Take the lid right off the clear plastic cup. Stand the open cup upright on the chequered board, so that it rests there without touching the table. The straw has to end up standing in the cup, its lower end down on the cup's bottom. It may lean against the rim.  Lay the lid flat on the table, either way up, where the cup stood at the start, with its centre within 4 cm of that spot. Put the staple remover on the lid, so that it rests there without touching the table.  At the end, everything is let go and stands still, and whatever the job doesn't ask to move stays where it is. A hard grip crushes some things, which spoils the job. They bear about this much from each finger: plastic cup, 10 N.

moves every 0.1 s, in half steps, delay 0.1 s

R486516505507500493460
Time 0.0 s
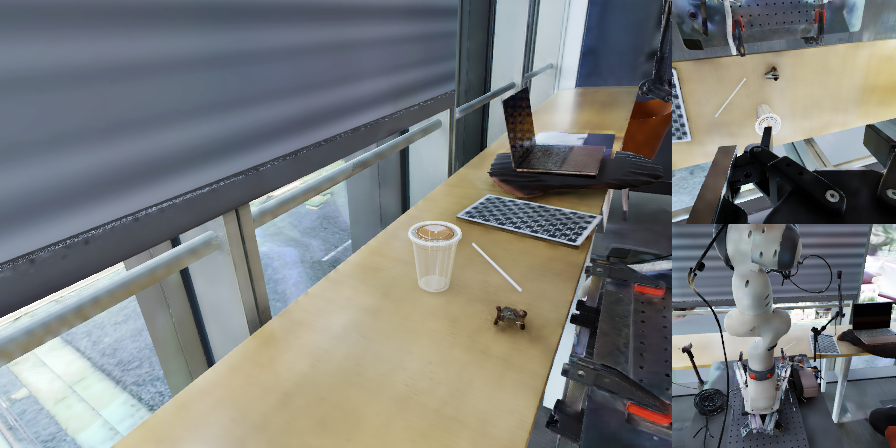C525 R591492390469594490441473424087e687434302

R471530510515500486460
R454552518526500478460
R444568522531502471460
R453560519528502474463
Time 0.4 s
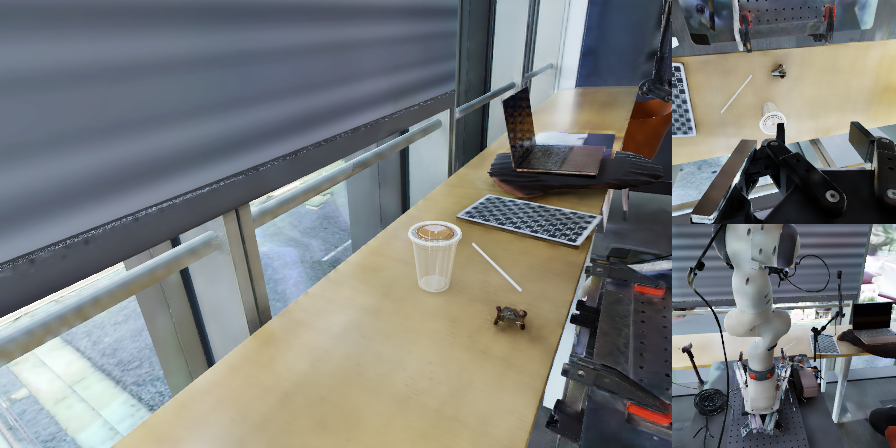C525 R587496391474596496441481422060e684433302

R452560522528502474473
R451560529532504473483
R461548528528504477493
R455554528529504476500
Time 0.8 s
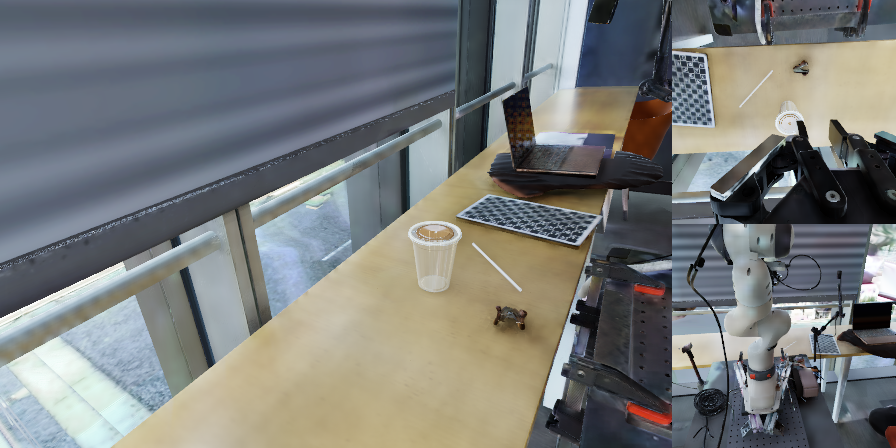C525 R579506393488599512440503420028e675429305

R451558529532502476500
R458550528528502480500
R452556525528502477500
R448558529531504474500
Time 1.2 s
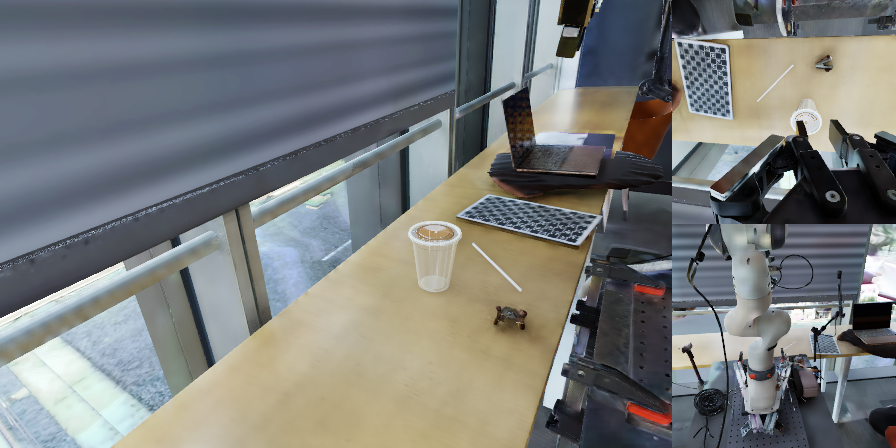C525 R572515396500597525441520422028e666426308

R455546528528504480500
R445550529529502479500
R438550533532502476500
R445540532528502480500
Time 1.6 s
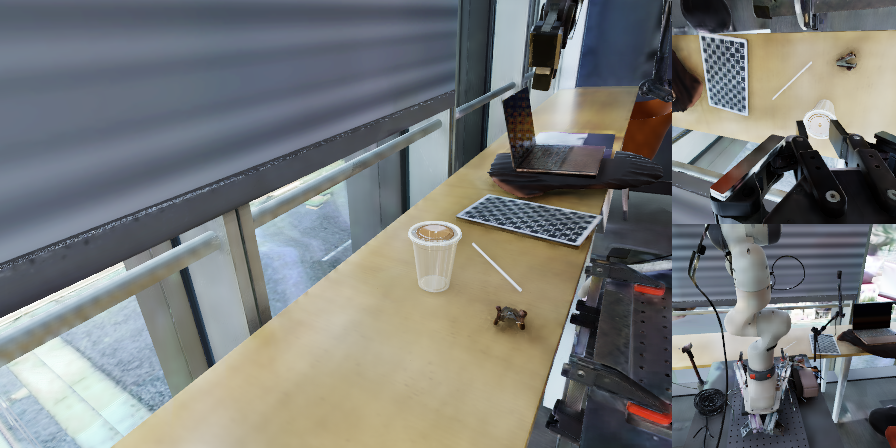C525 R567522398510592537444536425028e657425312

R438548530526502478500
R435552533529504476500
R446542530526504478500
R438548530528504477500
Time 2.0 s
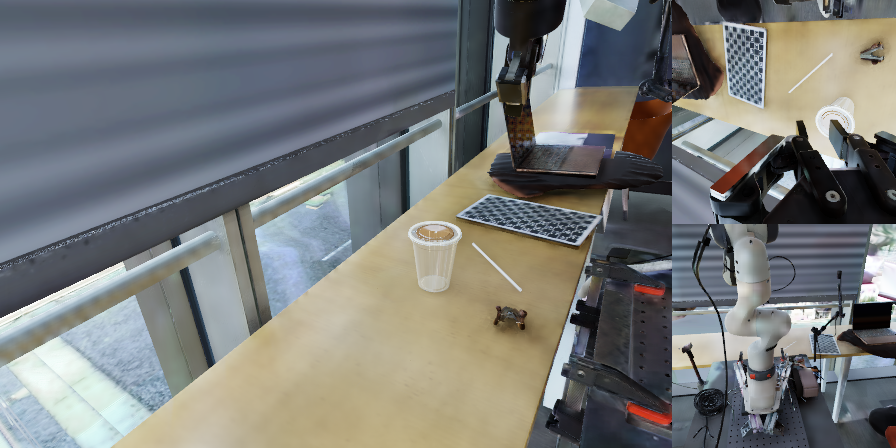C525 R559531401521583551450554432028e644425322

R435552533529504476500
R444540530526504478500
R437548529528504477500
R431552528531504477500
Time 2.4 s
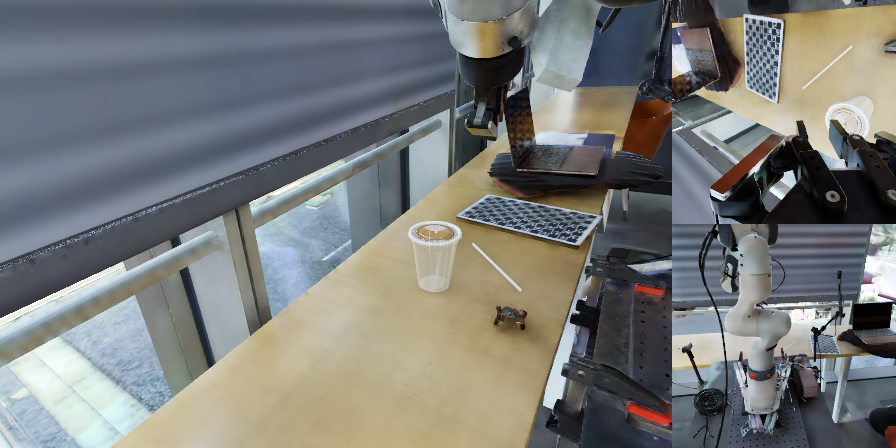C525 R553538404529575560456566439028e632428331

R435546524529504479500
R431554523529504479500
R428558525531504477500
R431552526529504479500
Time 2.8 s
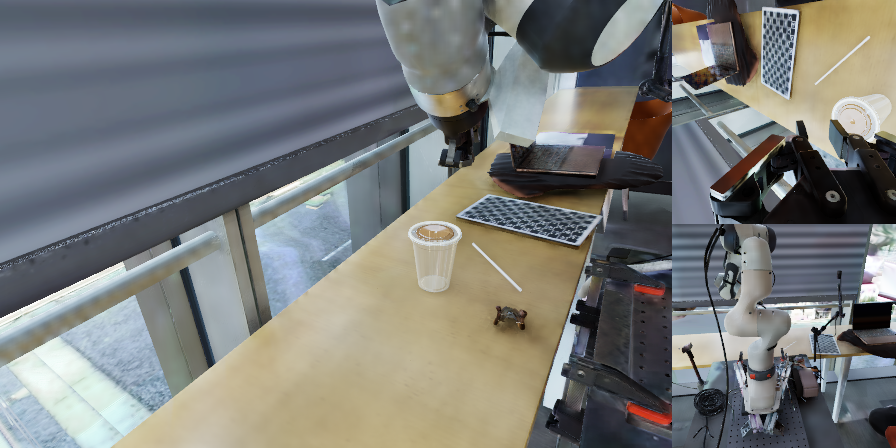C525 R546546406537562569465578448028e618435340

R430560527532504479500
R428562528532504479500
R429562530532504479500
R428562528531504480500
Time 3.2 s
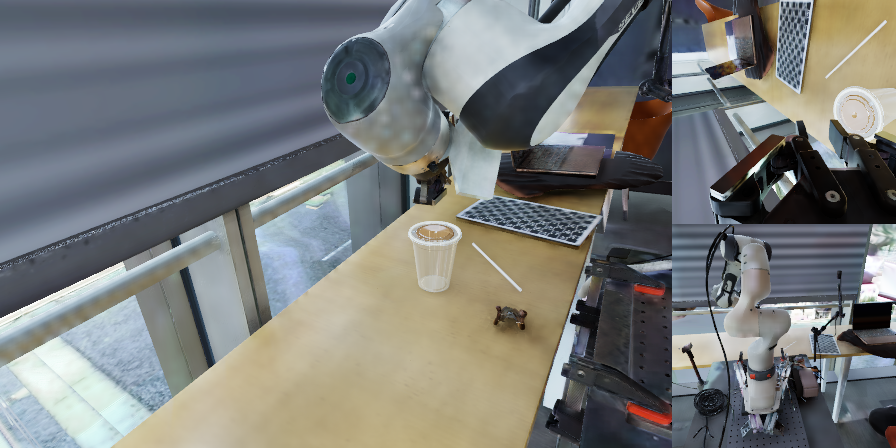C525 R537556409544547577475588461028e600450346

R432556527529504481500
R438546524526504484500
R447536522523502487500
R455522517520502489500
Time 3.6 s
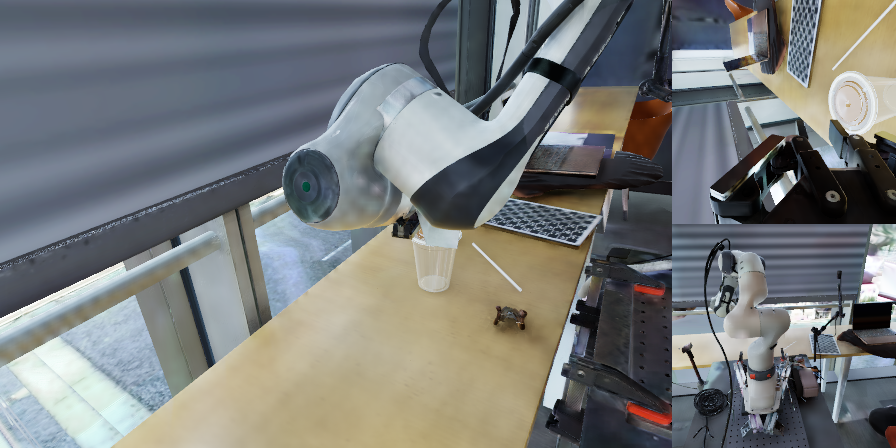C525 R529566412548535581483594470028e588464347

R464514514516502491500
R468506513514502492500
R473502512513502493500
R474500510512500492500
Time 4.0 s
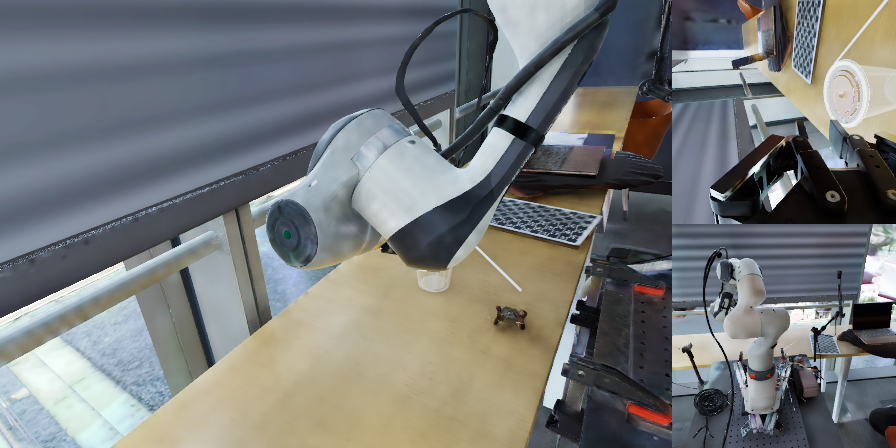C525 R526570413549529582485596475028e583473346

R476500509512500492500
R476500509510500490500
R477500508510500490500
R481496506509500492500
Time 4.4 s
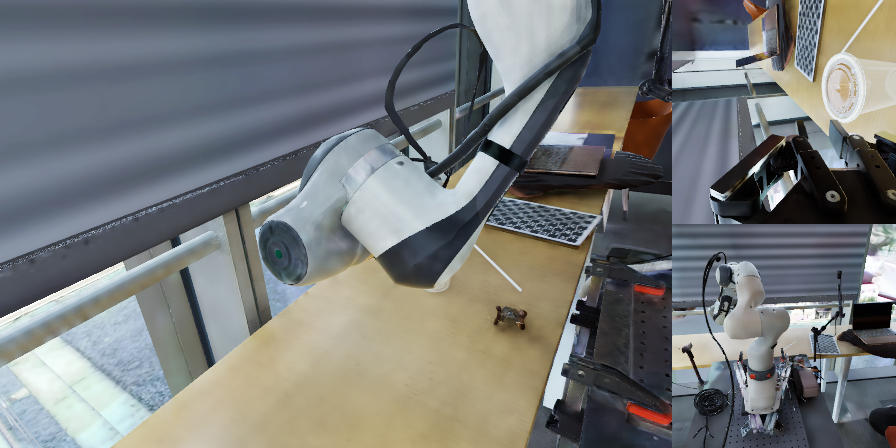C525 R524572414550526583487597478028e581478346

R484492506507500493500
R488486505506498495500
R490482504506498495500
R490482504506498495500
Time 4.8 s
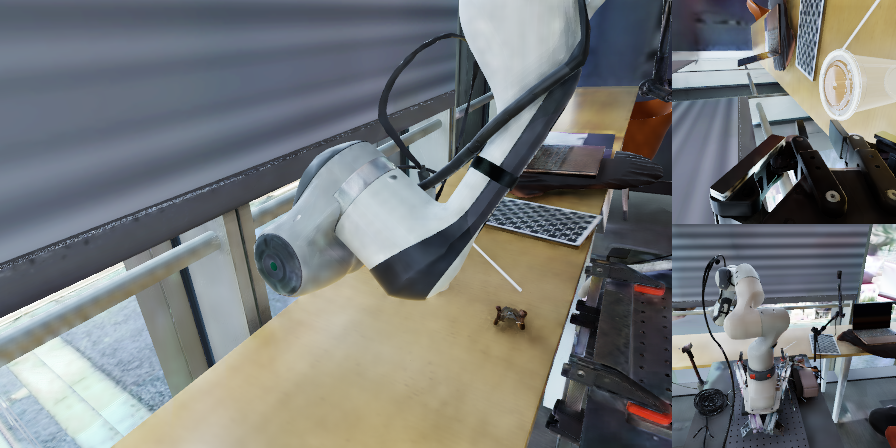C525 R523573414550525583487597479028e580480345

R491482502504498496500
R493486501
R496492501
R499496501
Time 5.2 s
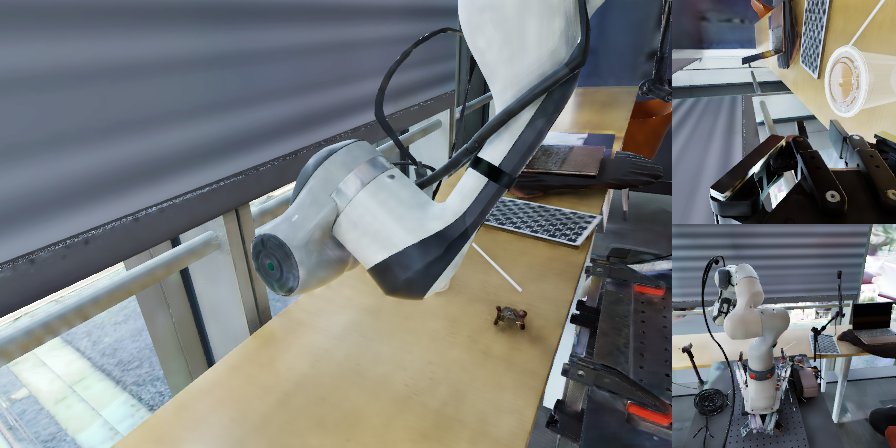C525 R522571415550523584489597480028e579481344

hold
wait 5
R511526498
R521550497
R534576496
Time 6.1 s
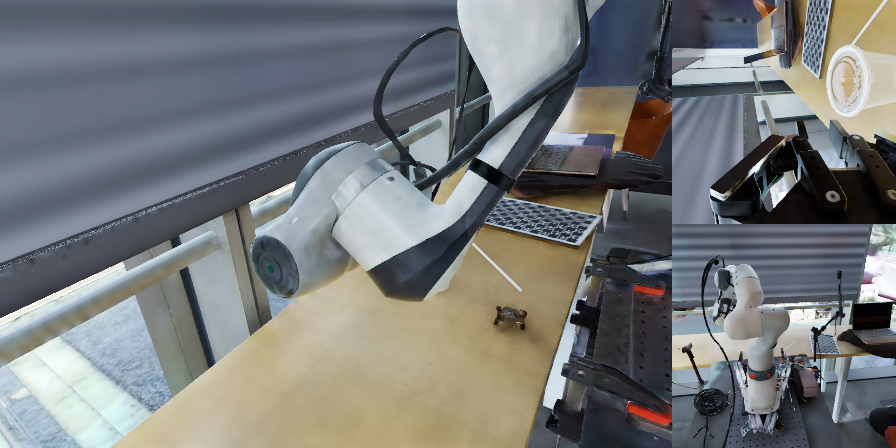C525 R523573415550522584490598481028e579482344

R538586494
R537582496
R531570496
R524556497
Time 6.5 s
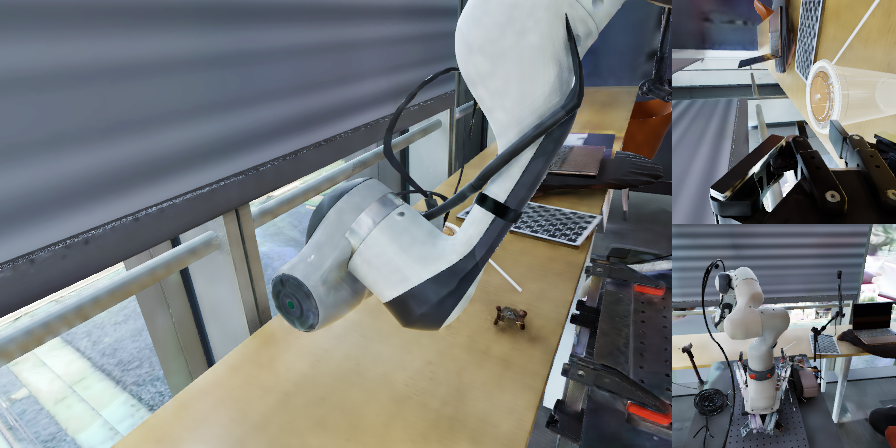C525 R527583414551521583492598481028e578486345

R519544496500500506500
R516536496500498506500
R512528495500498506500
R510520502498498507500
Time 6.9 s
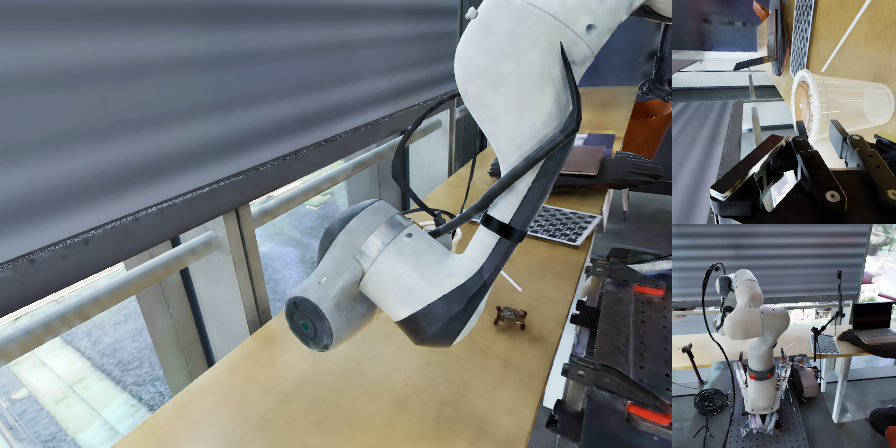C525 R530589414552520583492598481028e577489345

R511514506500498508500
R511510512500498508500
R512510510500498506500
R514508509500498506500
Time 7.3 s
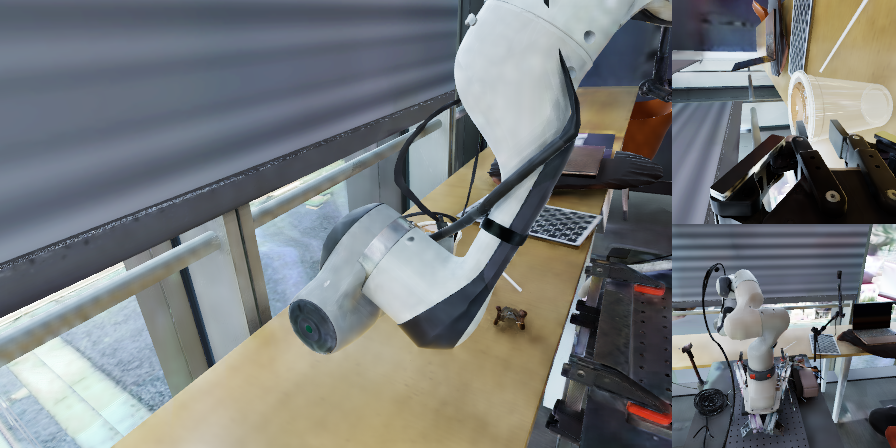C525 R531590416551520583492598481028e577490346

R514508509498498507500
R511508506498498507500
R510508505498498507500
R508508500498498507500
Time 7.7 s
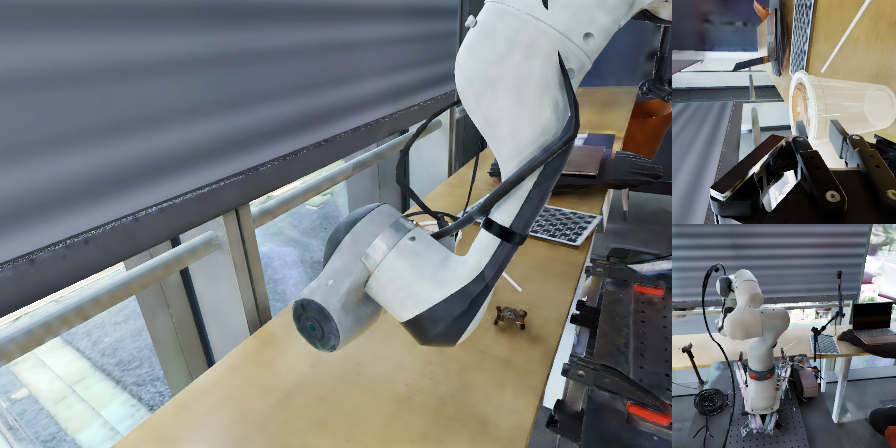C525 R531590417552520583492598482028e577490346

R508508500498498507500
R508508500498498507472
R508508500498498507472
R508504500497498506475
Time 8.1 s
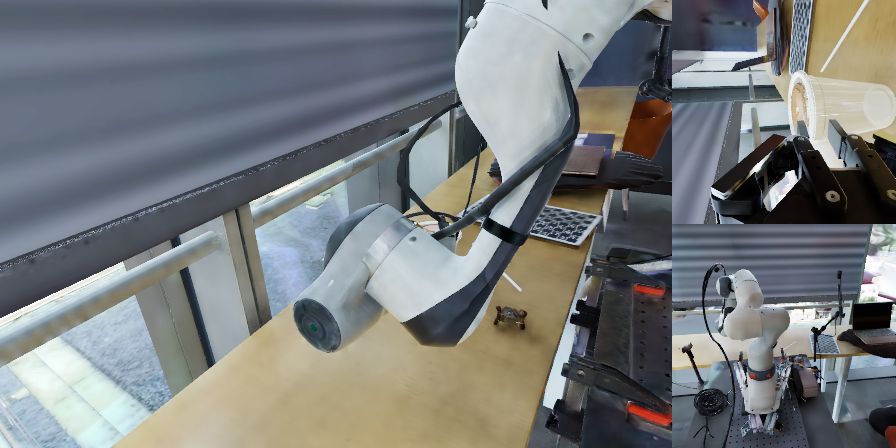C525 R532591417551520584491598482016e577489346

R507502499497500506485
R507510496496500504493
R507510496497502503493
R504510496497502500493
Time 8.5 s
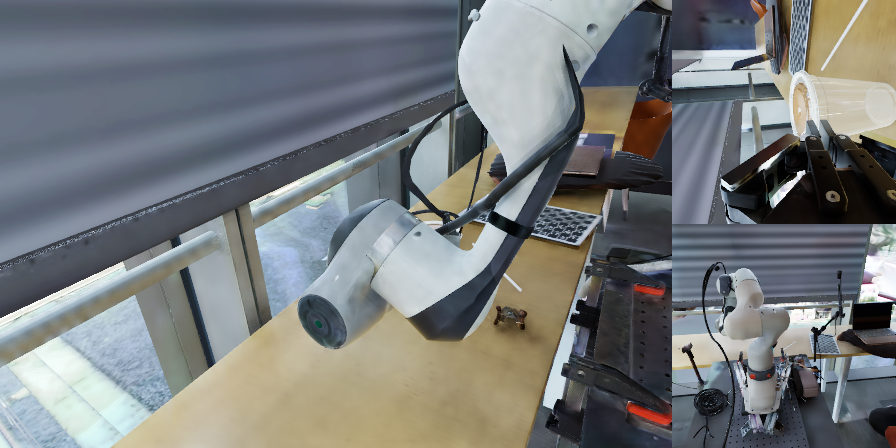C525 R532590417550521584490598482007e578488346

R504510496
R504510496
R503510497
R503510497
R503510497
R503510497
R503510497
R503510497
R503510497
R503510497
R503510497
R503510497
R503510497
R503510497
R503510497
R503510497
R503510497
R506480500
R508452500
R530438518497506500493
R548428534497510500493
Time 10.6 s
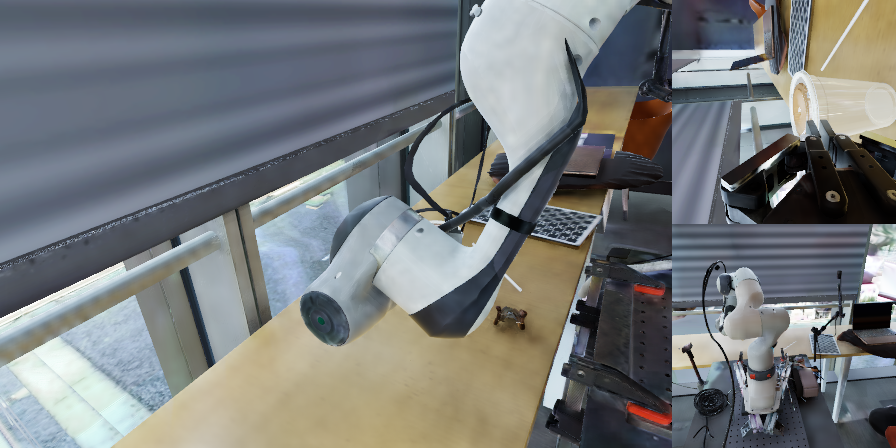C525 R533589418550522584489598481007e579485347

R558424545500512500493
R567436555501512499493
R573448558503512497493
R576460558503512497493
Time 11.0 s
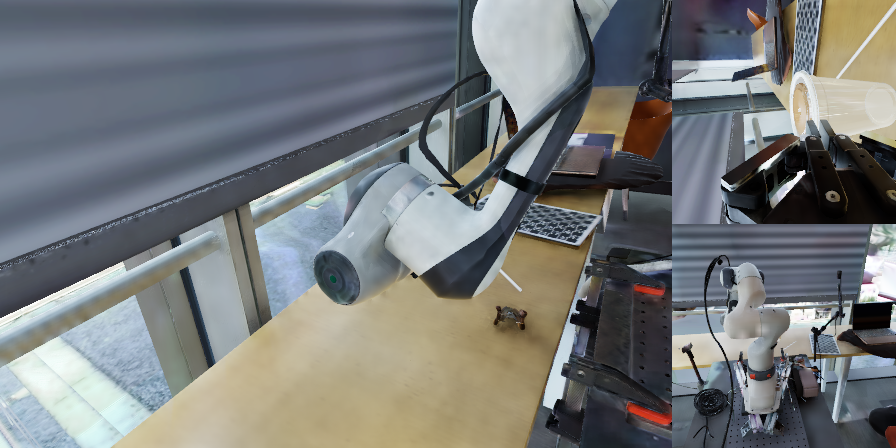C525 R543583426555524580487597480007e583478351

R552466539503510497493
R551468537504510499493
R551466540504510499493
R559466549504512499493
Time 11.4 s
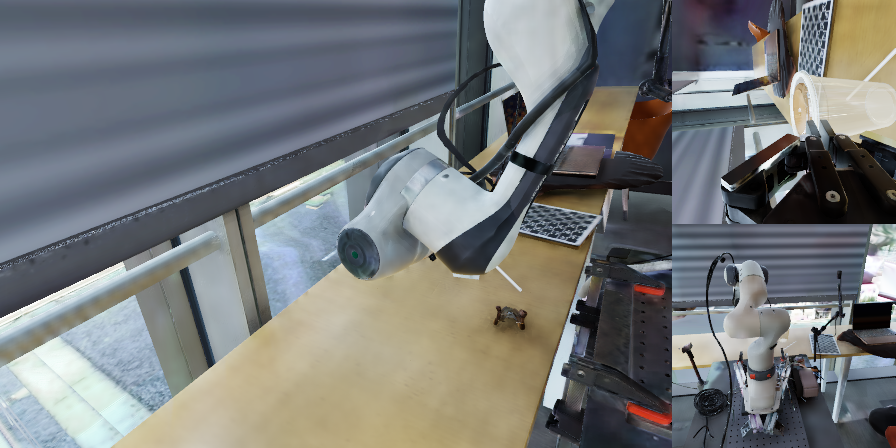C525 R553583433559524577487597480007e586475355

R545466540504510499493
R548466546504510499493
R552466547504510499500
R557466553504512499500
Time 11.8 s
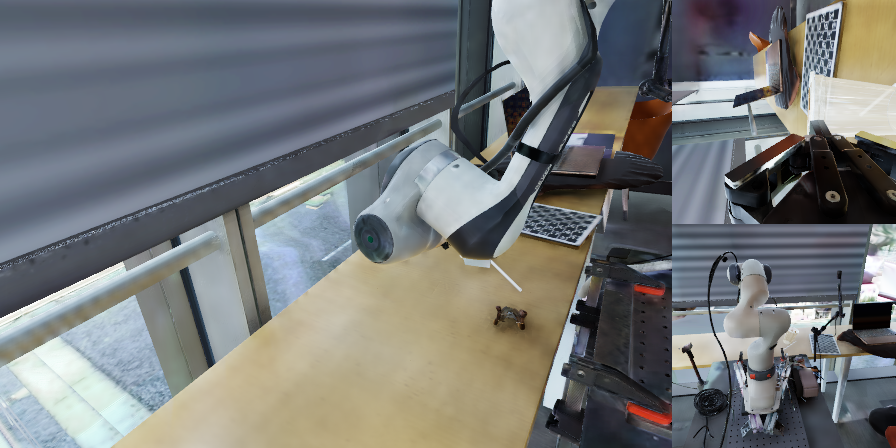C525 R562583440563524574486597480001e588474358

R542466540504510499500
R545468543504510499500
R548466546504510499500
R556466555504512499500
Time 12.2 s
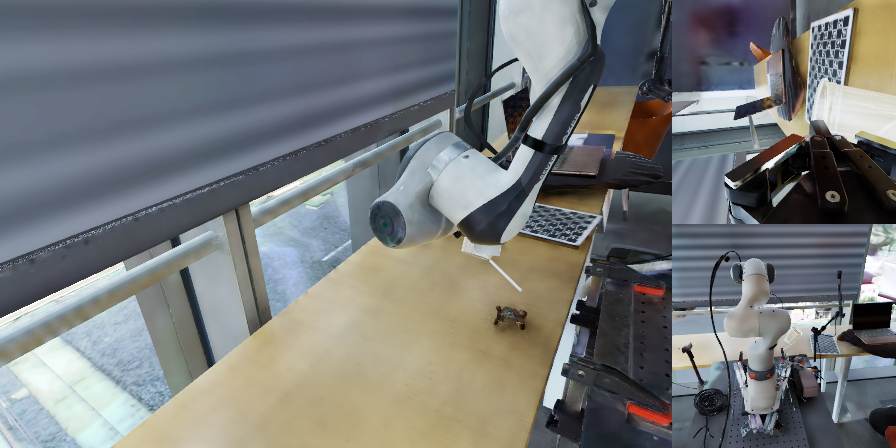C525 R571583446567524571485597481001e591473362

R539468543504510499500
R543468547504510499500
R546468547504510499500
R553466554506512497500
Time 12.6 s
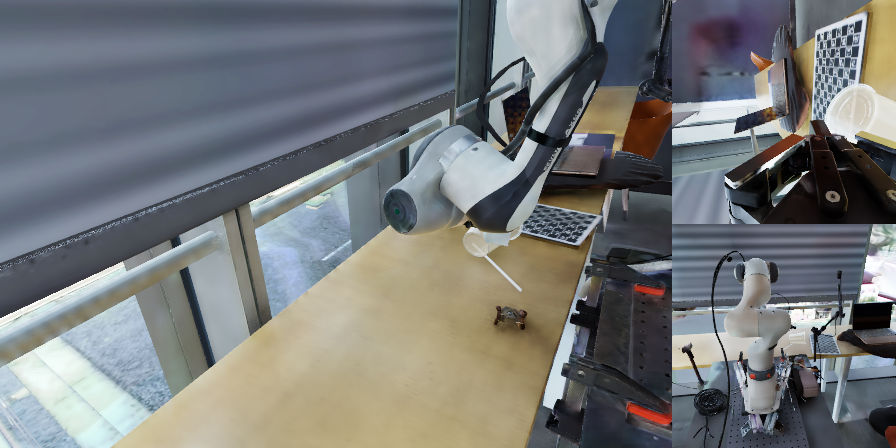C525 R580583453570524567484597482001e594472365

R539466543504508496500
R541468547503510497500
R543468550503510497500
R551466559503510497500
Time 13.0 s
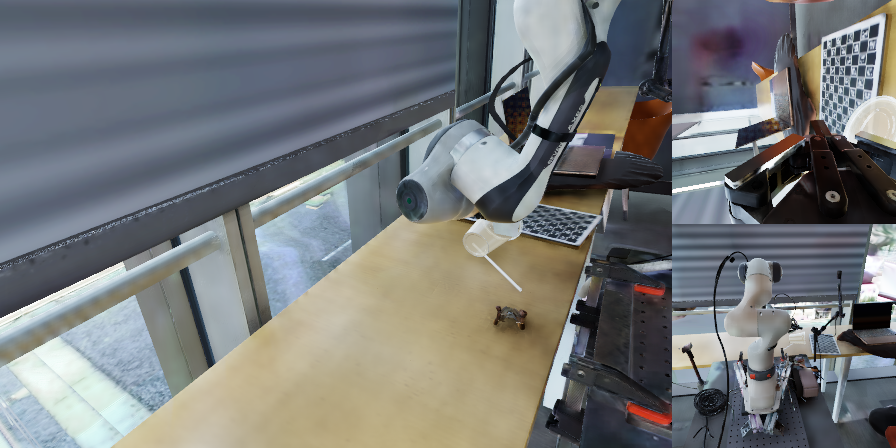C525 R589583460574524563482597484001e596472368

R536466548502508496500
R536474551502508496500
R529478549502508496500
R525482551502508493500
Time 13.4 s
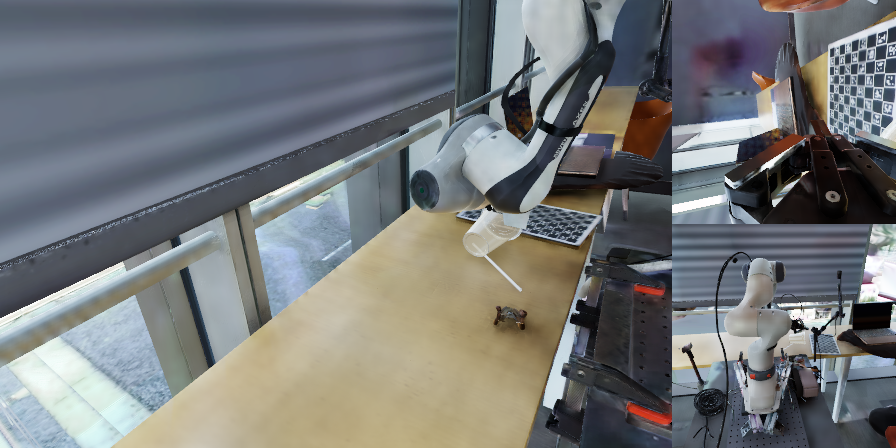C525 R599583466576525560481597485001e599473371

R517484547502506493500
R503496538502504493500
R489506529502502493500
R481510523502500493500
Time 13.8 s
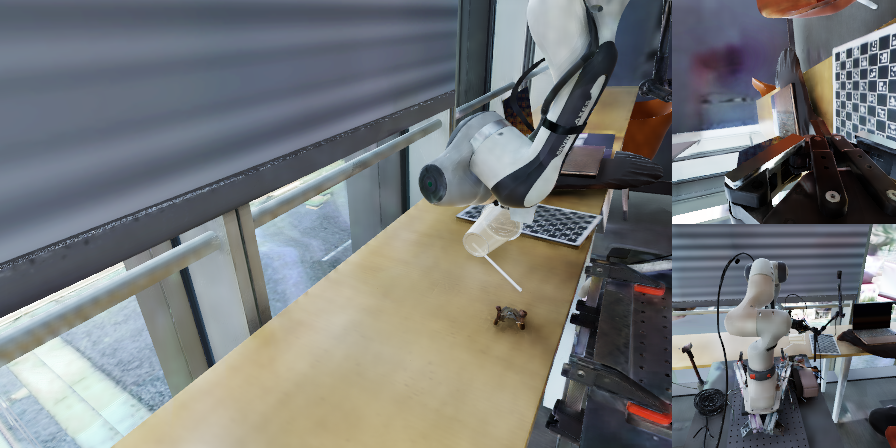C525 R604584469578525557480597485001e600474373

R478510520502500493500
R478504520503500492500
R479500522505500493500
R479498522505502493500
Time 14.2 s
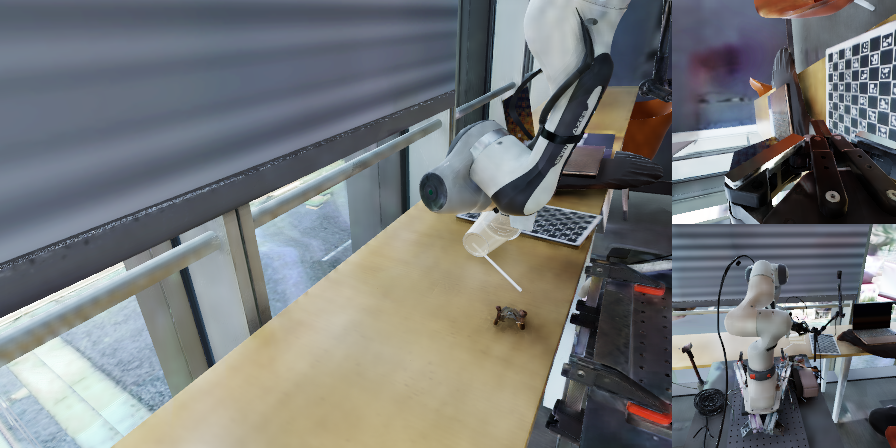C525 R604588469578525557480597484001e599476374

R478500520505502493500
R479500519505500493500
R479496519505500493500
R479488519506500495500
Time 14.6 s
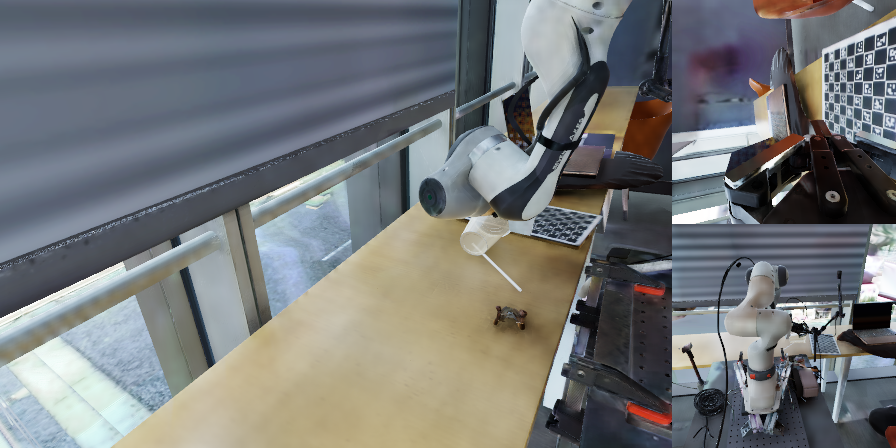C525 R604590469578525557481597484001e599478375

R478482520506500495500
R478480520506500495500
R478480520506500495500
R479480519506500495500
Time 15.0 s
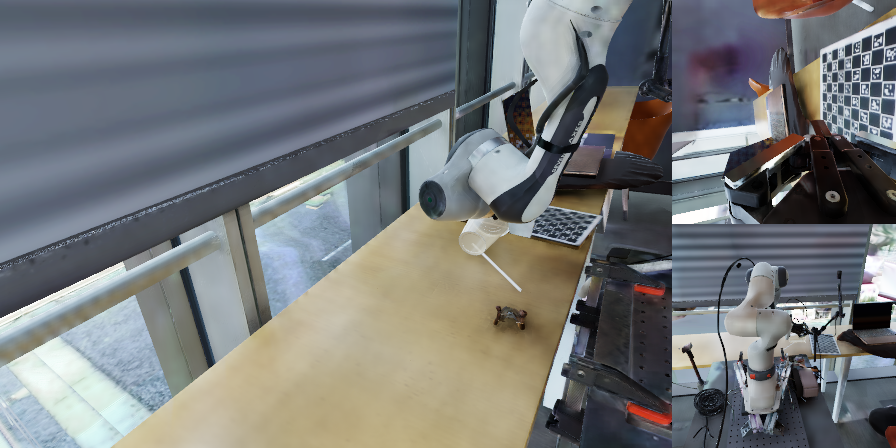C525 R604591470578525557480597484001e598480375

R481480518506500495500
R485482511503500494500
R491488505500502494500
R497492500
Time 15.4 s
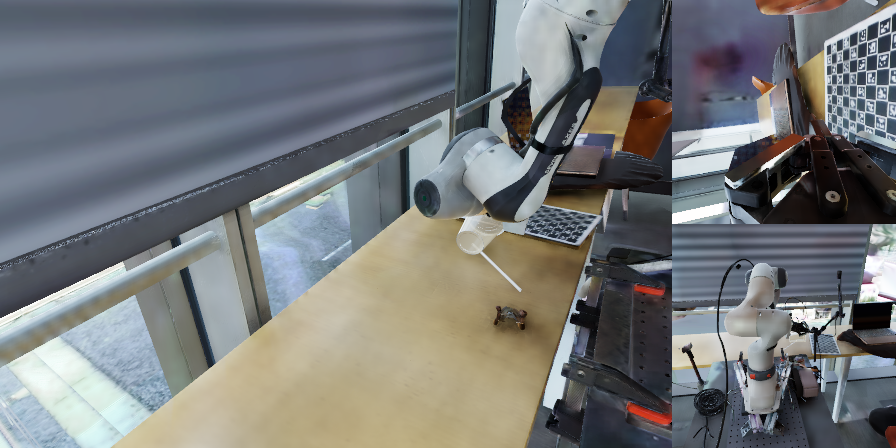C525 R601589472578523558482597486001e598481375

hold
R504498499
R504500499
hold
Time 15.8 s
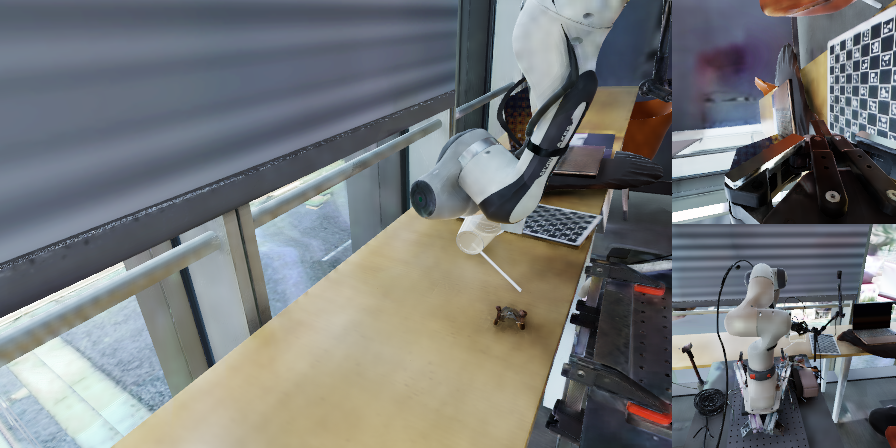C525 R601589472579522557483598486001e597482375

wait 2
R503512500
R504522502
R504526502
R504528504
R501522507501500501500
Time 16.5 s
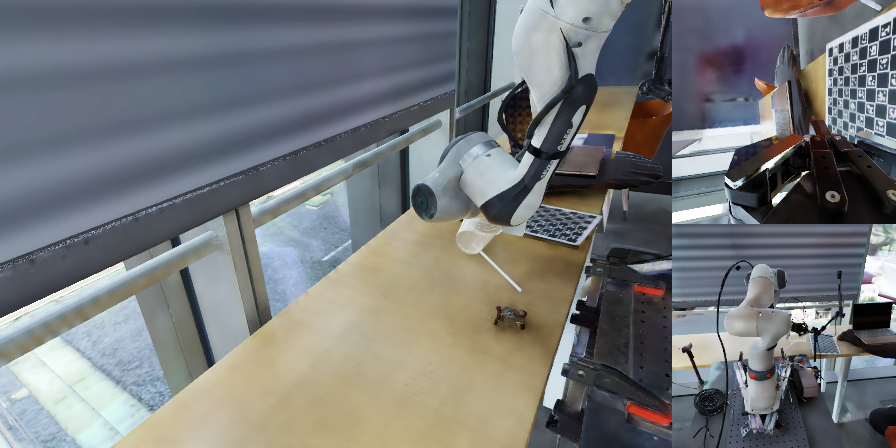C525 R602591472579522557484598485001e597483375

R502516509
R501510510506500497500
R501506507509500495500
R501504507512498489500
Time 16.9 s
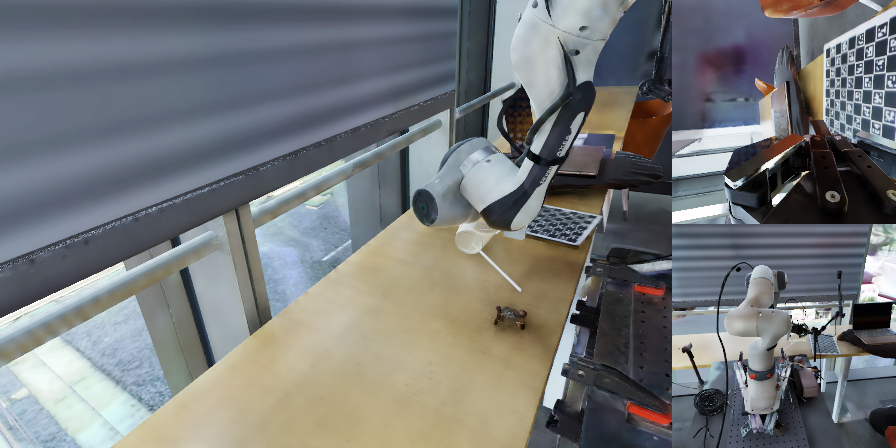C525 R603592472580520557485598486001e596485375

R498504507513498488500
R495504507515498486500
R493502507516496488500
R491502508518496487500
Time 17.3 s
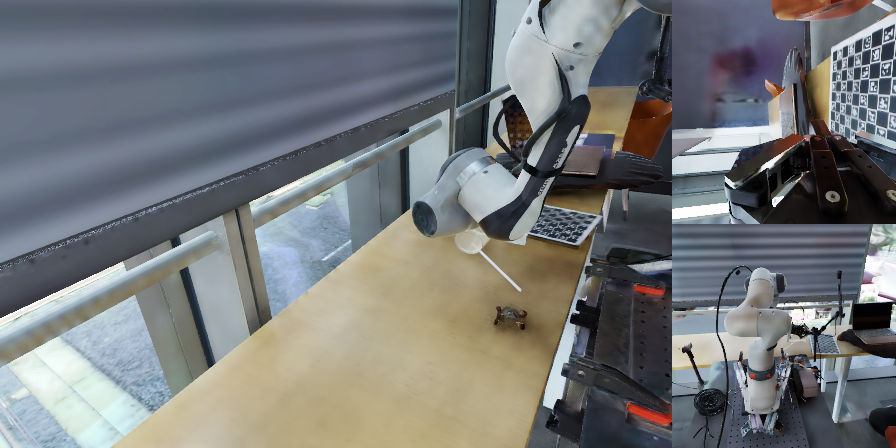C525 R603592472581513557492599490001e594490375

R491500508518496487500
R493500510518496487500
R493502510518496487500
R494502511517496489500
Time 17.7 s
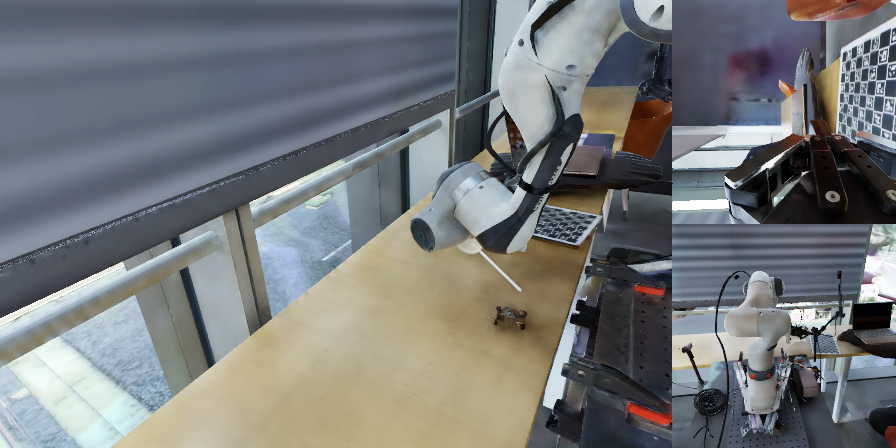C525 R603592472582504557499600494001e592495374

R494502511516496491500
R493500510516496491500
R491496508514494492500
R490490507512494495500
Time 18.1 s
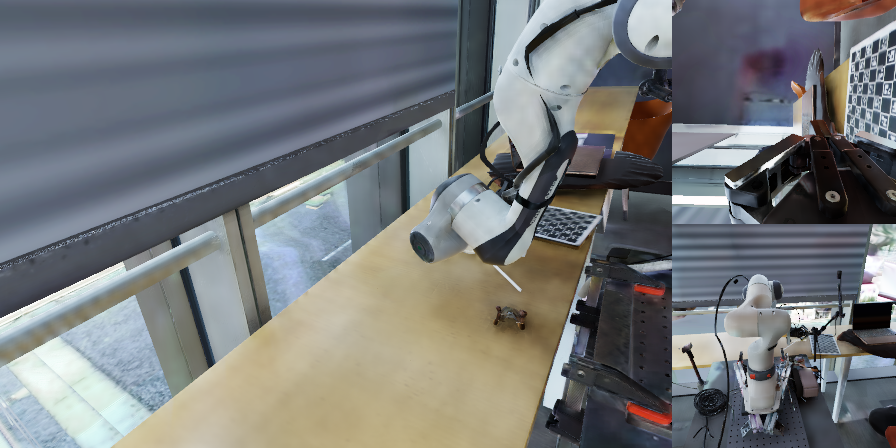C525 R603592472582496557505600499001e591500373

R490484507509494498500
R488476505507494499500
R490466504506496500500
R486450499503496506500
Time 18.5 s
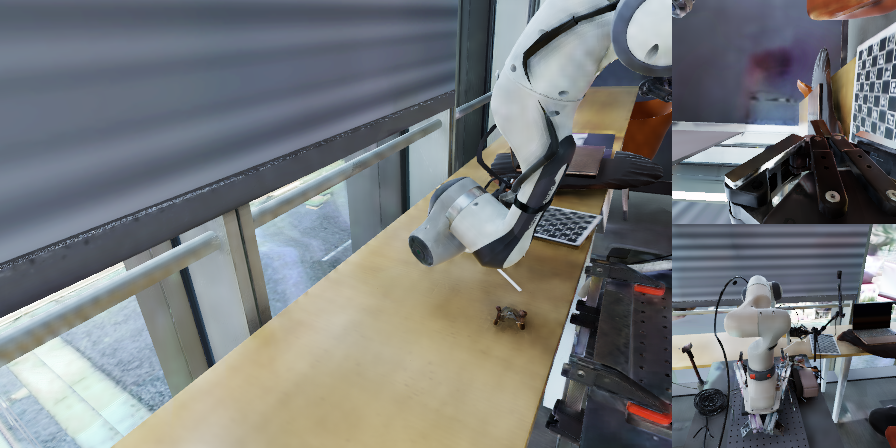C525 R602590472582494557507600501001e590500372

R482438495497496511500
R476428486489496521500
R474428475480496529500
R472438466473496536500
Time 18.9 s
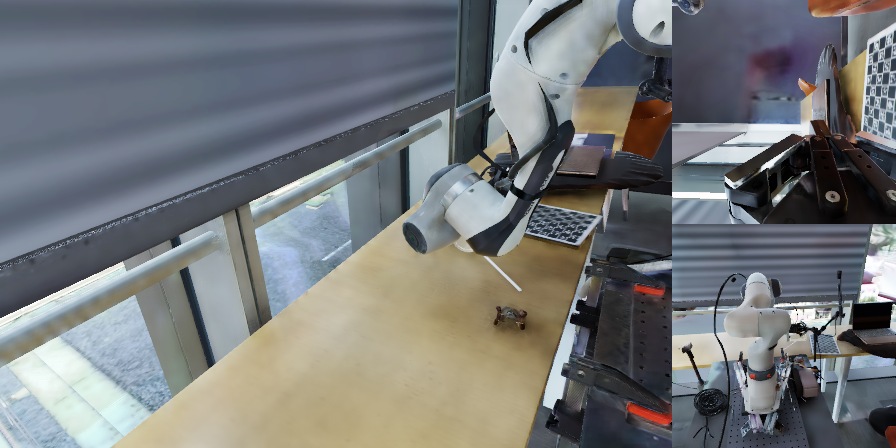C525 R599583472582497558503600501001e590494371

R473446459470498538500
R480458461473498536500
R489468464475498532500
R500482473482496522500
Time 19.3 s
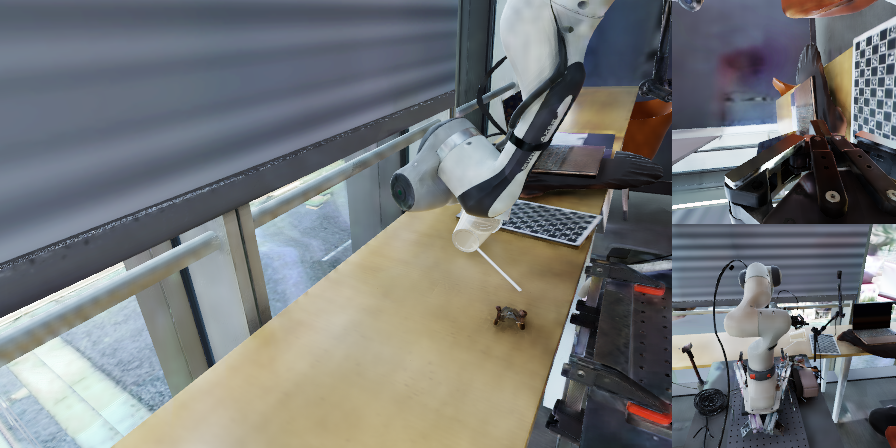C525 R592574469580517557486599490001e594478369

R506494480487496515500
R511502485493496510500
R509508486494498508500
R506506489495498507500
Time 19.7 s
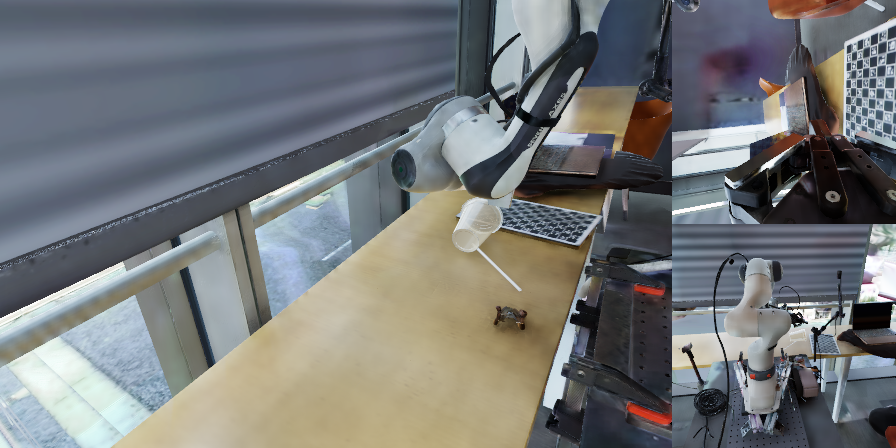C525 R593573467580522556483598486001e596472368

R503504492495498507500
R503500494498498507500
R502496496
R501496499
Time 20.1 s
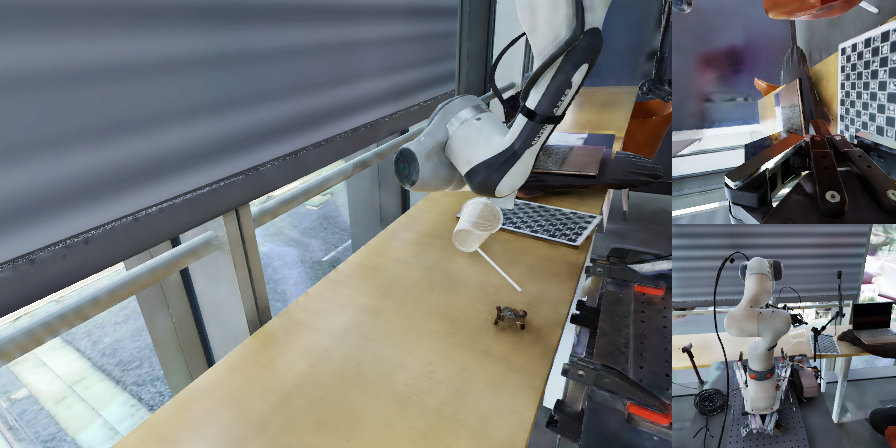C525 R593574466579525556481597484001e597470368

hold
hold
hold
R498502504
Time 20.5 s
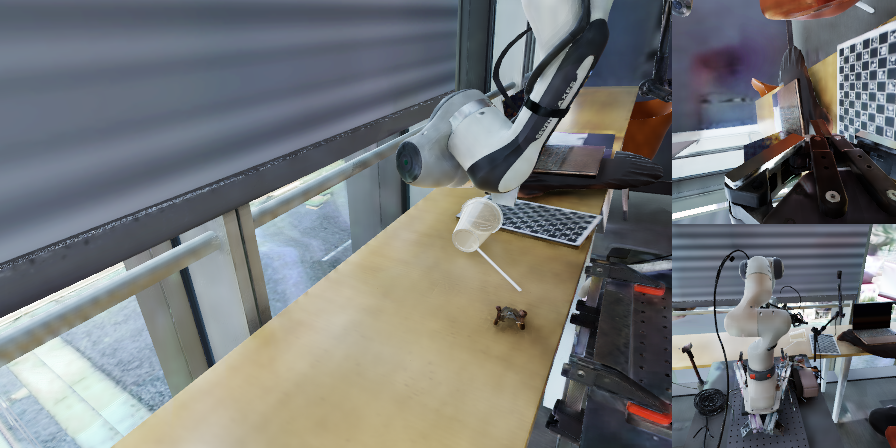C525 R593574466578526556479596484001e598469368

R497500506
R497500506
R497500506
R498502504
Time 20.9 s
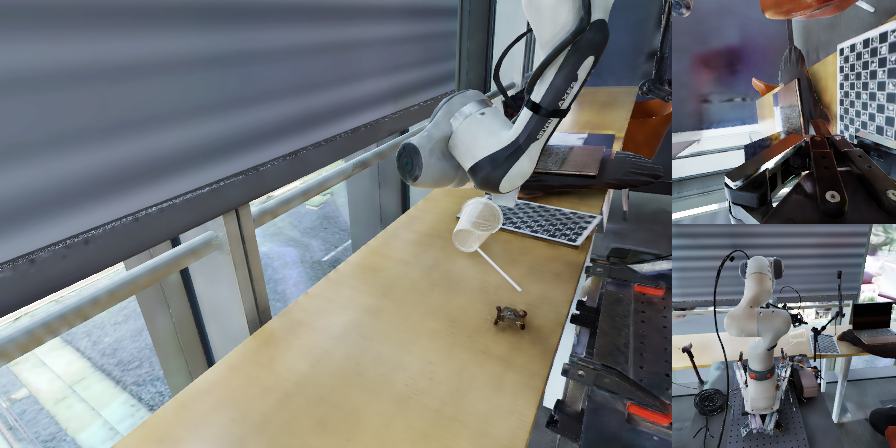C525 R593573466578526557479597484001e598469368

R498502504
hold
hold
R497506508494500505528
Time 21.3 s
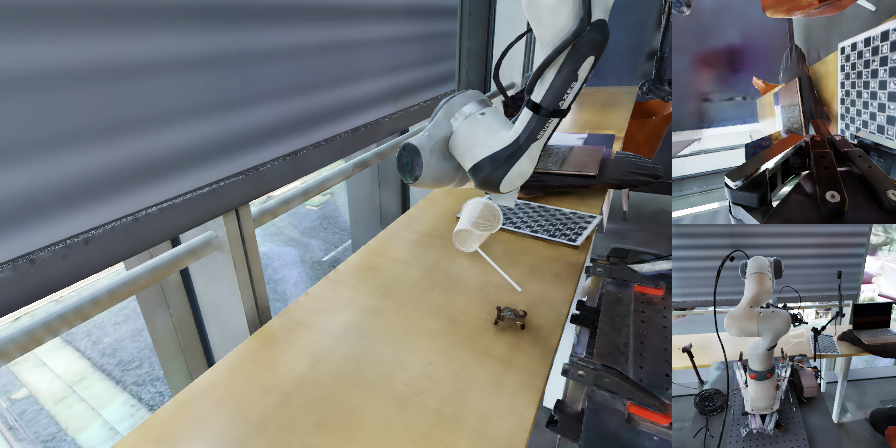C525 R593573466578526557480597484001e598469368

R495510515488498514528
R493514525479498525525
R493510531470498533516
R494506532463498537506
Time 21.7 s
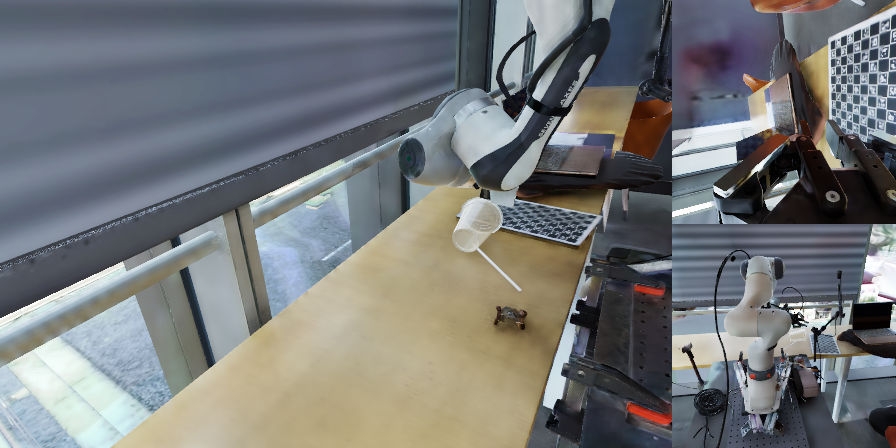C525 R592577469574535557472594479028e601467370

R493502528459498541500
R492502524459498541500
R491504519459498541500
R488506517459498541500
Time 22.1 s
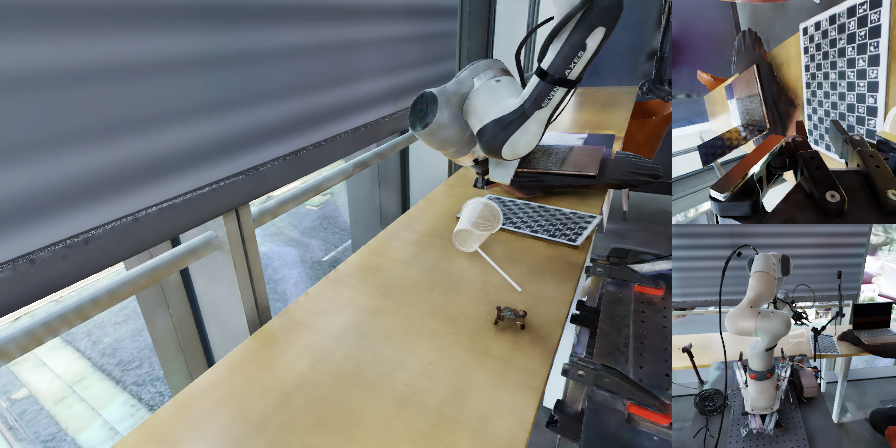C525 R591579475565556552457583465028e608463374

R487508515459496541500
R485508519460496542500
R484508523460494542500
R482506528462494541500
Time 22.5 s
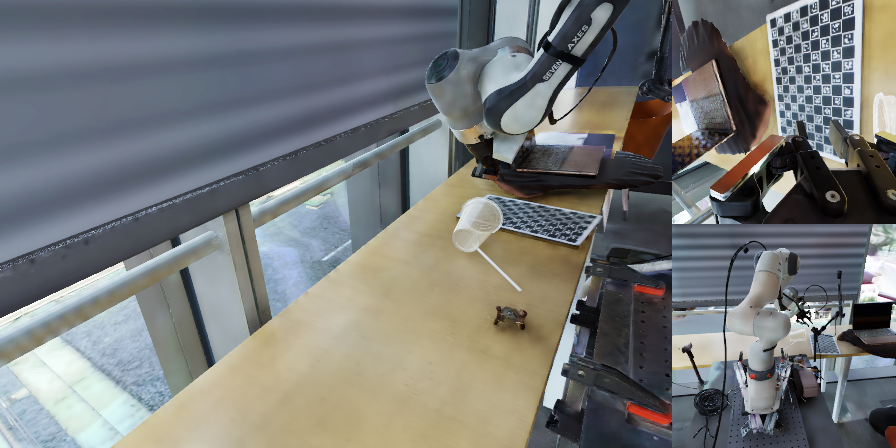C525 R590582479551576540442564450028e617460378

R480506529462494541500
R478508532463494542500
R475512534463494542500
R473518539463494542500
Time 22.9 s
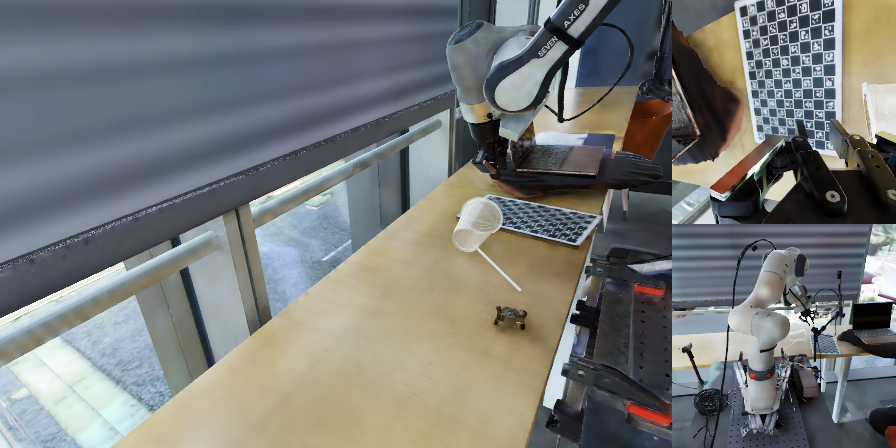C525 R589583483531592524431539439028e627461383

R473520539464494541500
R475518532473494533500
R476516527476494527500
R477514522478494523500
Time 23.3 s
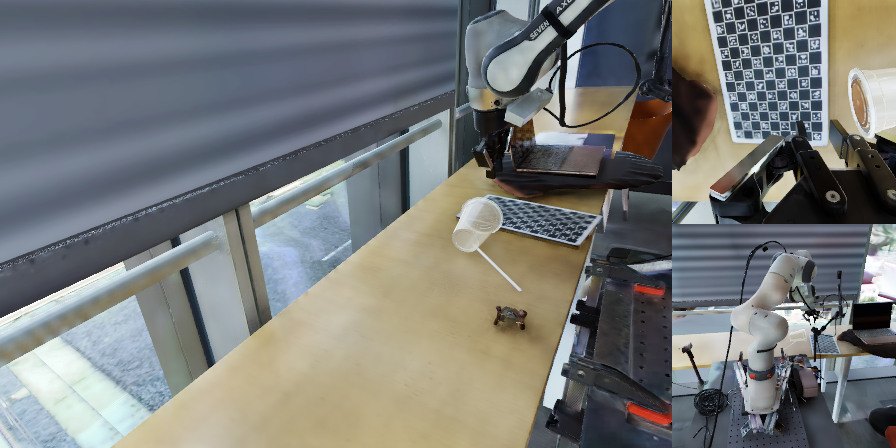C525 R588585487514598512428518434028e633466389

R474510519478496523500
R477508519479496522500
R481506520478496523500
R484506521479496525500
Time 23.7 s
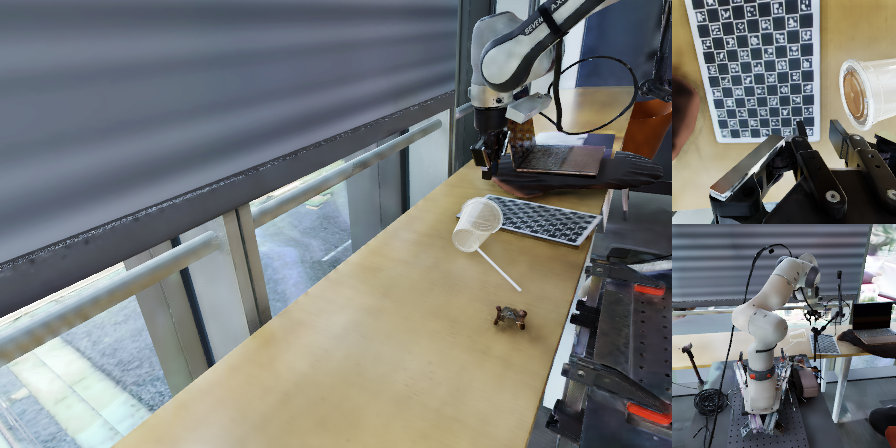C525 R586587489505600503427506432028e636471392

R485504519482496519500
R488502514488496514500
R486500508493496510500
R483498502494496508500
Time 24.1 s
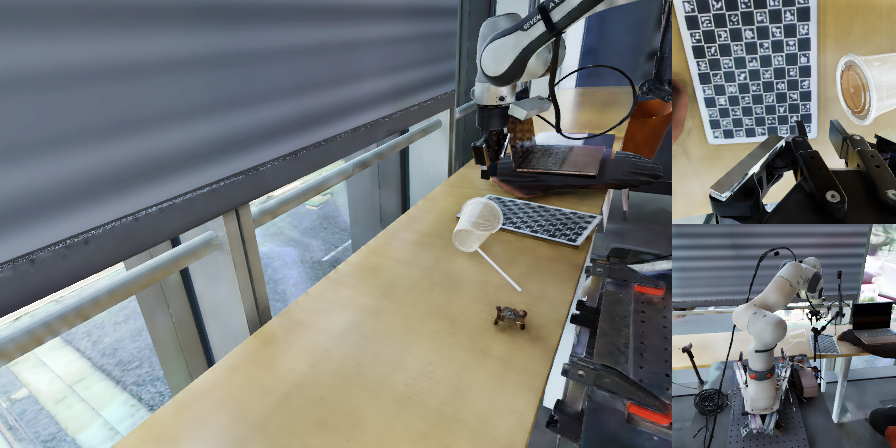C525 R586588492499600499428499431028e638475394

R486496499493498507500
R489494500494498505500
R494496503496498504500
R497498503
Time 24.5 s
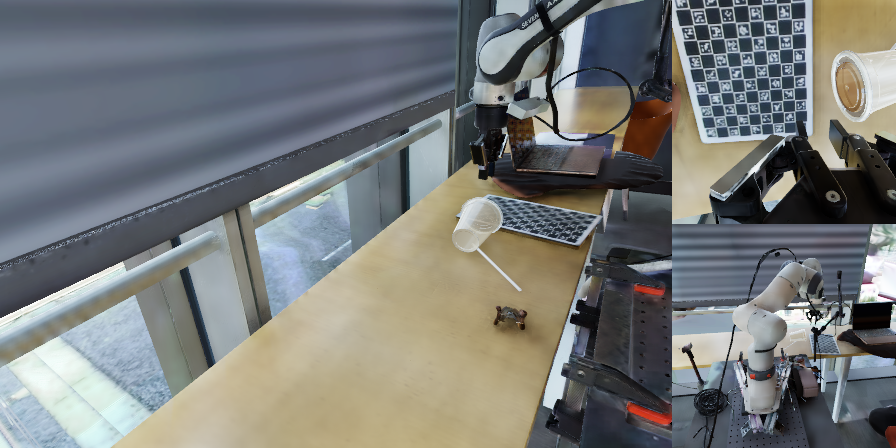C525 R584587491497600496428495431028e638476395

hold
hold
hold
hold
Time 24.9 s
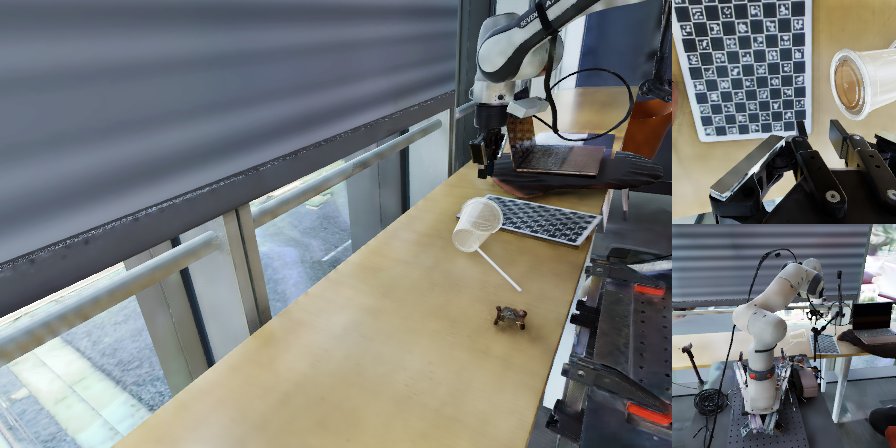C525 R584587492496600496429494430028e638477395

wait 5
R492504477499494501500
R483510455497486503500
R474514431496480504500
R472514420494476505500
R479508427497480506500
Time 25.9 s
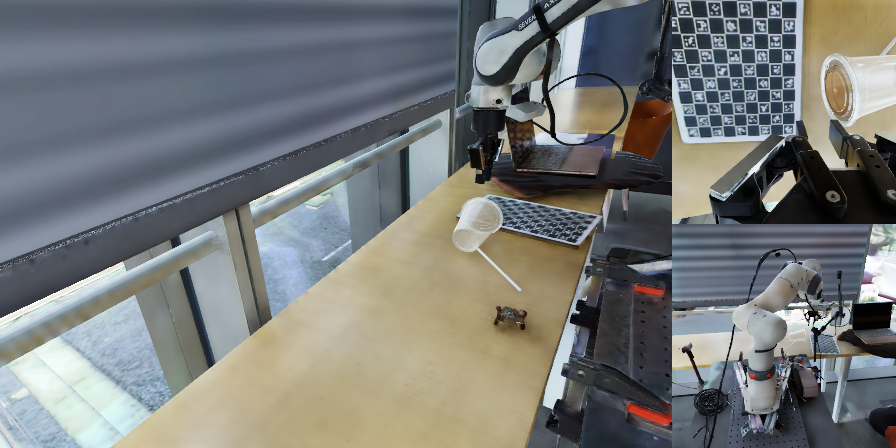C525 R580590486495600492434491425028e638476395

R486502434497482506500
R494496443498484504500
R498494450498486504500
R499494457501488504500
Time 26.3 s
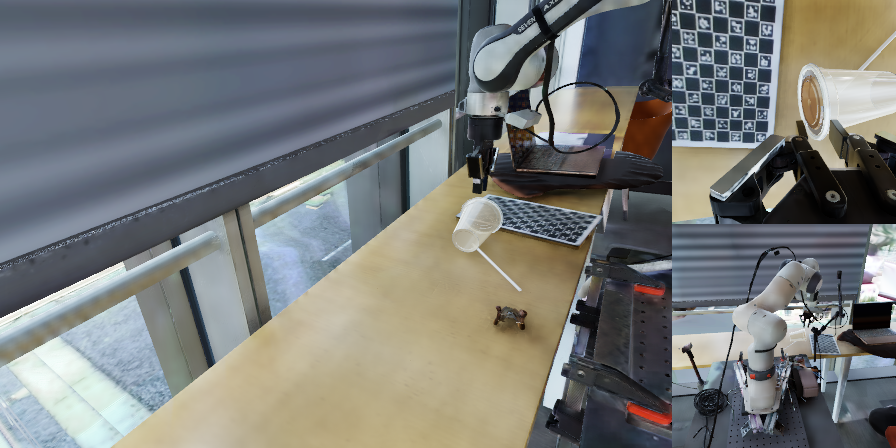C525 R577592478495599489441488420028e638474394

R503498470501492504500
R507504478503496503500
R508508485
R509508489
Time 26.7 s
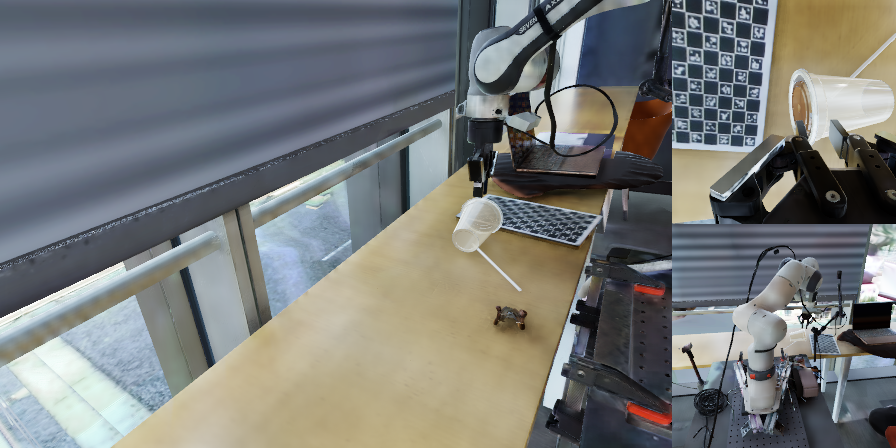C525 R576593476495599488443487419028e638473394

R509508492
R509510495
R507508496
R506508497
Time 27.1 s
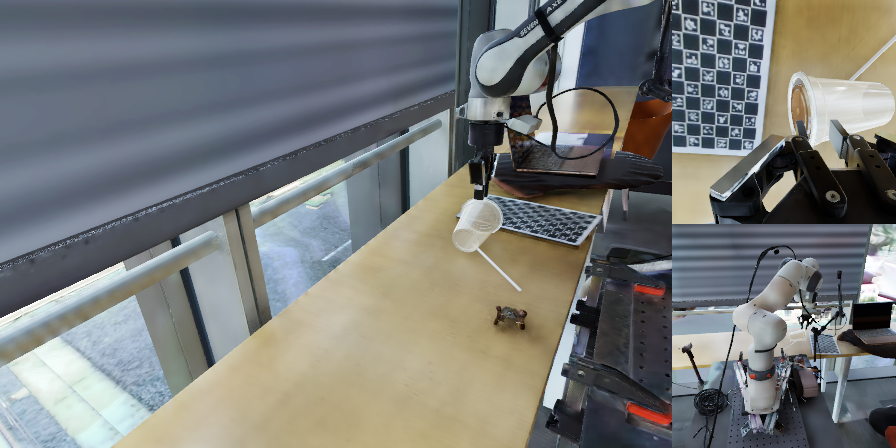C525 R576594475495599488443487419028e638473394

R506506497
R504504499
R504504499503498503472
R504504499503498503472
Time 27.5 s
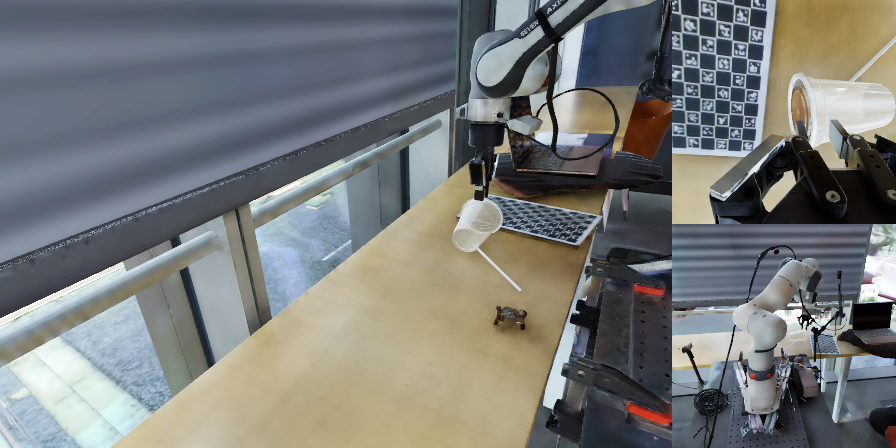C525 R576595475494599488443487419026e638473394

R506504497503500503475
R506502497501500501485
R504500496501500501493
R503500494500500500493
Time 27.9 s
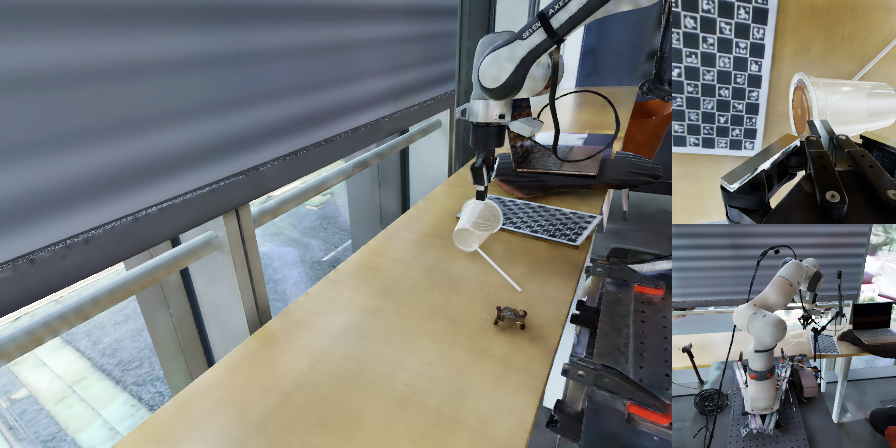C525 R577595475493599490444488418008e639473394

R503500494500500500493
R502500496
R502500496
R502500496
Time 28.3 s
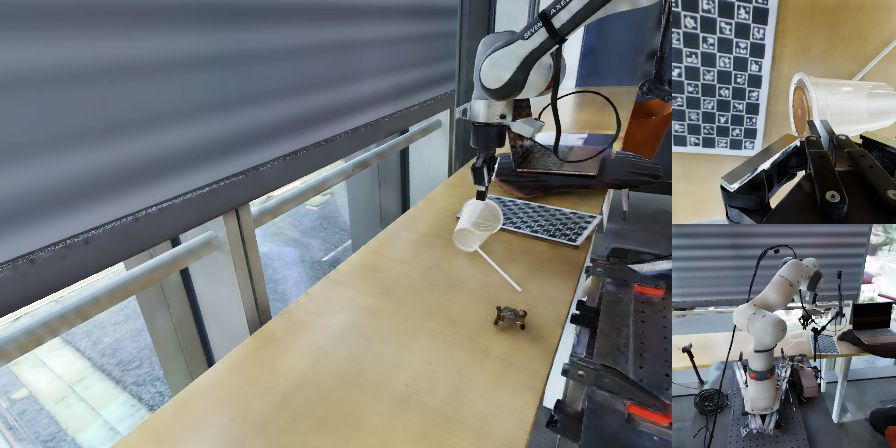C525 R577595475493599490444488418008e639472393

R502500496
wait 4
R501474499
R501450499
R501410499502500496493
R503376503506500495493
R508372500515502486493
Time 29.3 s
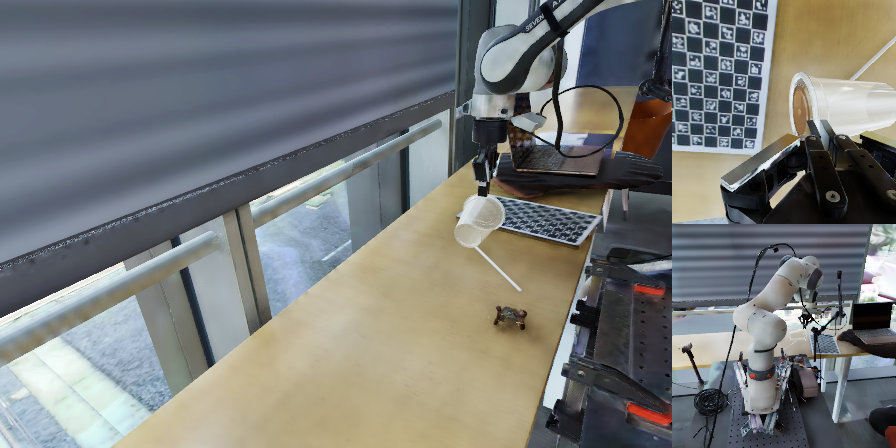C525 R578590475494599490443488418008e639469392

R516382496522506477493
R522420491531510469493
R529456493535512462493
R528480495540512461493
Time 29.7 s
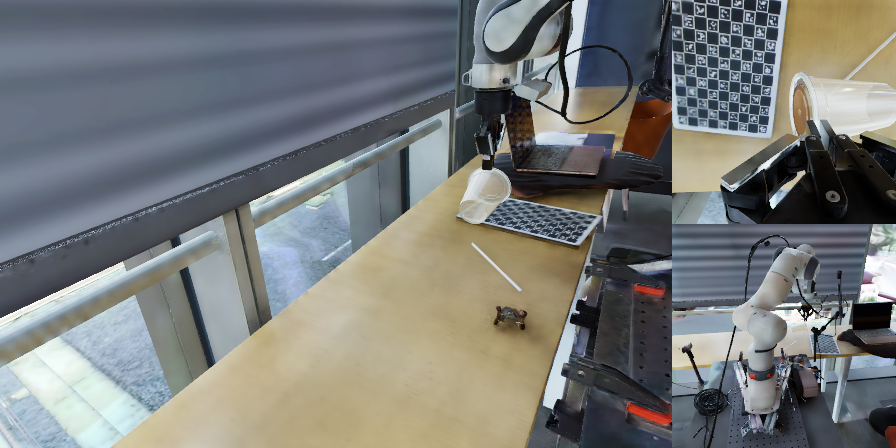C525 R581575474505600500441503419008e637458384

R525492501541510462493
R524494505542510463493
R522490509544510465493
R519488512545510466493
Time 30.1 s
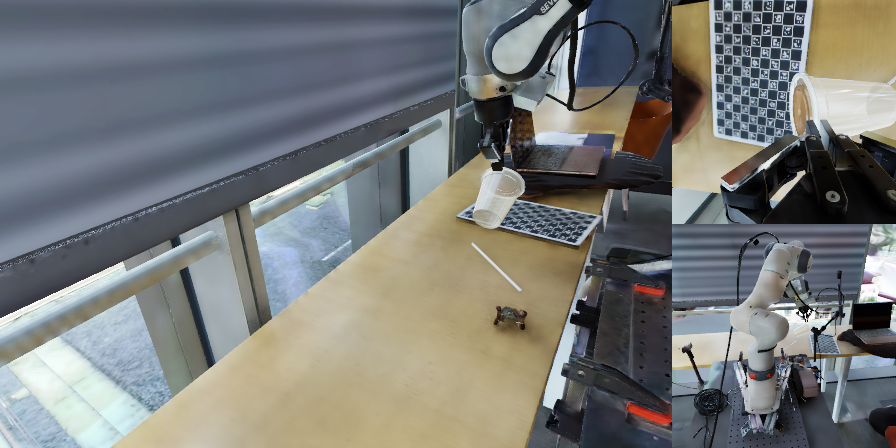C525 R586577473525595516441528425008e630453379

R517484512545508466493
R514484512544508468493
R512484510544508468493
R514484509545508466493
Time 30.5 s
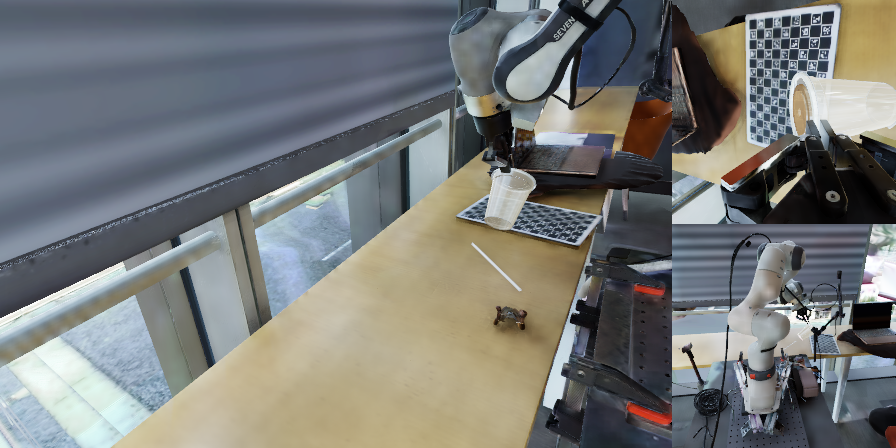C525 R591577472541585531445551434008e624453375

R512482510544508465493
R510484510544508465493
R505488514545506464493
R504494519547506465493
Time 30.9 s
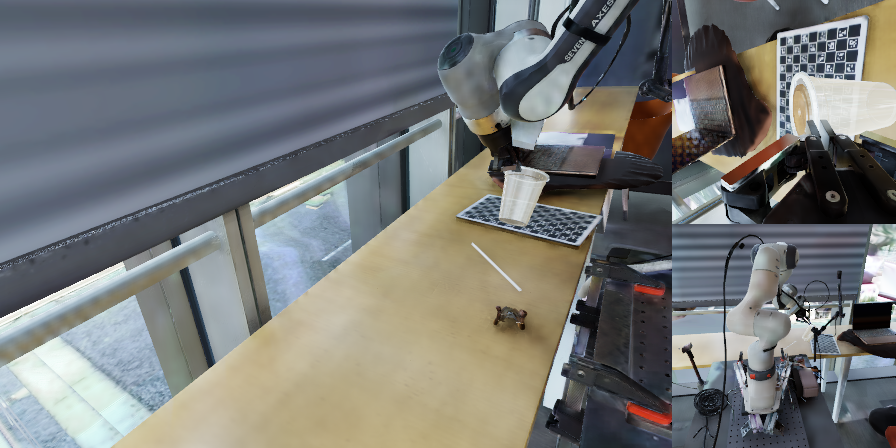C525 R596575471557570542453571447008e617454372

R502498520547506465493
R499498520547504465493
R496496522547504465493
R492496527547502465493
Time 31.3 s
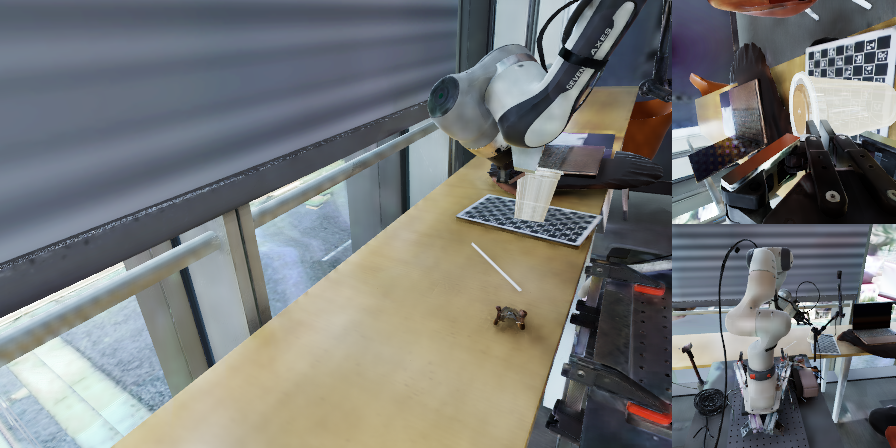C525 R602576469571551550465586463008e609459370

R489498529548502464493
R482520530542500469493
R475536532536498477493
R468540533529496484493
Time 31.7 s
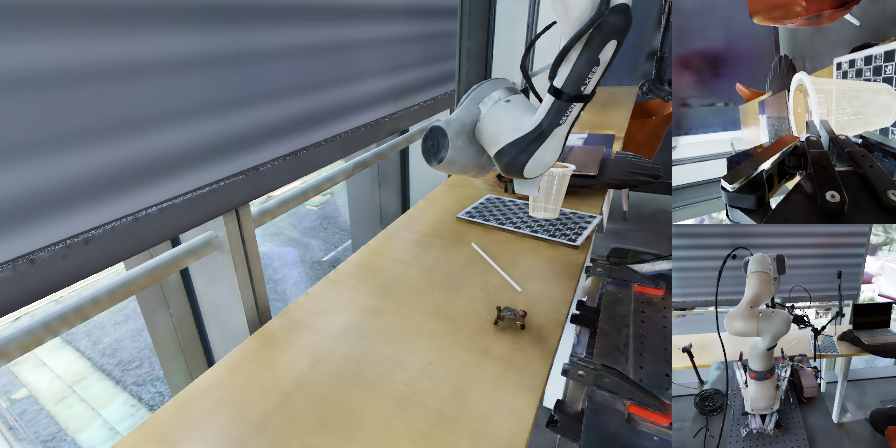C525 R606578468579531553478595477007e602467370

R465538533523494490493
R462532532519494494493
R461526531516492496493
R459520530514492498493
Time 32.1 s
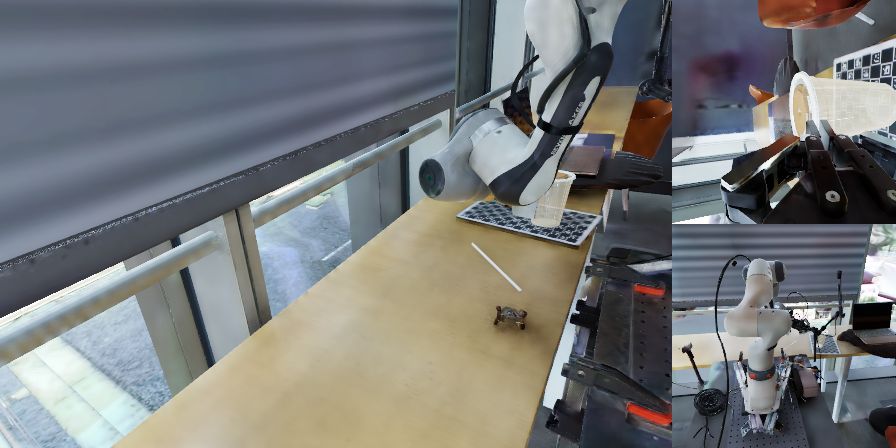C525 R606584469581526553482597481007e598474371

R461516525513492499493
R459514524513492499493
R461516523513492499493
R461518523513492499493
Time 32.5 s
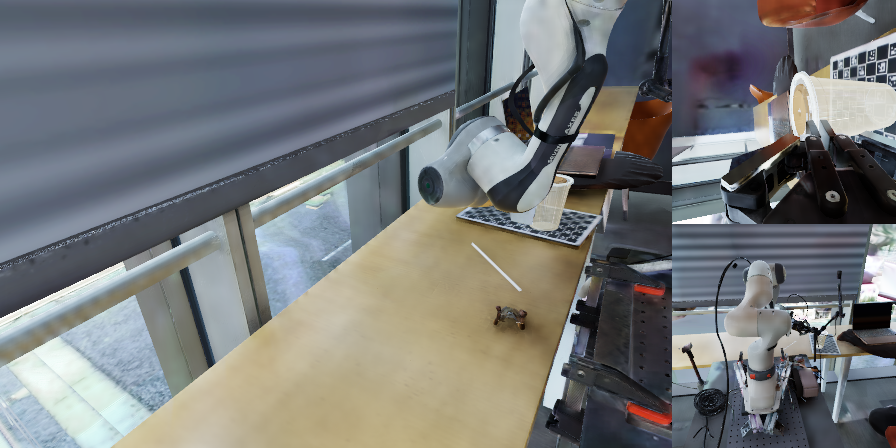C525 R606586470581525554482597482007e597477372

R462520521511492500493
R462520521511492500493
R462518521511492500493
R462518518510492502493
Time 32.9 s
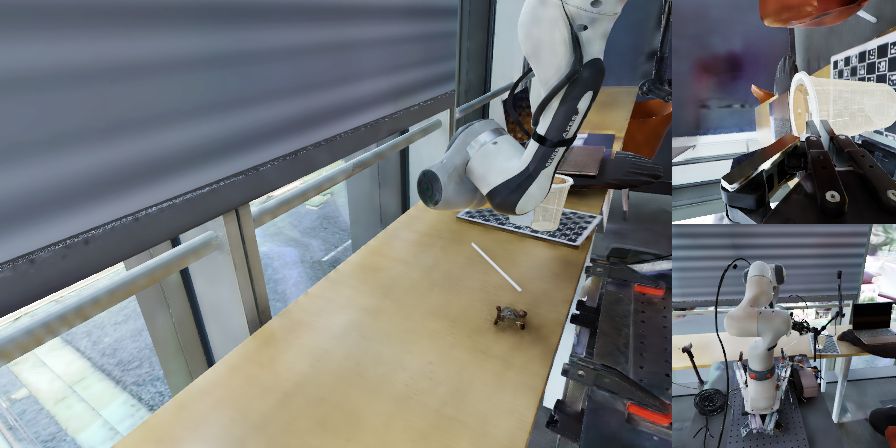C525 R606586470581524554483597483007e597478372

R462518518510492502493
R462518518510492502493
R462518518510492502493
R464516517508492500493
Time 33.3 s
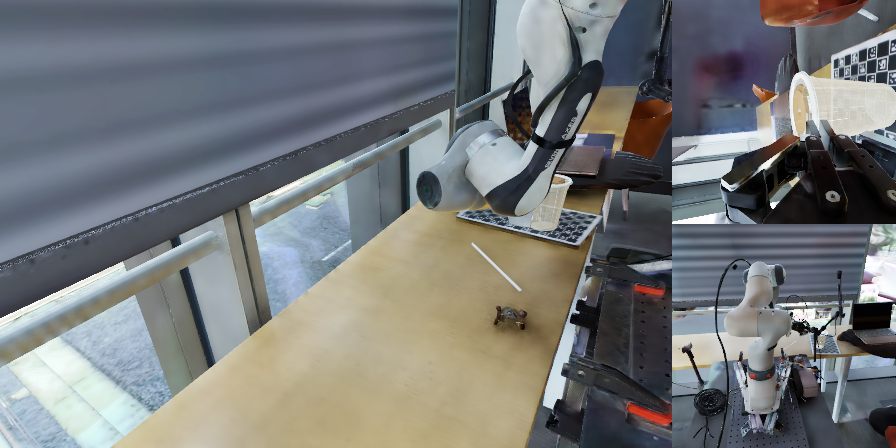C525 R605587471581523555483597484007e596479372

R471516513506494503493
R480514508
R488512505
R494512503
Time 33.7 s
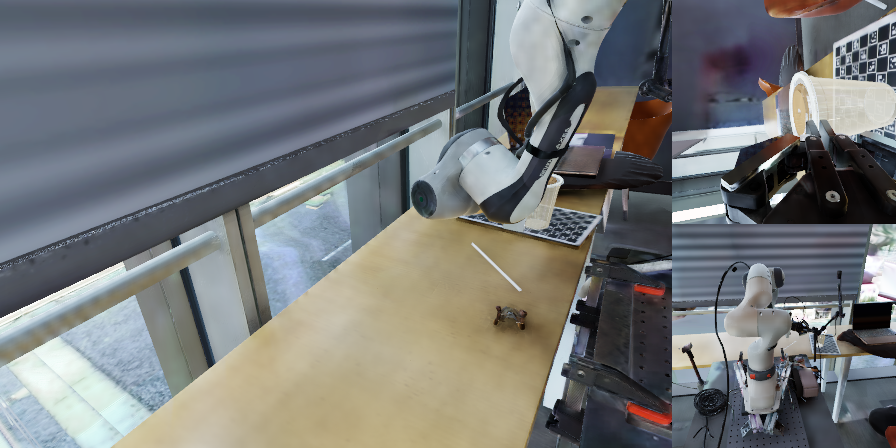C525 R602587472579520557485598487007e595482372

R497512500
R499512499
R499512499
R500512497
R500512497
R500512497
R500512497
R500512497
R500512497
R501516499
R503522500
R504526502
R504532502
R507532502
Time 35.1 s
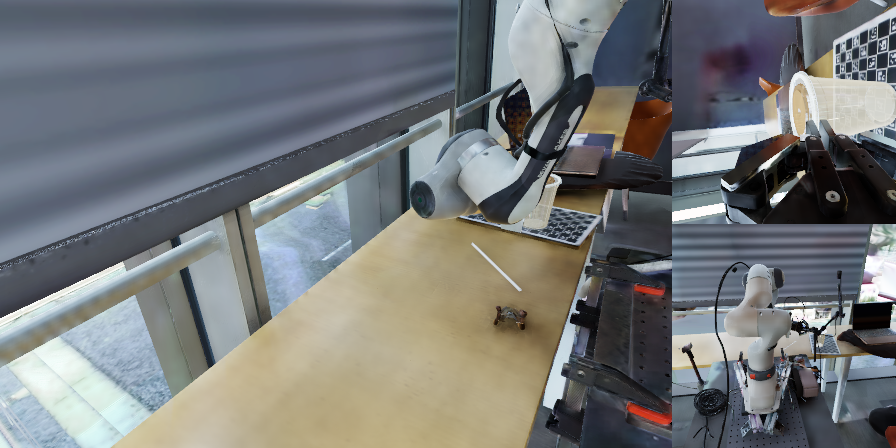C525 R601587473579520558484598488007e595482372

R507532502497500503493
R507532502500500500493
R510532502502500496493
R510532502505500493493
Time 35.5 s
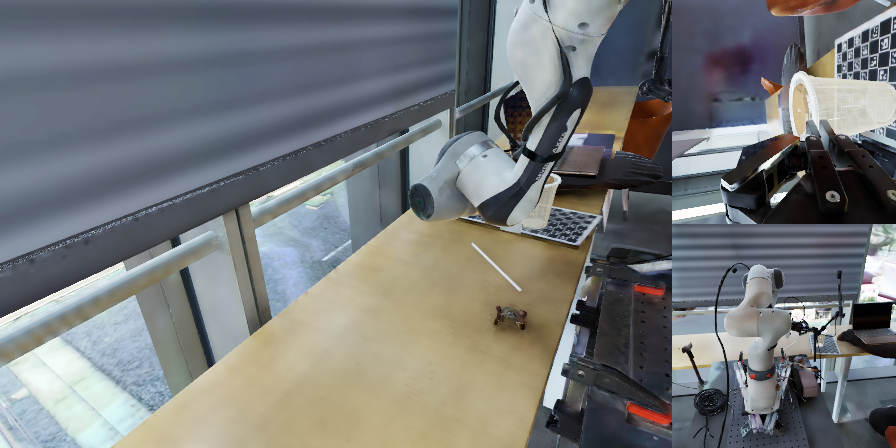C525 R601587473580517558486599490007e594485372

R513530502505500490493
R514530501506500489493
R515530502506500489493
R517528501506500489493
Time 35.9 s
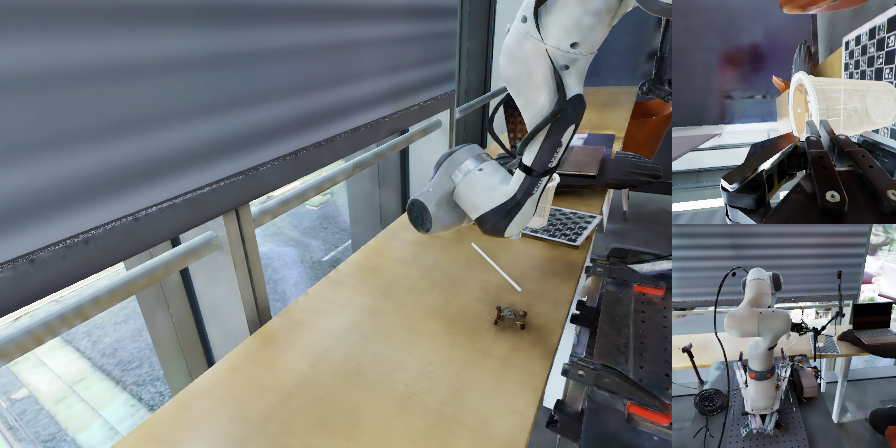C525 R600588473580509559493600495007e592489371

R518528502505502490493
R520526501505502490493
R520524501505504490493
R521522499505504490493
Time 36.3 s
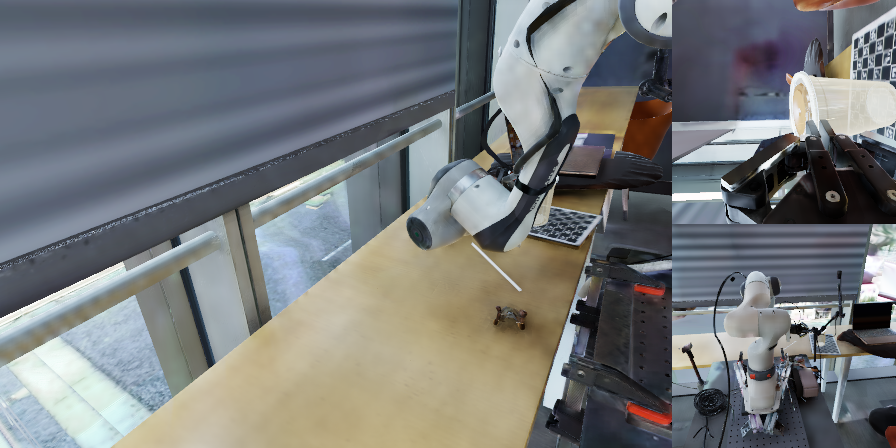C525 R600588474580501560500600500007e590495370

R521522499505504490493
R520518498503504492493
R518514499505504493493
R517504498
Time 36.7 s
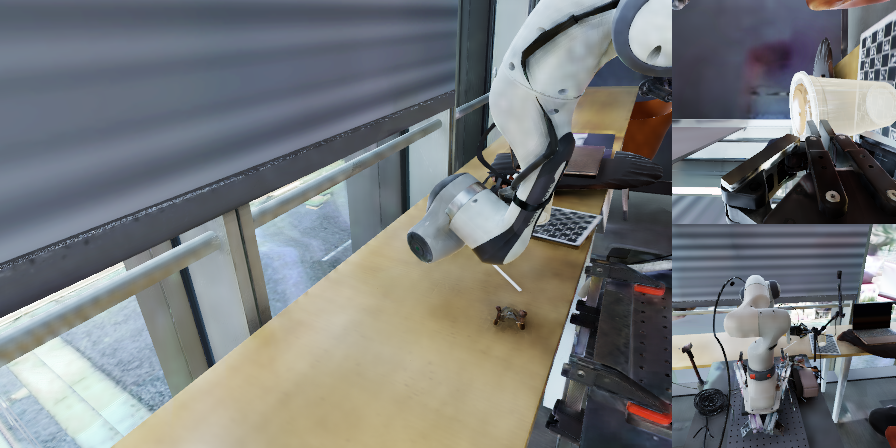C525 R600589474580493560505600504007e588500370

R516494496
R512482495
R510470493496504501493
R506450489493504507493
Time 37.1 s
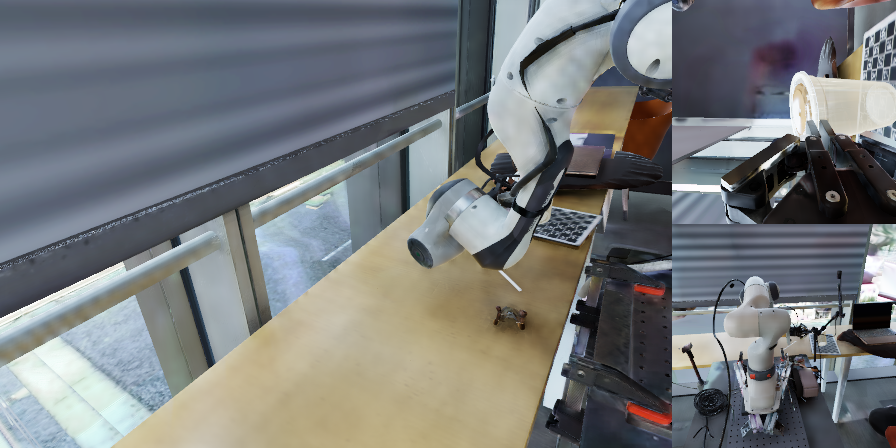C525 R600589474579492560506600505007e588502370

R499432484488504511493
R491416476481504520493
R489408464473506527493
R489410453468506533493
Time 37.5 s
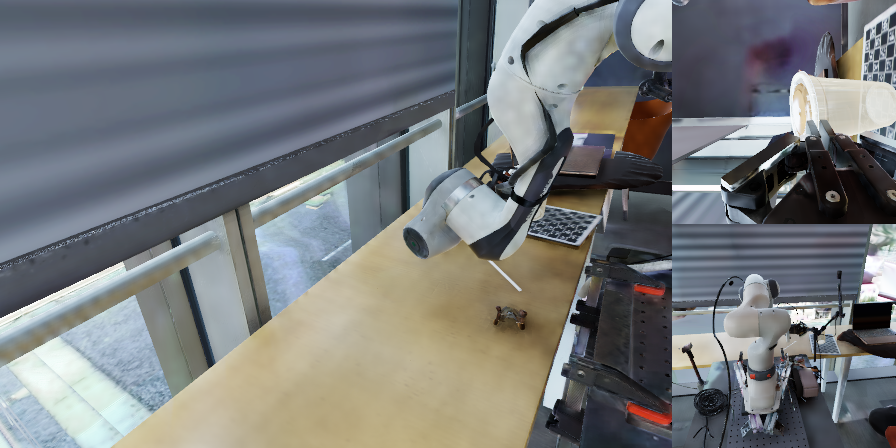C525 R596584474579499562499600503007e589494369

R492416444463508534493
R502428443465508530493
R511440447469506526493
R522456456477506516493
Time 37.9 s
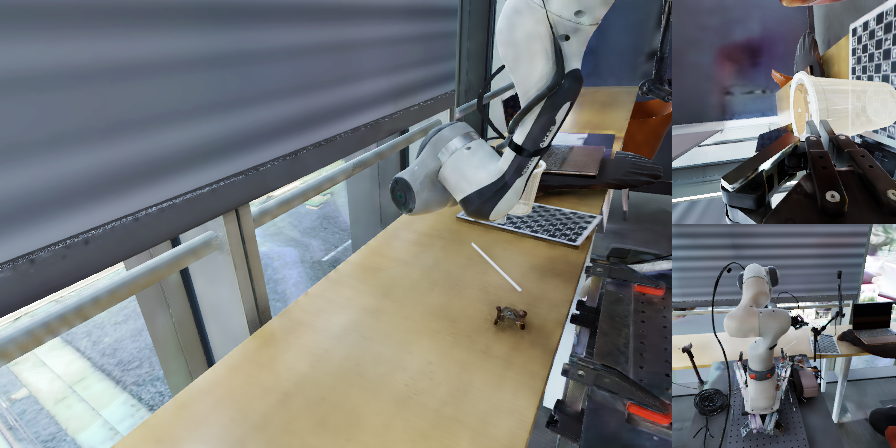C525 R590576471578517561484598492007e592479367

R528470463481506509493
R531480469484506504493
R529484473486506502493
R528482477487504501493
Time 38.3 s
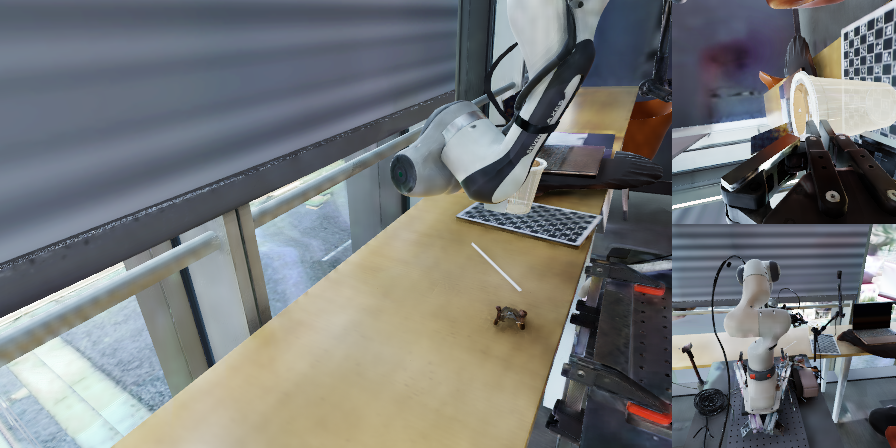C525 R590575469577522560481598489007e594473366

R526478478487506501493
R522476482490504501493
R515476486494504503493
R506480492
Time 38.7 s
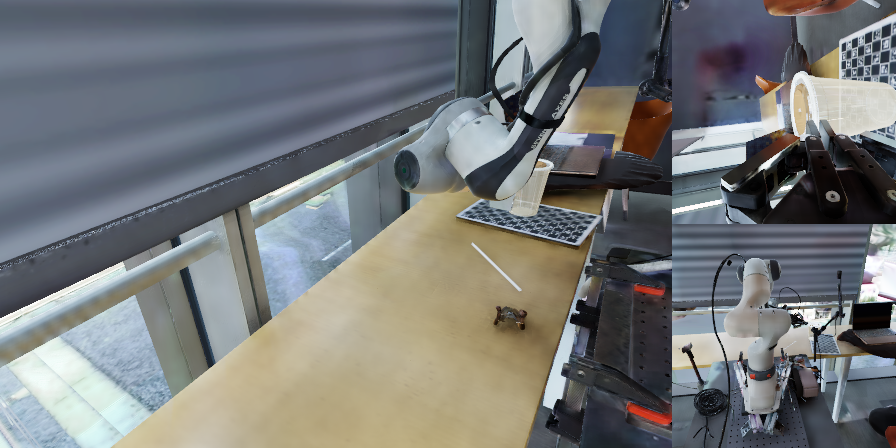C525 R593574467578525557481597485007e595471366

R502488496
R499496499
hold
R500506503
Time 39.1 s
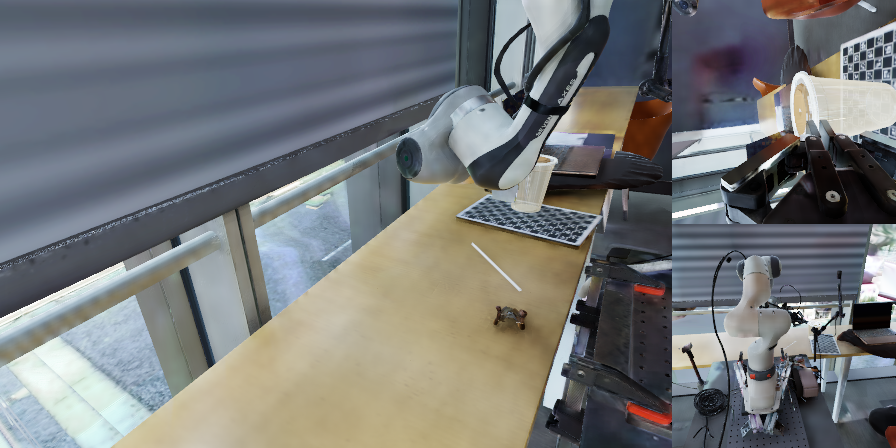C525 R594571466578526557479597484007e597468365

R498506504
R497504506
R497504506
R497504506
R497504506
R497504506
R497502506
R497500506
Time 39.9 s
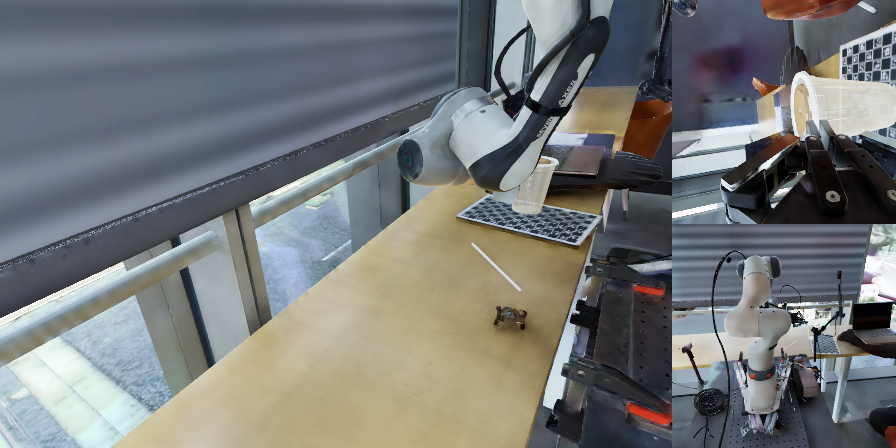C525 R594572466578526557480597484007e596468366

R497500506
R498498504
hold
hold
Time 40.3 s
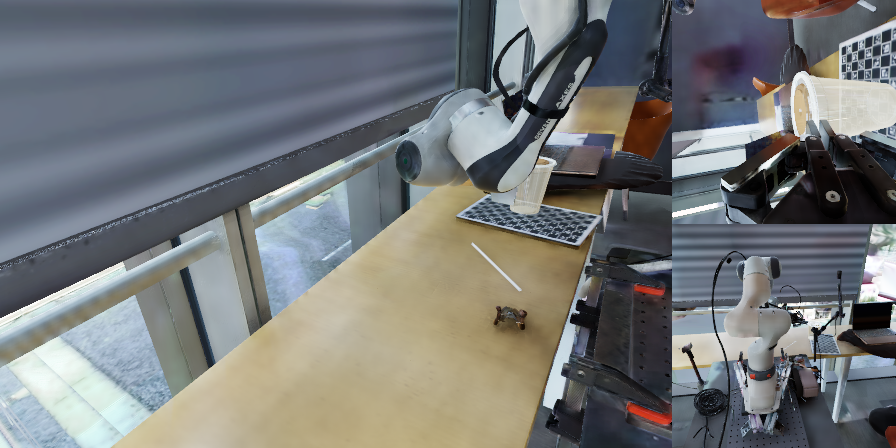C525 R593572466578526557480597484007e596469366

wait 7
R511510506502498496493
R523524516503498494493
R538544530506498492493
R545556540507498490493
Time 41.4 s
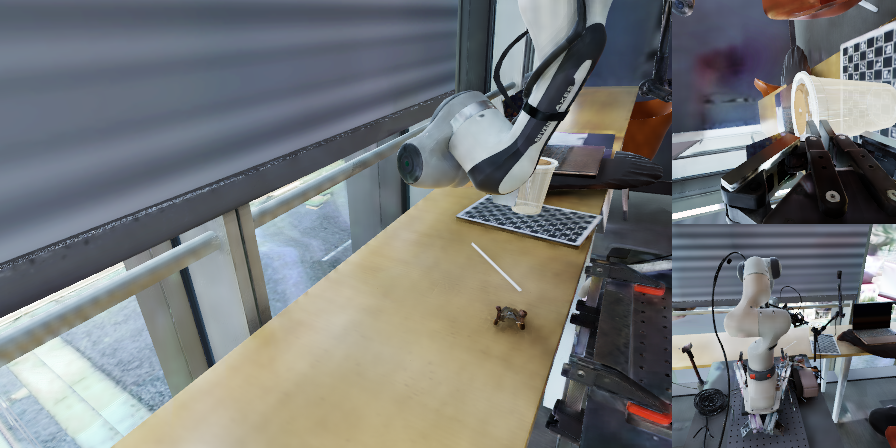C525 R596574467579524556481597486007e595471367

R534554540506496492493
R521556535503496494493
R509554527
R499540523
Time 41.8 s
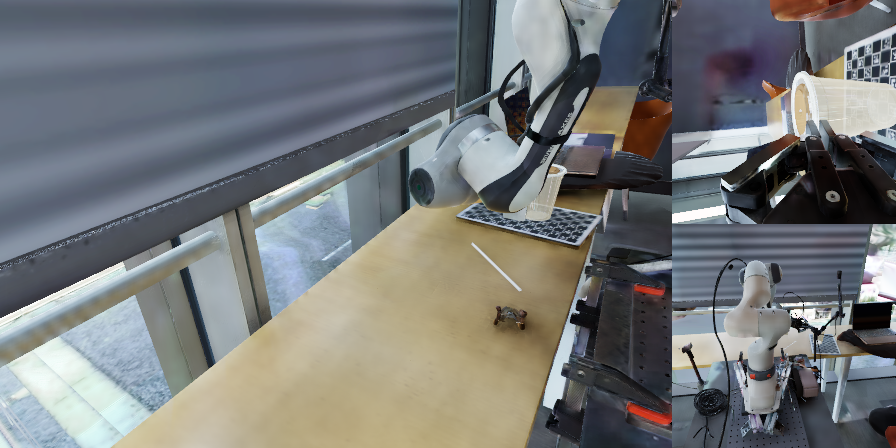C525 R602582470580518556486598488007e594478369

R496532520
R495524518
R497526517
R498530515
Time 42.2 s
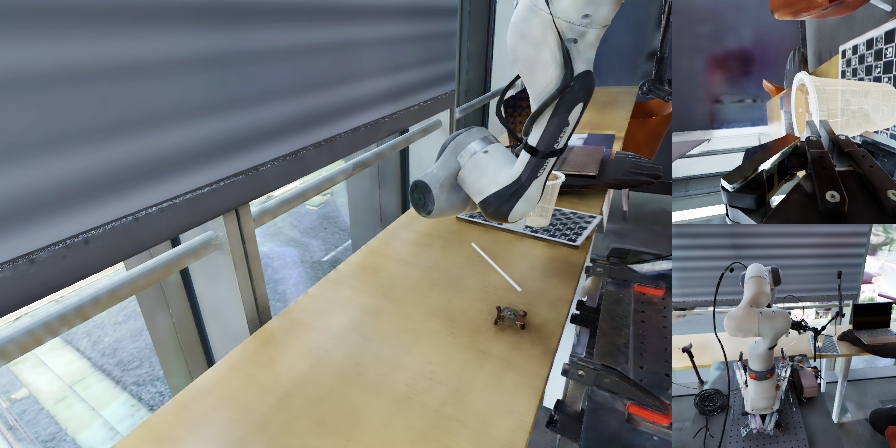C525 R601585471580518557486598489007e593481370

R499532514
R502534514
R501528513
R504528513
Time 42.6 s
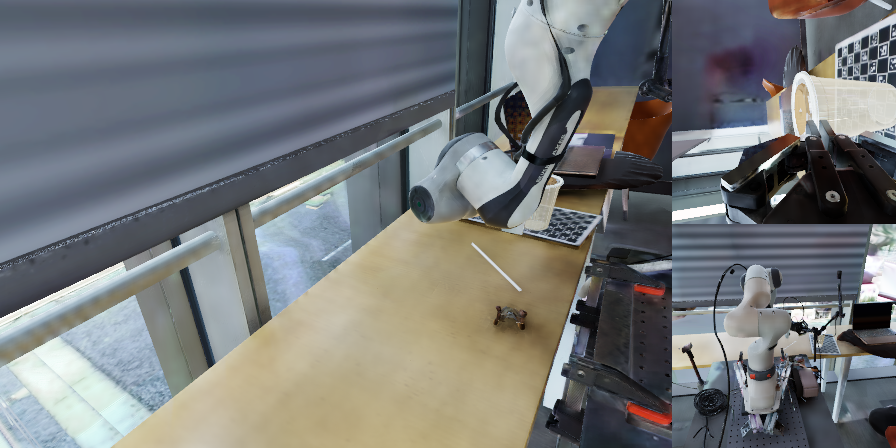C525 R601587472580517557487598489007e593483370

R502534511
R504534510499498501493
R504536510
R505534509501498499493
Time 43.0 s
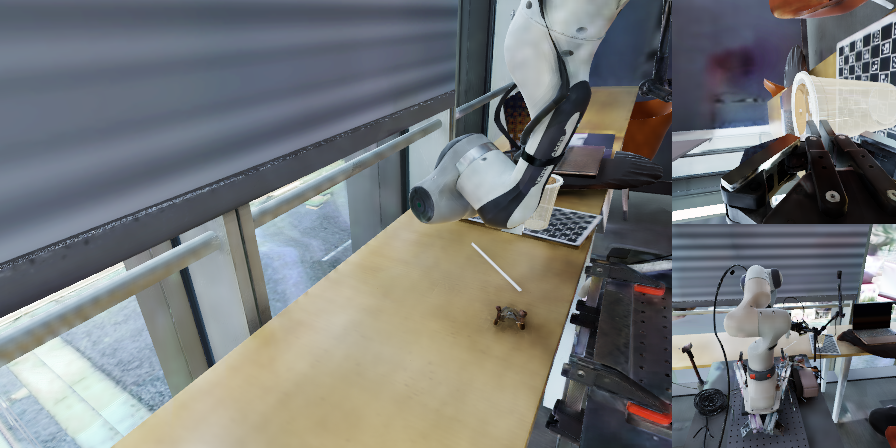C525 R602587472580516557487599490007e592485370

R505534509503498494493
R505534509506496492493
R504534507508496488493
R504532504508496488493
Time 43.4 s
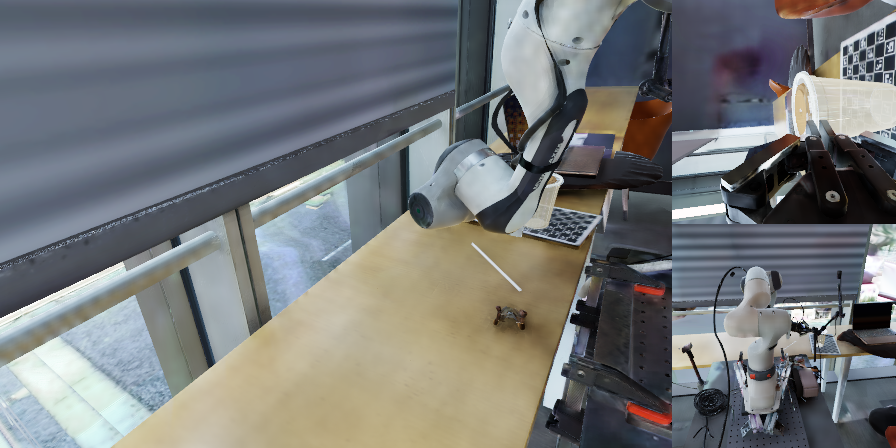C525 R602587473581512557490599492007e591487371

R504532504508498488493
R504532504506498492493
R505530506
R505530506
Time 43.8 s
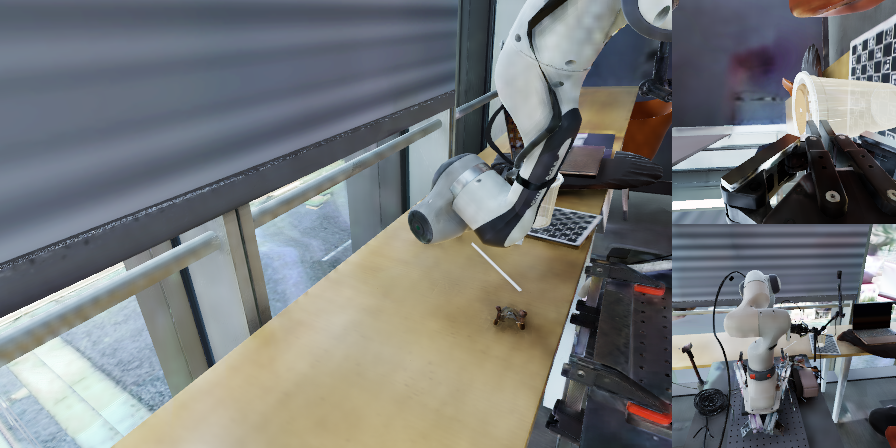C525 R602588473581504558497600498007e589492370

R505528506
R505528506
R505528506
R504528504
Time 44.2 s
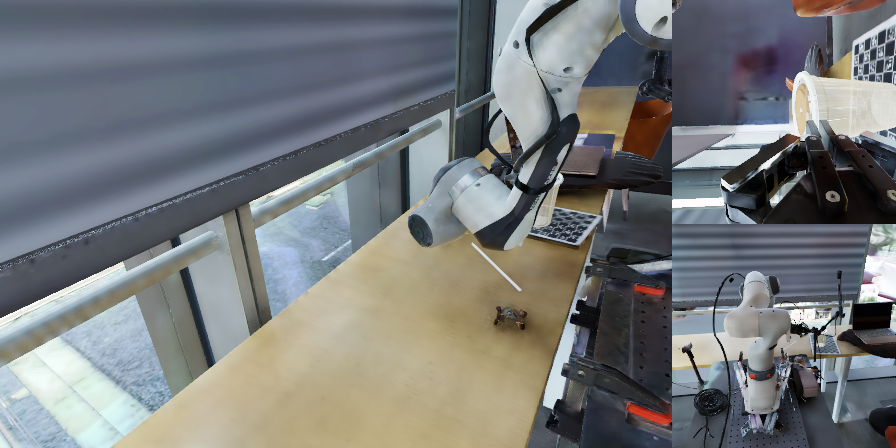C525 R602588473581502558498600499007e589493370

R504528504
R504528504
R504528504
R504528504
R506528503
R506528503
R503516503493498507493
R501504501490498510493
R499496499485498516493
R497490497482498522493
R497492494478498526493
R500496489476500525493
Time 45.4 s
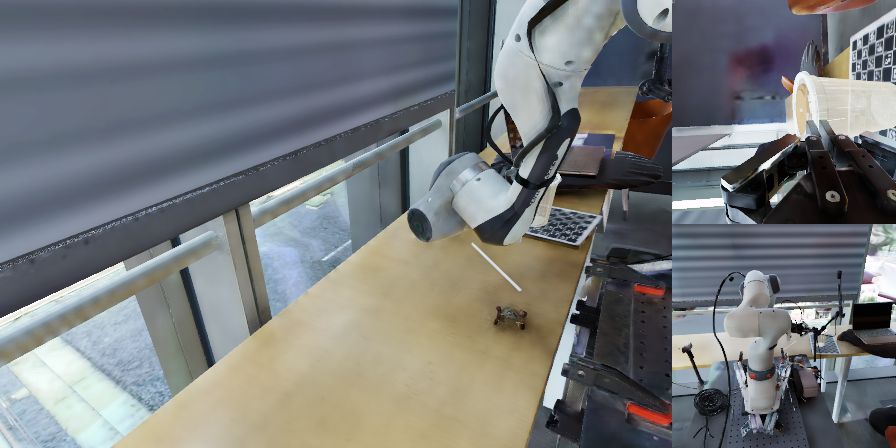C525 R601587475580509559492600496007e590491370

R503508483479500519493
R505516479482500513493
R505520479484500509493
R505526479486500508493
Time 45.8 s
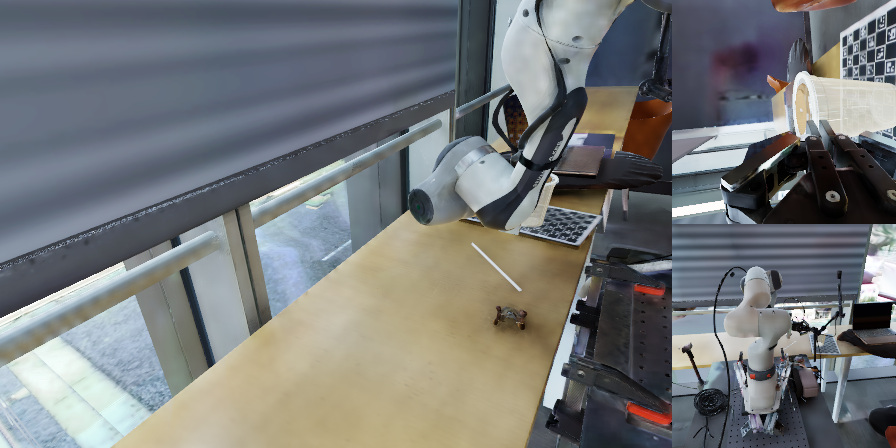C525 R601587475579515559487599493007e592486371

R506532480486500508493
R506534480486500508493
R508536482487502507493
R509538483487502507493
R511538485488502505493
R512538486489502502493
R513538488492502500493
R515538486493502498493
R516538488496502496493
R515538489497500494493
R513538491496500496493
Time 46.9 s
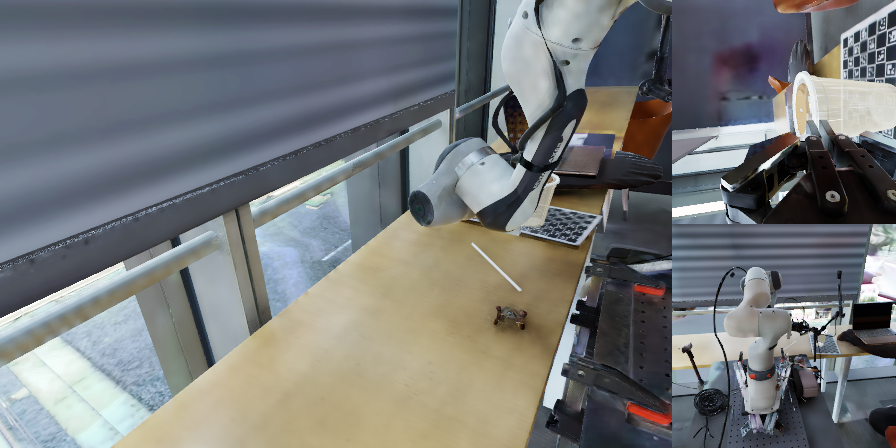C525 R601587475580513559489599493007e592487371

R512538492
R513536491
R513536491494500500493
R513536491493500501493
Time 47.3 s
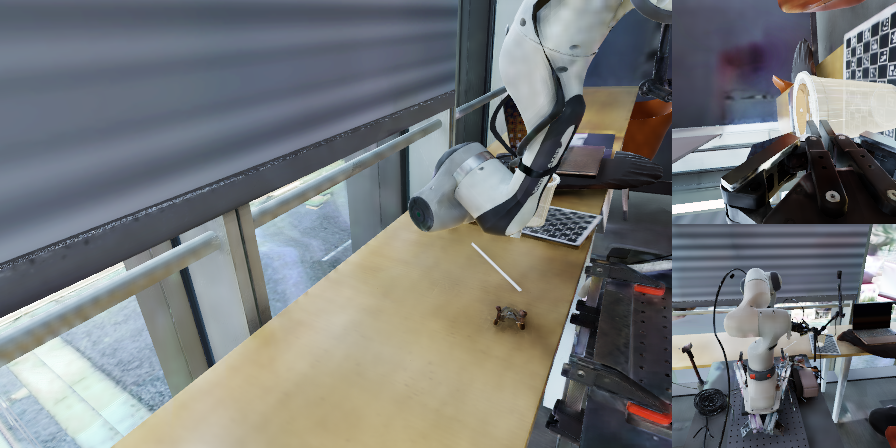C525 R601587475580511559490599494007e591489370

R513536491493500501493
R513536491493500501493
R513536491493500501493
R513536491493500501493
R513536491493500501493
R513536491493500501493
R513536491493500501493
R512536492493500501493
R514542492494500500493
R517548492496500498493
R520552495499500496493
R523558495
R523562495499502496493
R521562494
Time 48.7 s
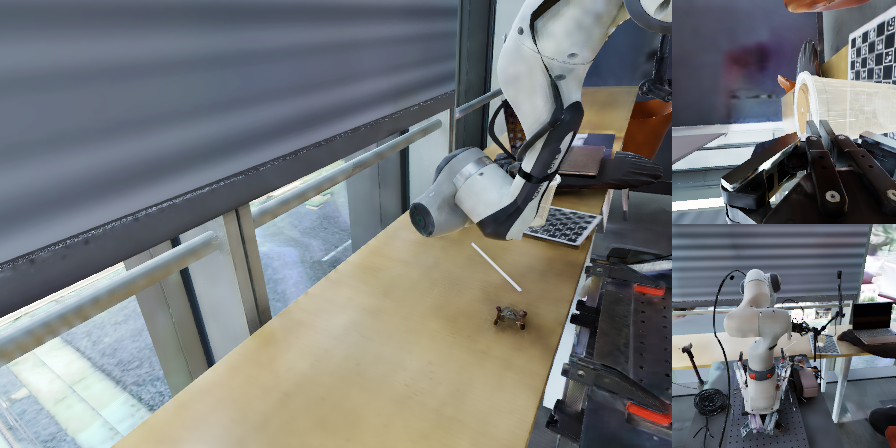C525 R602587475580507559494600497007e590491370

R520562492
R519562491493500504494
R519562491491500505494
R517562489490500507494
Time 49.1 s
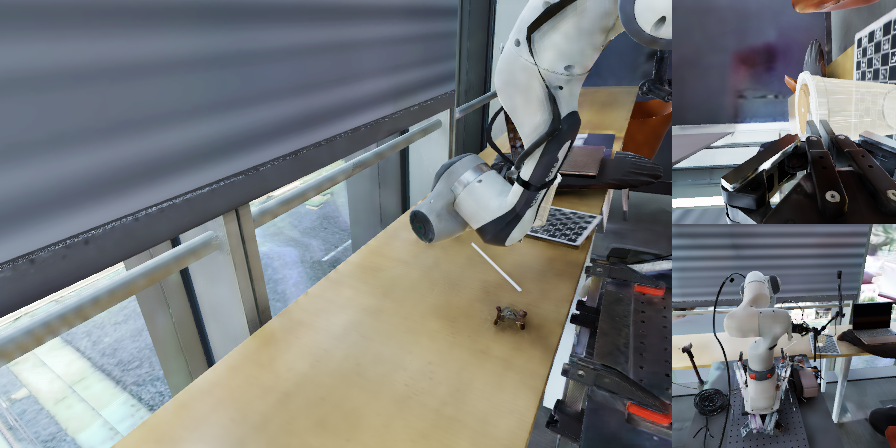C525 R602587476580503559497600499007e590494370

R517562489490500507494
R517562489490500507494
R517562489490500507494
R517562489490502507494
R517562489490502507494
R517562489490502507494
R517562489490502507494
R517562489490500507494
R517562489490500507494
R500500500500500500494
hold
hold
hold
hold
Re500500500
R500500500e500500500
Re500500500
Re500500500
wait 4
R500508500499500499494
R501518501497500497494
R501520501502502493494
R503524503503502489494
R501524501506502486494
R503524500506502486494
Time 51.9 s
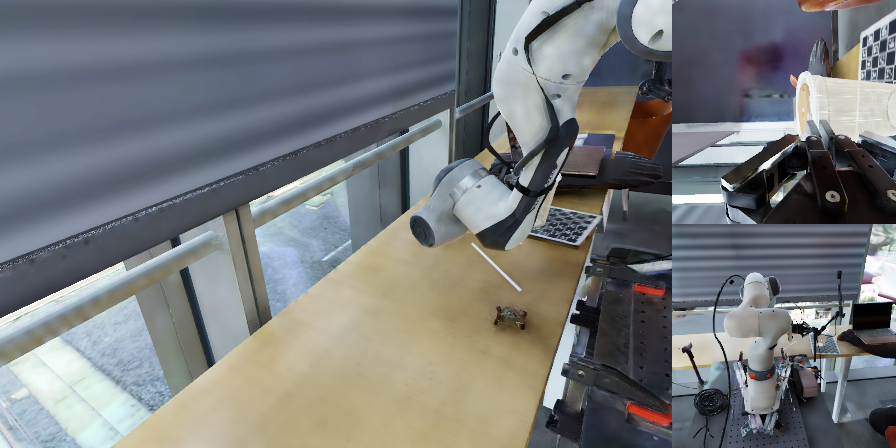C525 R602587476581498559501600502007e589497370

R503522500506500486494
R503520500505500487494
R503514500503502492494
R503508500502502493494
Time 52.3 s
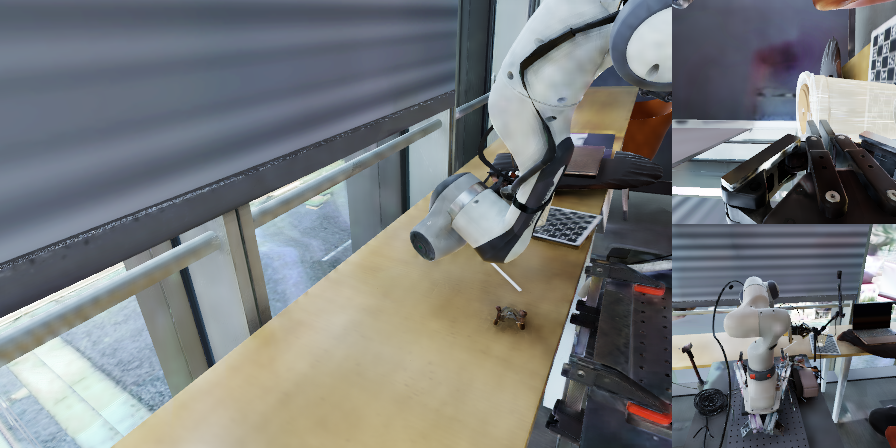C525 R602587476580491559507600506007e588502369

R501498499
R501488499
R500480497496502501494
R499472496494502503494
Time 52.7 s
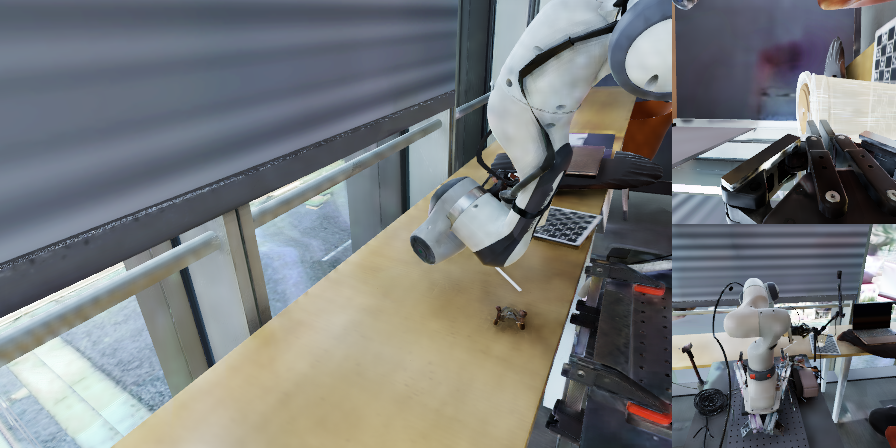C525 R602587476580489559509599507007e588503369

R499472496494502503494
R499474496493502501494
R502478493494502500494
R505484490493502498494
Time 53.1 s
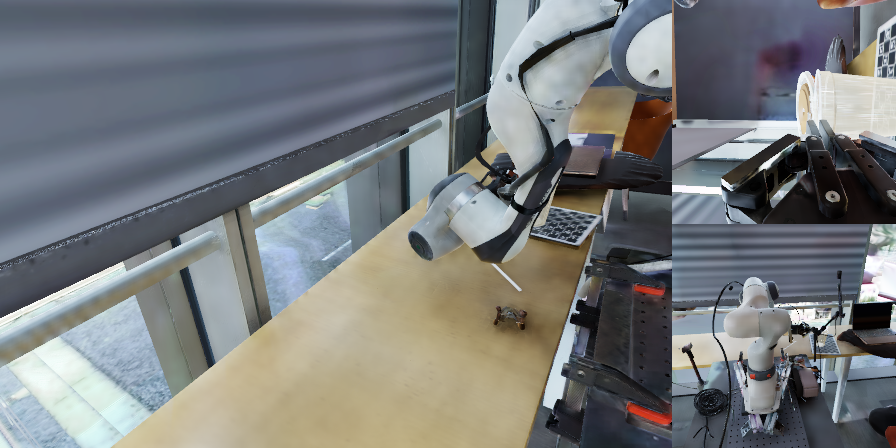C525 R601585477580489559507599508007e588502369

R507486490493502498494
R507486490493502498494
R506486492
R502490493
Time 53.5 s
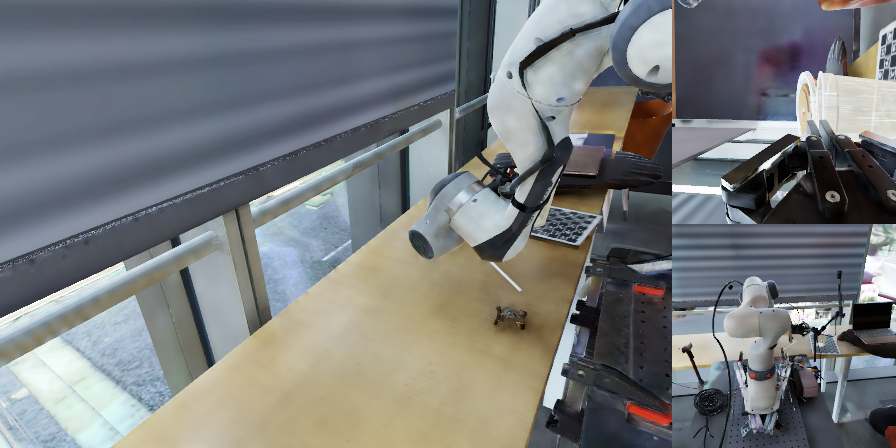C525 R602584476580489559509599506007e588501369

R499494496
hold
hold
R501504501
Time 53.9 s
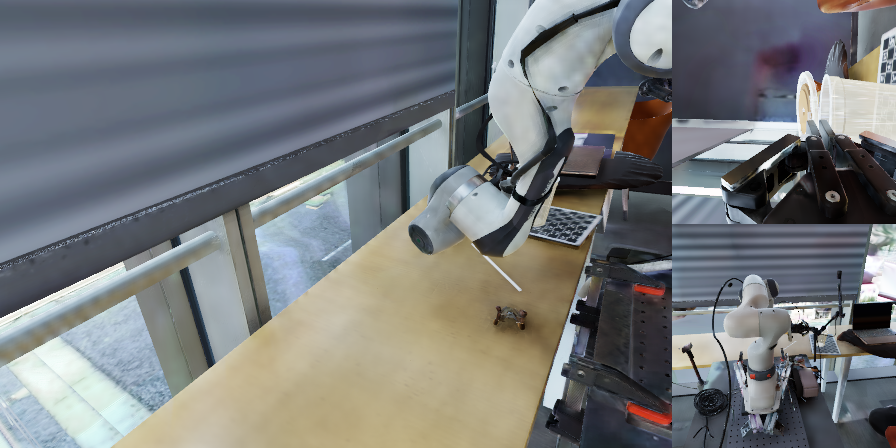C525 R602583476581491559508600504007e588499369

R501504504
R501502504
R500502506
R500502506
R500502506
R500502506
R498502504
R498502504
R498502504
R497502503
R496476504
R494448503
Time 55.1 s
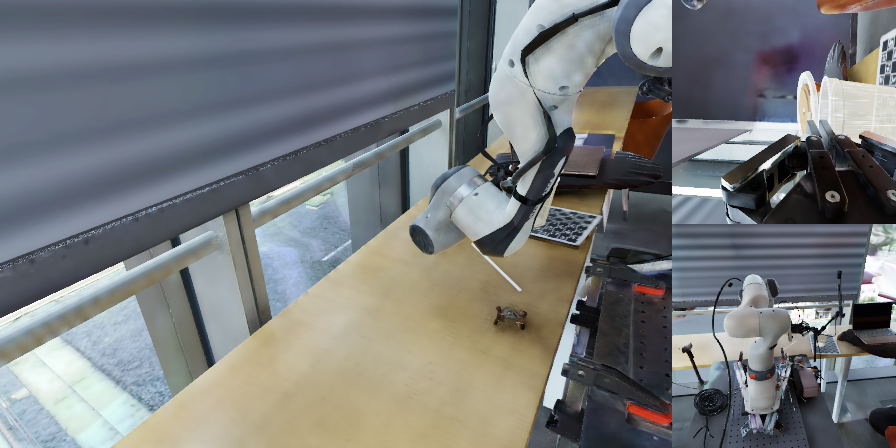C525 R602583476581491559508600504007e588497368

R471430480497496506494
R451418456491494511494
R435442432485492514494
R427472418481490515494
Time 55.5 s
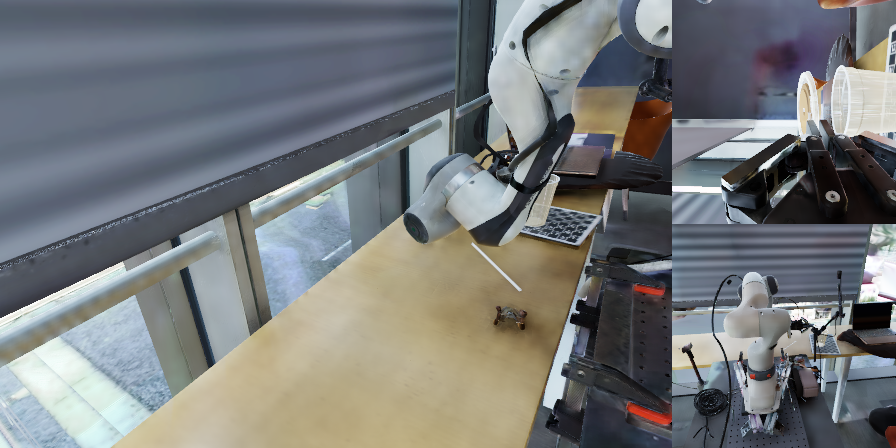C525 R596575475579494561504600504007e587492366

R434498414480490513494
R444516416478492512494
R449524419478494512494
R453524423481496512494
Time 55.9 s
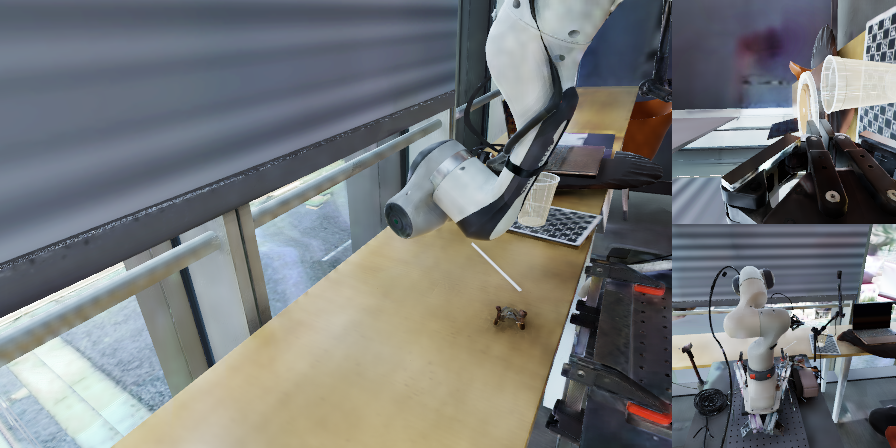C525 R583577465575505566497600496007e586484362

R449522424481496512494
R445522423481496515494
R446520424481496515494
R445520423480496513494
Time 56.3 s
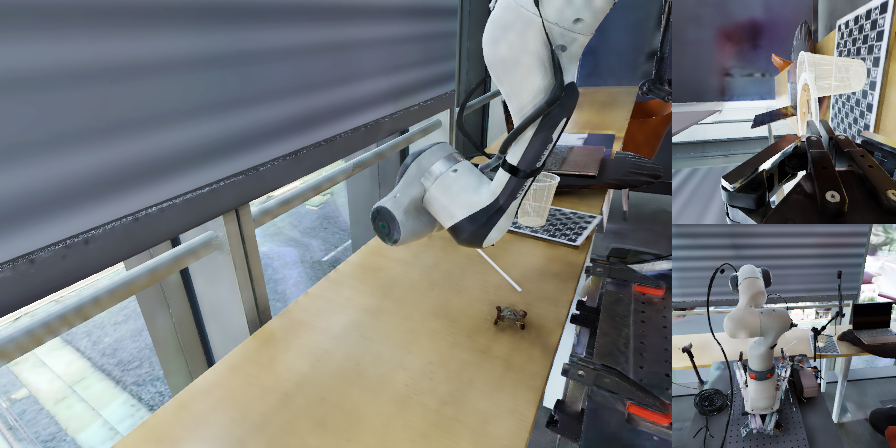C525 R573582456571515568490599489007e585482359

R446520421481496512494
R449520424481496512494
R448520423481496512494
R446522424481496512494
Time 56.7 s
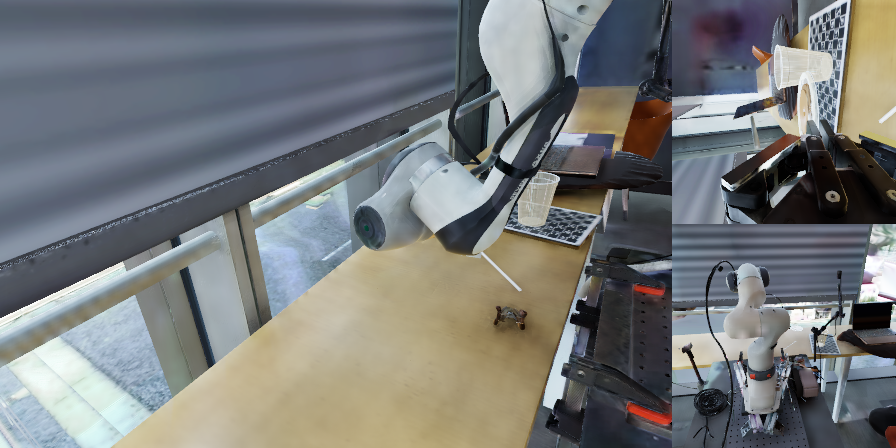C525 R562586447567525570484597481007e584480356

R448520426481496512494
R446520427481496512494
R443522427481494512494
R443520430481494512494
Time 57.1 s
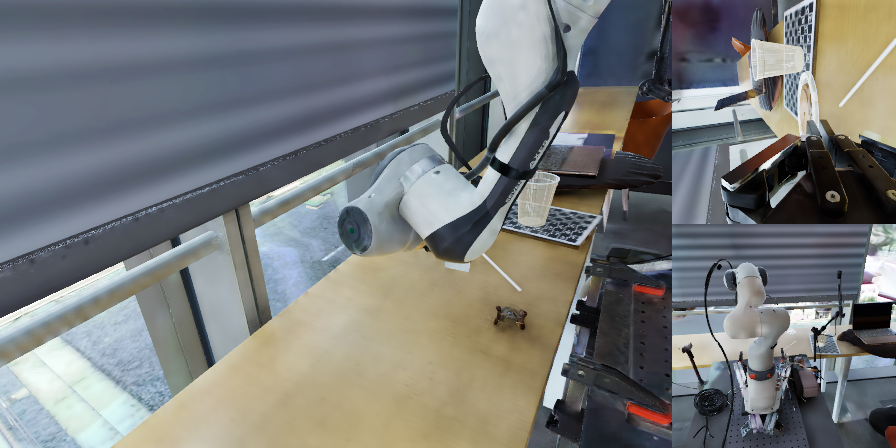C525 R554590439563533570478594474007e583479354

R442522428481494512494
R440522430483496511494
R442520431483496511494
R440526433483496511494
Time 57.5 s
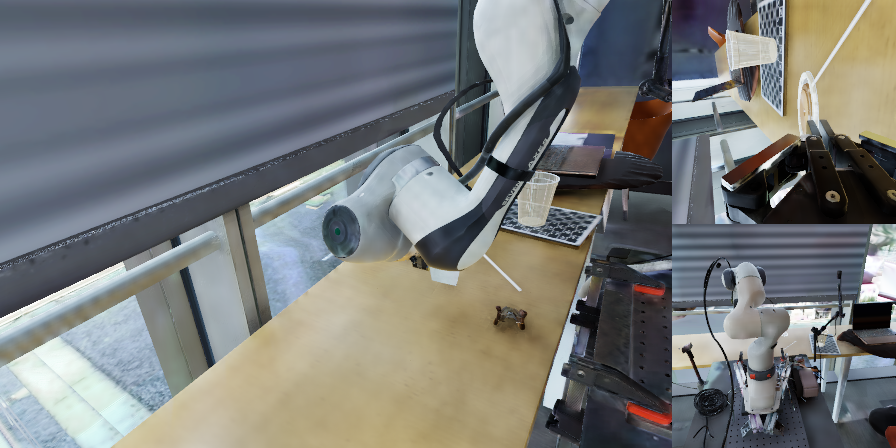C525 R542595429556544570472590465007e583479352

R439532434481496509494
R447534440483496508494
R464548455487498504494
R479562468491500502494
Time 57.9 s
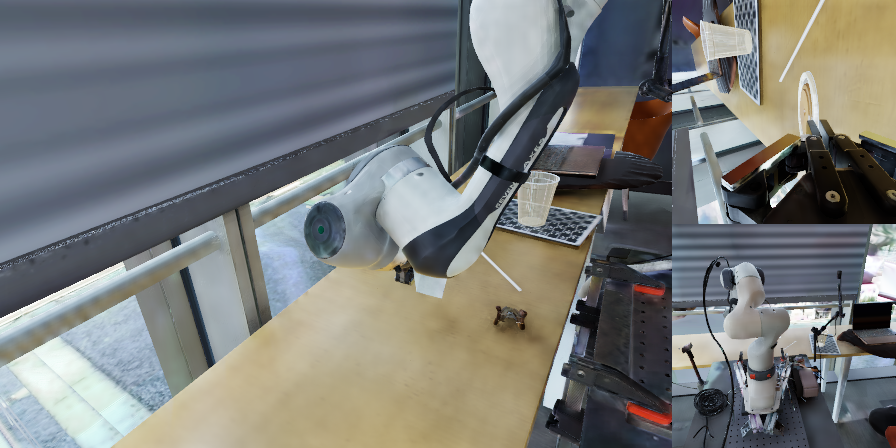C525 R533599421550553569468585458007e582480351

R492562480494502500494
R499558487
R500540492
R500526492
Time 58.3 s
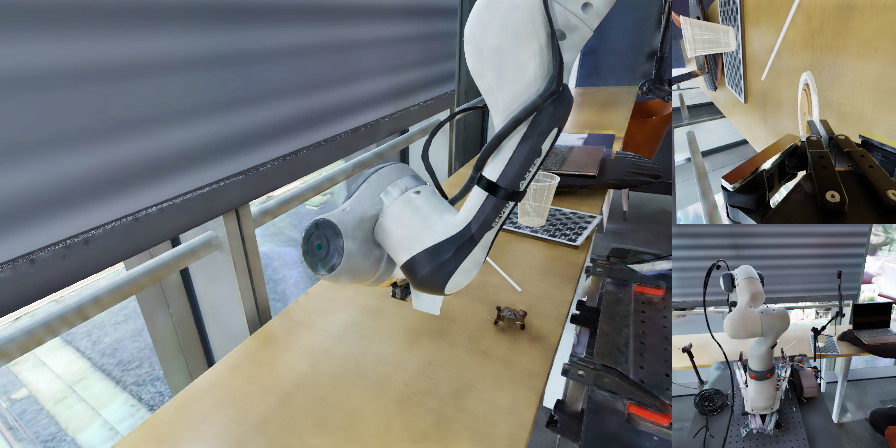C525 R532606420549554568469584456007e581484351

R499524490499504499514
R499528490499504499509
R499536487499504499509
R499540484
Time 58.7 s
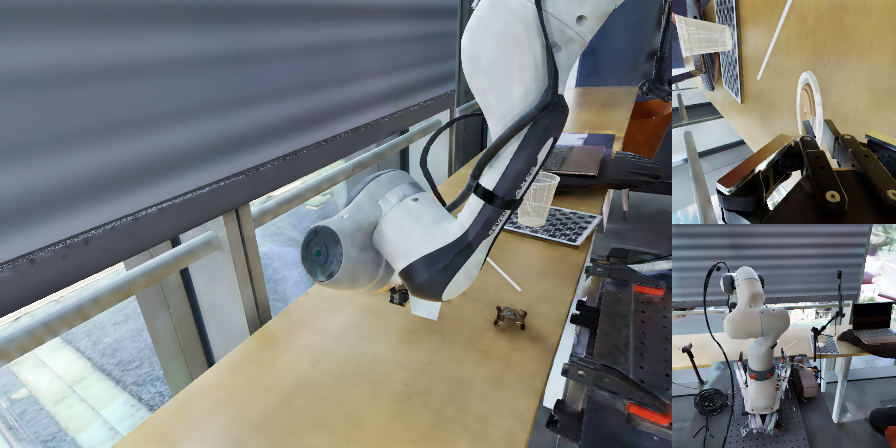C525 R532608420549554568469584456015e580486351

R499540484
R498538483
R495528480
R494520479
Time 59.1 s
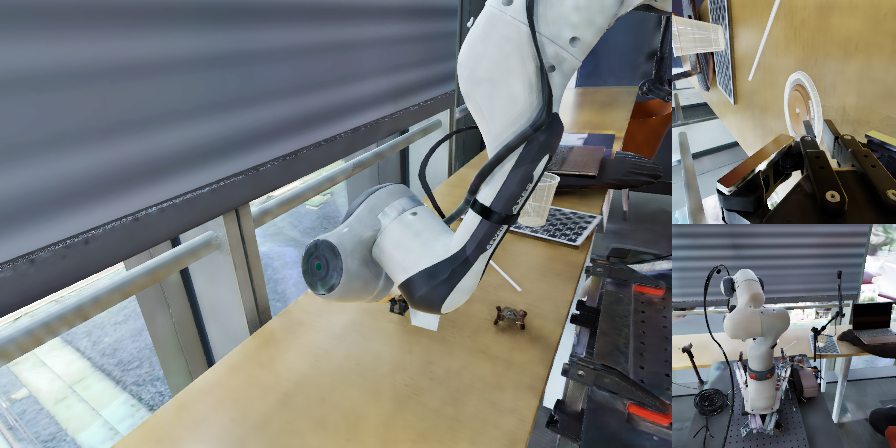C525 R531613419549554568469584455015e579490351

R487496468
R483476461
R486450461
R493430466502506496500
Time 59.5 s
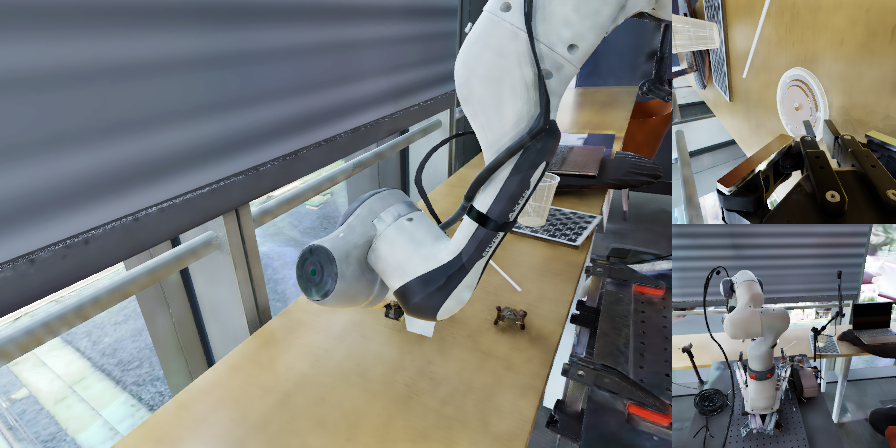C525 R528612417548555568468583455015e578490350

R504438472502506496500
R512454478499506496500
R521474481497504494500
R526486481499504493500
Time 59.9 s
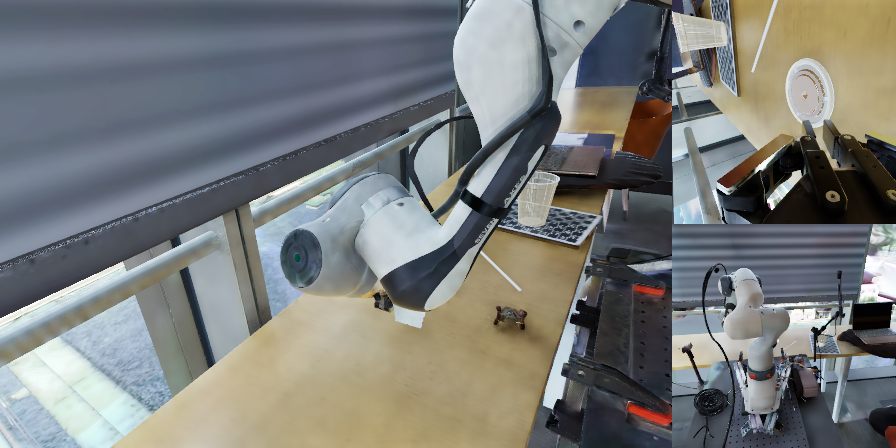C525 R525606416548555569466584457015e579488348

R528490483498504491500
R526490481499504493500
R520488484497502494500
R512486489
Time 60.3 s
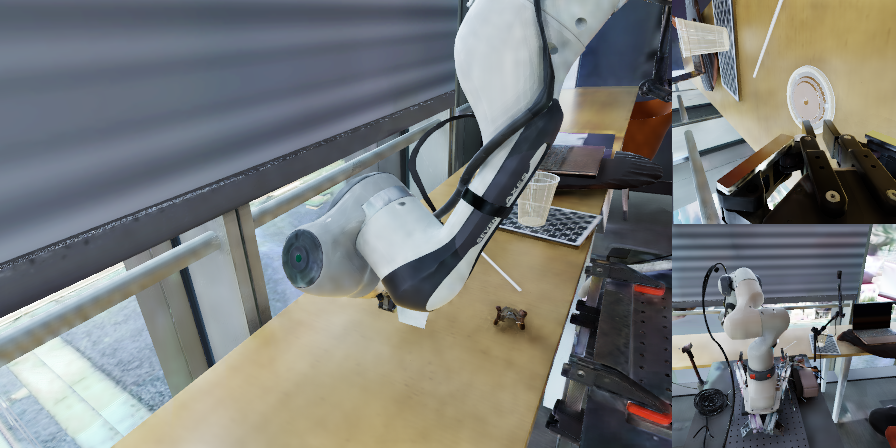C525 R527606414550554568467584456015e579487348

R506488495
R503492500
R501498504
R498502504
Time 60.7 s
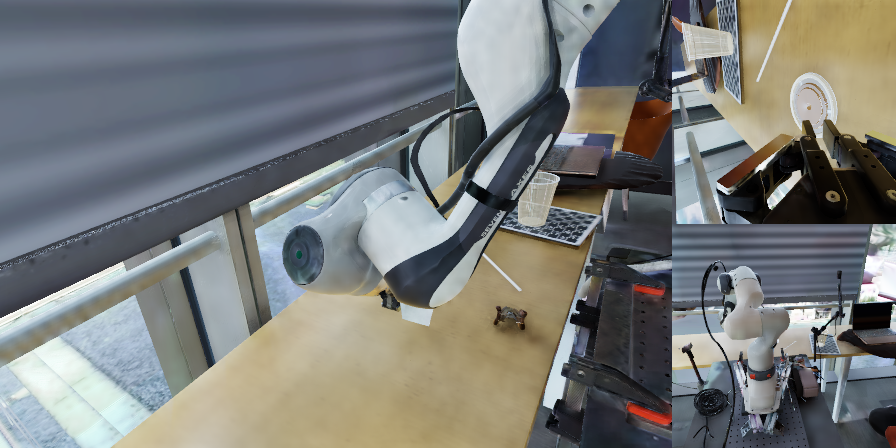C525 R528604413551554567469584456015e579485347

R497506503
R496506501
R496506501
R496506501
R496506501
R496506501
R496506501
R504506496498508507540
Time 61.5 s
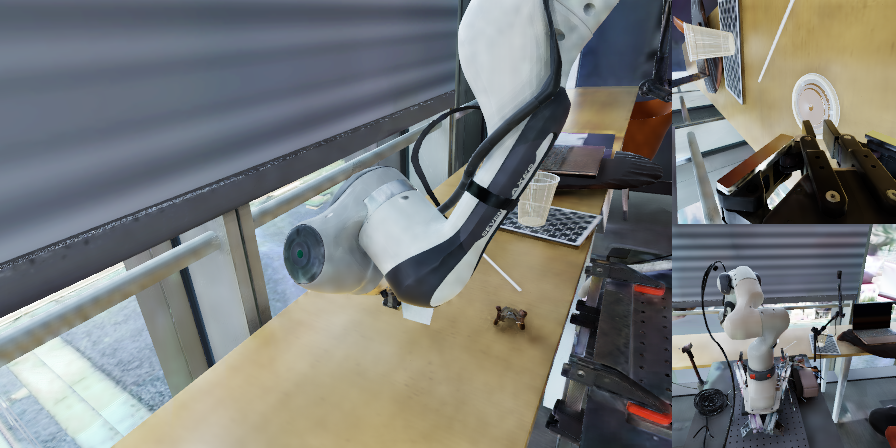C525 R529604413551554567469584456015e579484347

R512506492497516514540
R522506485496526522540
R532502481496536531540
R539496477493540537538
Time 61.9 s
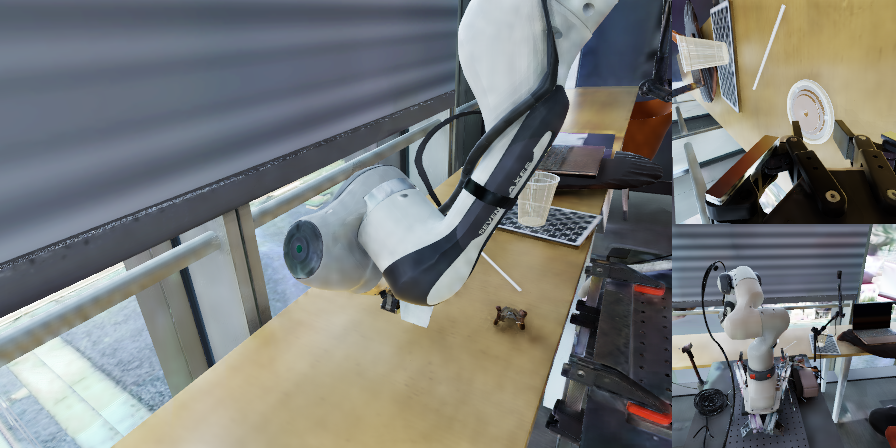C525 R530606412553558562459581458046e580483348

R544492473491544538528
R548488469491544538519
R549486465491544538509
R550486462491544538500
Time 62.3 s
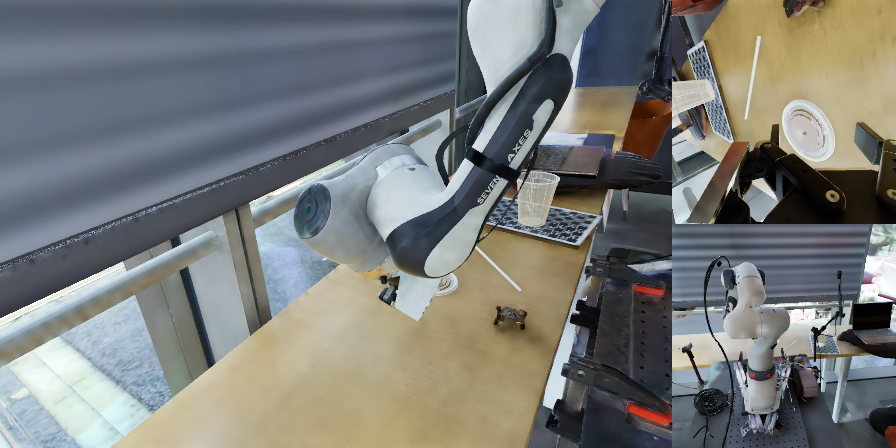C525 R535606409553570548438571465074e584477352

R551488461491544538500
R553486460491544538500
R553486460491544538500
R551484458493546537500
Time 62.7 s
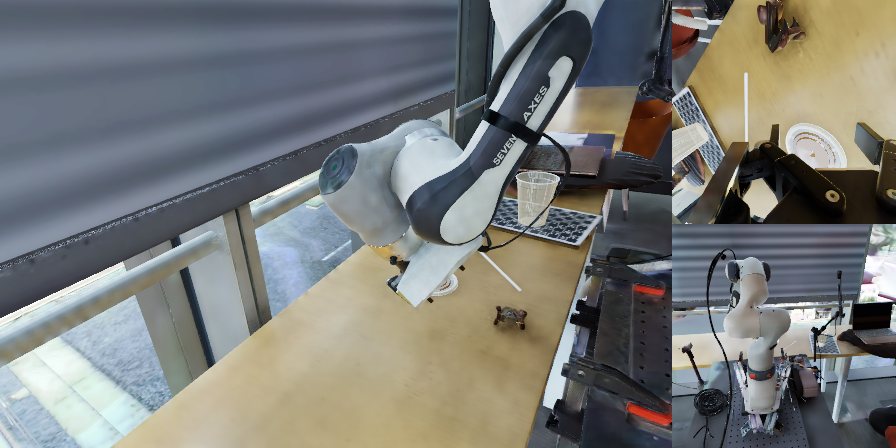C525 R541607406548581534421557477074e590469356

R551484458493546537500
R550482457493546537500
R550482457493544537500
R550480457493544537500
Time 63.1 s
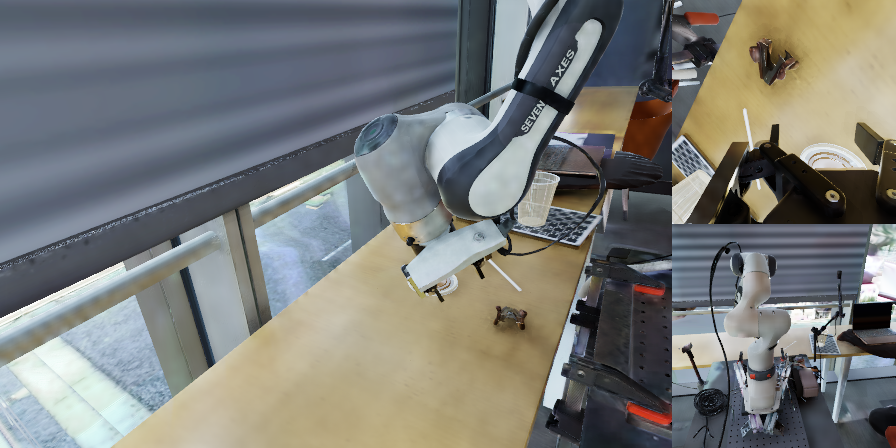C525 R546607402541589522410543492074e596462359

R550480457493544537500
R550480457493544537500
R548480455492546535500
R547478457492546535500
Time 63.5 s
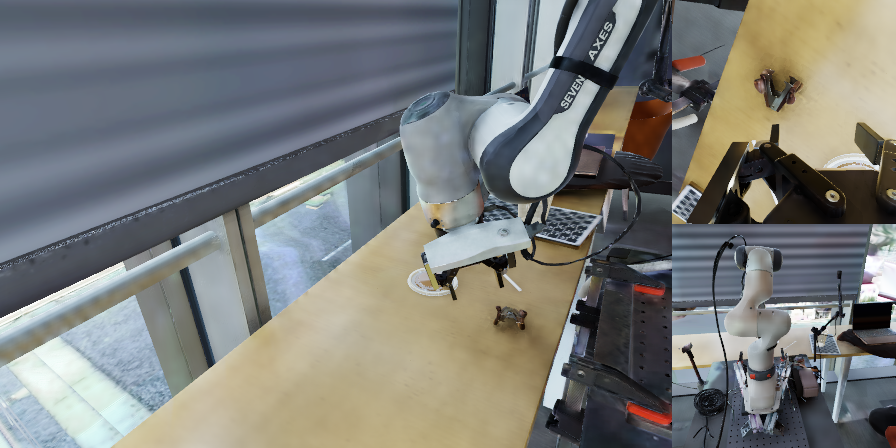C525 R553608398526596510404524512074e605454362

R544478456493544534500
R533478464495532524500
R531478466495530521500
R524478467495528521500
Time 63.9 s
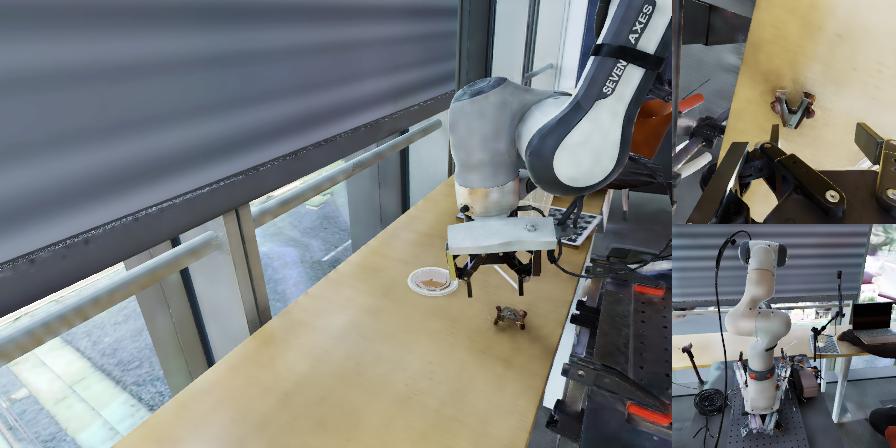C525 R558607395514599504405513527074e611450363

R521480470495528521500
R518482475497522517500
R515488478498516513500
R508494479500512508500
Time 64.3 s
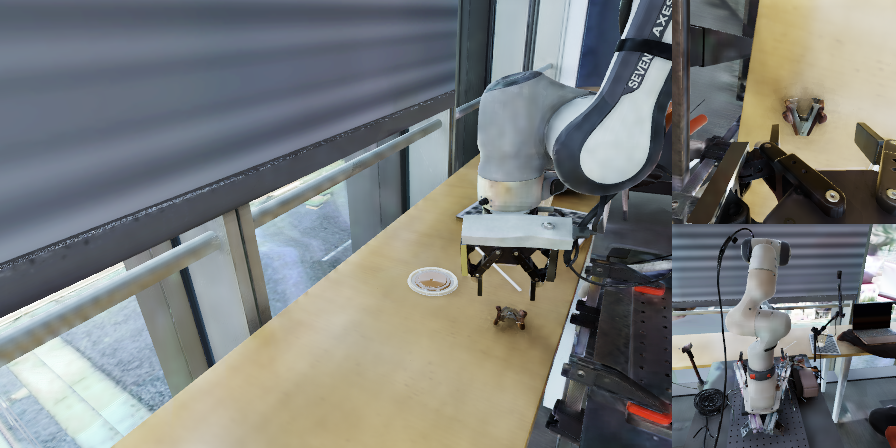C525 R561607393505600500408504538074e615448363

R504498480498512507500
R503502483498512507500
R503502489498510507500
R503500492498508504500
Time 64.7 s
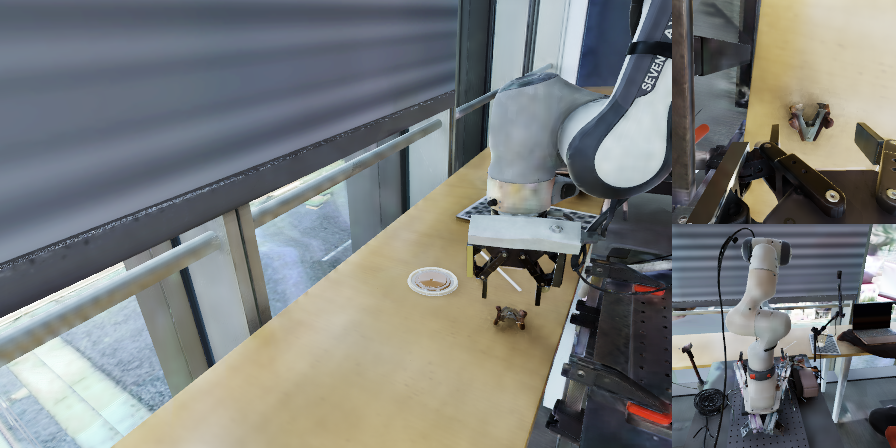C525 R562608391502600500409502541074e616447364

R500498494500506503500
R497498494
R496498493
R496498493
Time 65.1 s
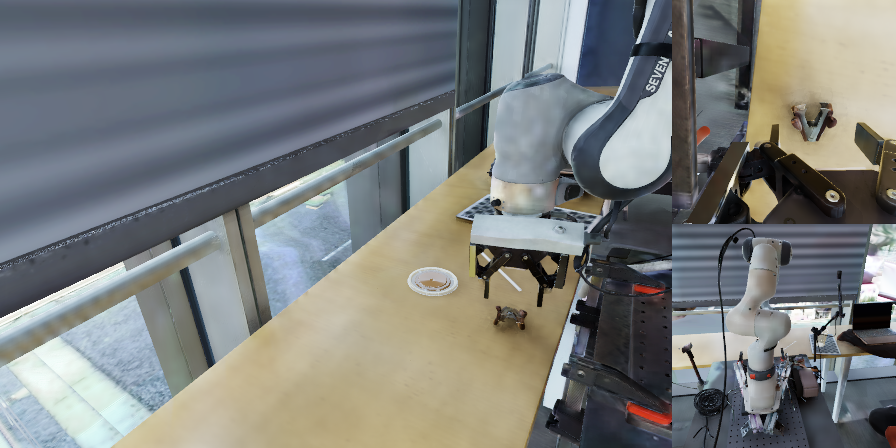C525 R563608391501600500409501542074e616447364

R496498493
R497496494
R496496496
R497496497
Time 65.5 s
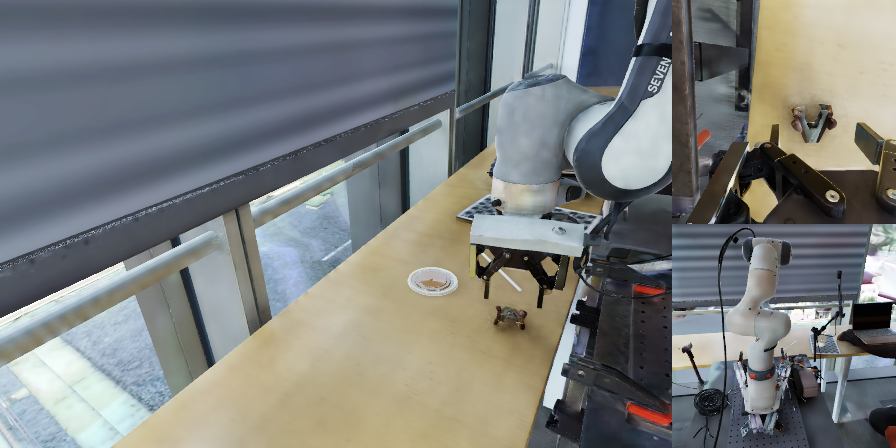C525 R562608390500600500410501544074e616447364

hold
hold
hold
hold
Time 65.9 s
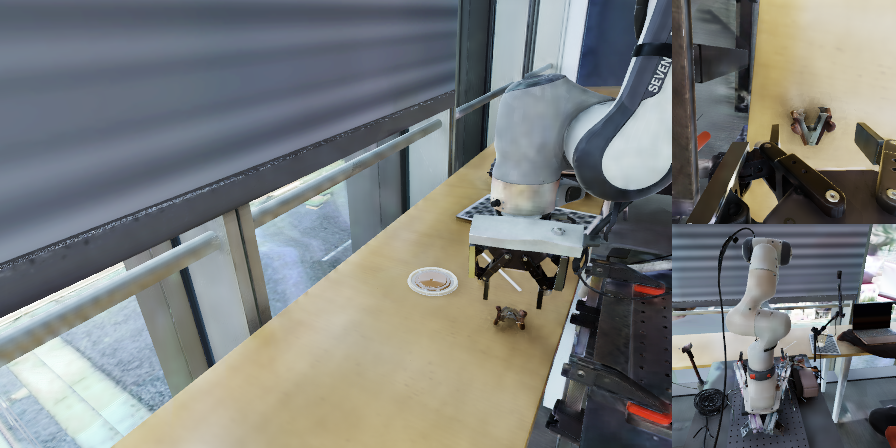C525 R562608390500600499410500544074e616447364

R501498501
hold
hold
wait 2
R504514504
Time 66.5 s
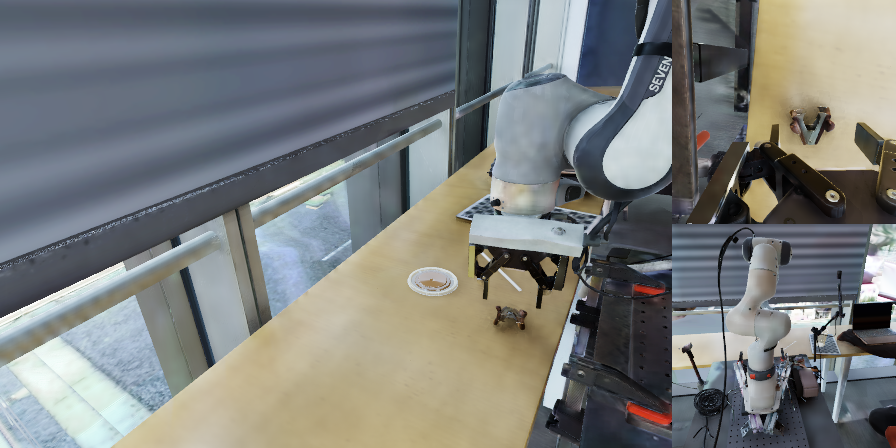C525 R562608390500600500410500543074e616447364

R507528507499498499500
R507542507
R504554507
R498562507
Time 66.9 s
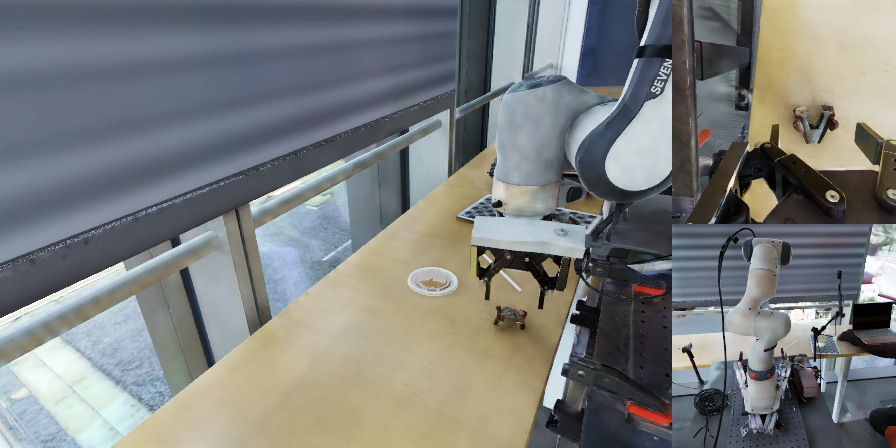C525 R564610390501600500410501543074e616448365

R493566507
R488554508
R486542508
R484528509501498501460
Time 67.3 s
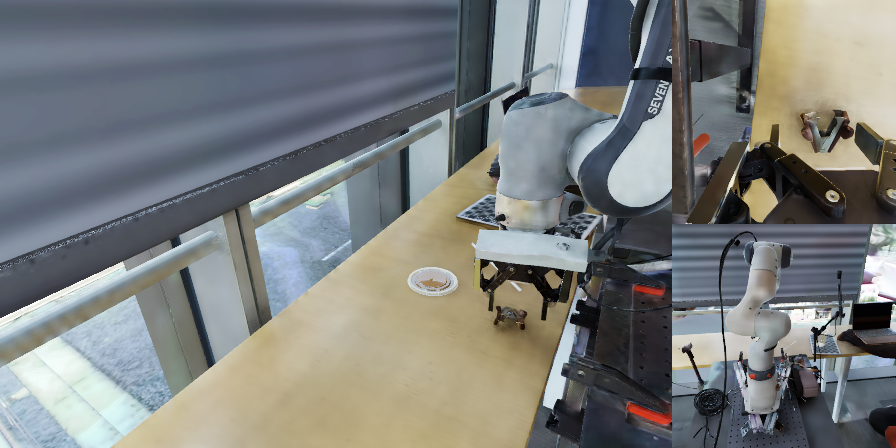C525 R565615390501600499410501543074e614452367

R485520511501498501460
R488516511501498501460
R491514508501500501460
R494512505500500500460
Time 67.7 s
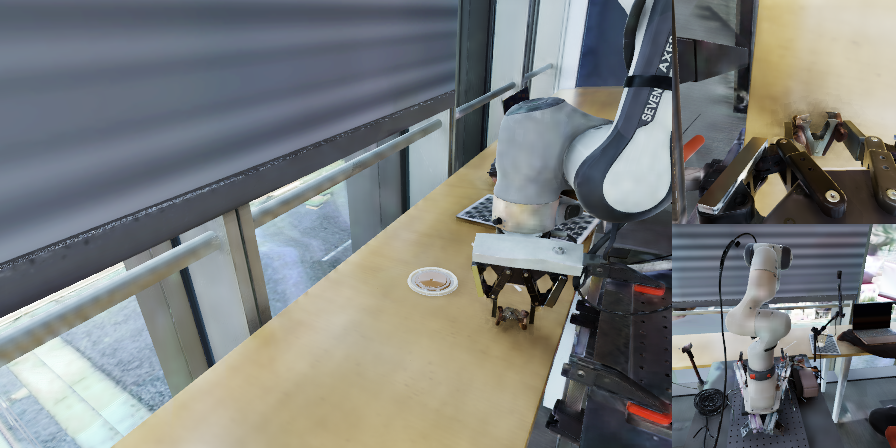C525 R563616391500600499410500543042e612453367

R499510501500500500460
R500498500500500500464
R500486500499500499464
R500478500499500499464
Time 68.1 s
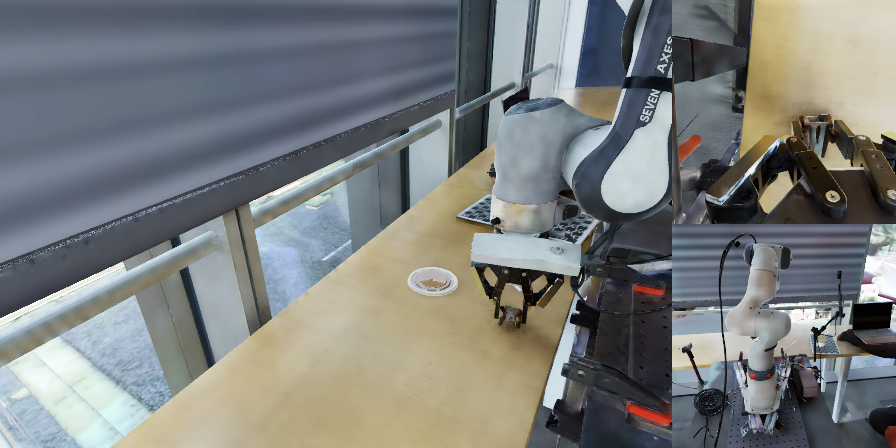C525 R563616391500600499410500543036e612453367

R500468500
R501468499
R506470497
R509476498
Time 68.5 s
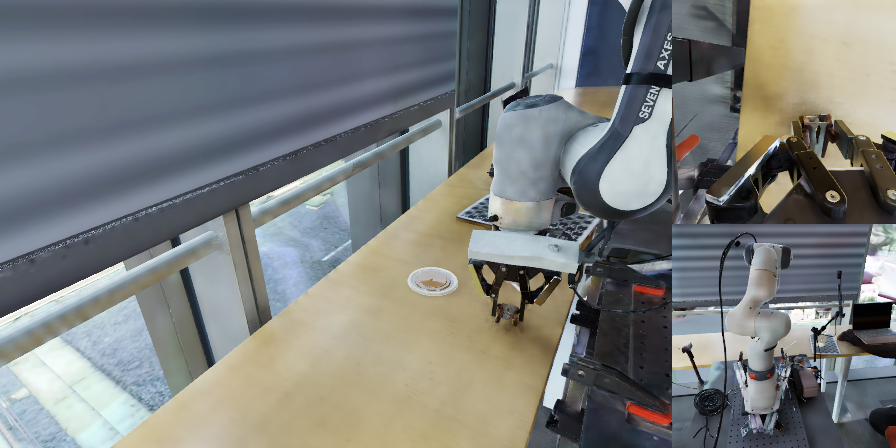C525 R562614392499600500409499542036e613453367

R512480495
R512482495
R513484493
R512484495
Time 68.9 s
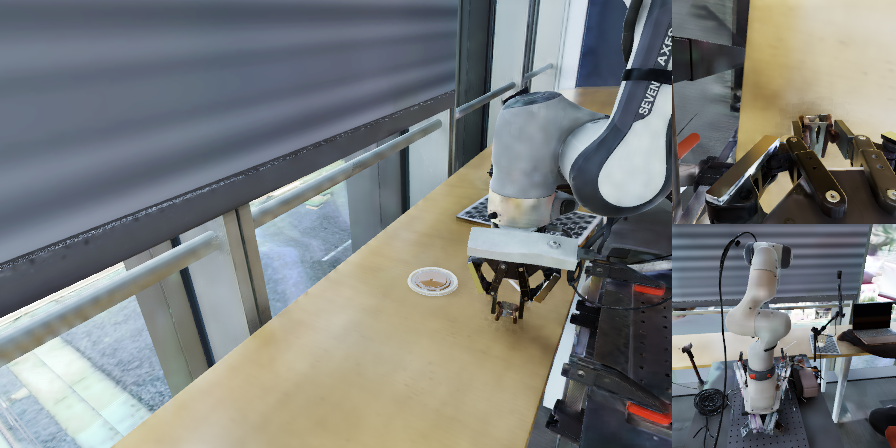C525 R562613392500600500410500543036e614452367

R509488495
R506492495
R503496497
hold
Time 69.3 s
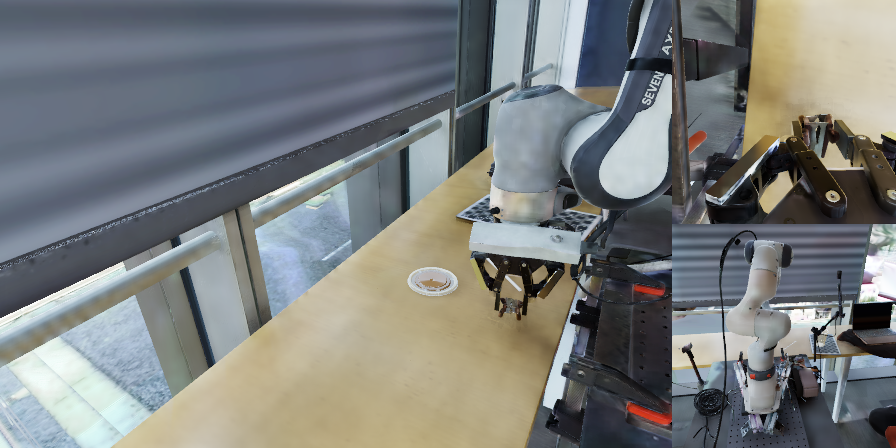C525 R563611391501600499410501543036e615450366

hold
R499504501
R499504501
R499504501
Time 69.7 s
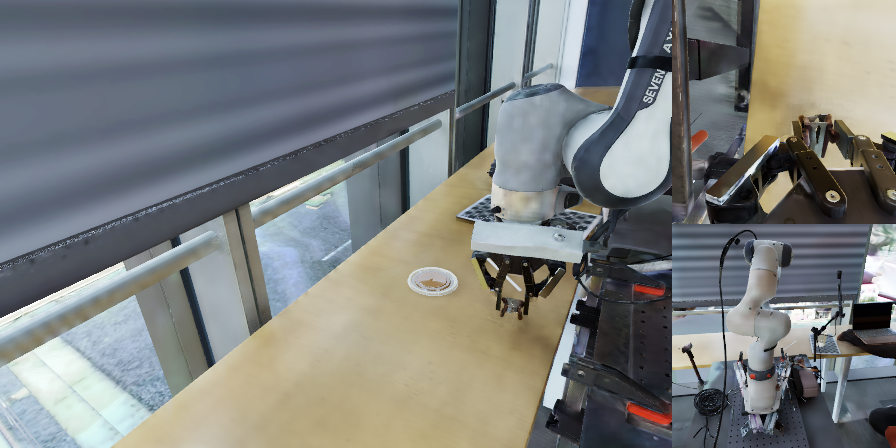C525 R563611391501600499409501543036e615450366

R499504501
R499504501
R499504501
R499504501
R484502521501492501490
R470502541501482501490
R454502565501474501490
R442504578500468500490
R442508578500470500490
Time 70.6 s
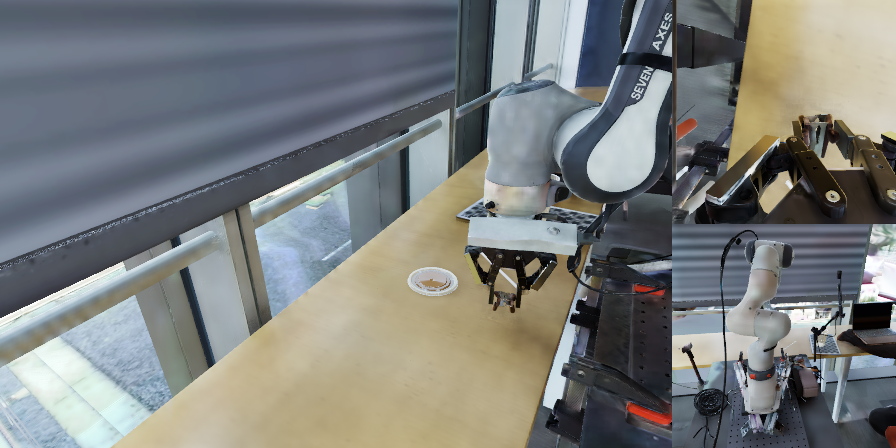C525 R559610397500600500405500533036e616451368

R437512580500468500490
R435514580499468499490
R436516575499468499490
R435516580500468500490
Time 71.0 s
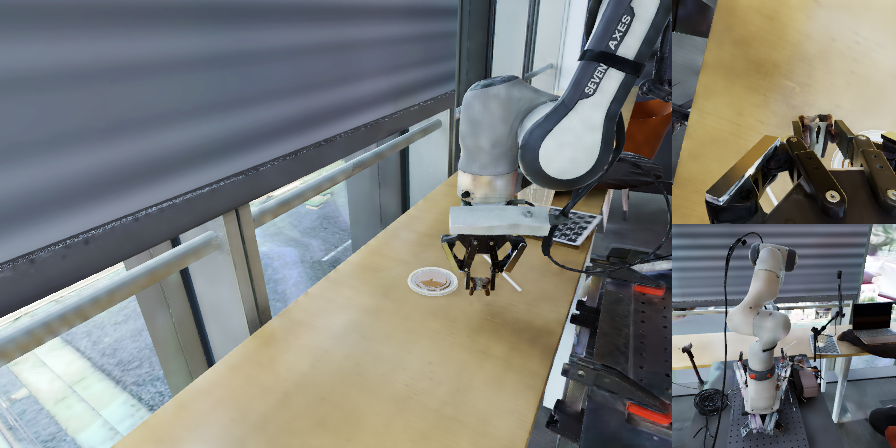C525 R552609408501600500402501517036e616455373

R436516581499468501490
R440516577500470500490
R454516559500478500490
R460522551500480500490
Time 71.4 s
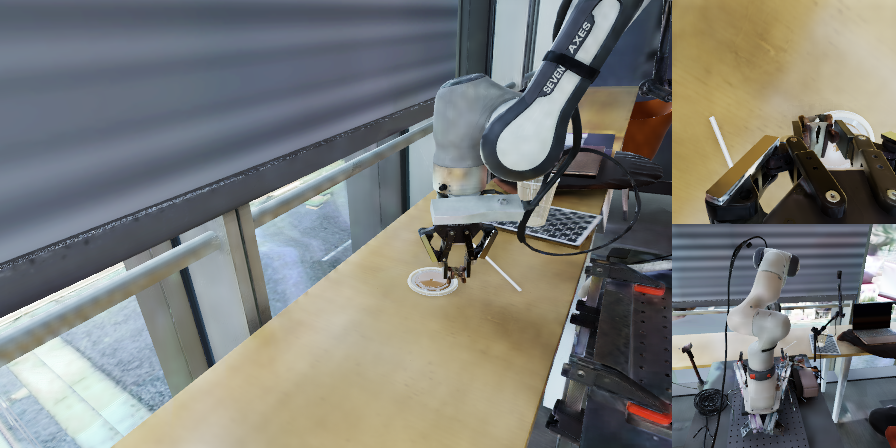C525 R545609418500600500400500503036e616461377

R464524544500482500490
R467526541500484500490
R472524540501486499490
R476522536501488499490
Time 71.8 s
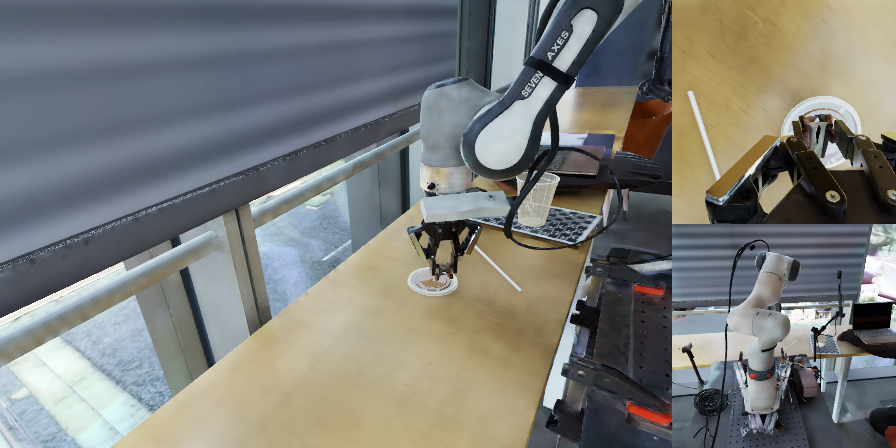C525 R541610423500600499400500495036e615465380

R482524528501492499490
R486528521
R491530514
R494532511
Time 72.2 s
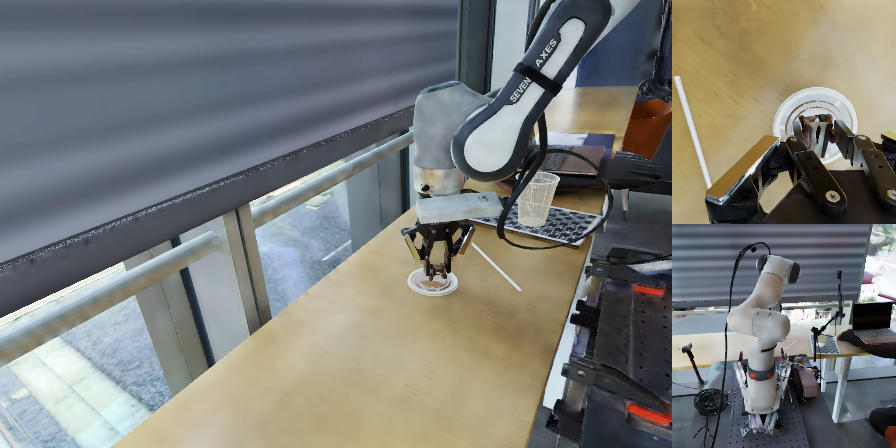C525 R539612424500600498400500492036e614468381

R495526513
R494520514
R494516514
R494514514504498499536
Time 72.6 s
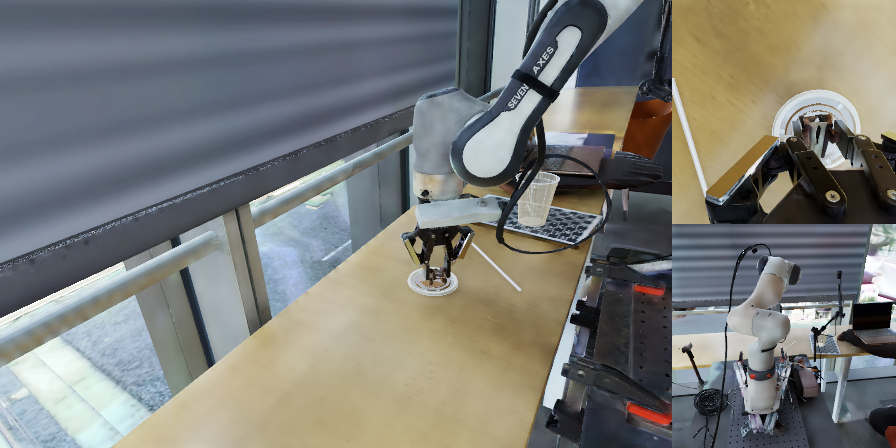C525 R539614424500600498400500492036e614470382

R495516513504498499536
R495516513504498499536
R497516511504500499528
R497512508501500499519
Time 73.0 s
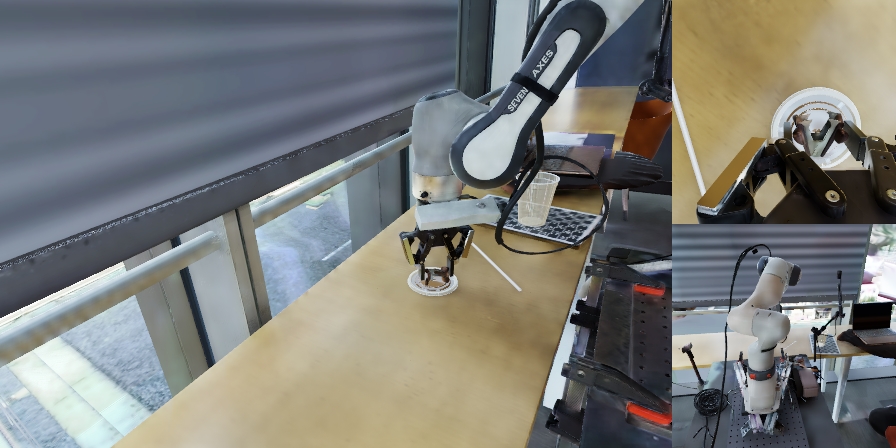C525 R539615425500600499400500491058e614471382

R497506506501502499509
R498502504
hold
hold
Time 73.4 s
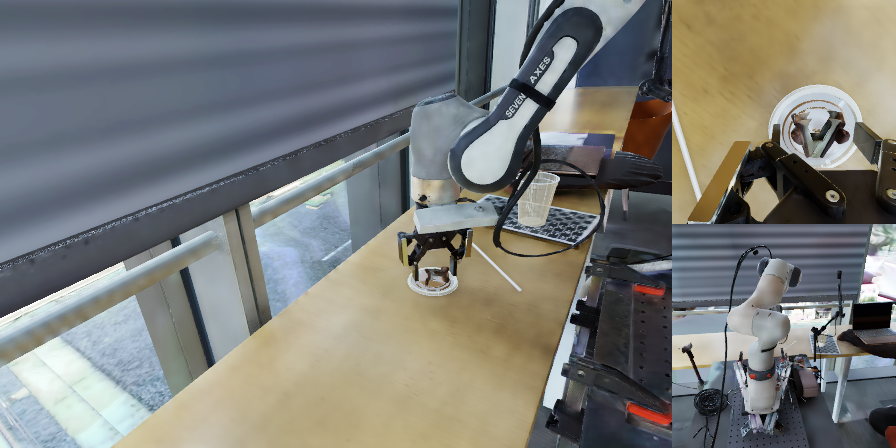C525 R538616426500600499400500490072e613472383

hold
hold
hold
hold
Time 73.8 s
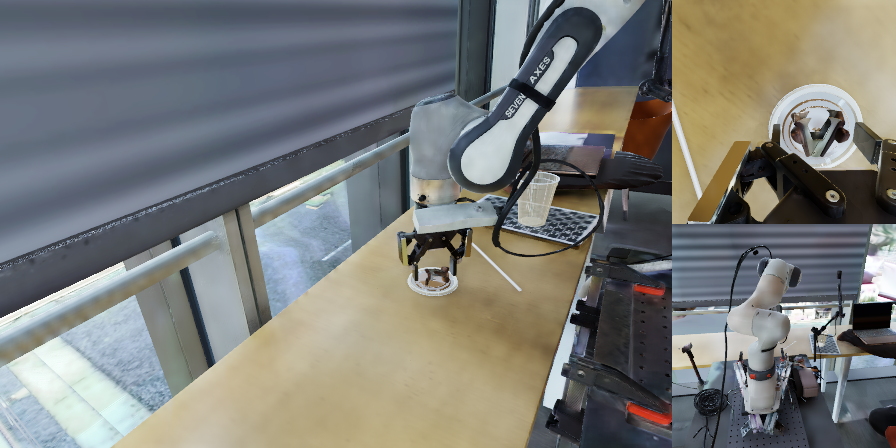C525 R538616426501600499400501491072e613472383

hold
hold
R504498502
R504498502
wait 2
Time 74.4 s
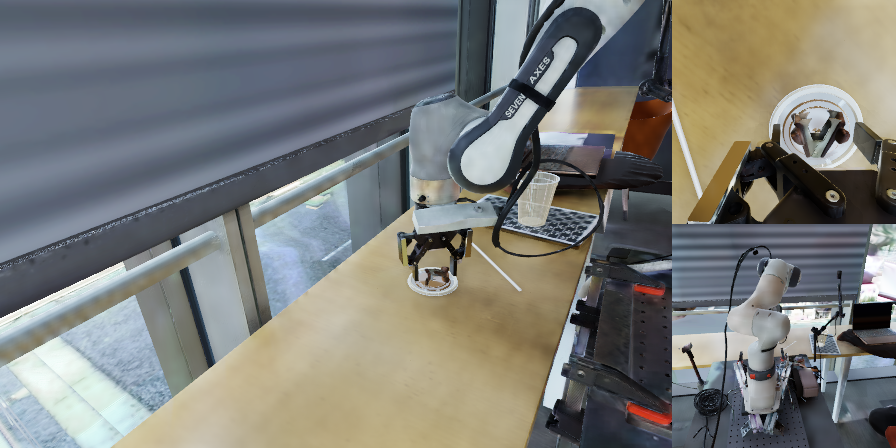C525 R538616426501600499400501492072e613472383

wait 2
R500474500
R500452500
R524434514489498500500
R547424525477498499500
R568442535466496499500
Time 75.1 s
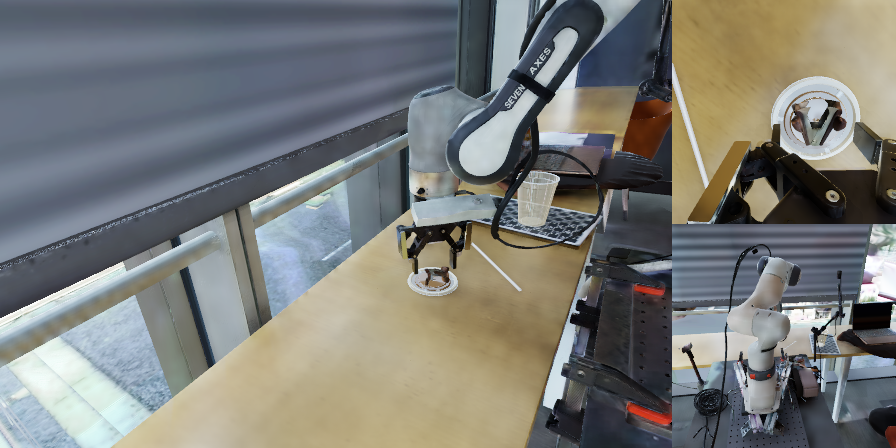C525 R540610428503600498400503492072e616470383

R579466547457494501500
R569488542459494503500
R559504541456494505460
R548514537454494507460
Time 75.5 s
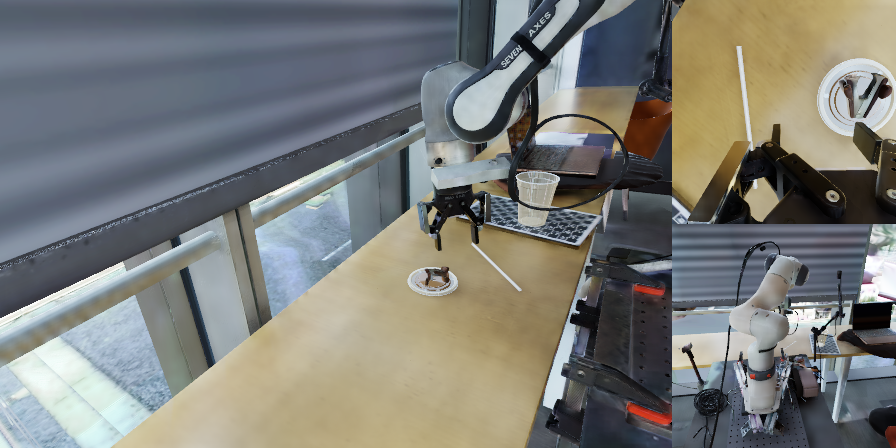C525 R555605436508598482401506490070e624470387

R534518534457494507460
R528518536459496508467
R523518536461496511477
R516514532464498511487
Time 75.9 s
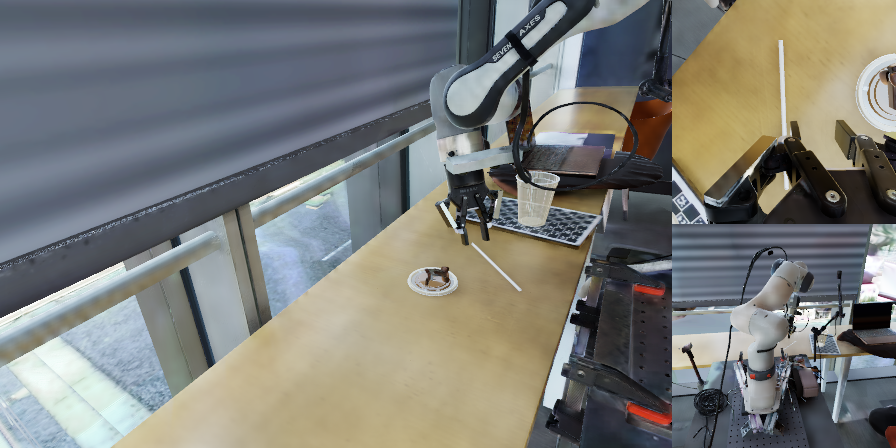C525 R565605442512593465401508486030e627477392

R510514529468498513500
R503512524474500513500
R492512515480500513500
R490514512482500513500
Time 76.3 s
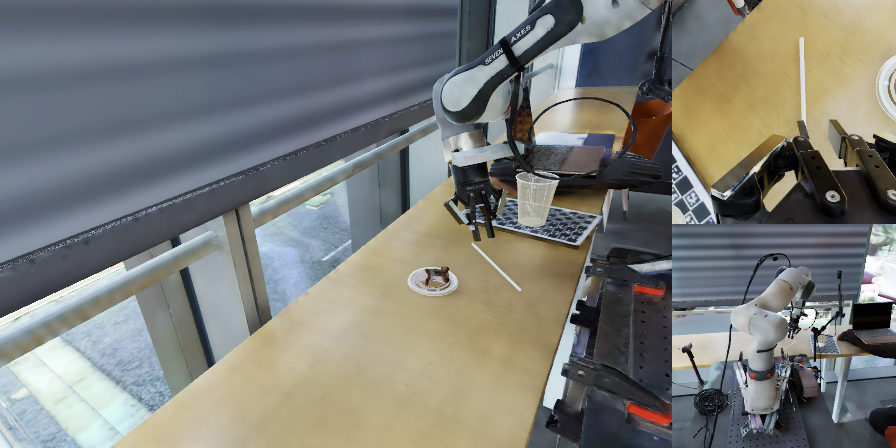C525 R570606445513589457401507484026e628485395

R488516508485500514500
R491518508485500514500
R491518508487500512500
R493518507487500512500
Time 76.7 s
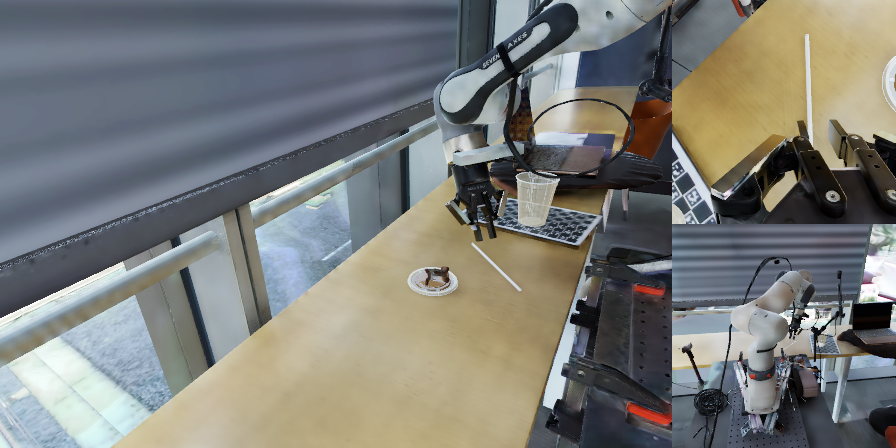C525 R572608447513587453402506484026e627490396

R491520508487500512500
R488516505487502512500
R487514504490502512500
R484510501492502512500
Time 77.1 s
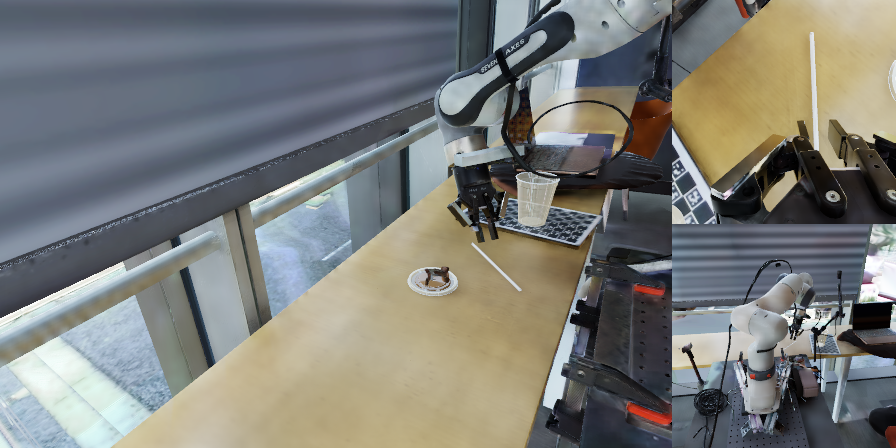C525 R573609448513586450402506484026e627494397

R484508501492500512500
R483506499492500512500
R485506498492500512500
R489508500495500510500
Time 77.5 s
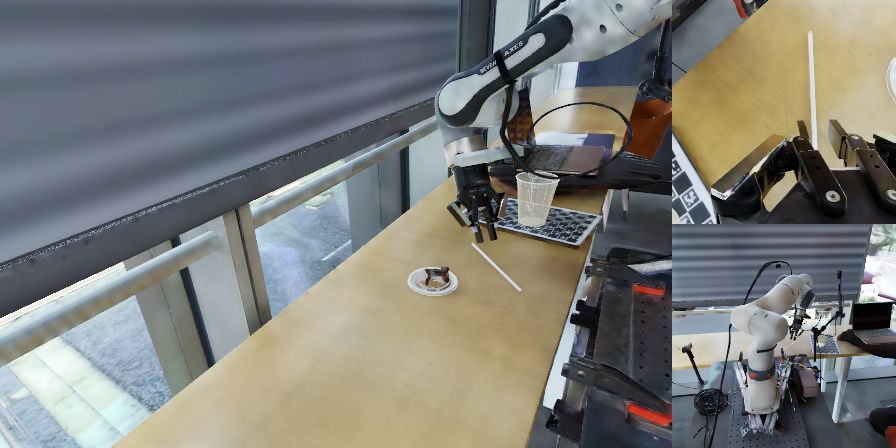C525 R571609448511585449401503484026e627496397

R494506500495500507500
R497504500
hold
hold
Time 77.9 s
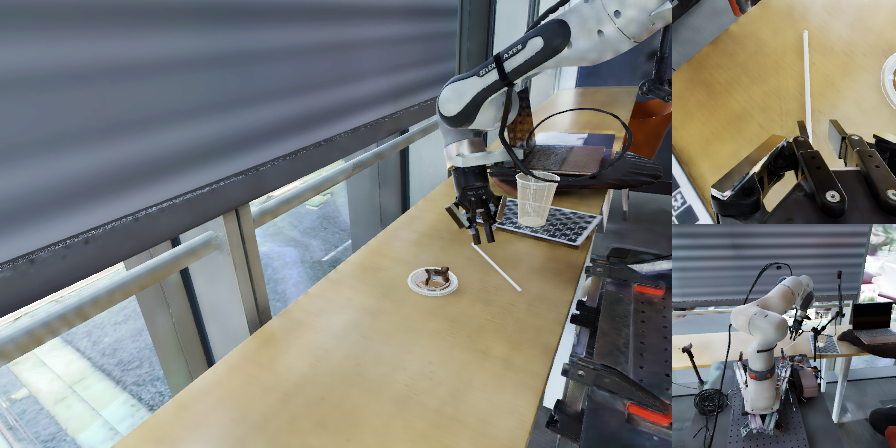C525 R571610448509584447401500483026e627498397

hold
R499496499
hold
hold
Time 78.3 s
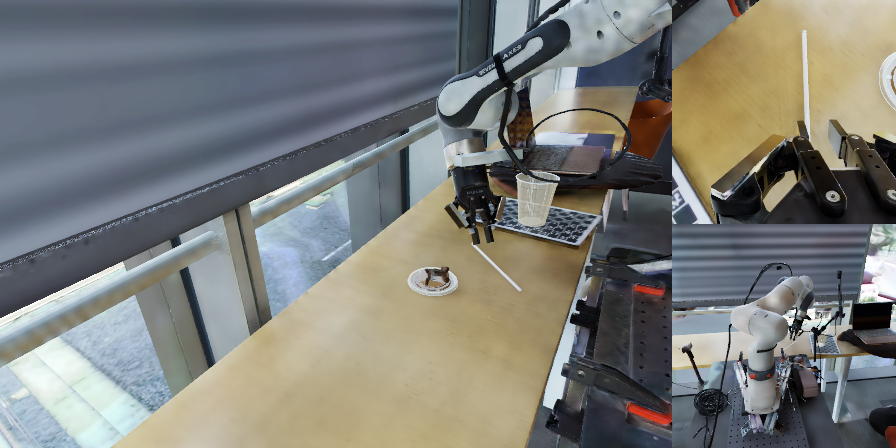C525 R570610448509584447401500483026e627498397

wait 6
R504514502
R507526505501502499500
R507528505
R505532509
R502534511
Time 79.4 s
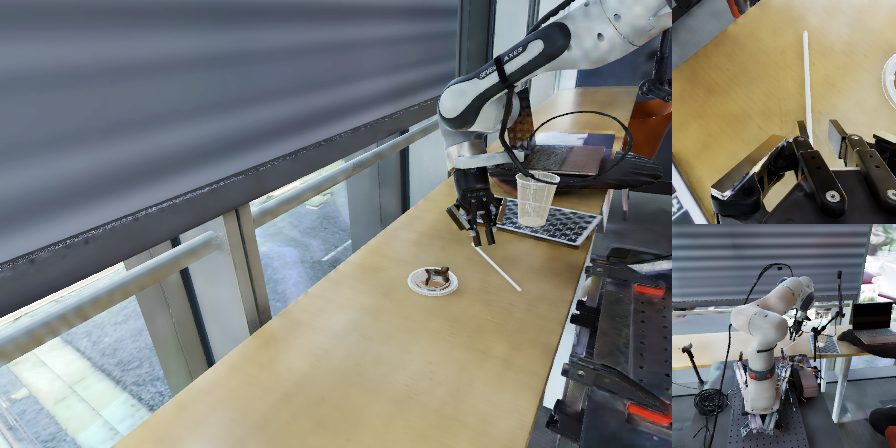C525 R571612447508584446401500484026e627499397

R499532514
R499530514
R498530515
R498530515507500499500
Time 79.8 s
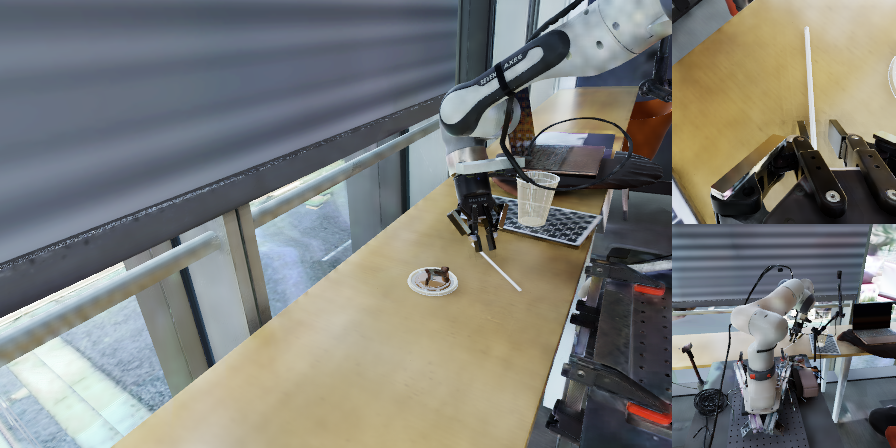C525 R572615447508583445401499485026e627502398

R498532515507498499500
R498526515507498499500
R499522517507498499500
R498518518507498499500
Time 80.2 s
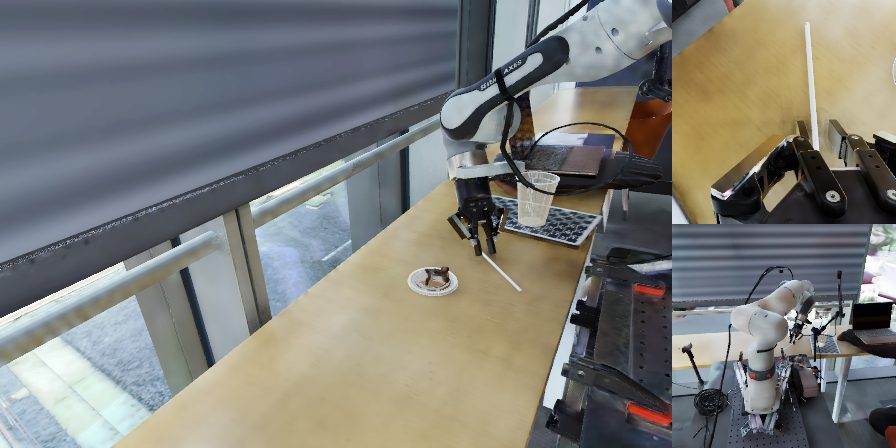C525 R572617447507583444401499486026e627503398

R498514518507498499500
R497514517507496499474
R498512515507496499474
R499512514506496497476
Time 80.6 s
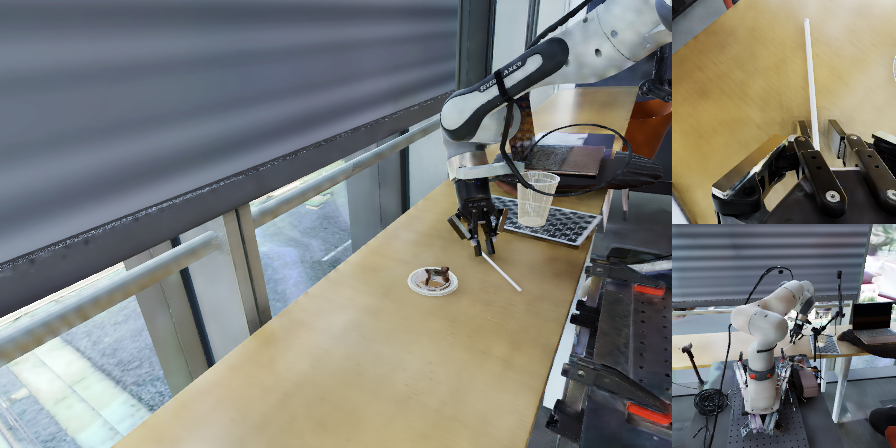C525 R571617448507583445401499486014e626504398

R501512510506496497487
R503510506
R503510503
R504510504
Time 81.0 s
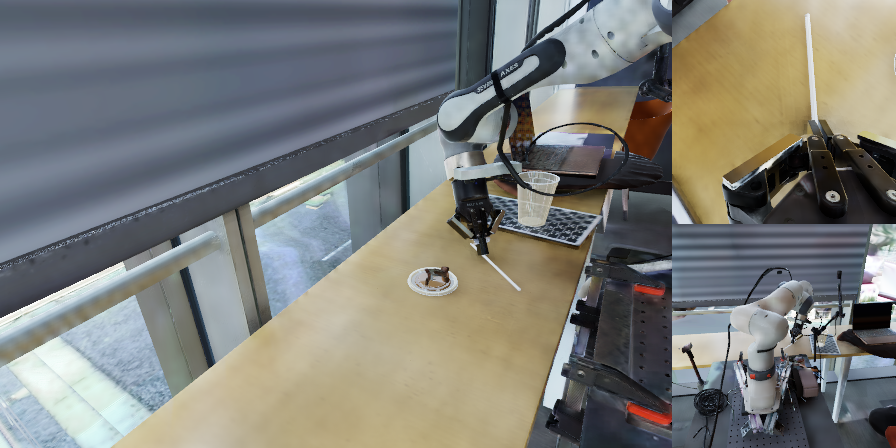C525 R571617449509584447401500484004e625504397

R504510504
R504510504
R504510504
R503510503
R504510502
R504510502
R504510502
R504510502
R504484502
R504456502
R506414503
R506370500
R511336498501502499496
R515360484
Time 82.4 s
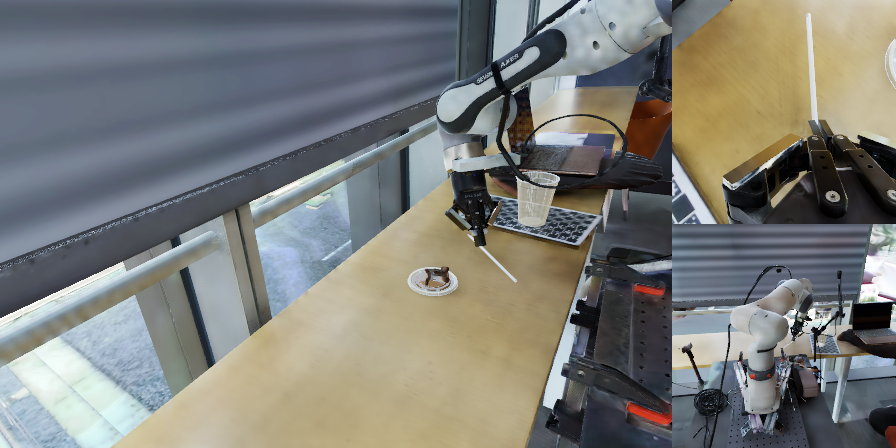C525 R570609453508587451401500484004e626499397

R521354475496506496496
R529354470500510494496
R532344473503514494496
R547342483512520492496
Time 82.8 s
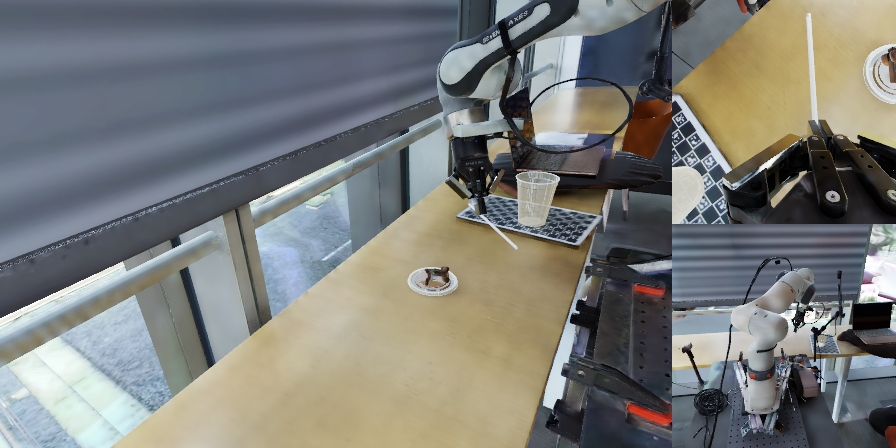C525 R571592457508589455401501485004e629486395

R558344495522524491496
R569370501530528488496
R575392502534532487496
R582418500536532486496
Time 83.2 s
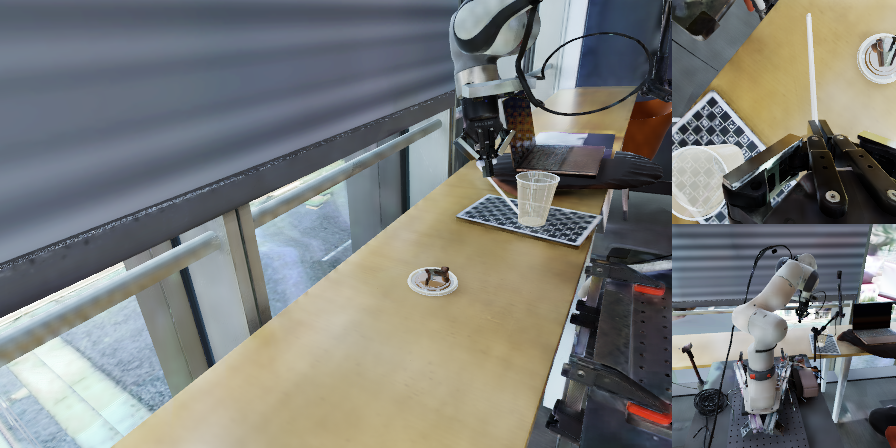C525 R577573464506595468400505496004e635470391

R588434501539532483496
R590444504540532482496
R589448505542532483496
R589448505542532483496
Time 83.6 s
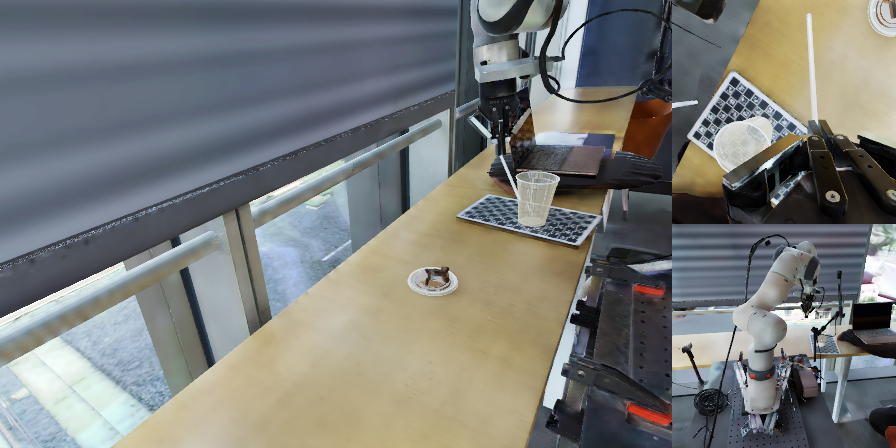C525 R586566472508599488401509512004e639457384

R589448505540532485496
R588446506540532485496
R586448508542532486496
R583448508542534486496
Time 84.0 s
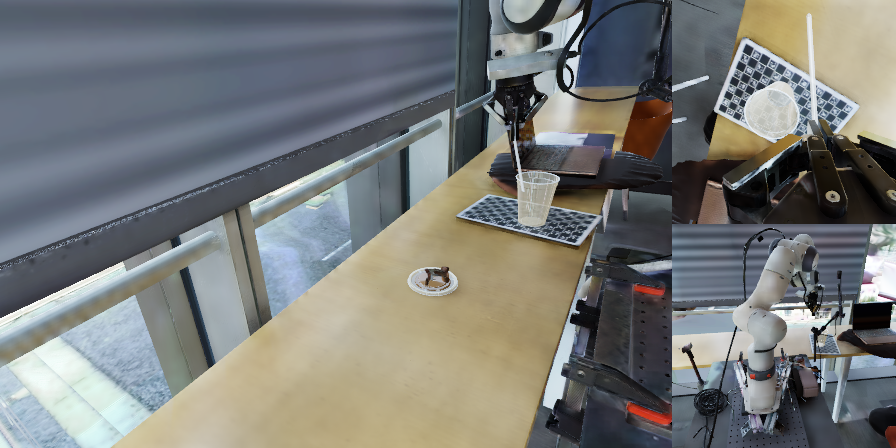C525 R596561479513599507404511525004e641450378

R580450507542534486496
R578450507543534488496
R572454504540532487496
R557464491529526493496
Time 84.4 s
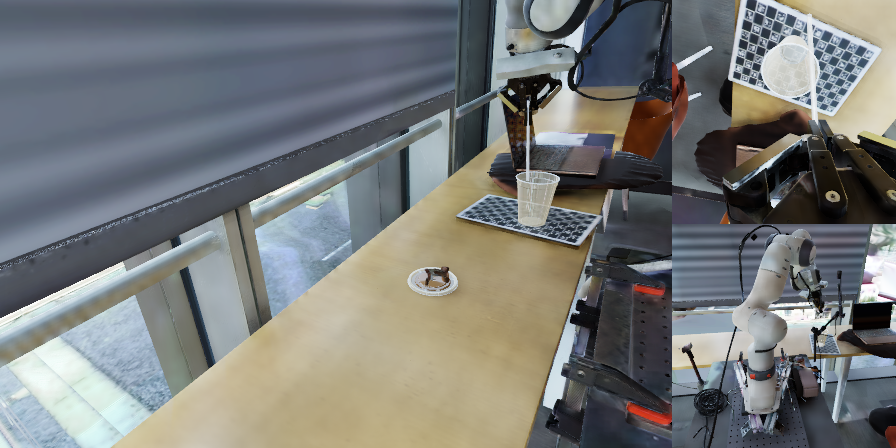C525 R607554489522593529410508542004e641444373

R550468486524522494496
R544472486521520497496
R543472488520520495496
R540476485517518495496
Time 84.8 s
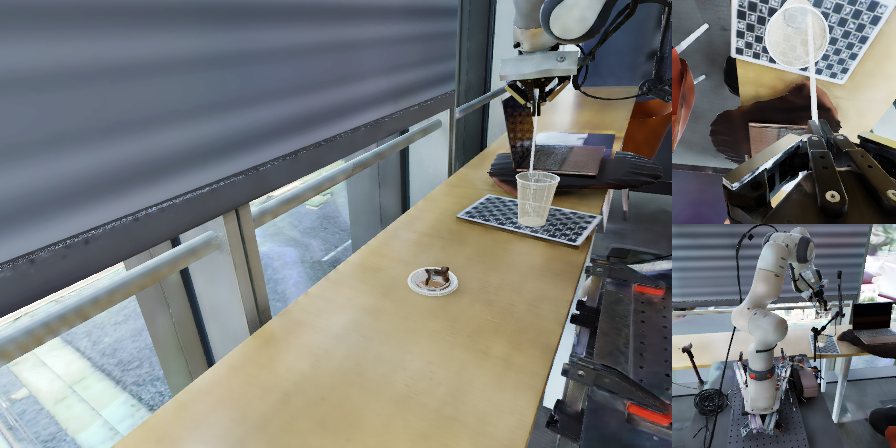C525 R612550492527588539413505550004e641443371

R533480480513516496496
R528482477511514498496
R526484476510514499496
R528484477510514499496
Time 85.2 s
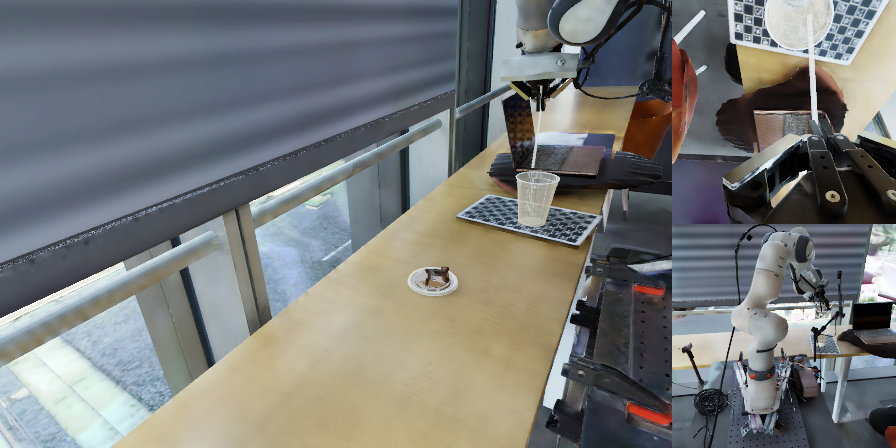C525 R615549494530585543415504553004e641442370

R529484476510512499496
R529484476510512499496
R524488473506510500496
R520490468503510500496
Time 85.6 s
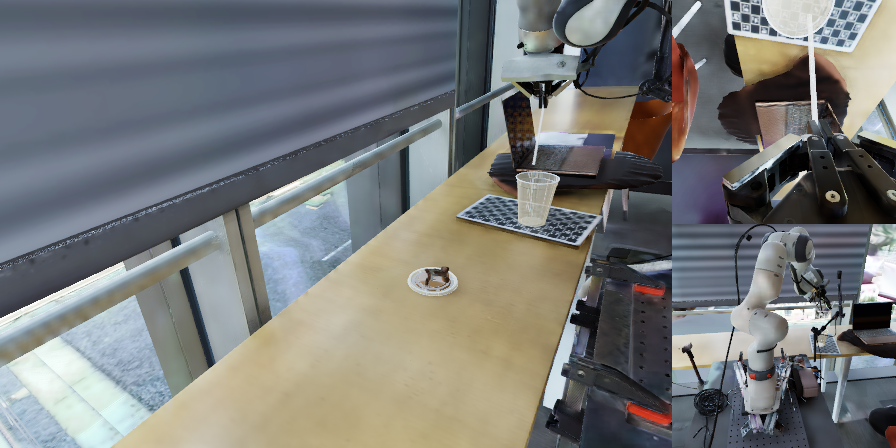C525 R617547496533582546417501556004e640442370

R515492467501508501496
R514492465500508500496
R514492465500506500496
R514492465500506500496
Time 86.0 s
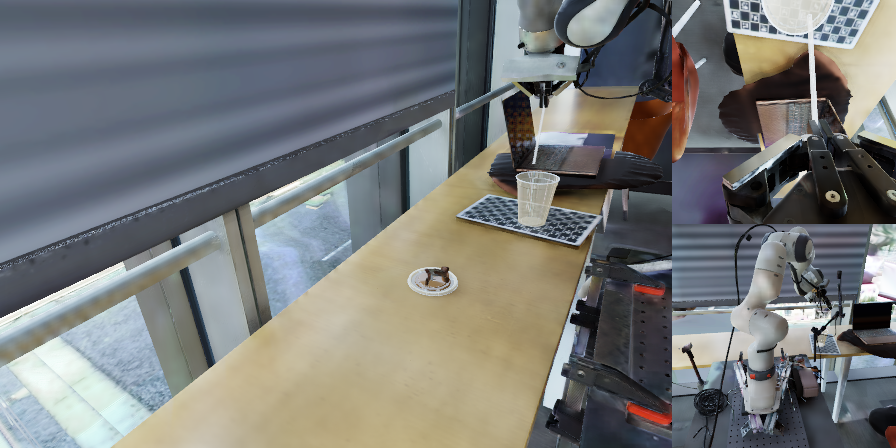C525 R617547496533582547418501557004e641441369

R514494468
R511496474
R508500482
R505504490
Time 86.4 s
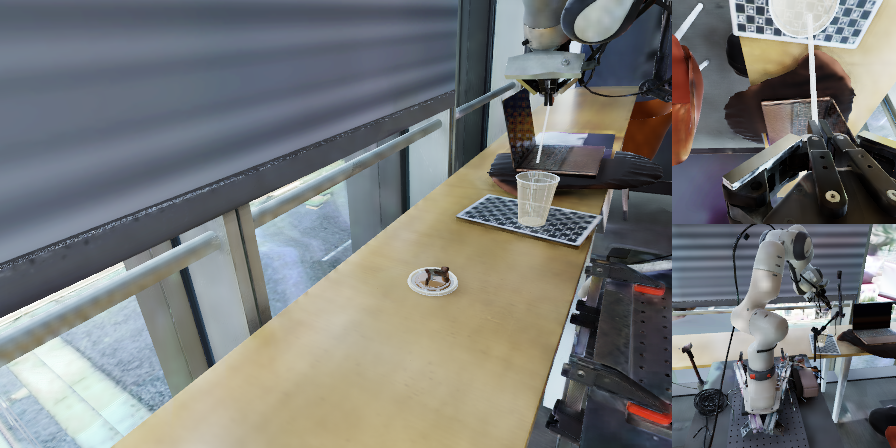C525 R619546492534582546419500559004e641440367

R501504499
R501504504
R500502506
R500502506
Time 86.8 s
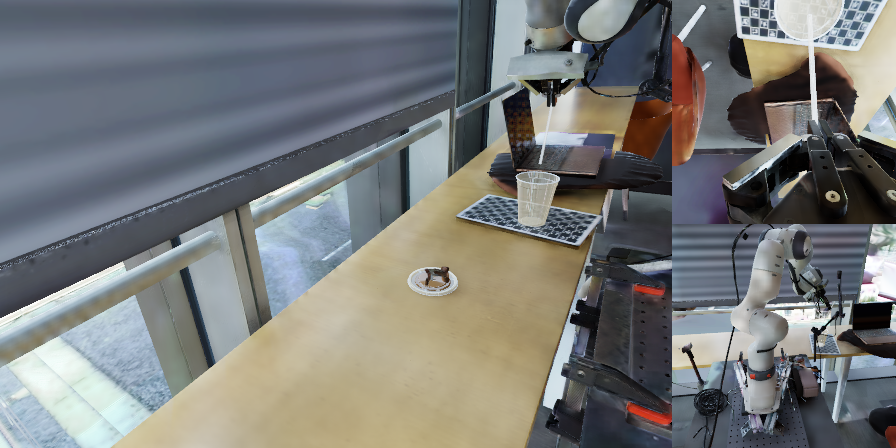C525 R620546491534582546419501559004e641439366

R498502507
R498502507
R498502507
R498502507
R498502507
R498502507
R497502506
R497502506
R497502503
hold
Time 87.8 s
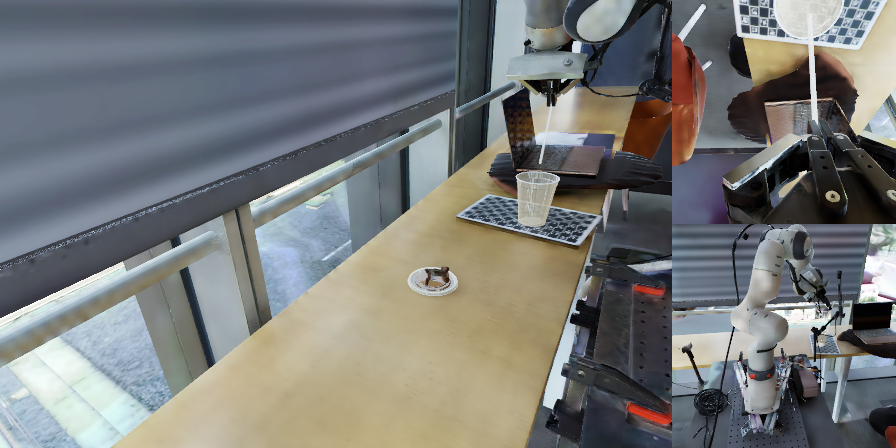C525 R619546492534582546419501559004e641439366

hold
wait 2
R499524499
R499548499
R497576497
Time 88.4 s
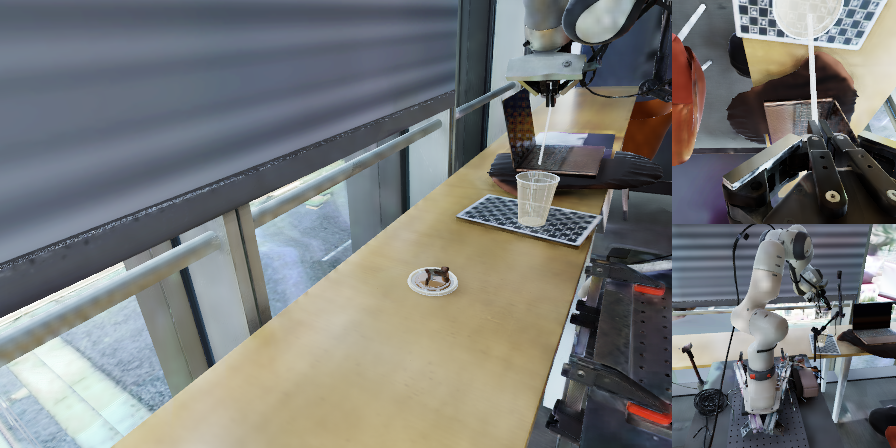C525 R619548492535582546419502558004e641441368

R496594498
R492602500
R491604502
R493596504503502506496
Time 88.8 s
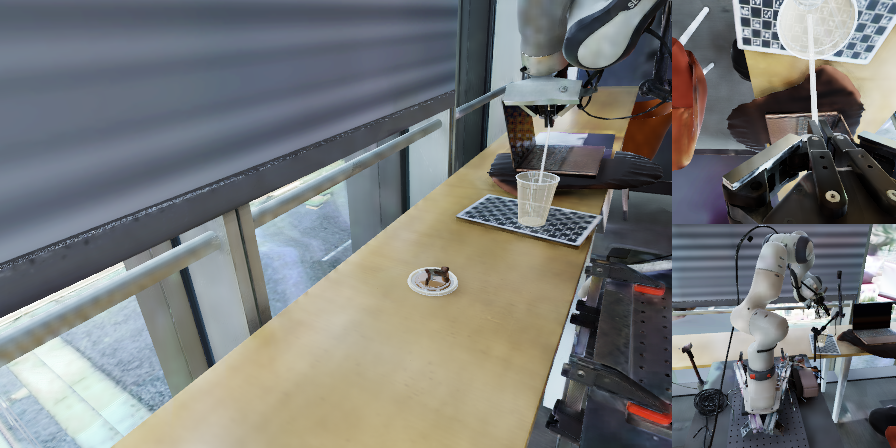C525 R619562491536582544419504558004e639445373

R493584507504502504496
R493568510504500504496
R493554510504500504496
R494544508504500504496
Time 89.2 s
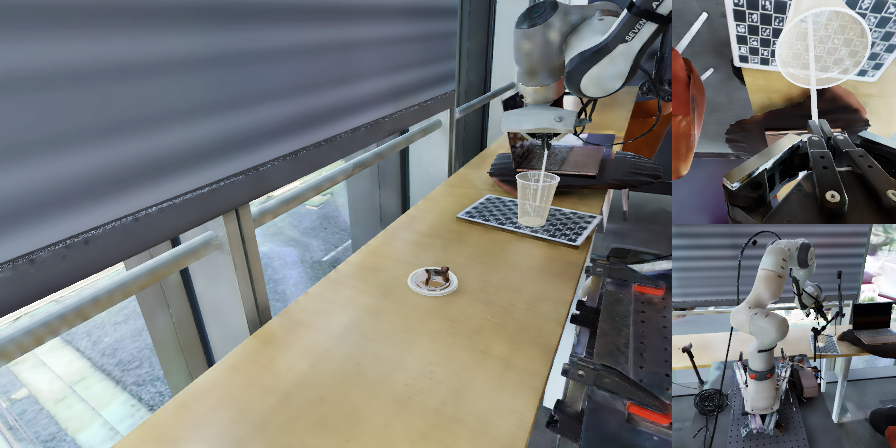C525 R619572490536582544419504559004e637449377

R494534508505500506496
R494528505505500506496
R494524505503500506496
R496518504503500506496
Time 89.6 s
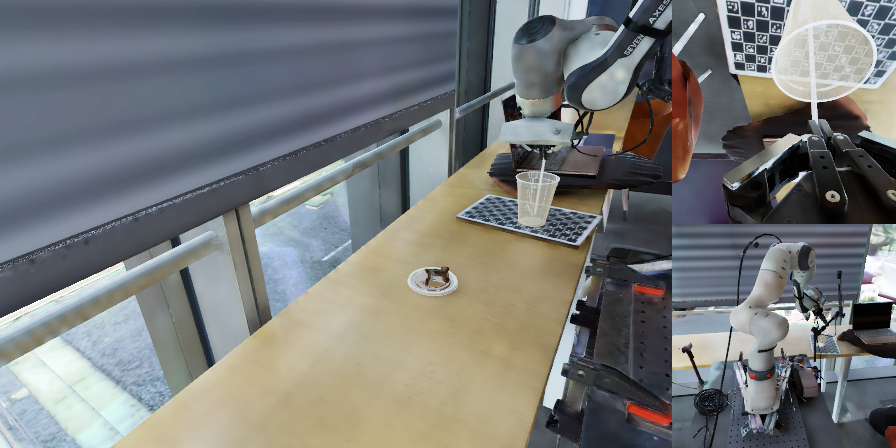C525 R619578491536582545419504559004e636453380

R496518504503500506496
R496518504503500506496
R496520504503500506496
R494516503
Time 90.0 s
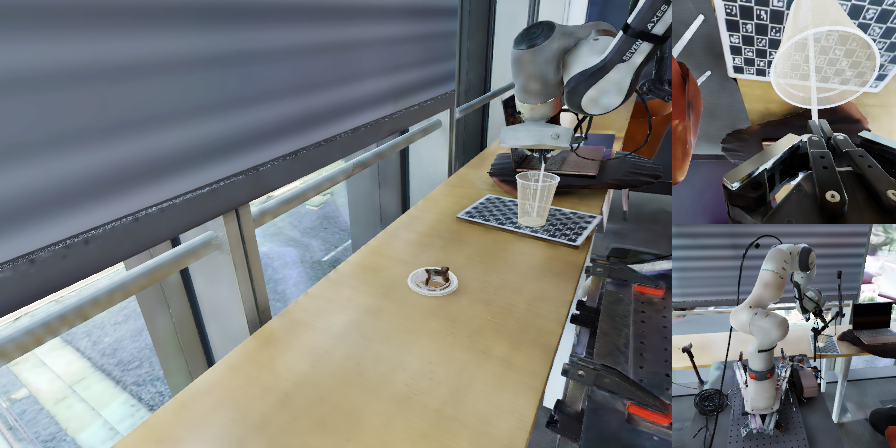C525 R619580491536582544419503559004e636454381

R494512503504500504496
R496508501504500504527
R497504503504500504527
R497504503503500506525
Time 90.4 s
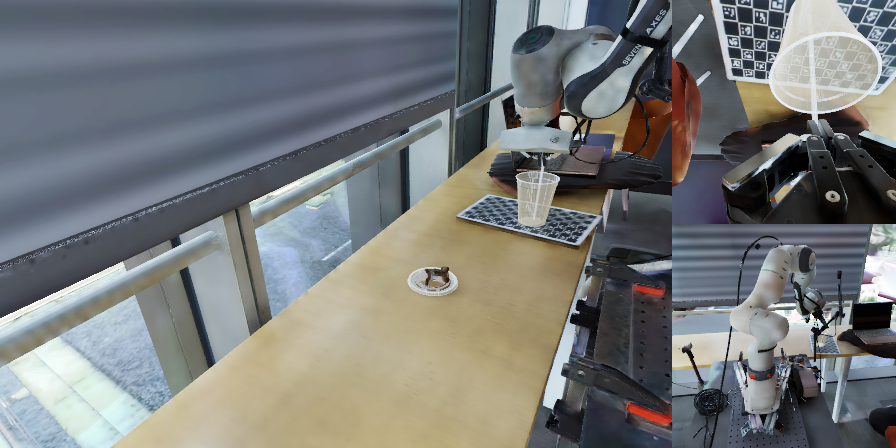C525 R619581491536582545419504559010e635455381

R497502503503502506516
R499502501501502504506
hold
R497502497
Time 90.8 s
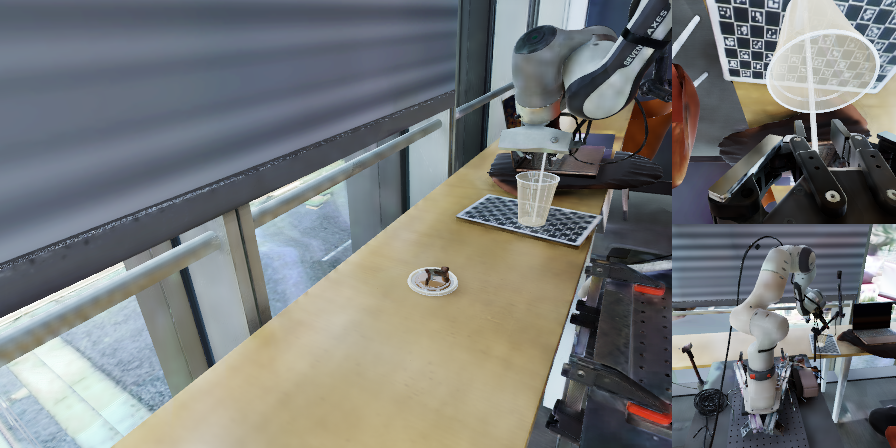C525 R618582492535582546419501559031e635455381

R497502497
hold
hold
hold
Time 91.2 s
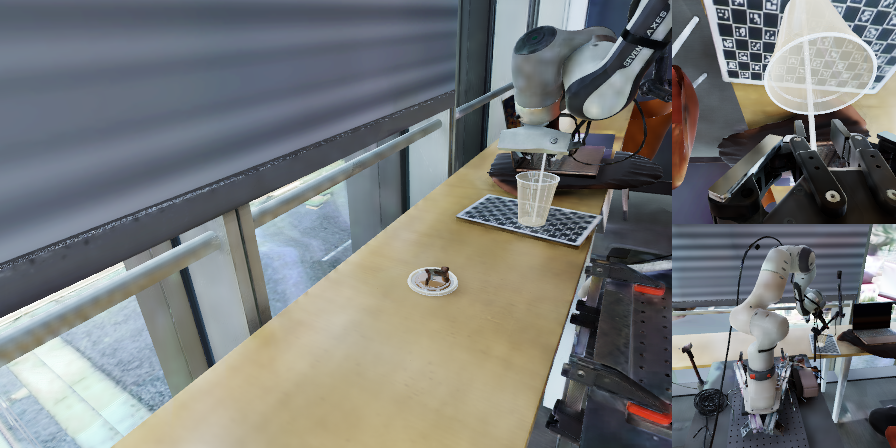C525 R618582492534582546419501559031e635455381

hold
R495476488500500500540
R487452477500500500540
R479412465496500504540
R474378451488500508540
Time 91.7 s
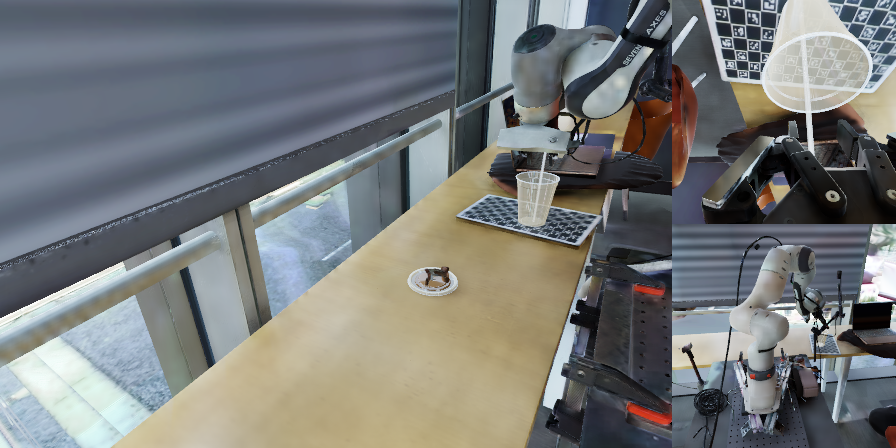C525 R617580492534582546419500559048e635453380

R481364447475500515535
R491364446465498518526
R502372449458496522516
R506384454455494525507
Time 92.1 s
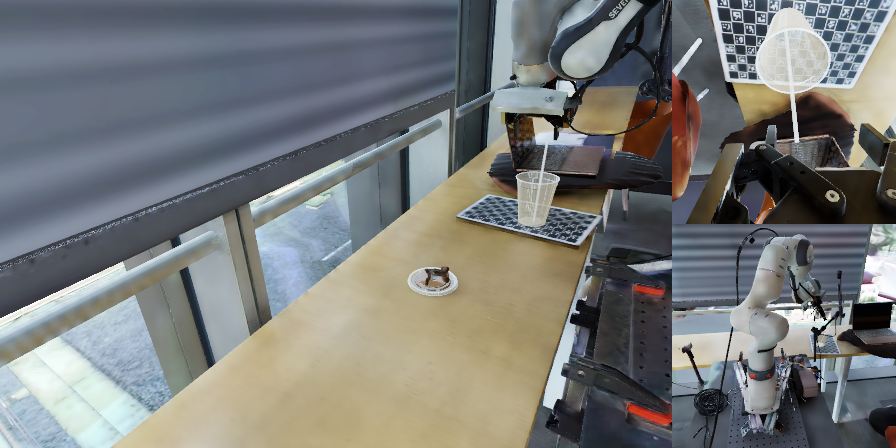C525 R611561488525590535421498561088e639445373

R506406459458494522500
R500422467464492520500
R495450477475492512500
R495474483484492506500
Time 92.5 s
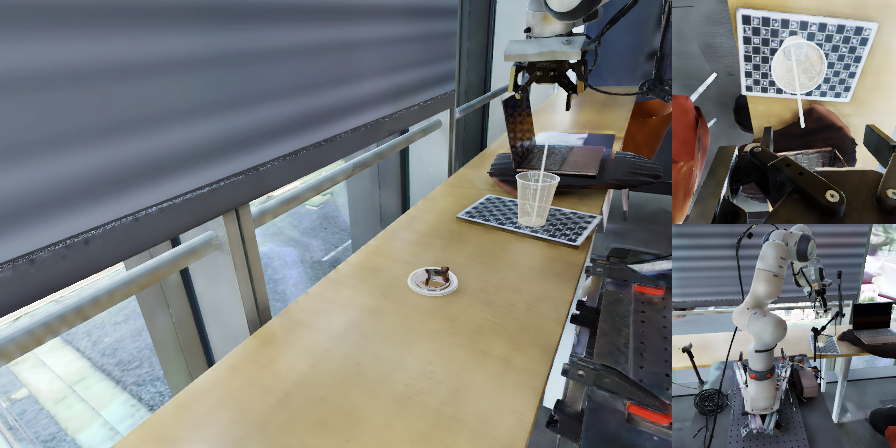C525 R612548484514597520421499561087e644441369

R496488484491494502500
R498494486493496501500
R501494486493496501500
R502494487493496501500
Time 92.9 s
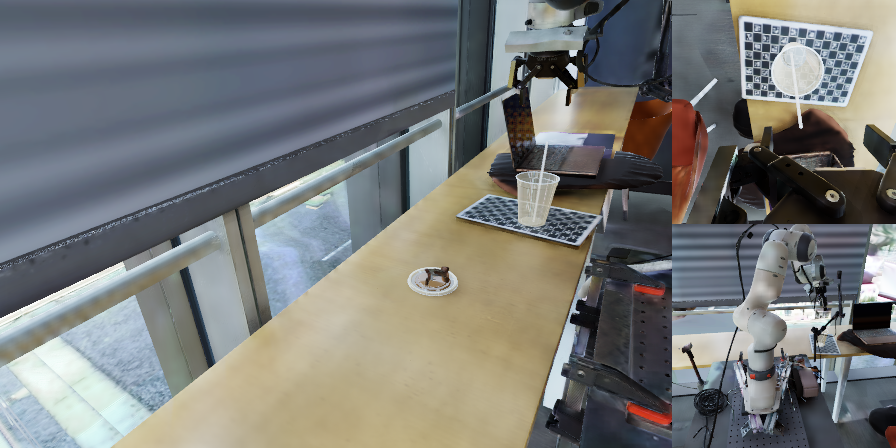C525 R611548484513598518420500560087e645440368

R503492492494496500500
R503492494
R501492499
R499494499
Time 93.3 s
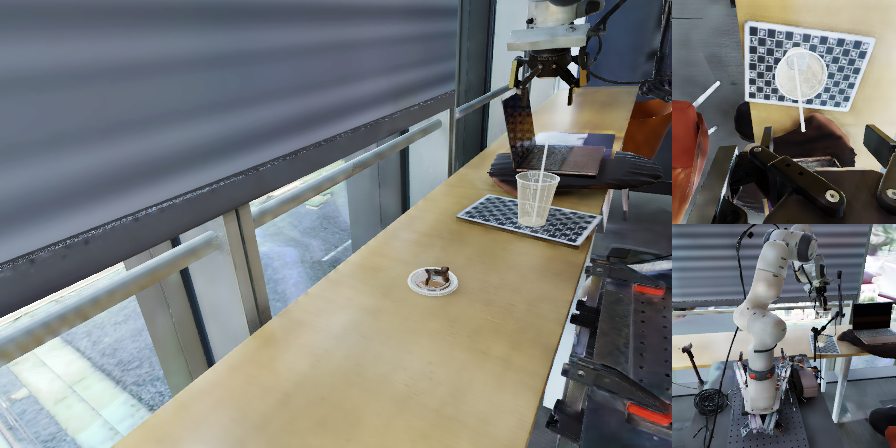C525 R612547483513598516419501559087e645440368

R499496499
hold
hold
hold
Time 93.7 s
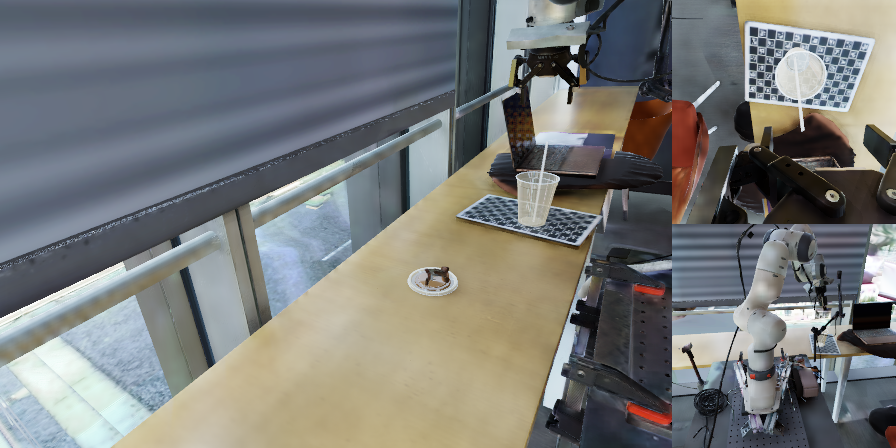C525 R611547483513598516419501558087e645440368

hold
hold
hold
hold
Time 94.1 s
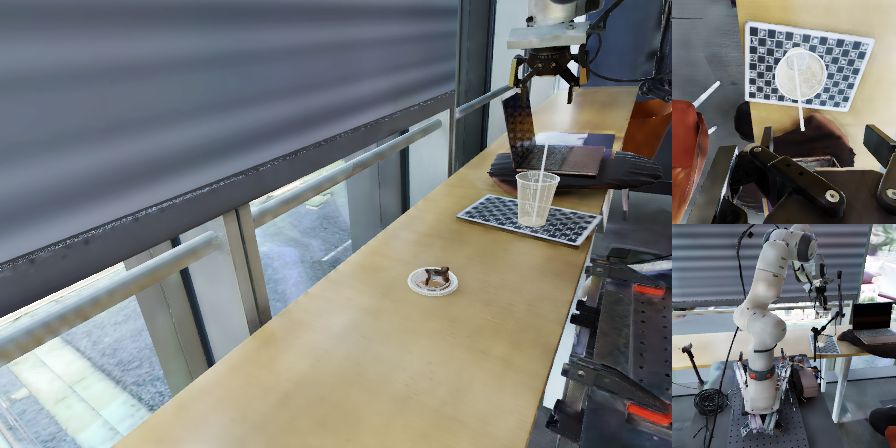C525 R611547483513598516419501558087e645440368

hold
hold
hold
hold
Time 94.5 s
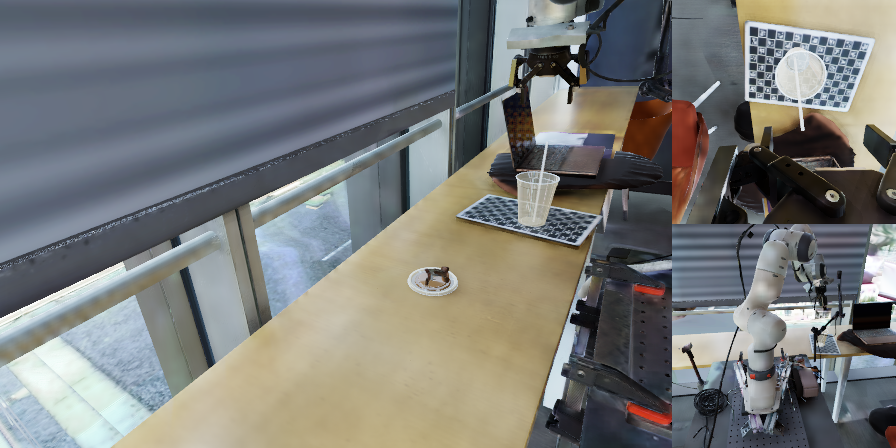C525 R611547483513598516419501558087e645440368

hold
hold
hold
hold
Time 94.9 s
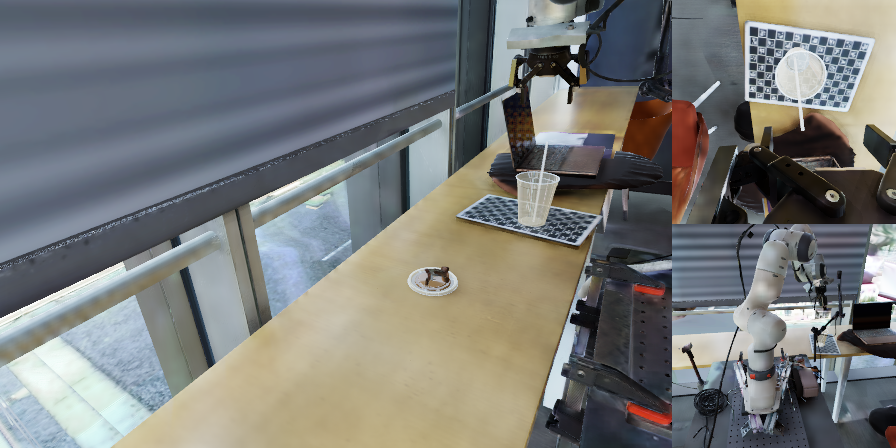C525 R611547483513598516419501558087e645440368

done
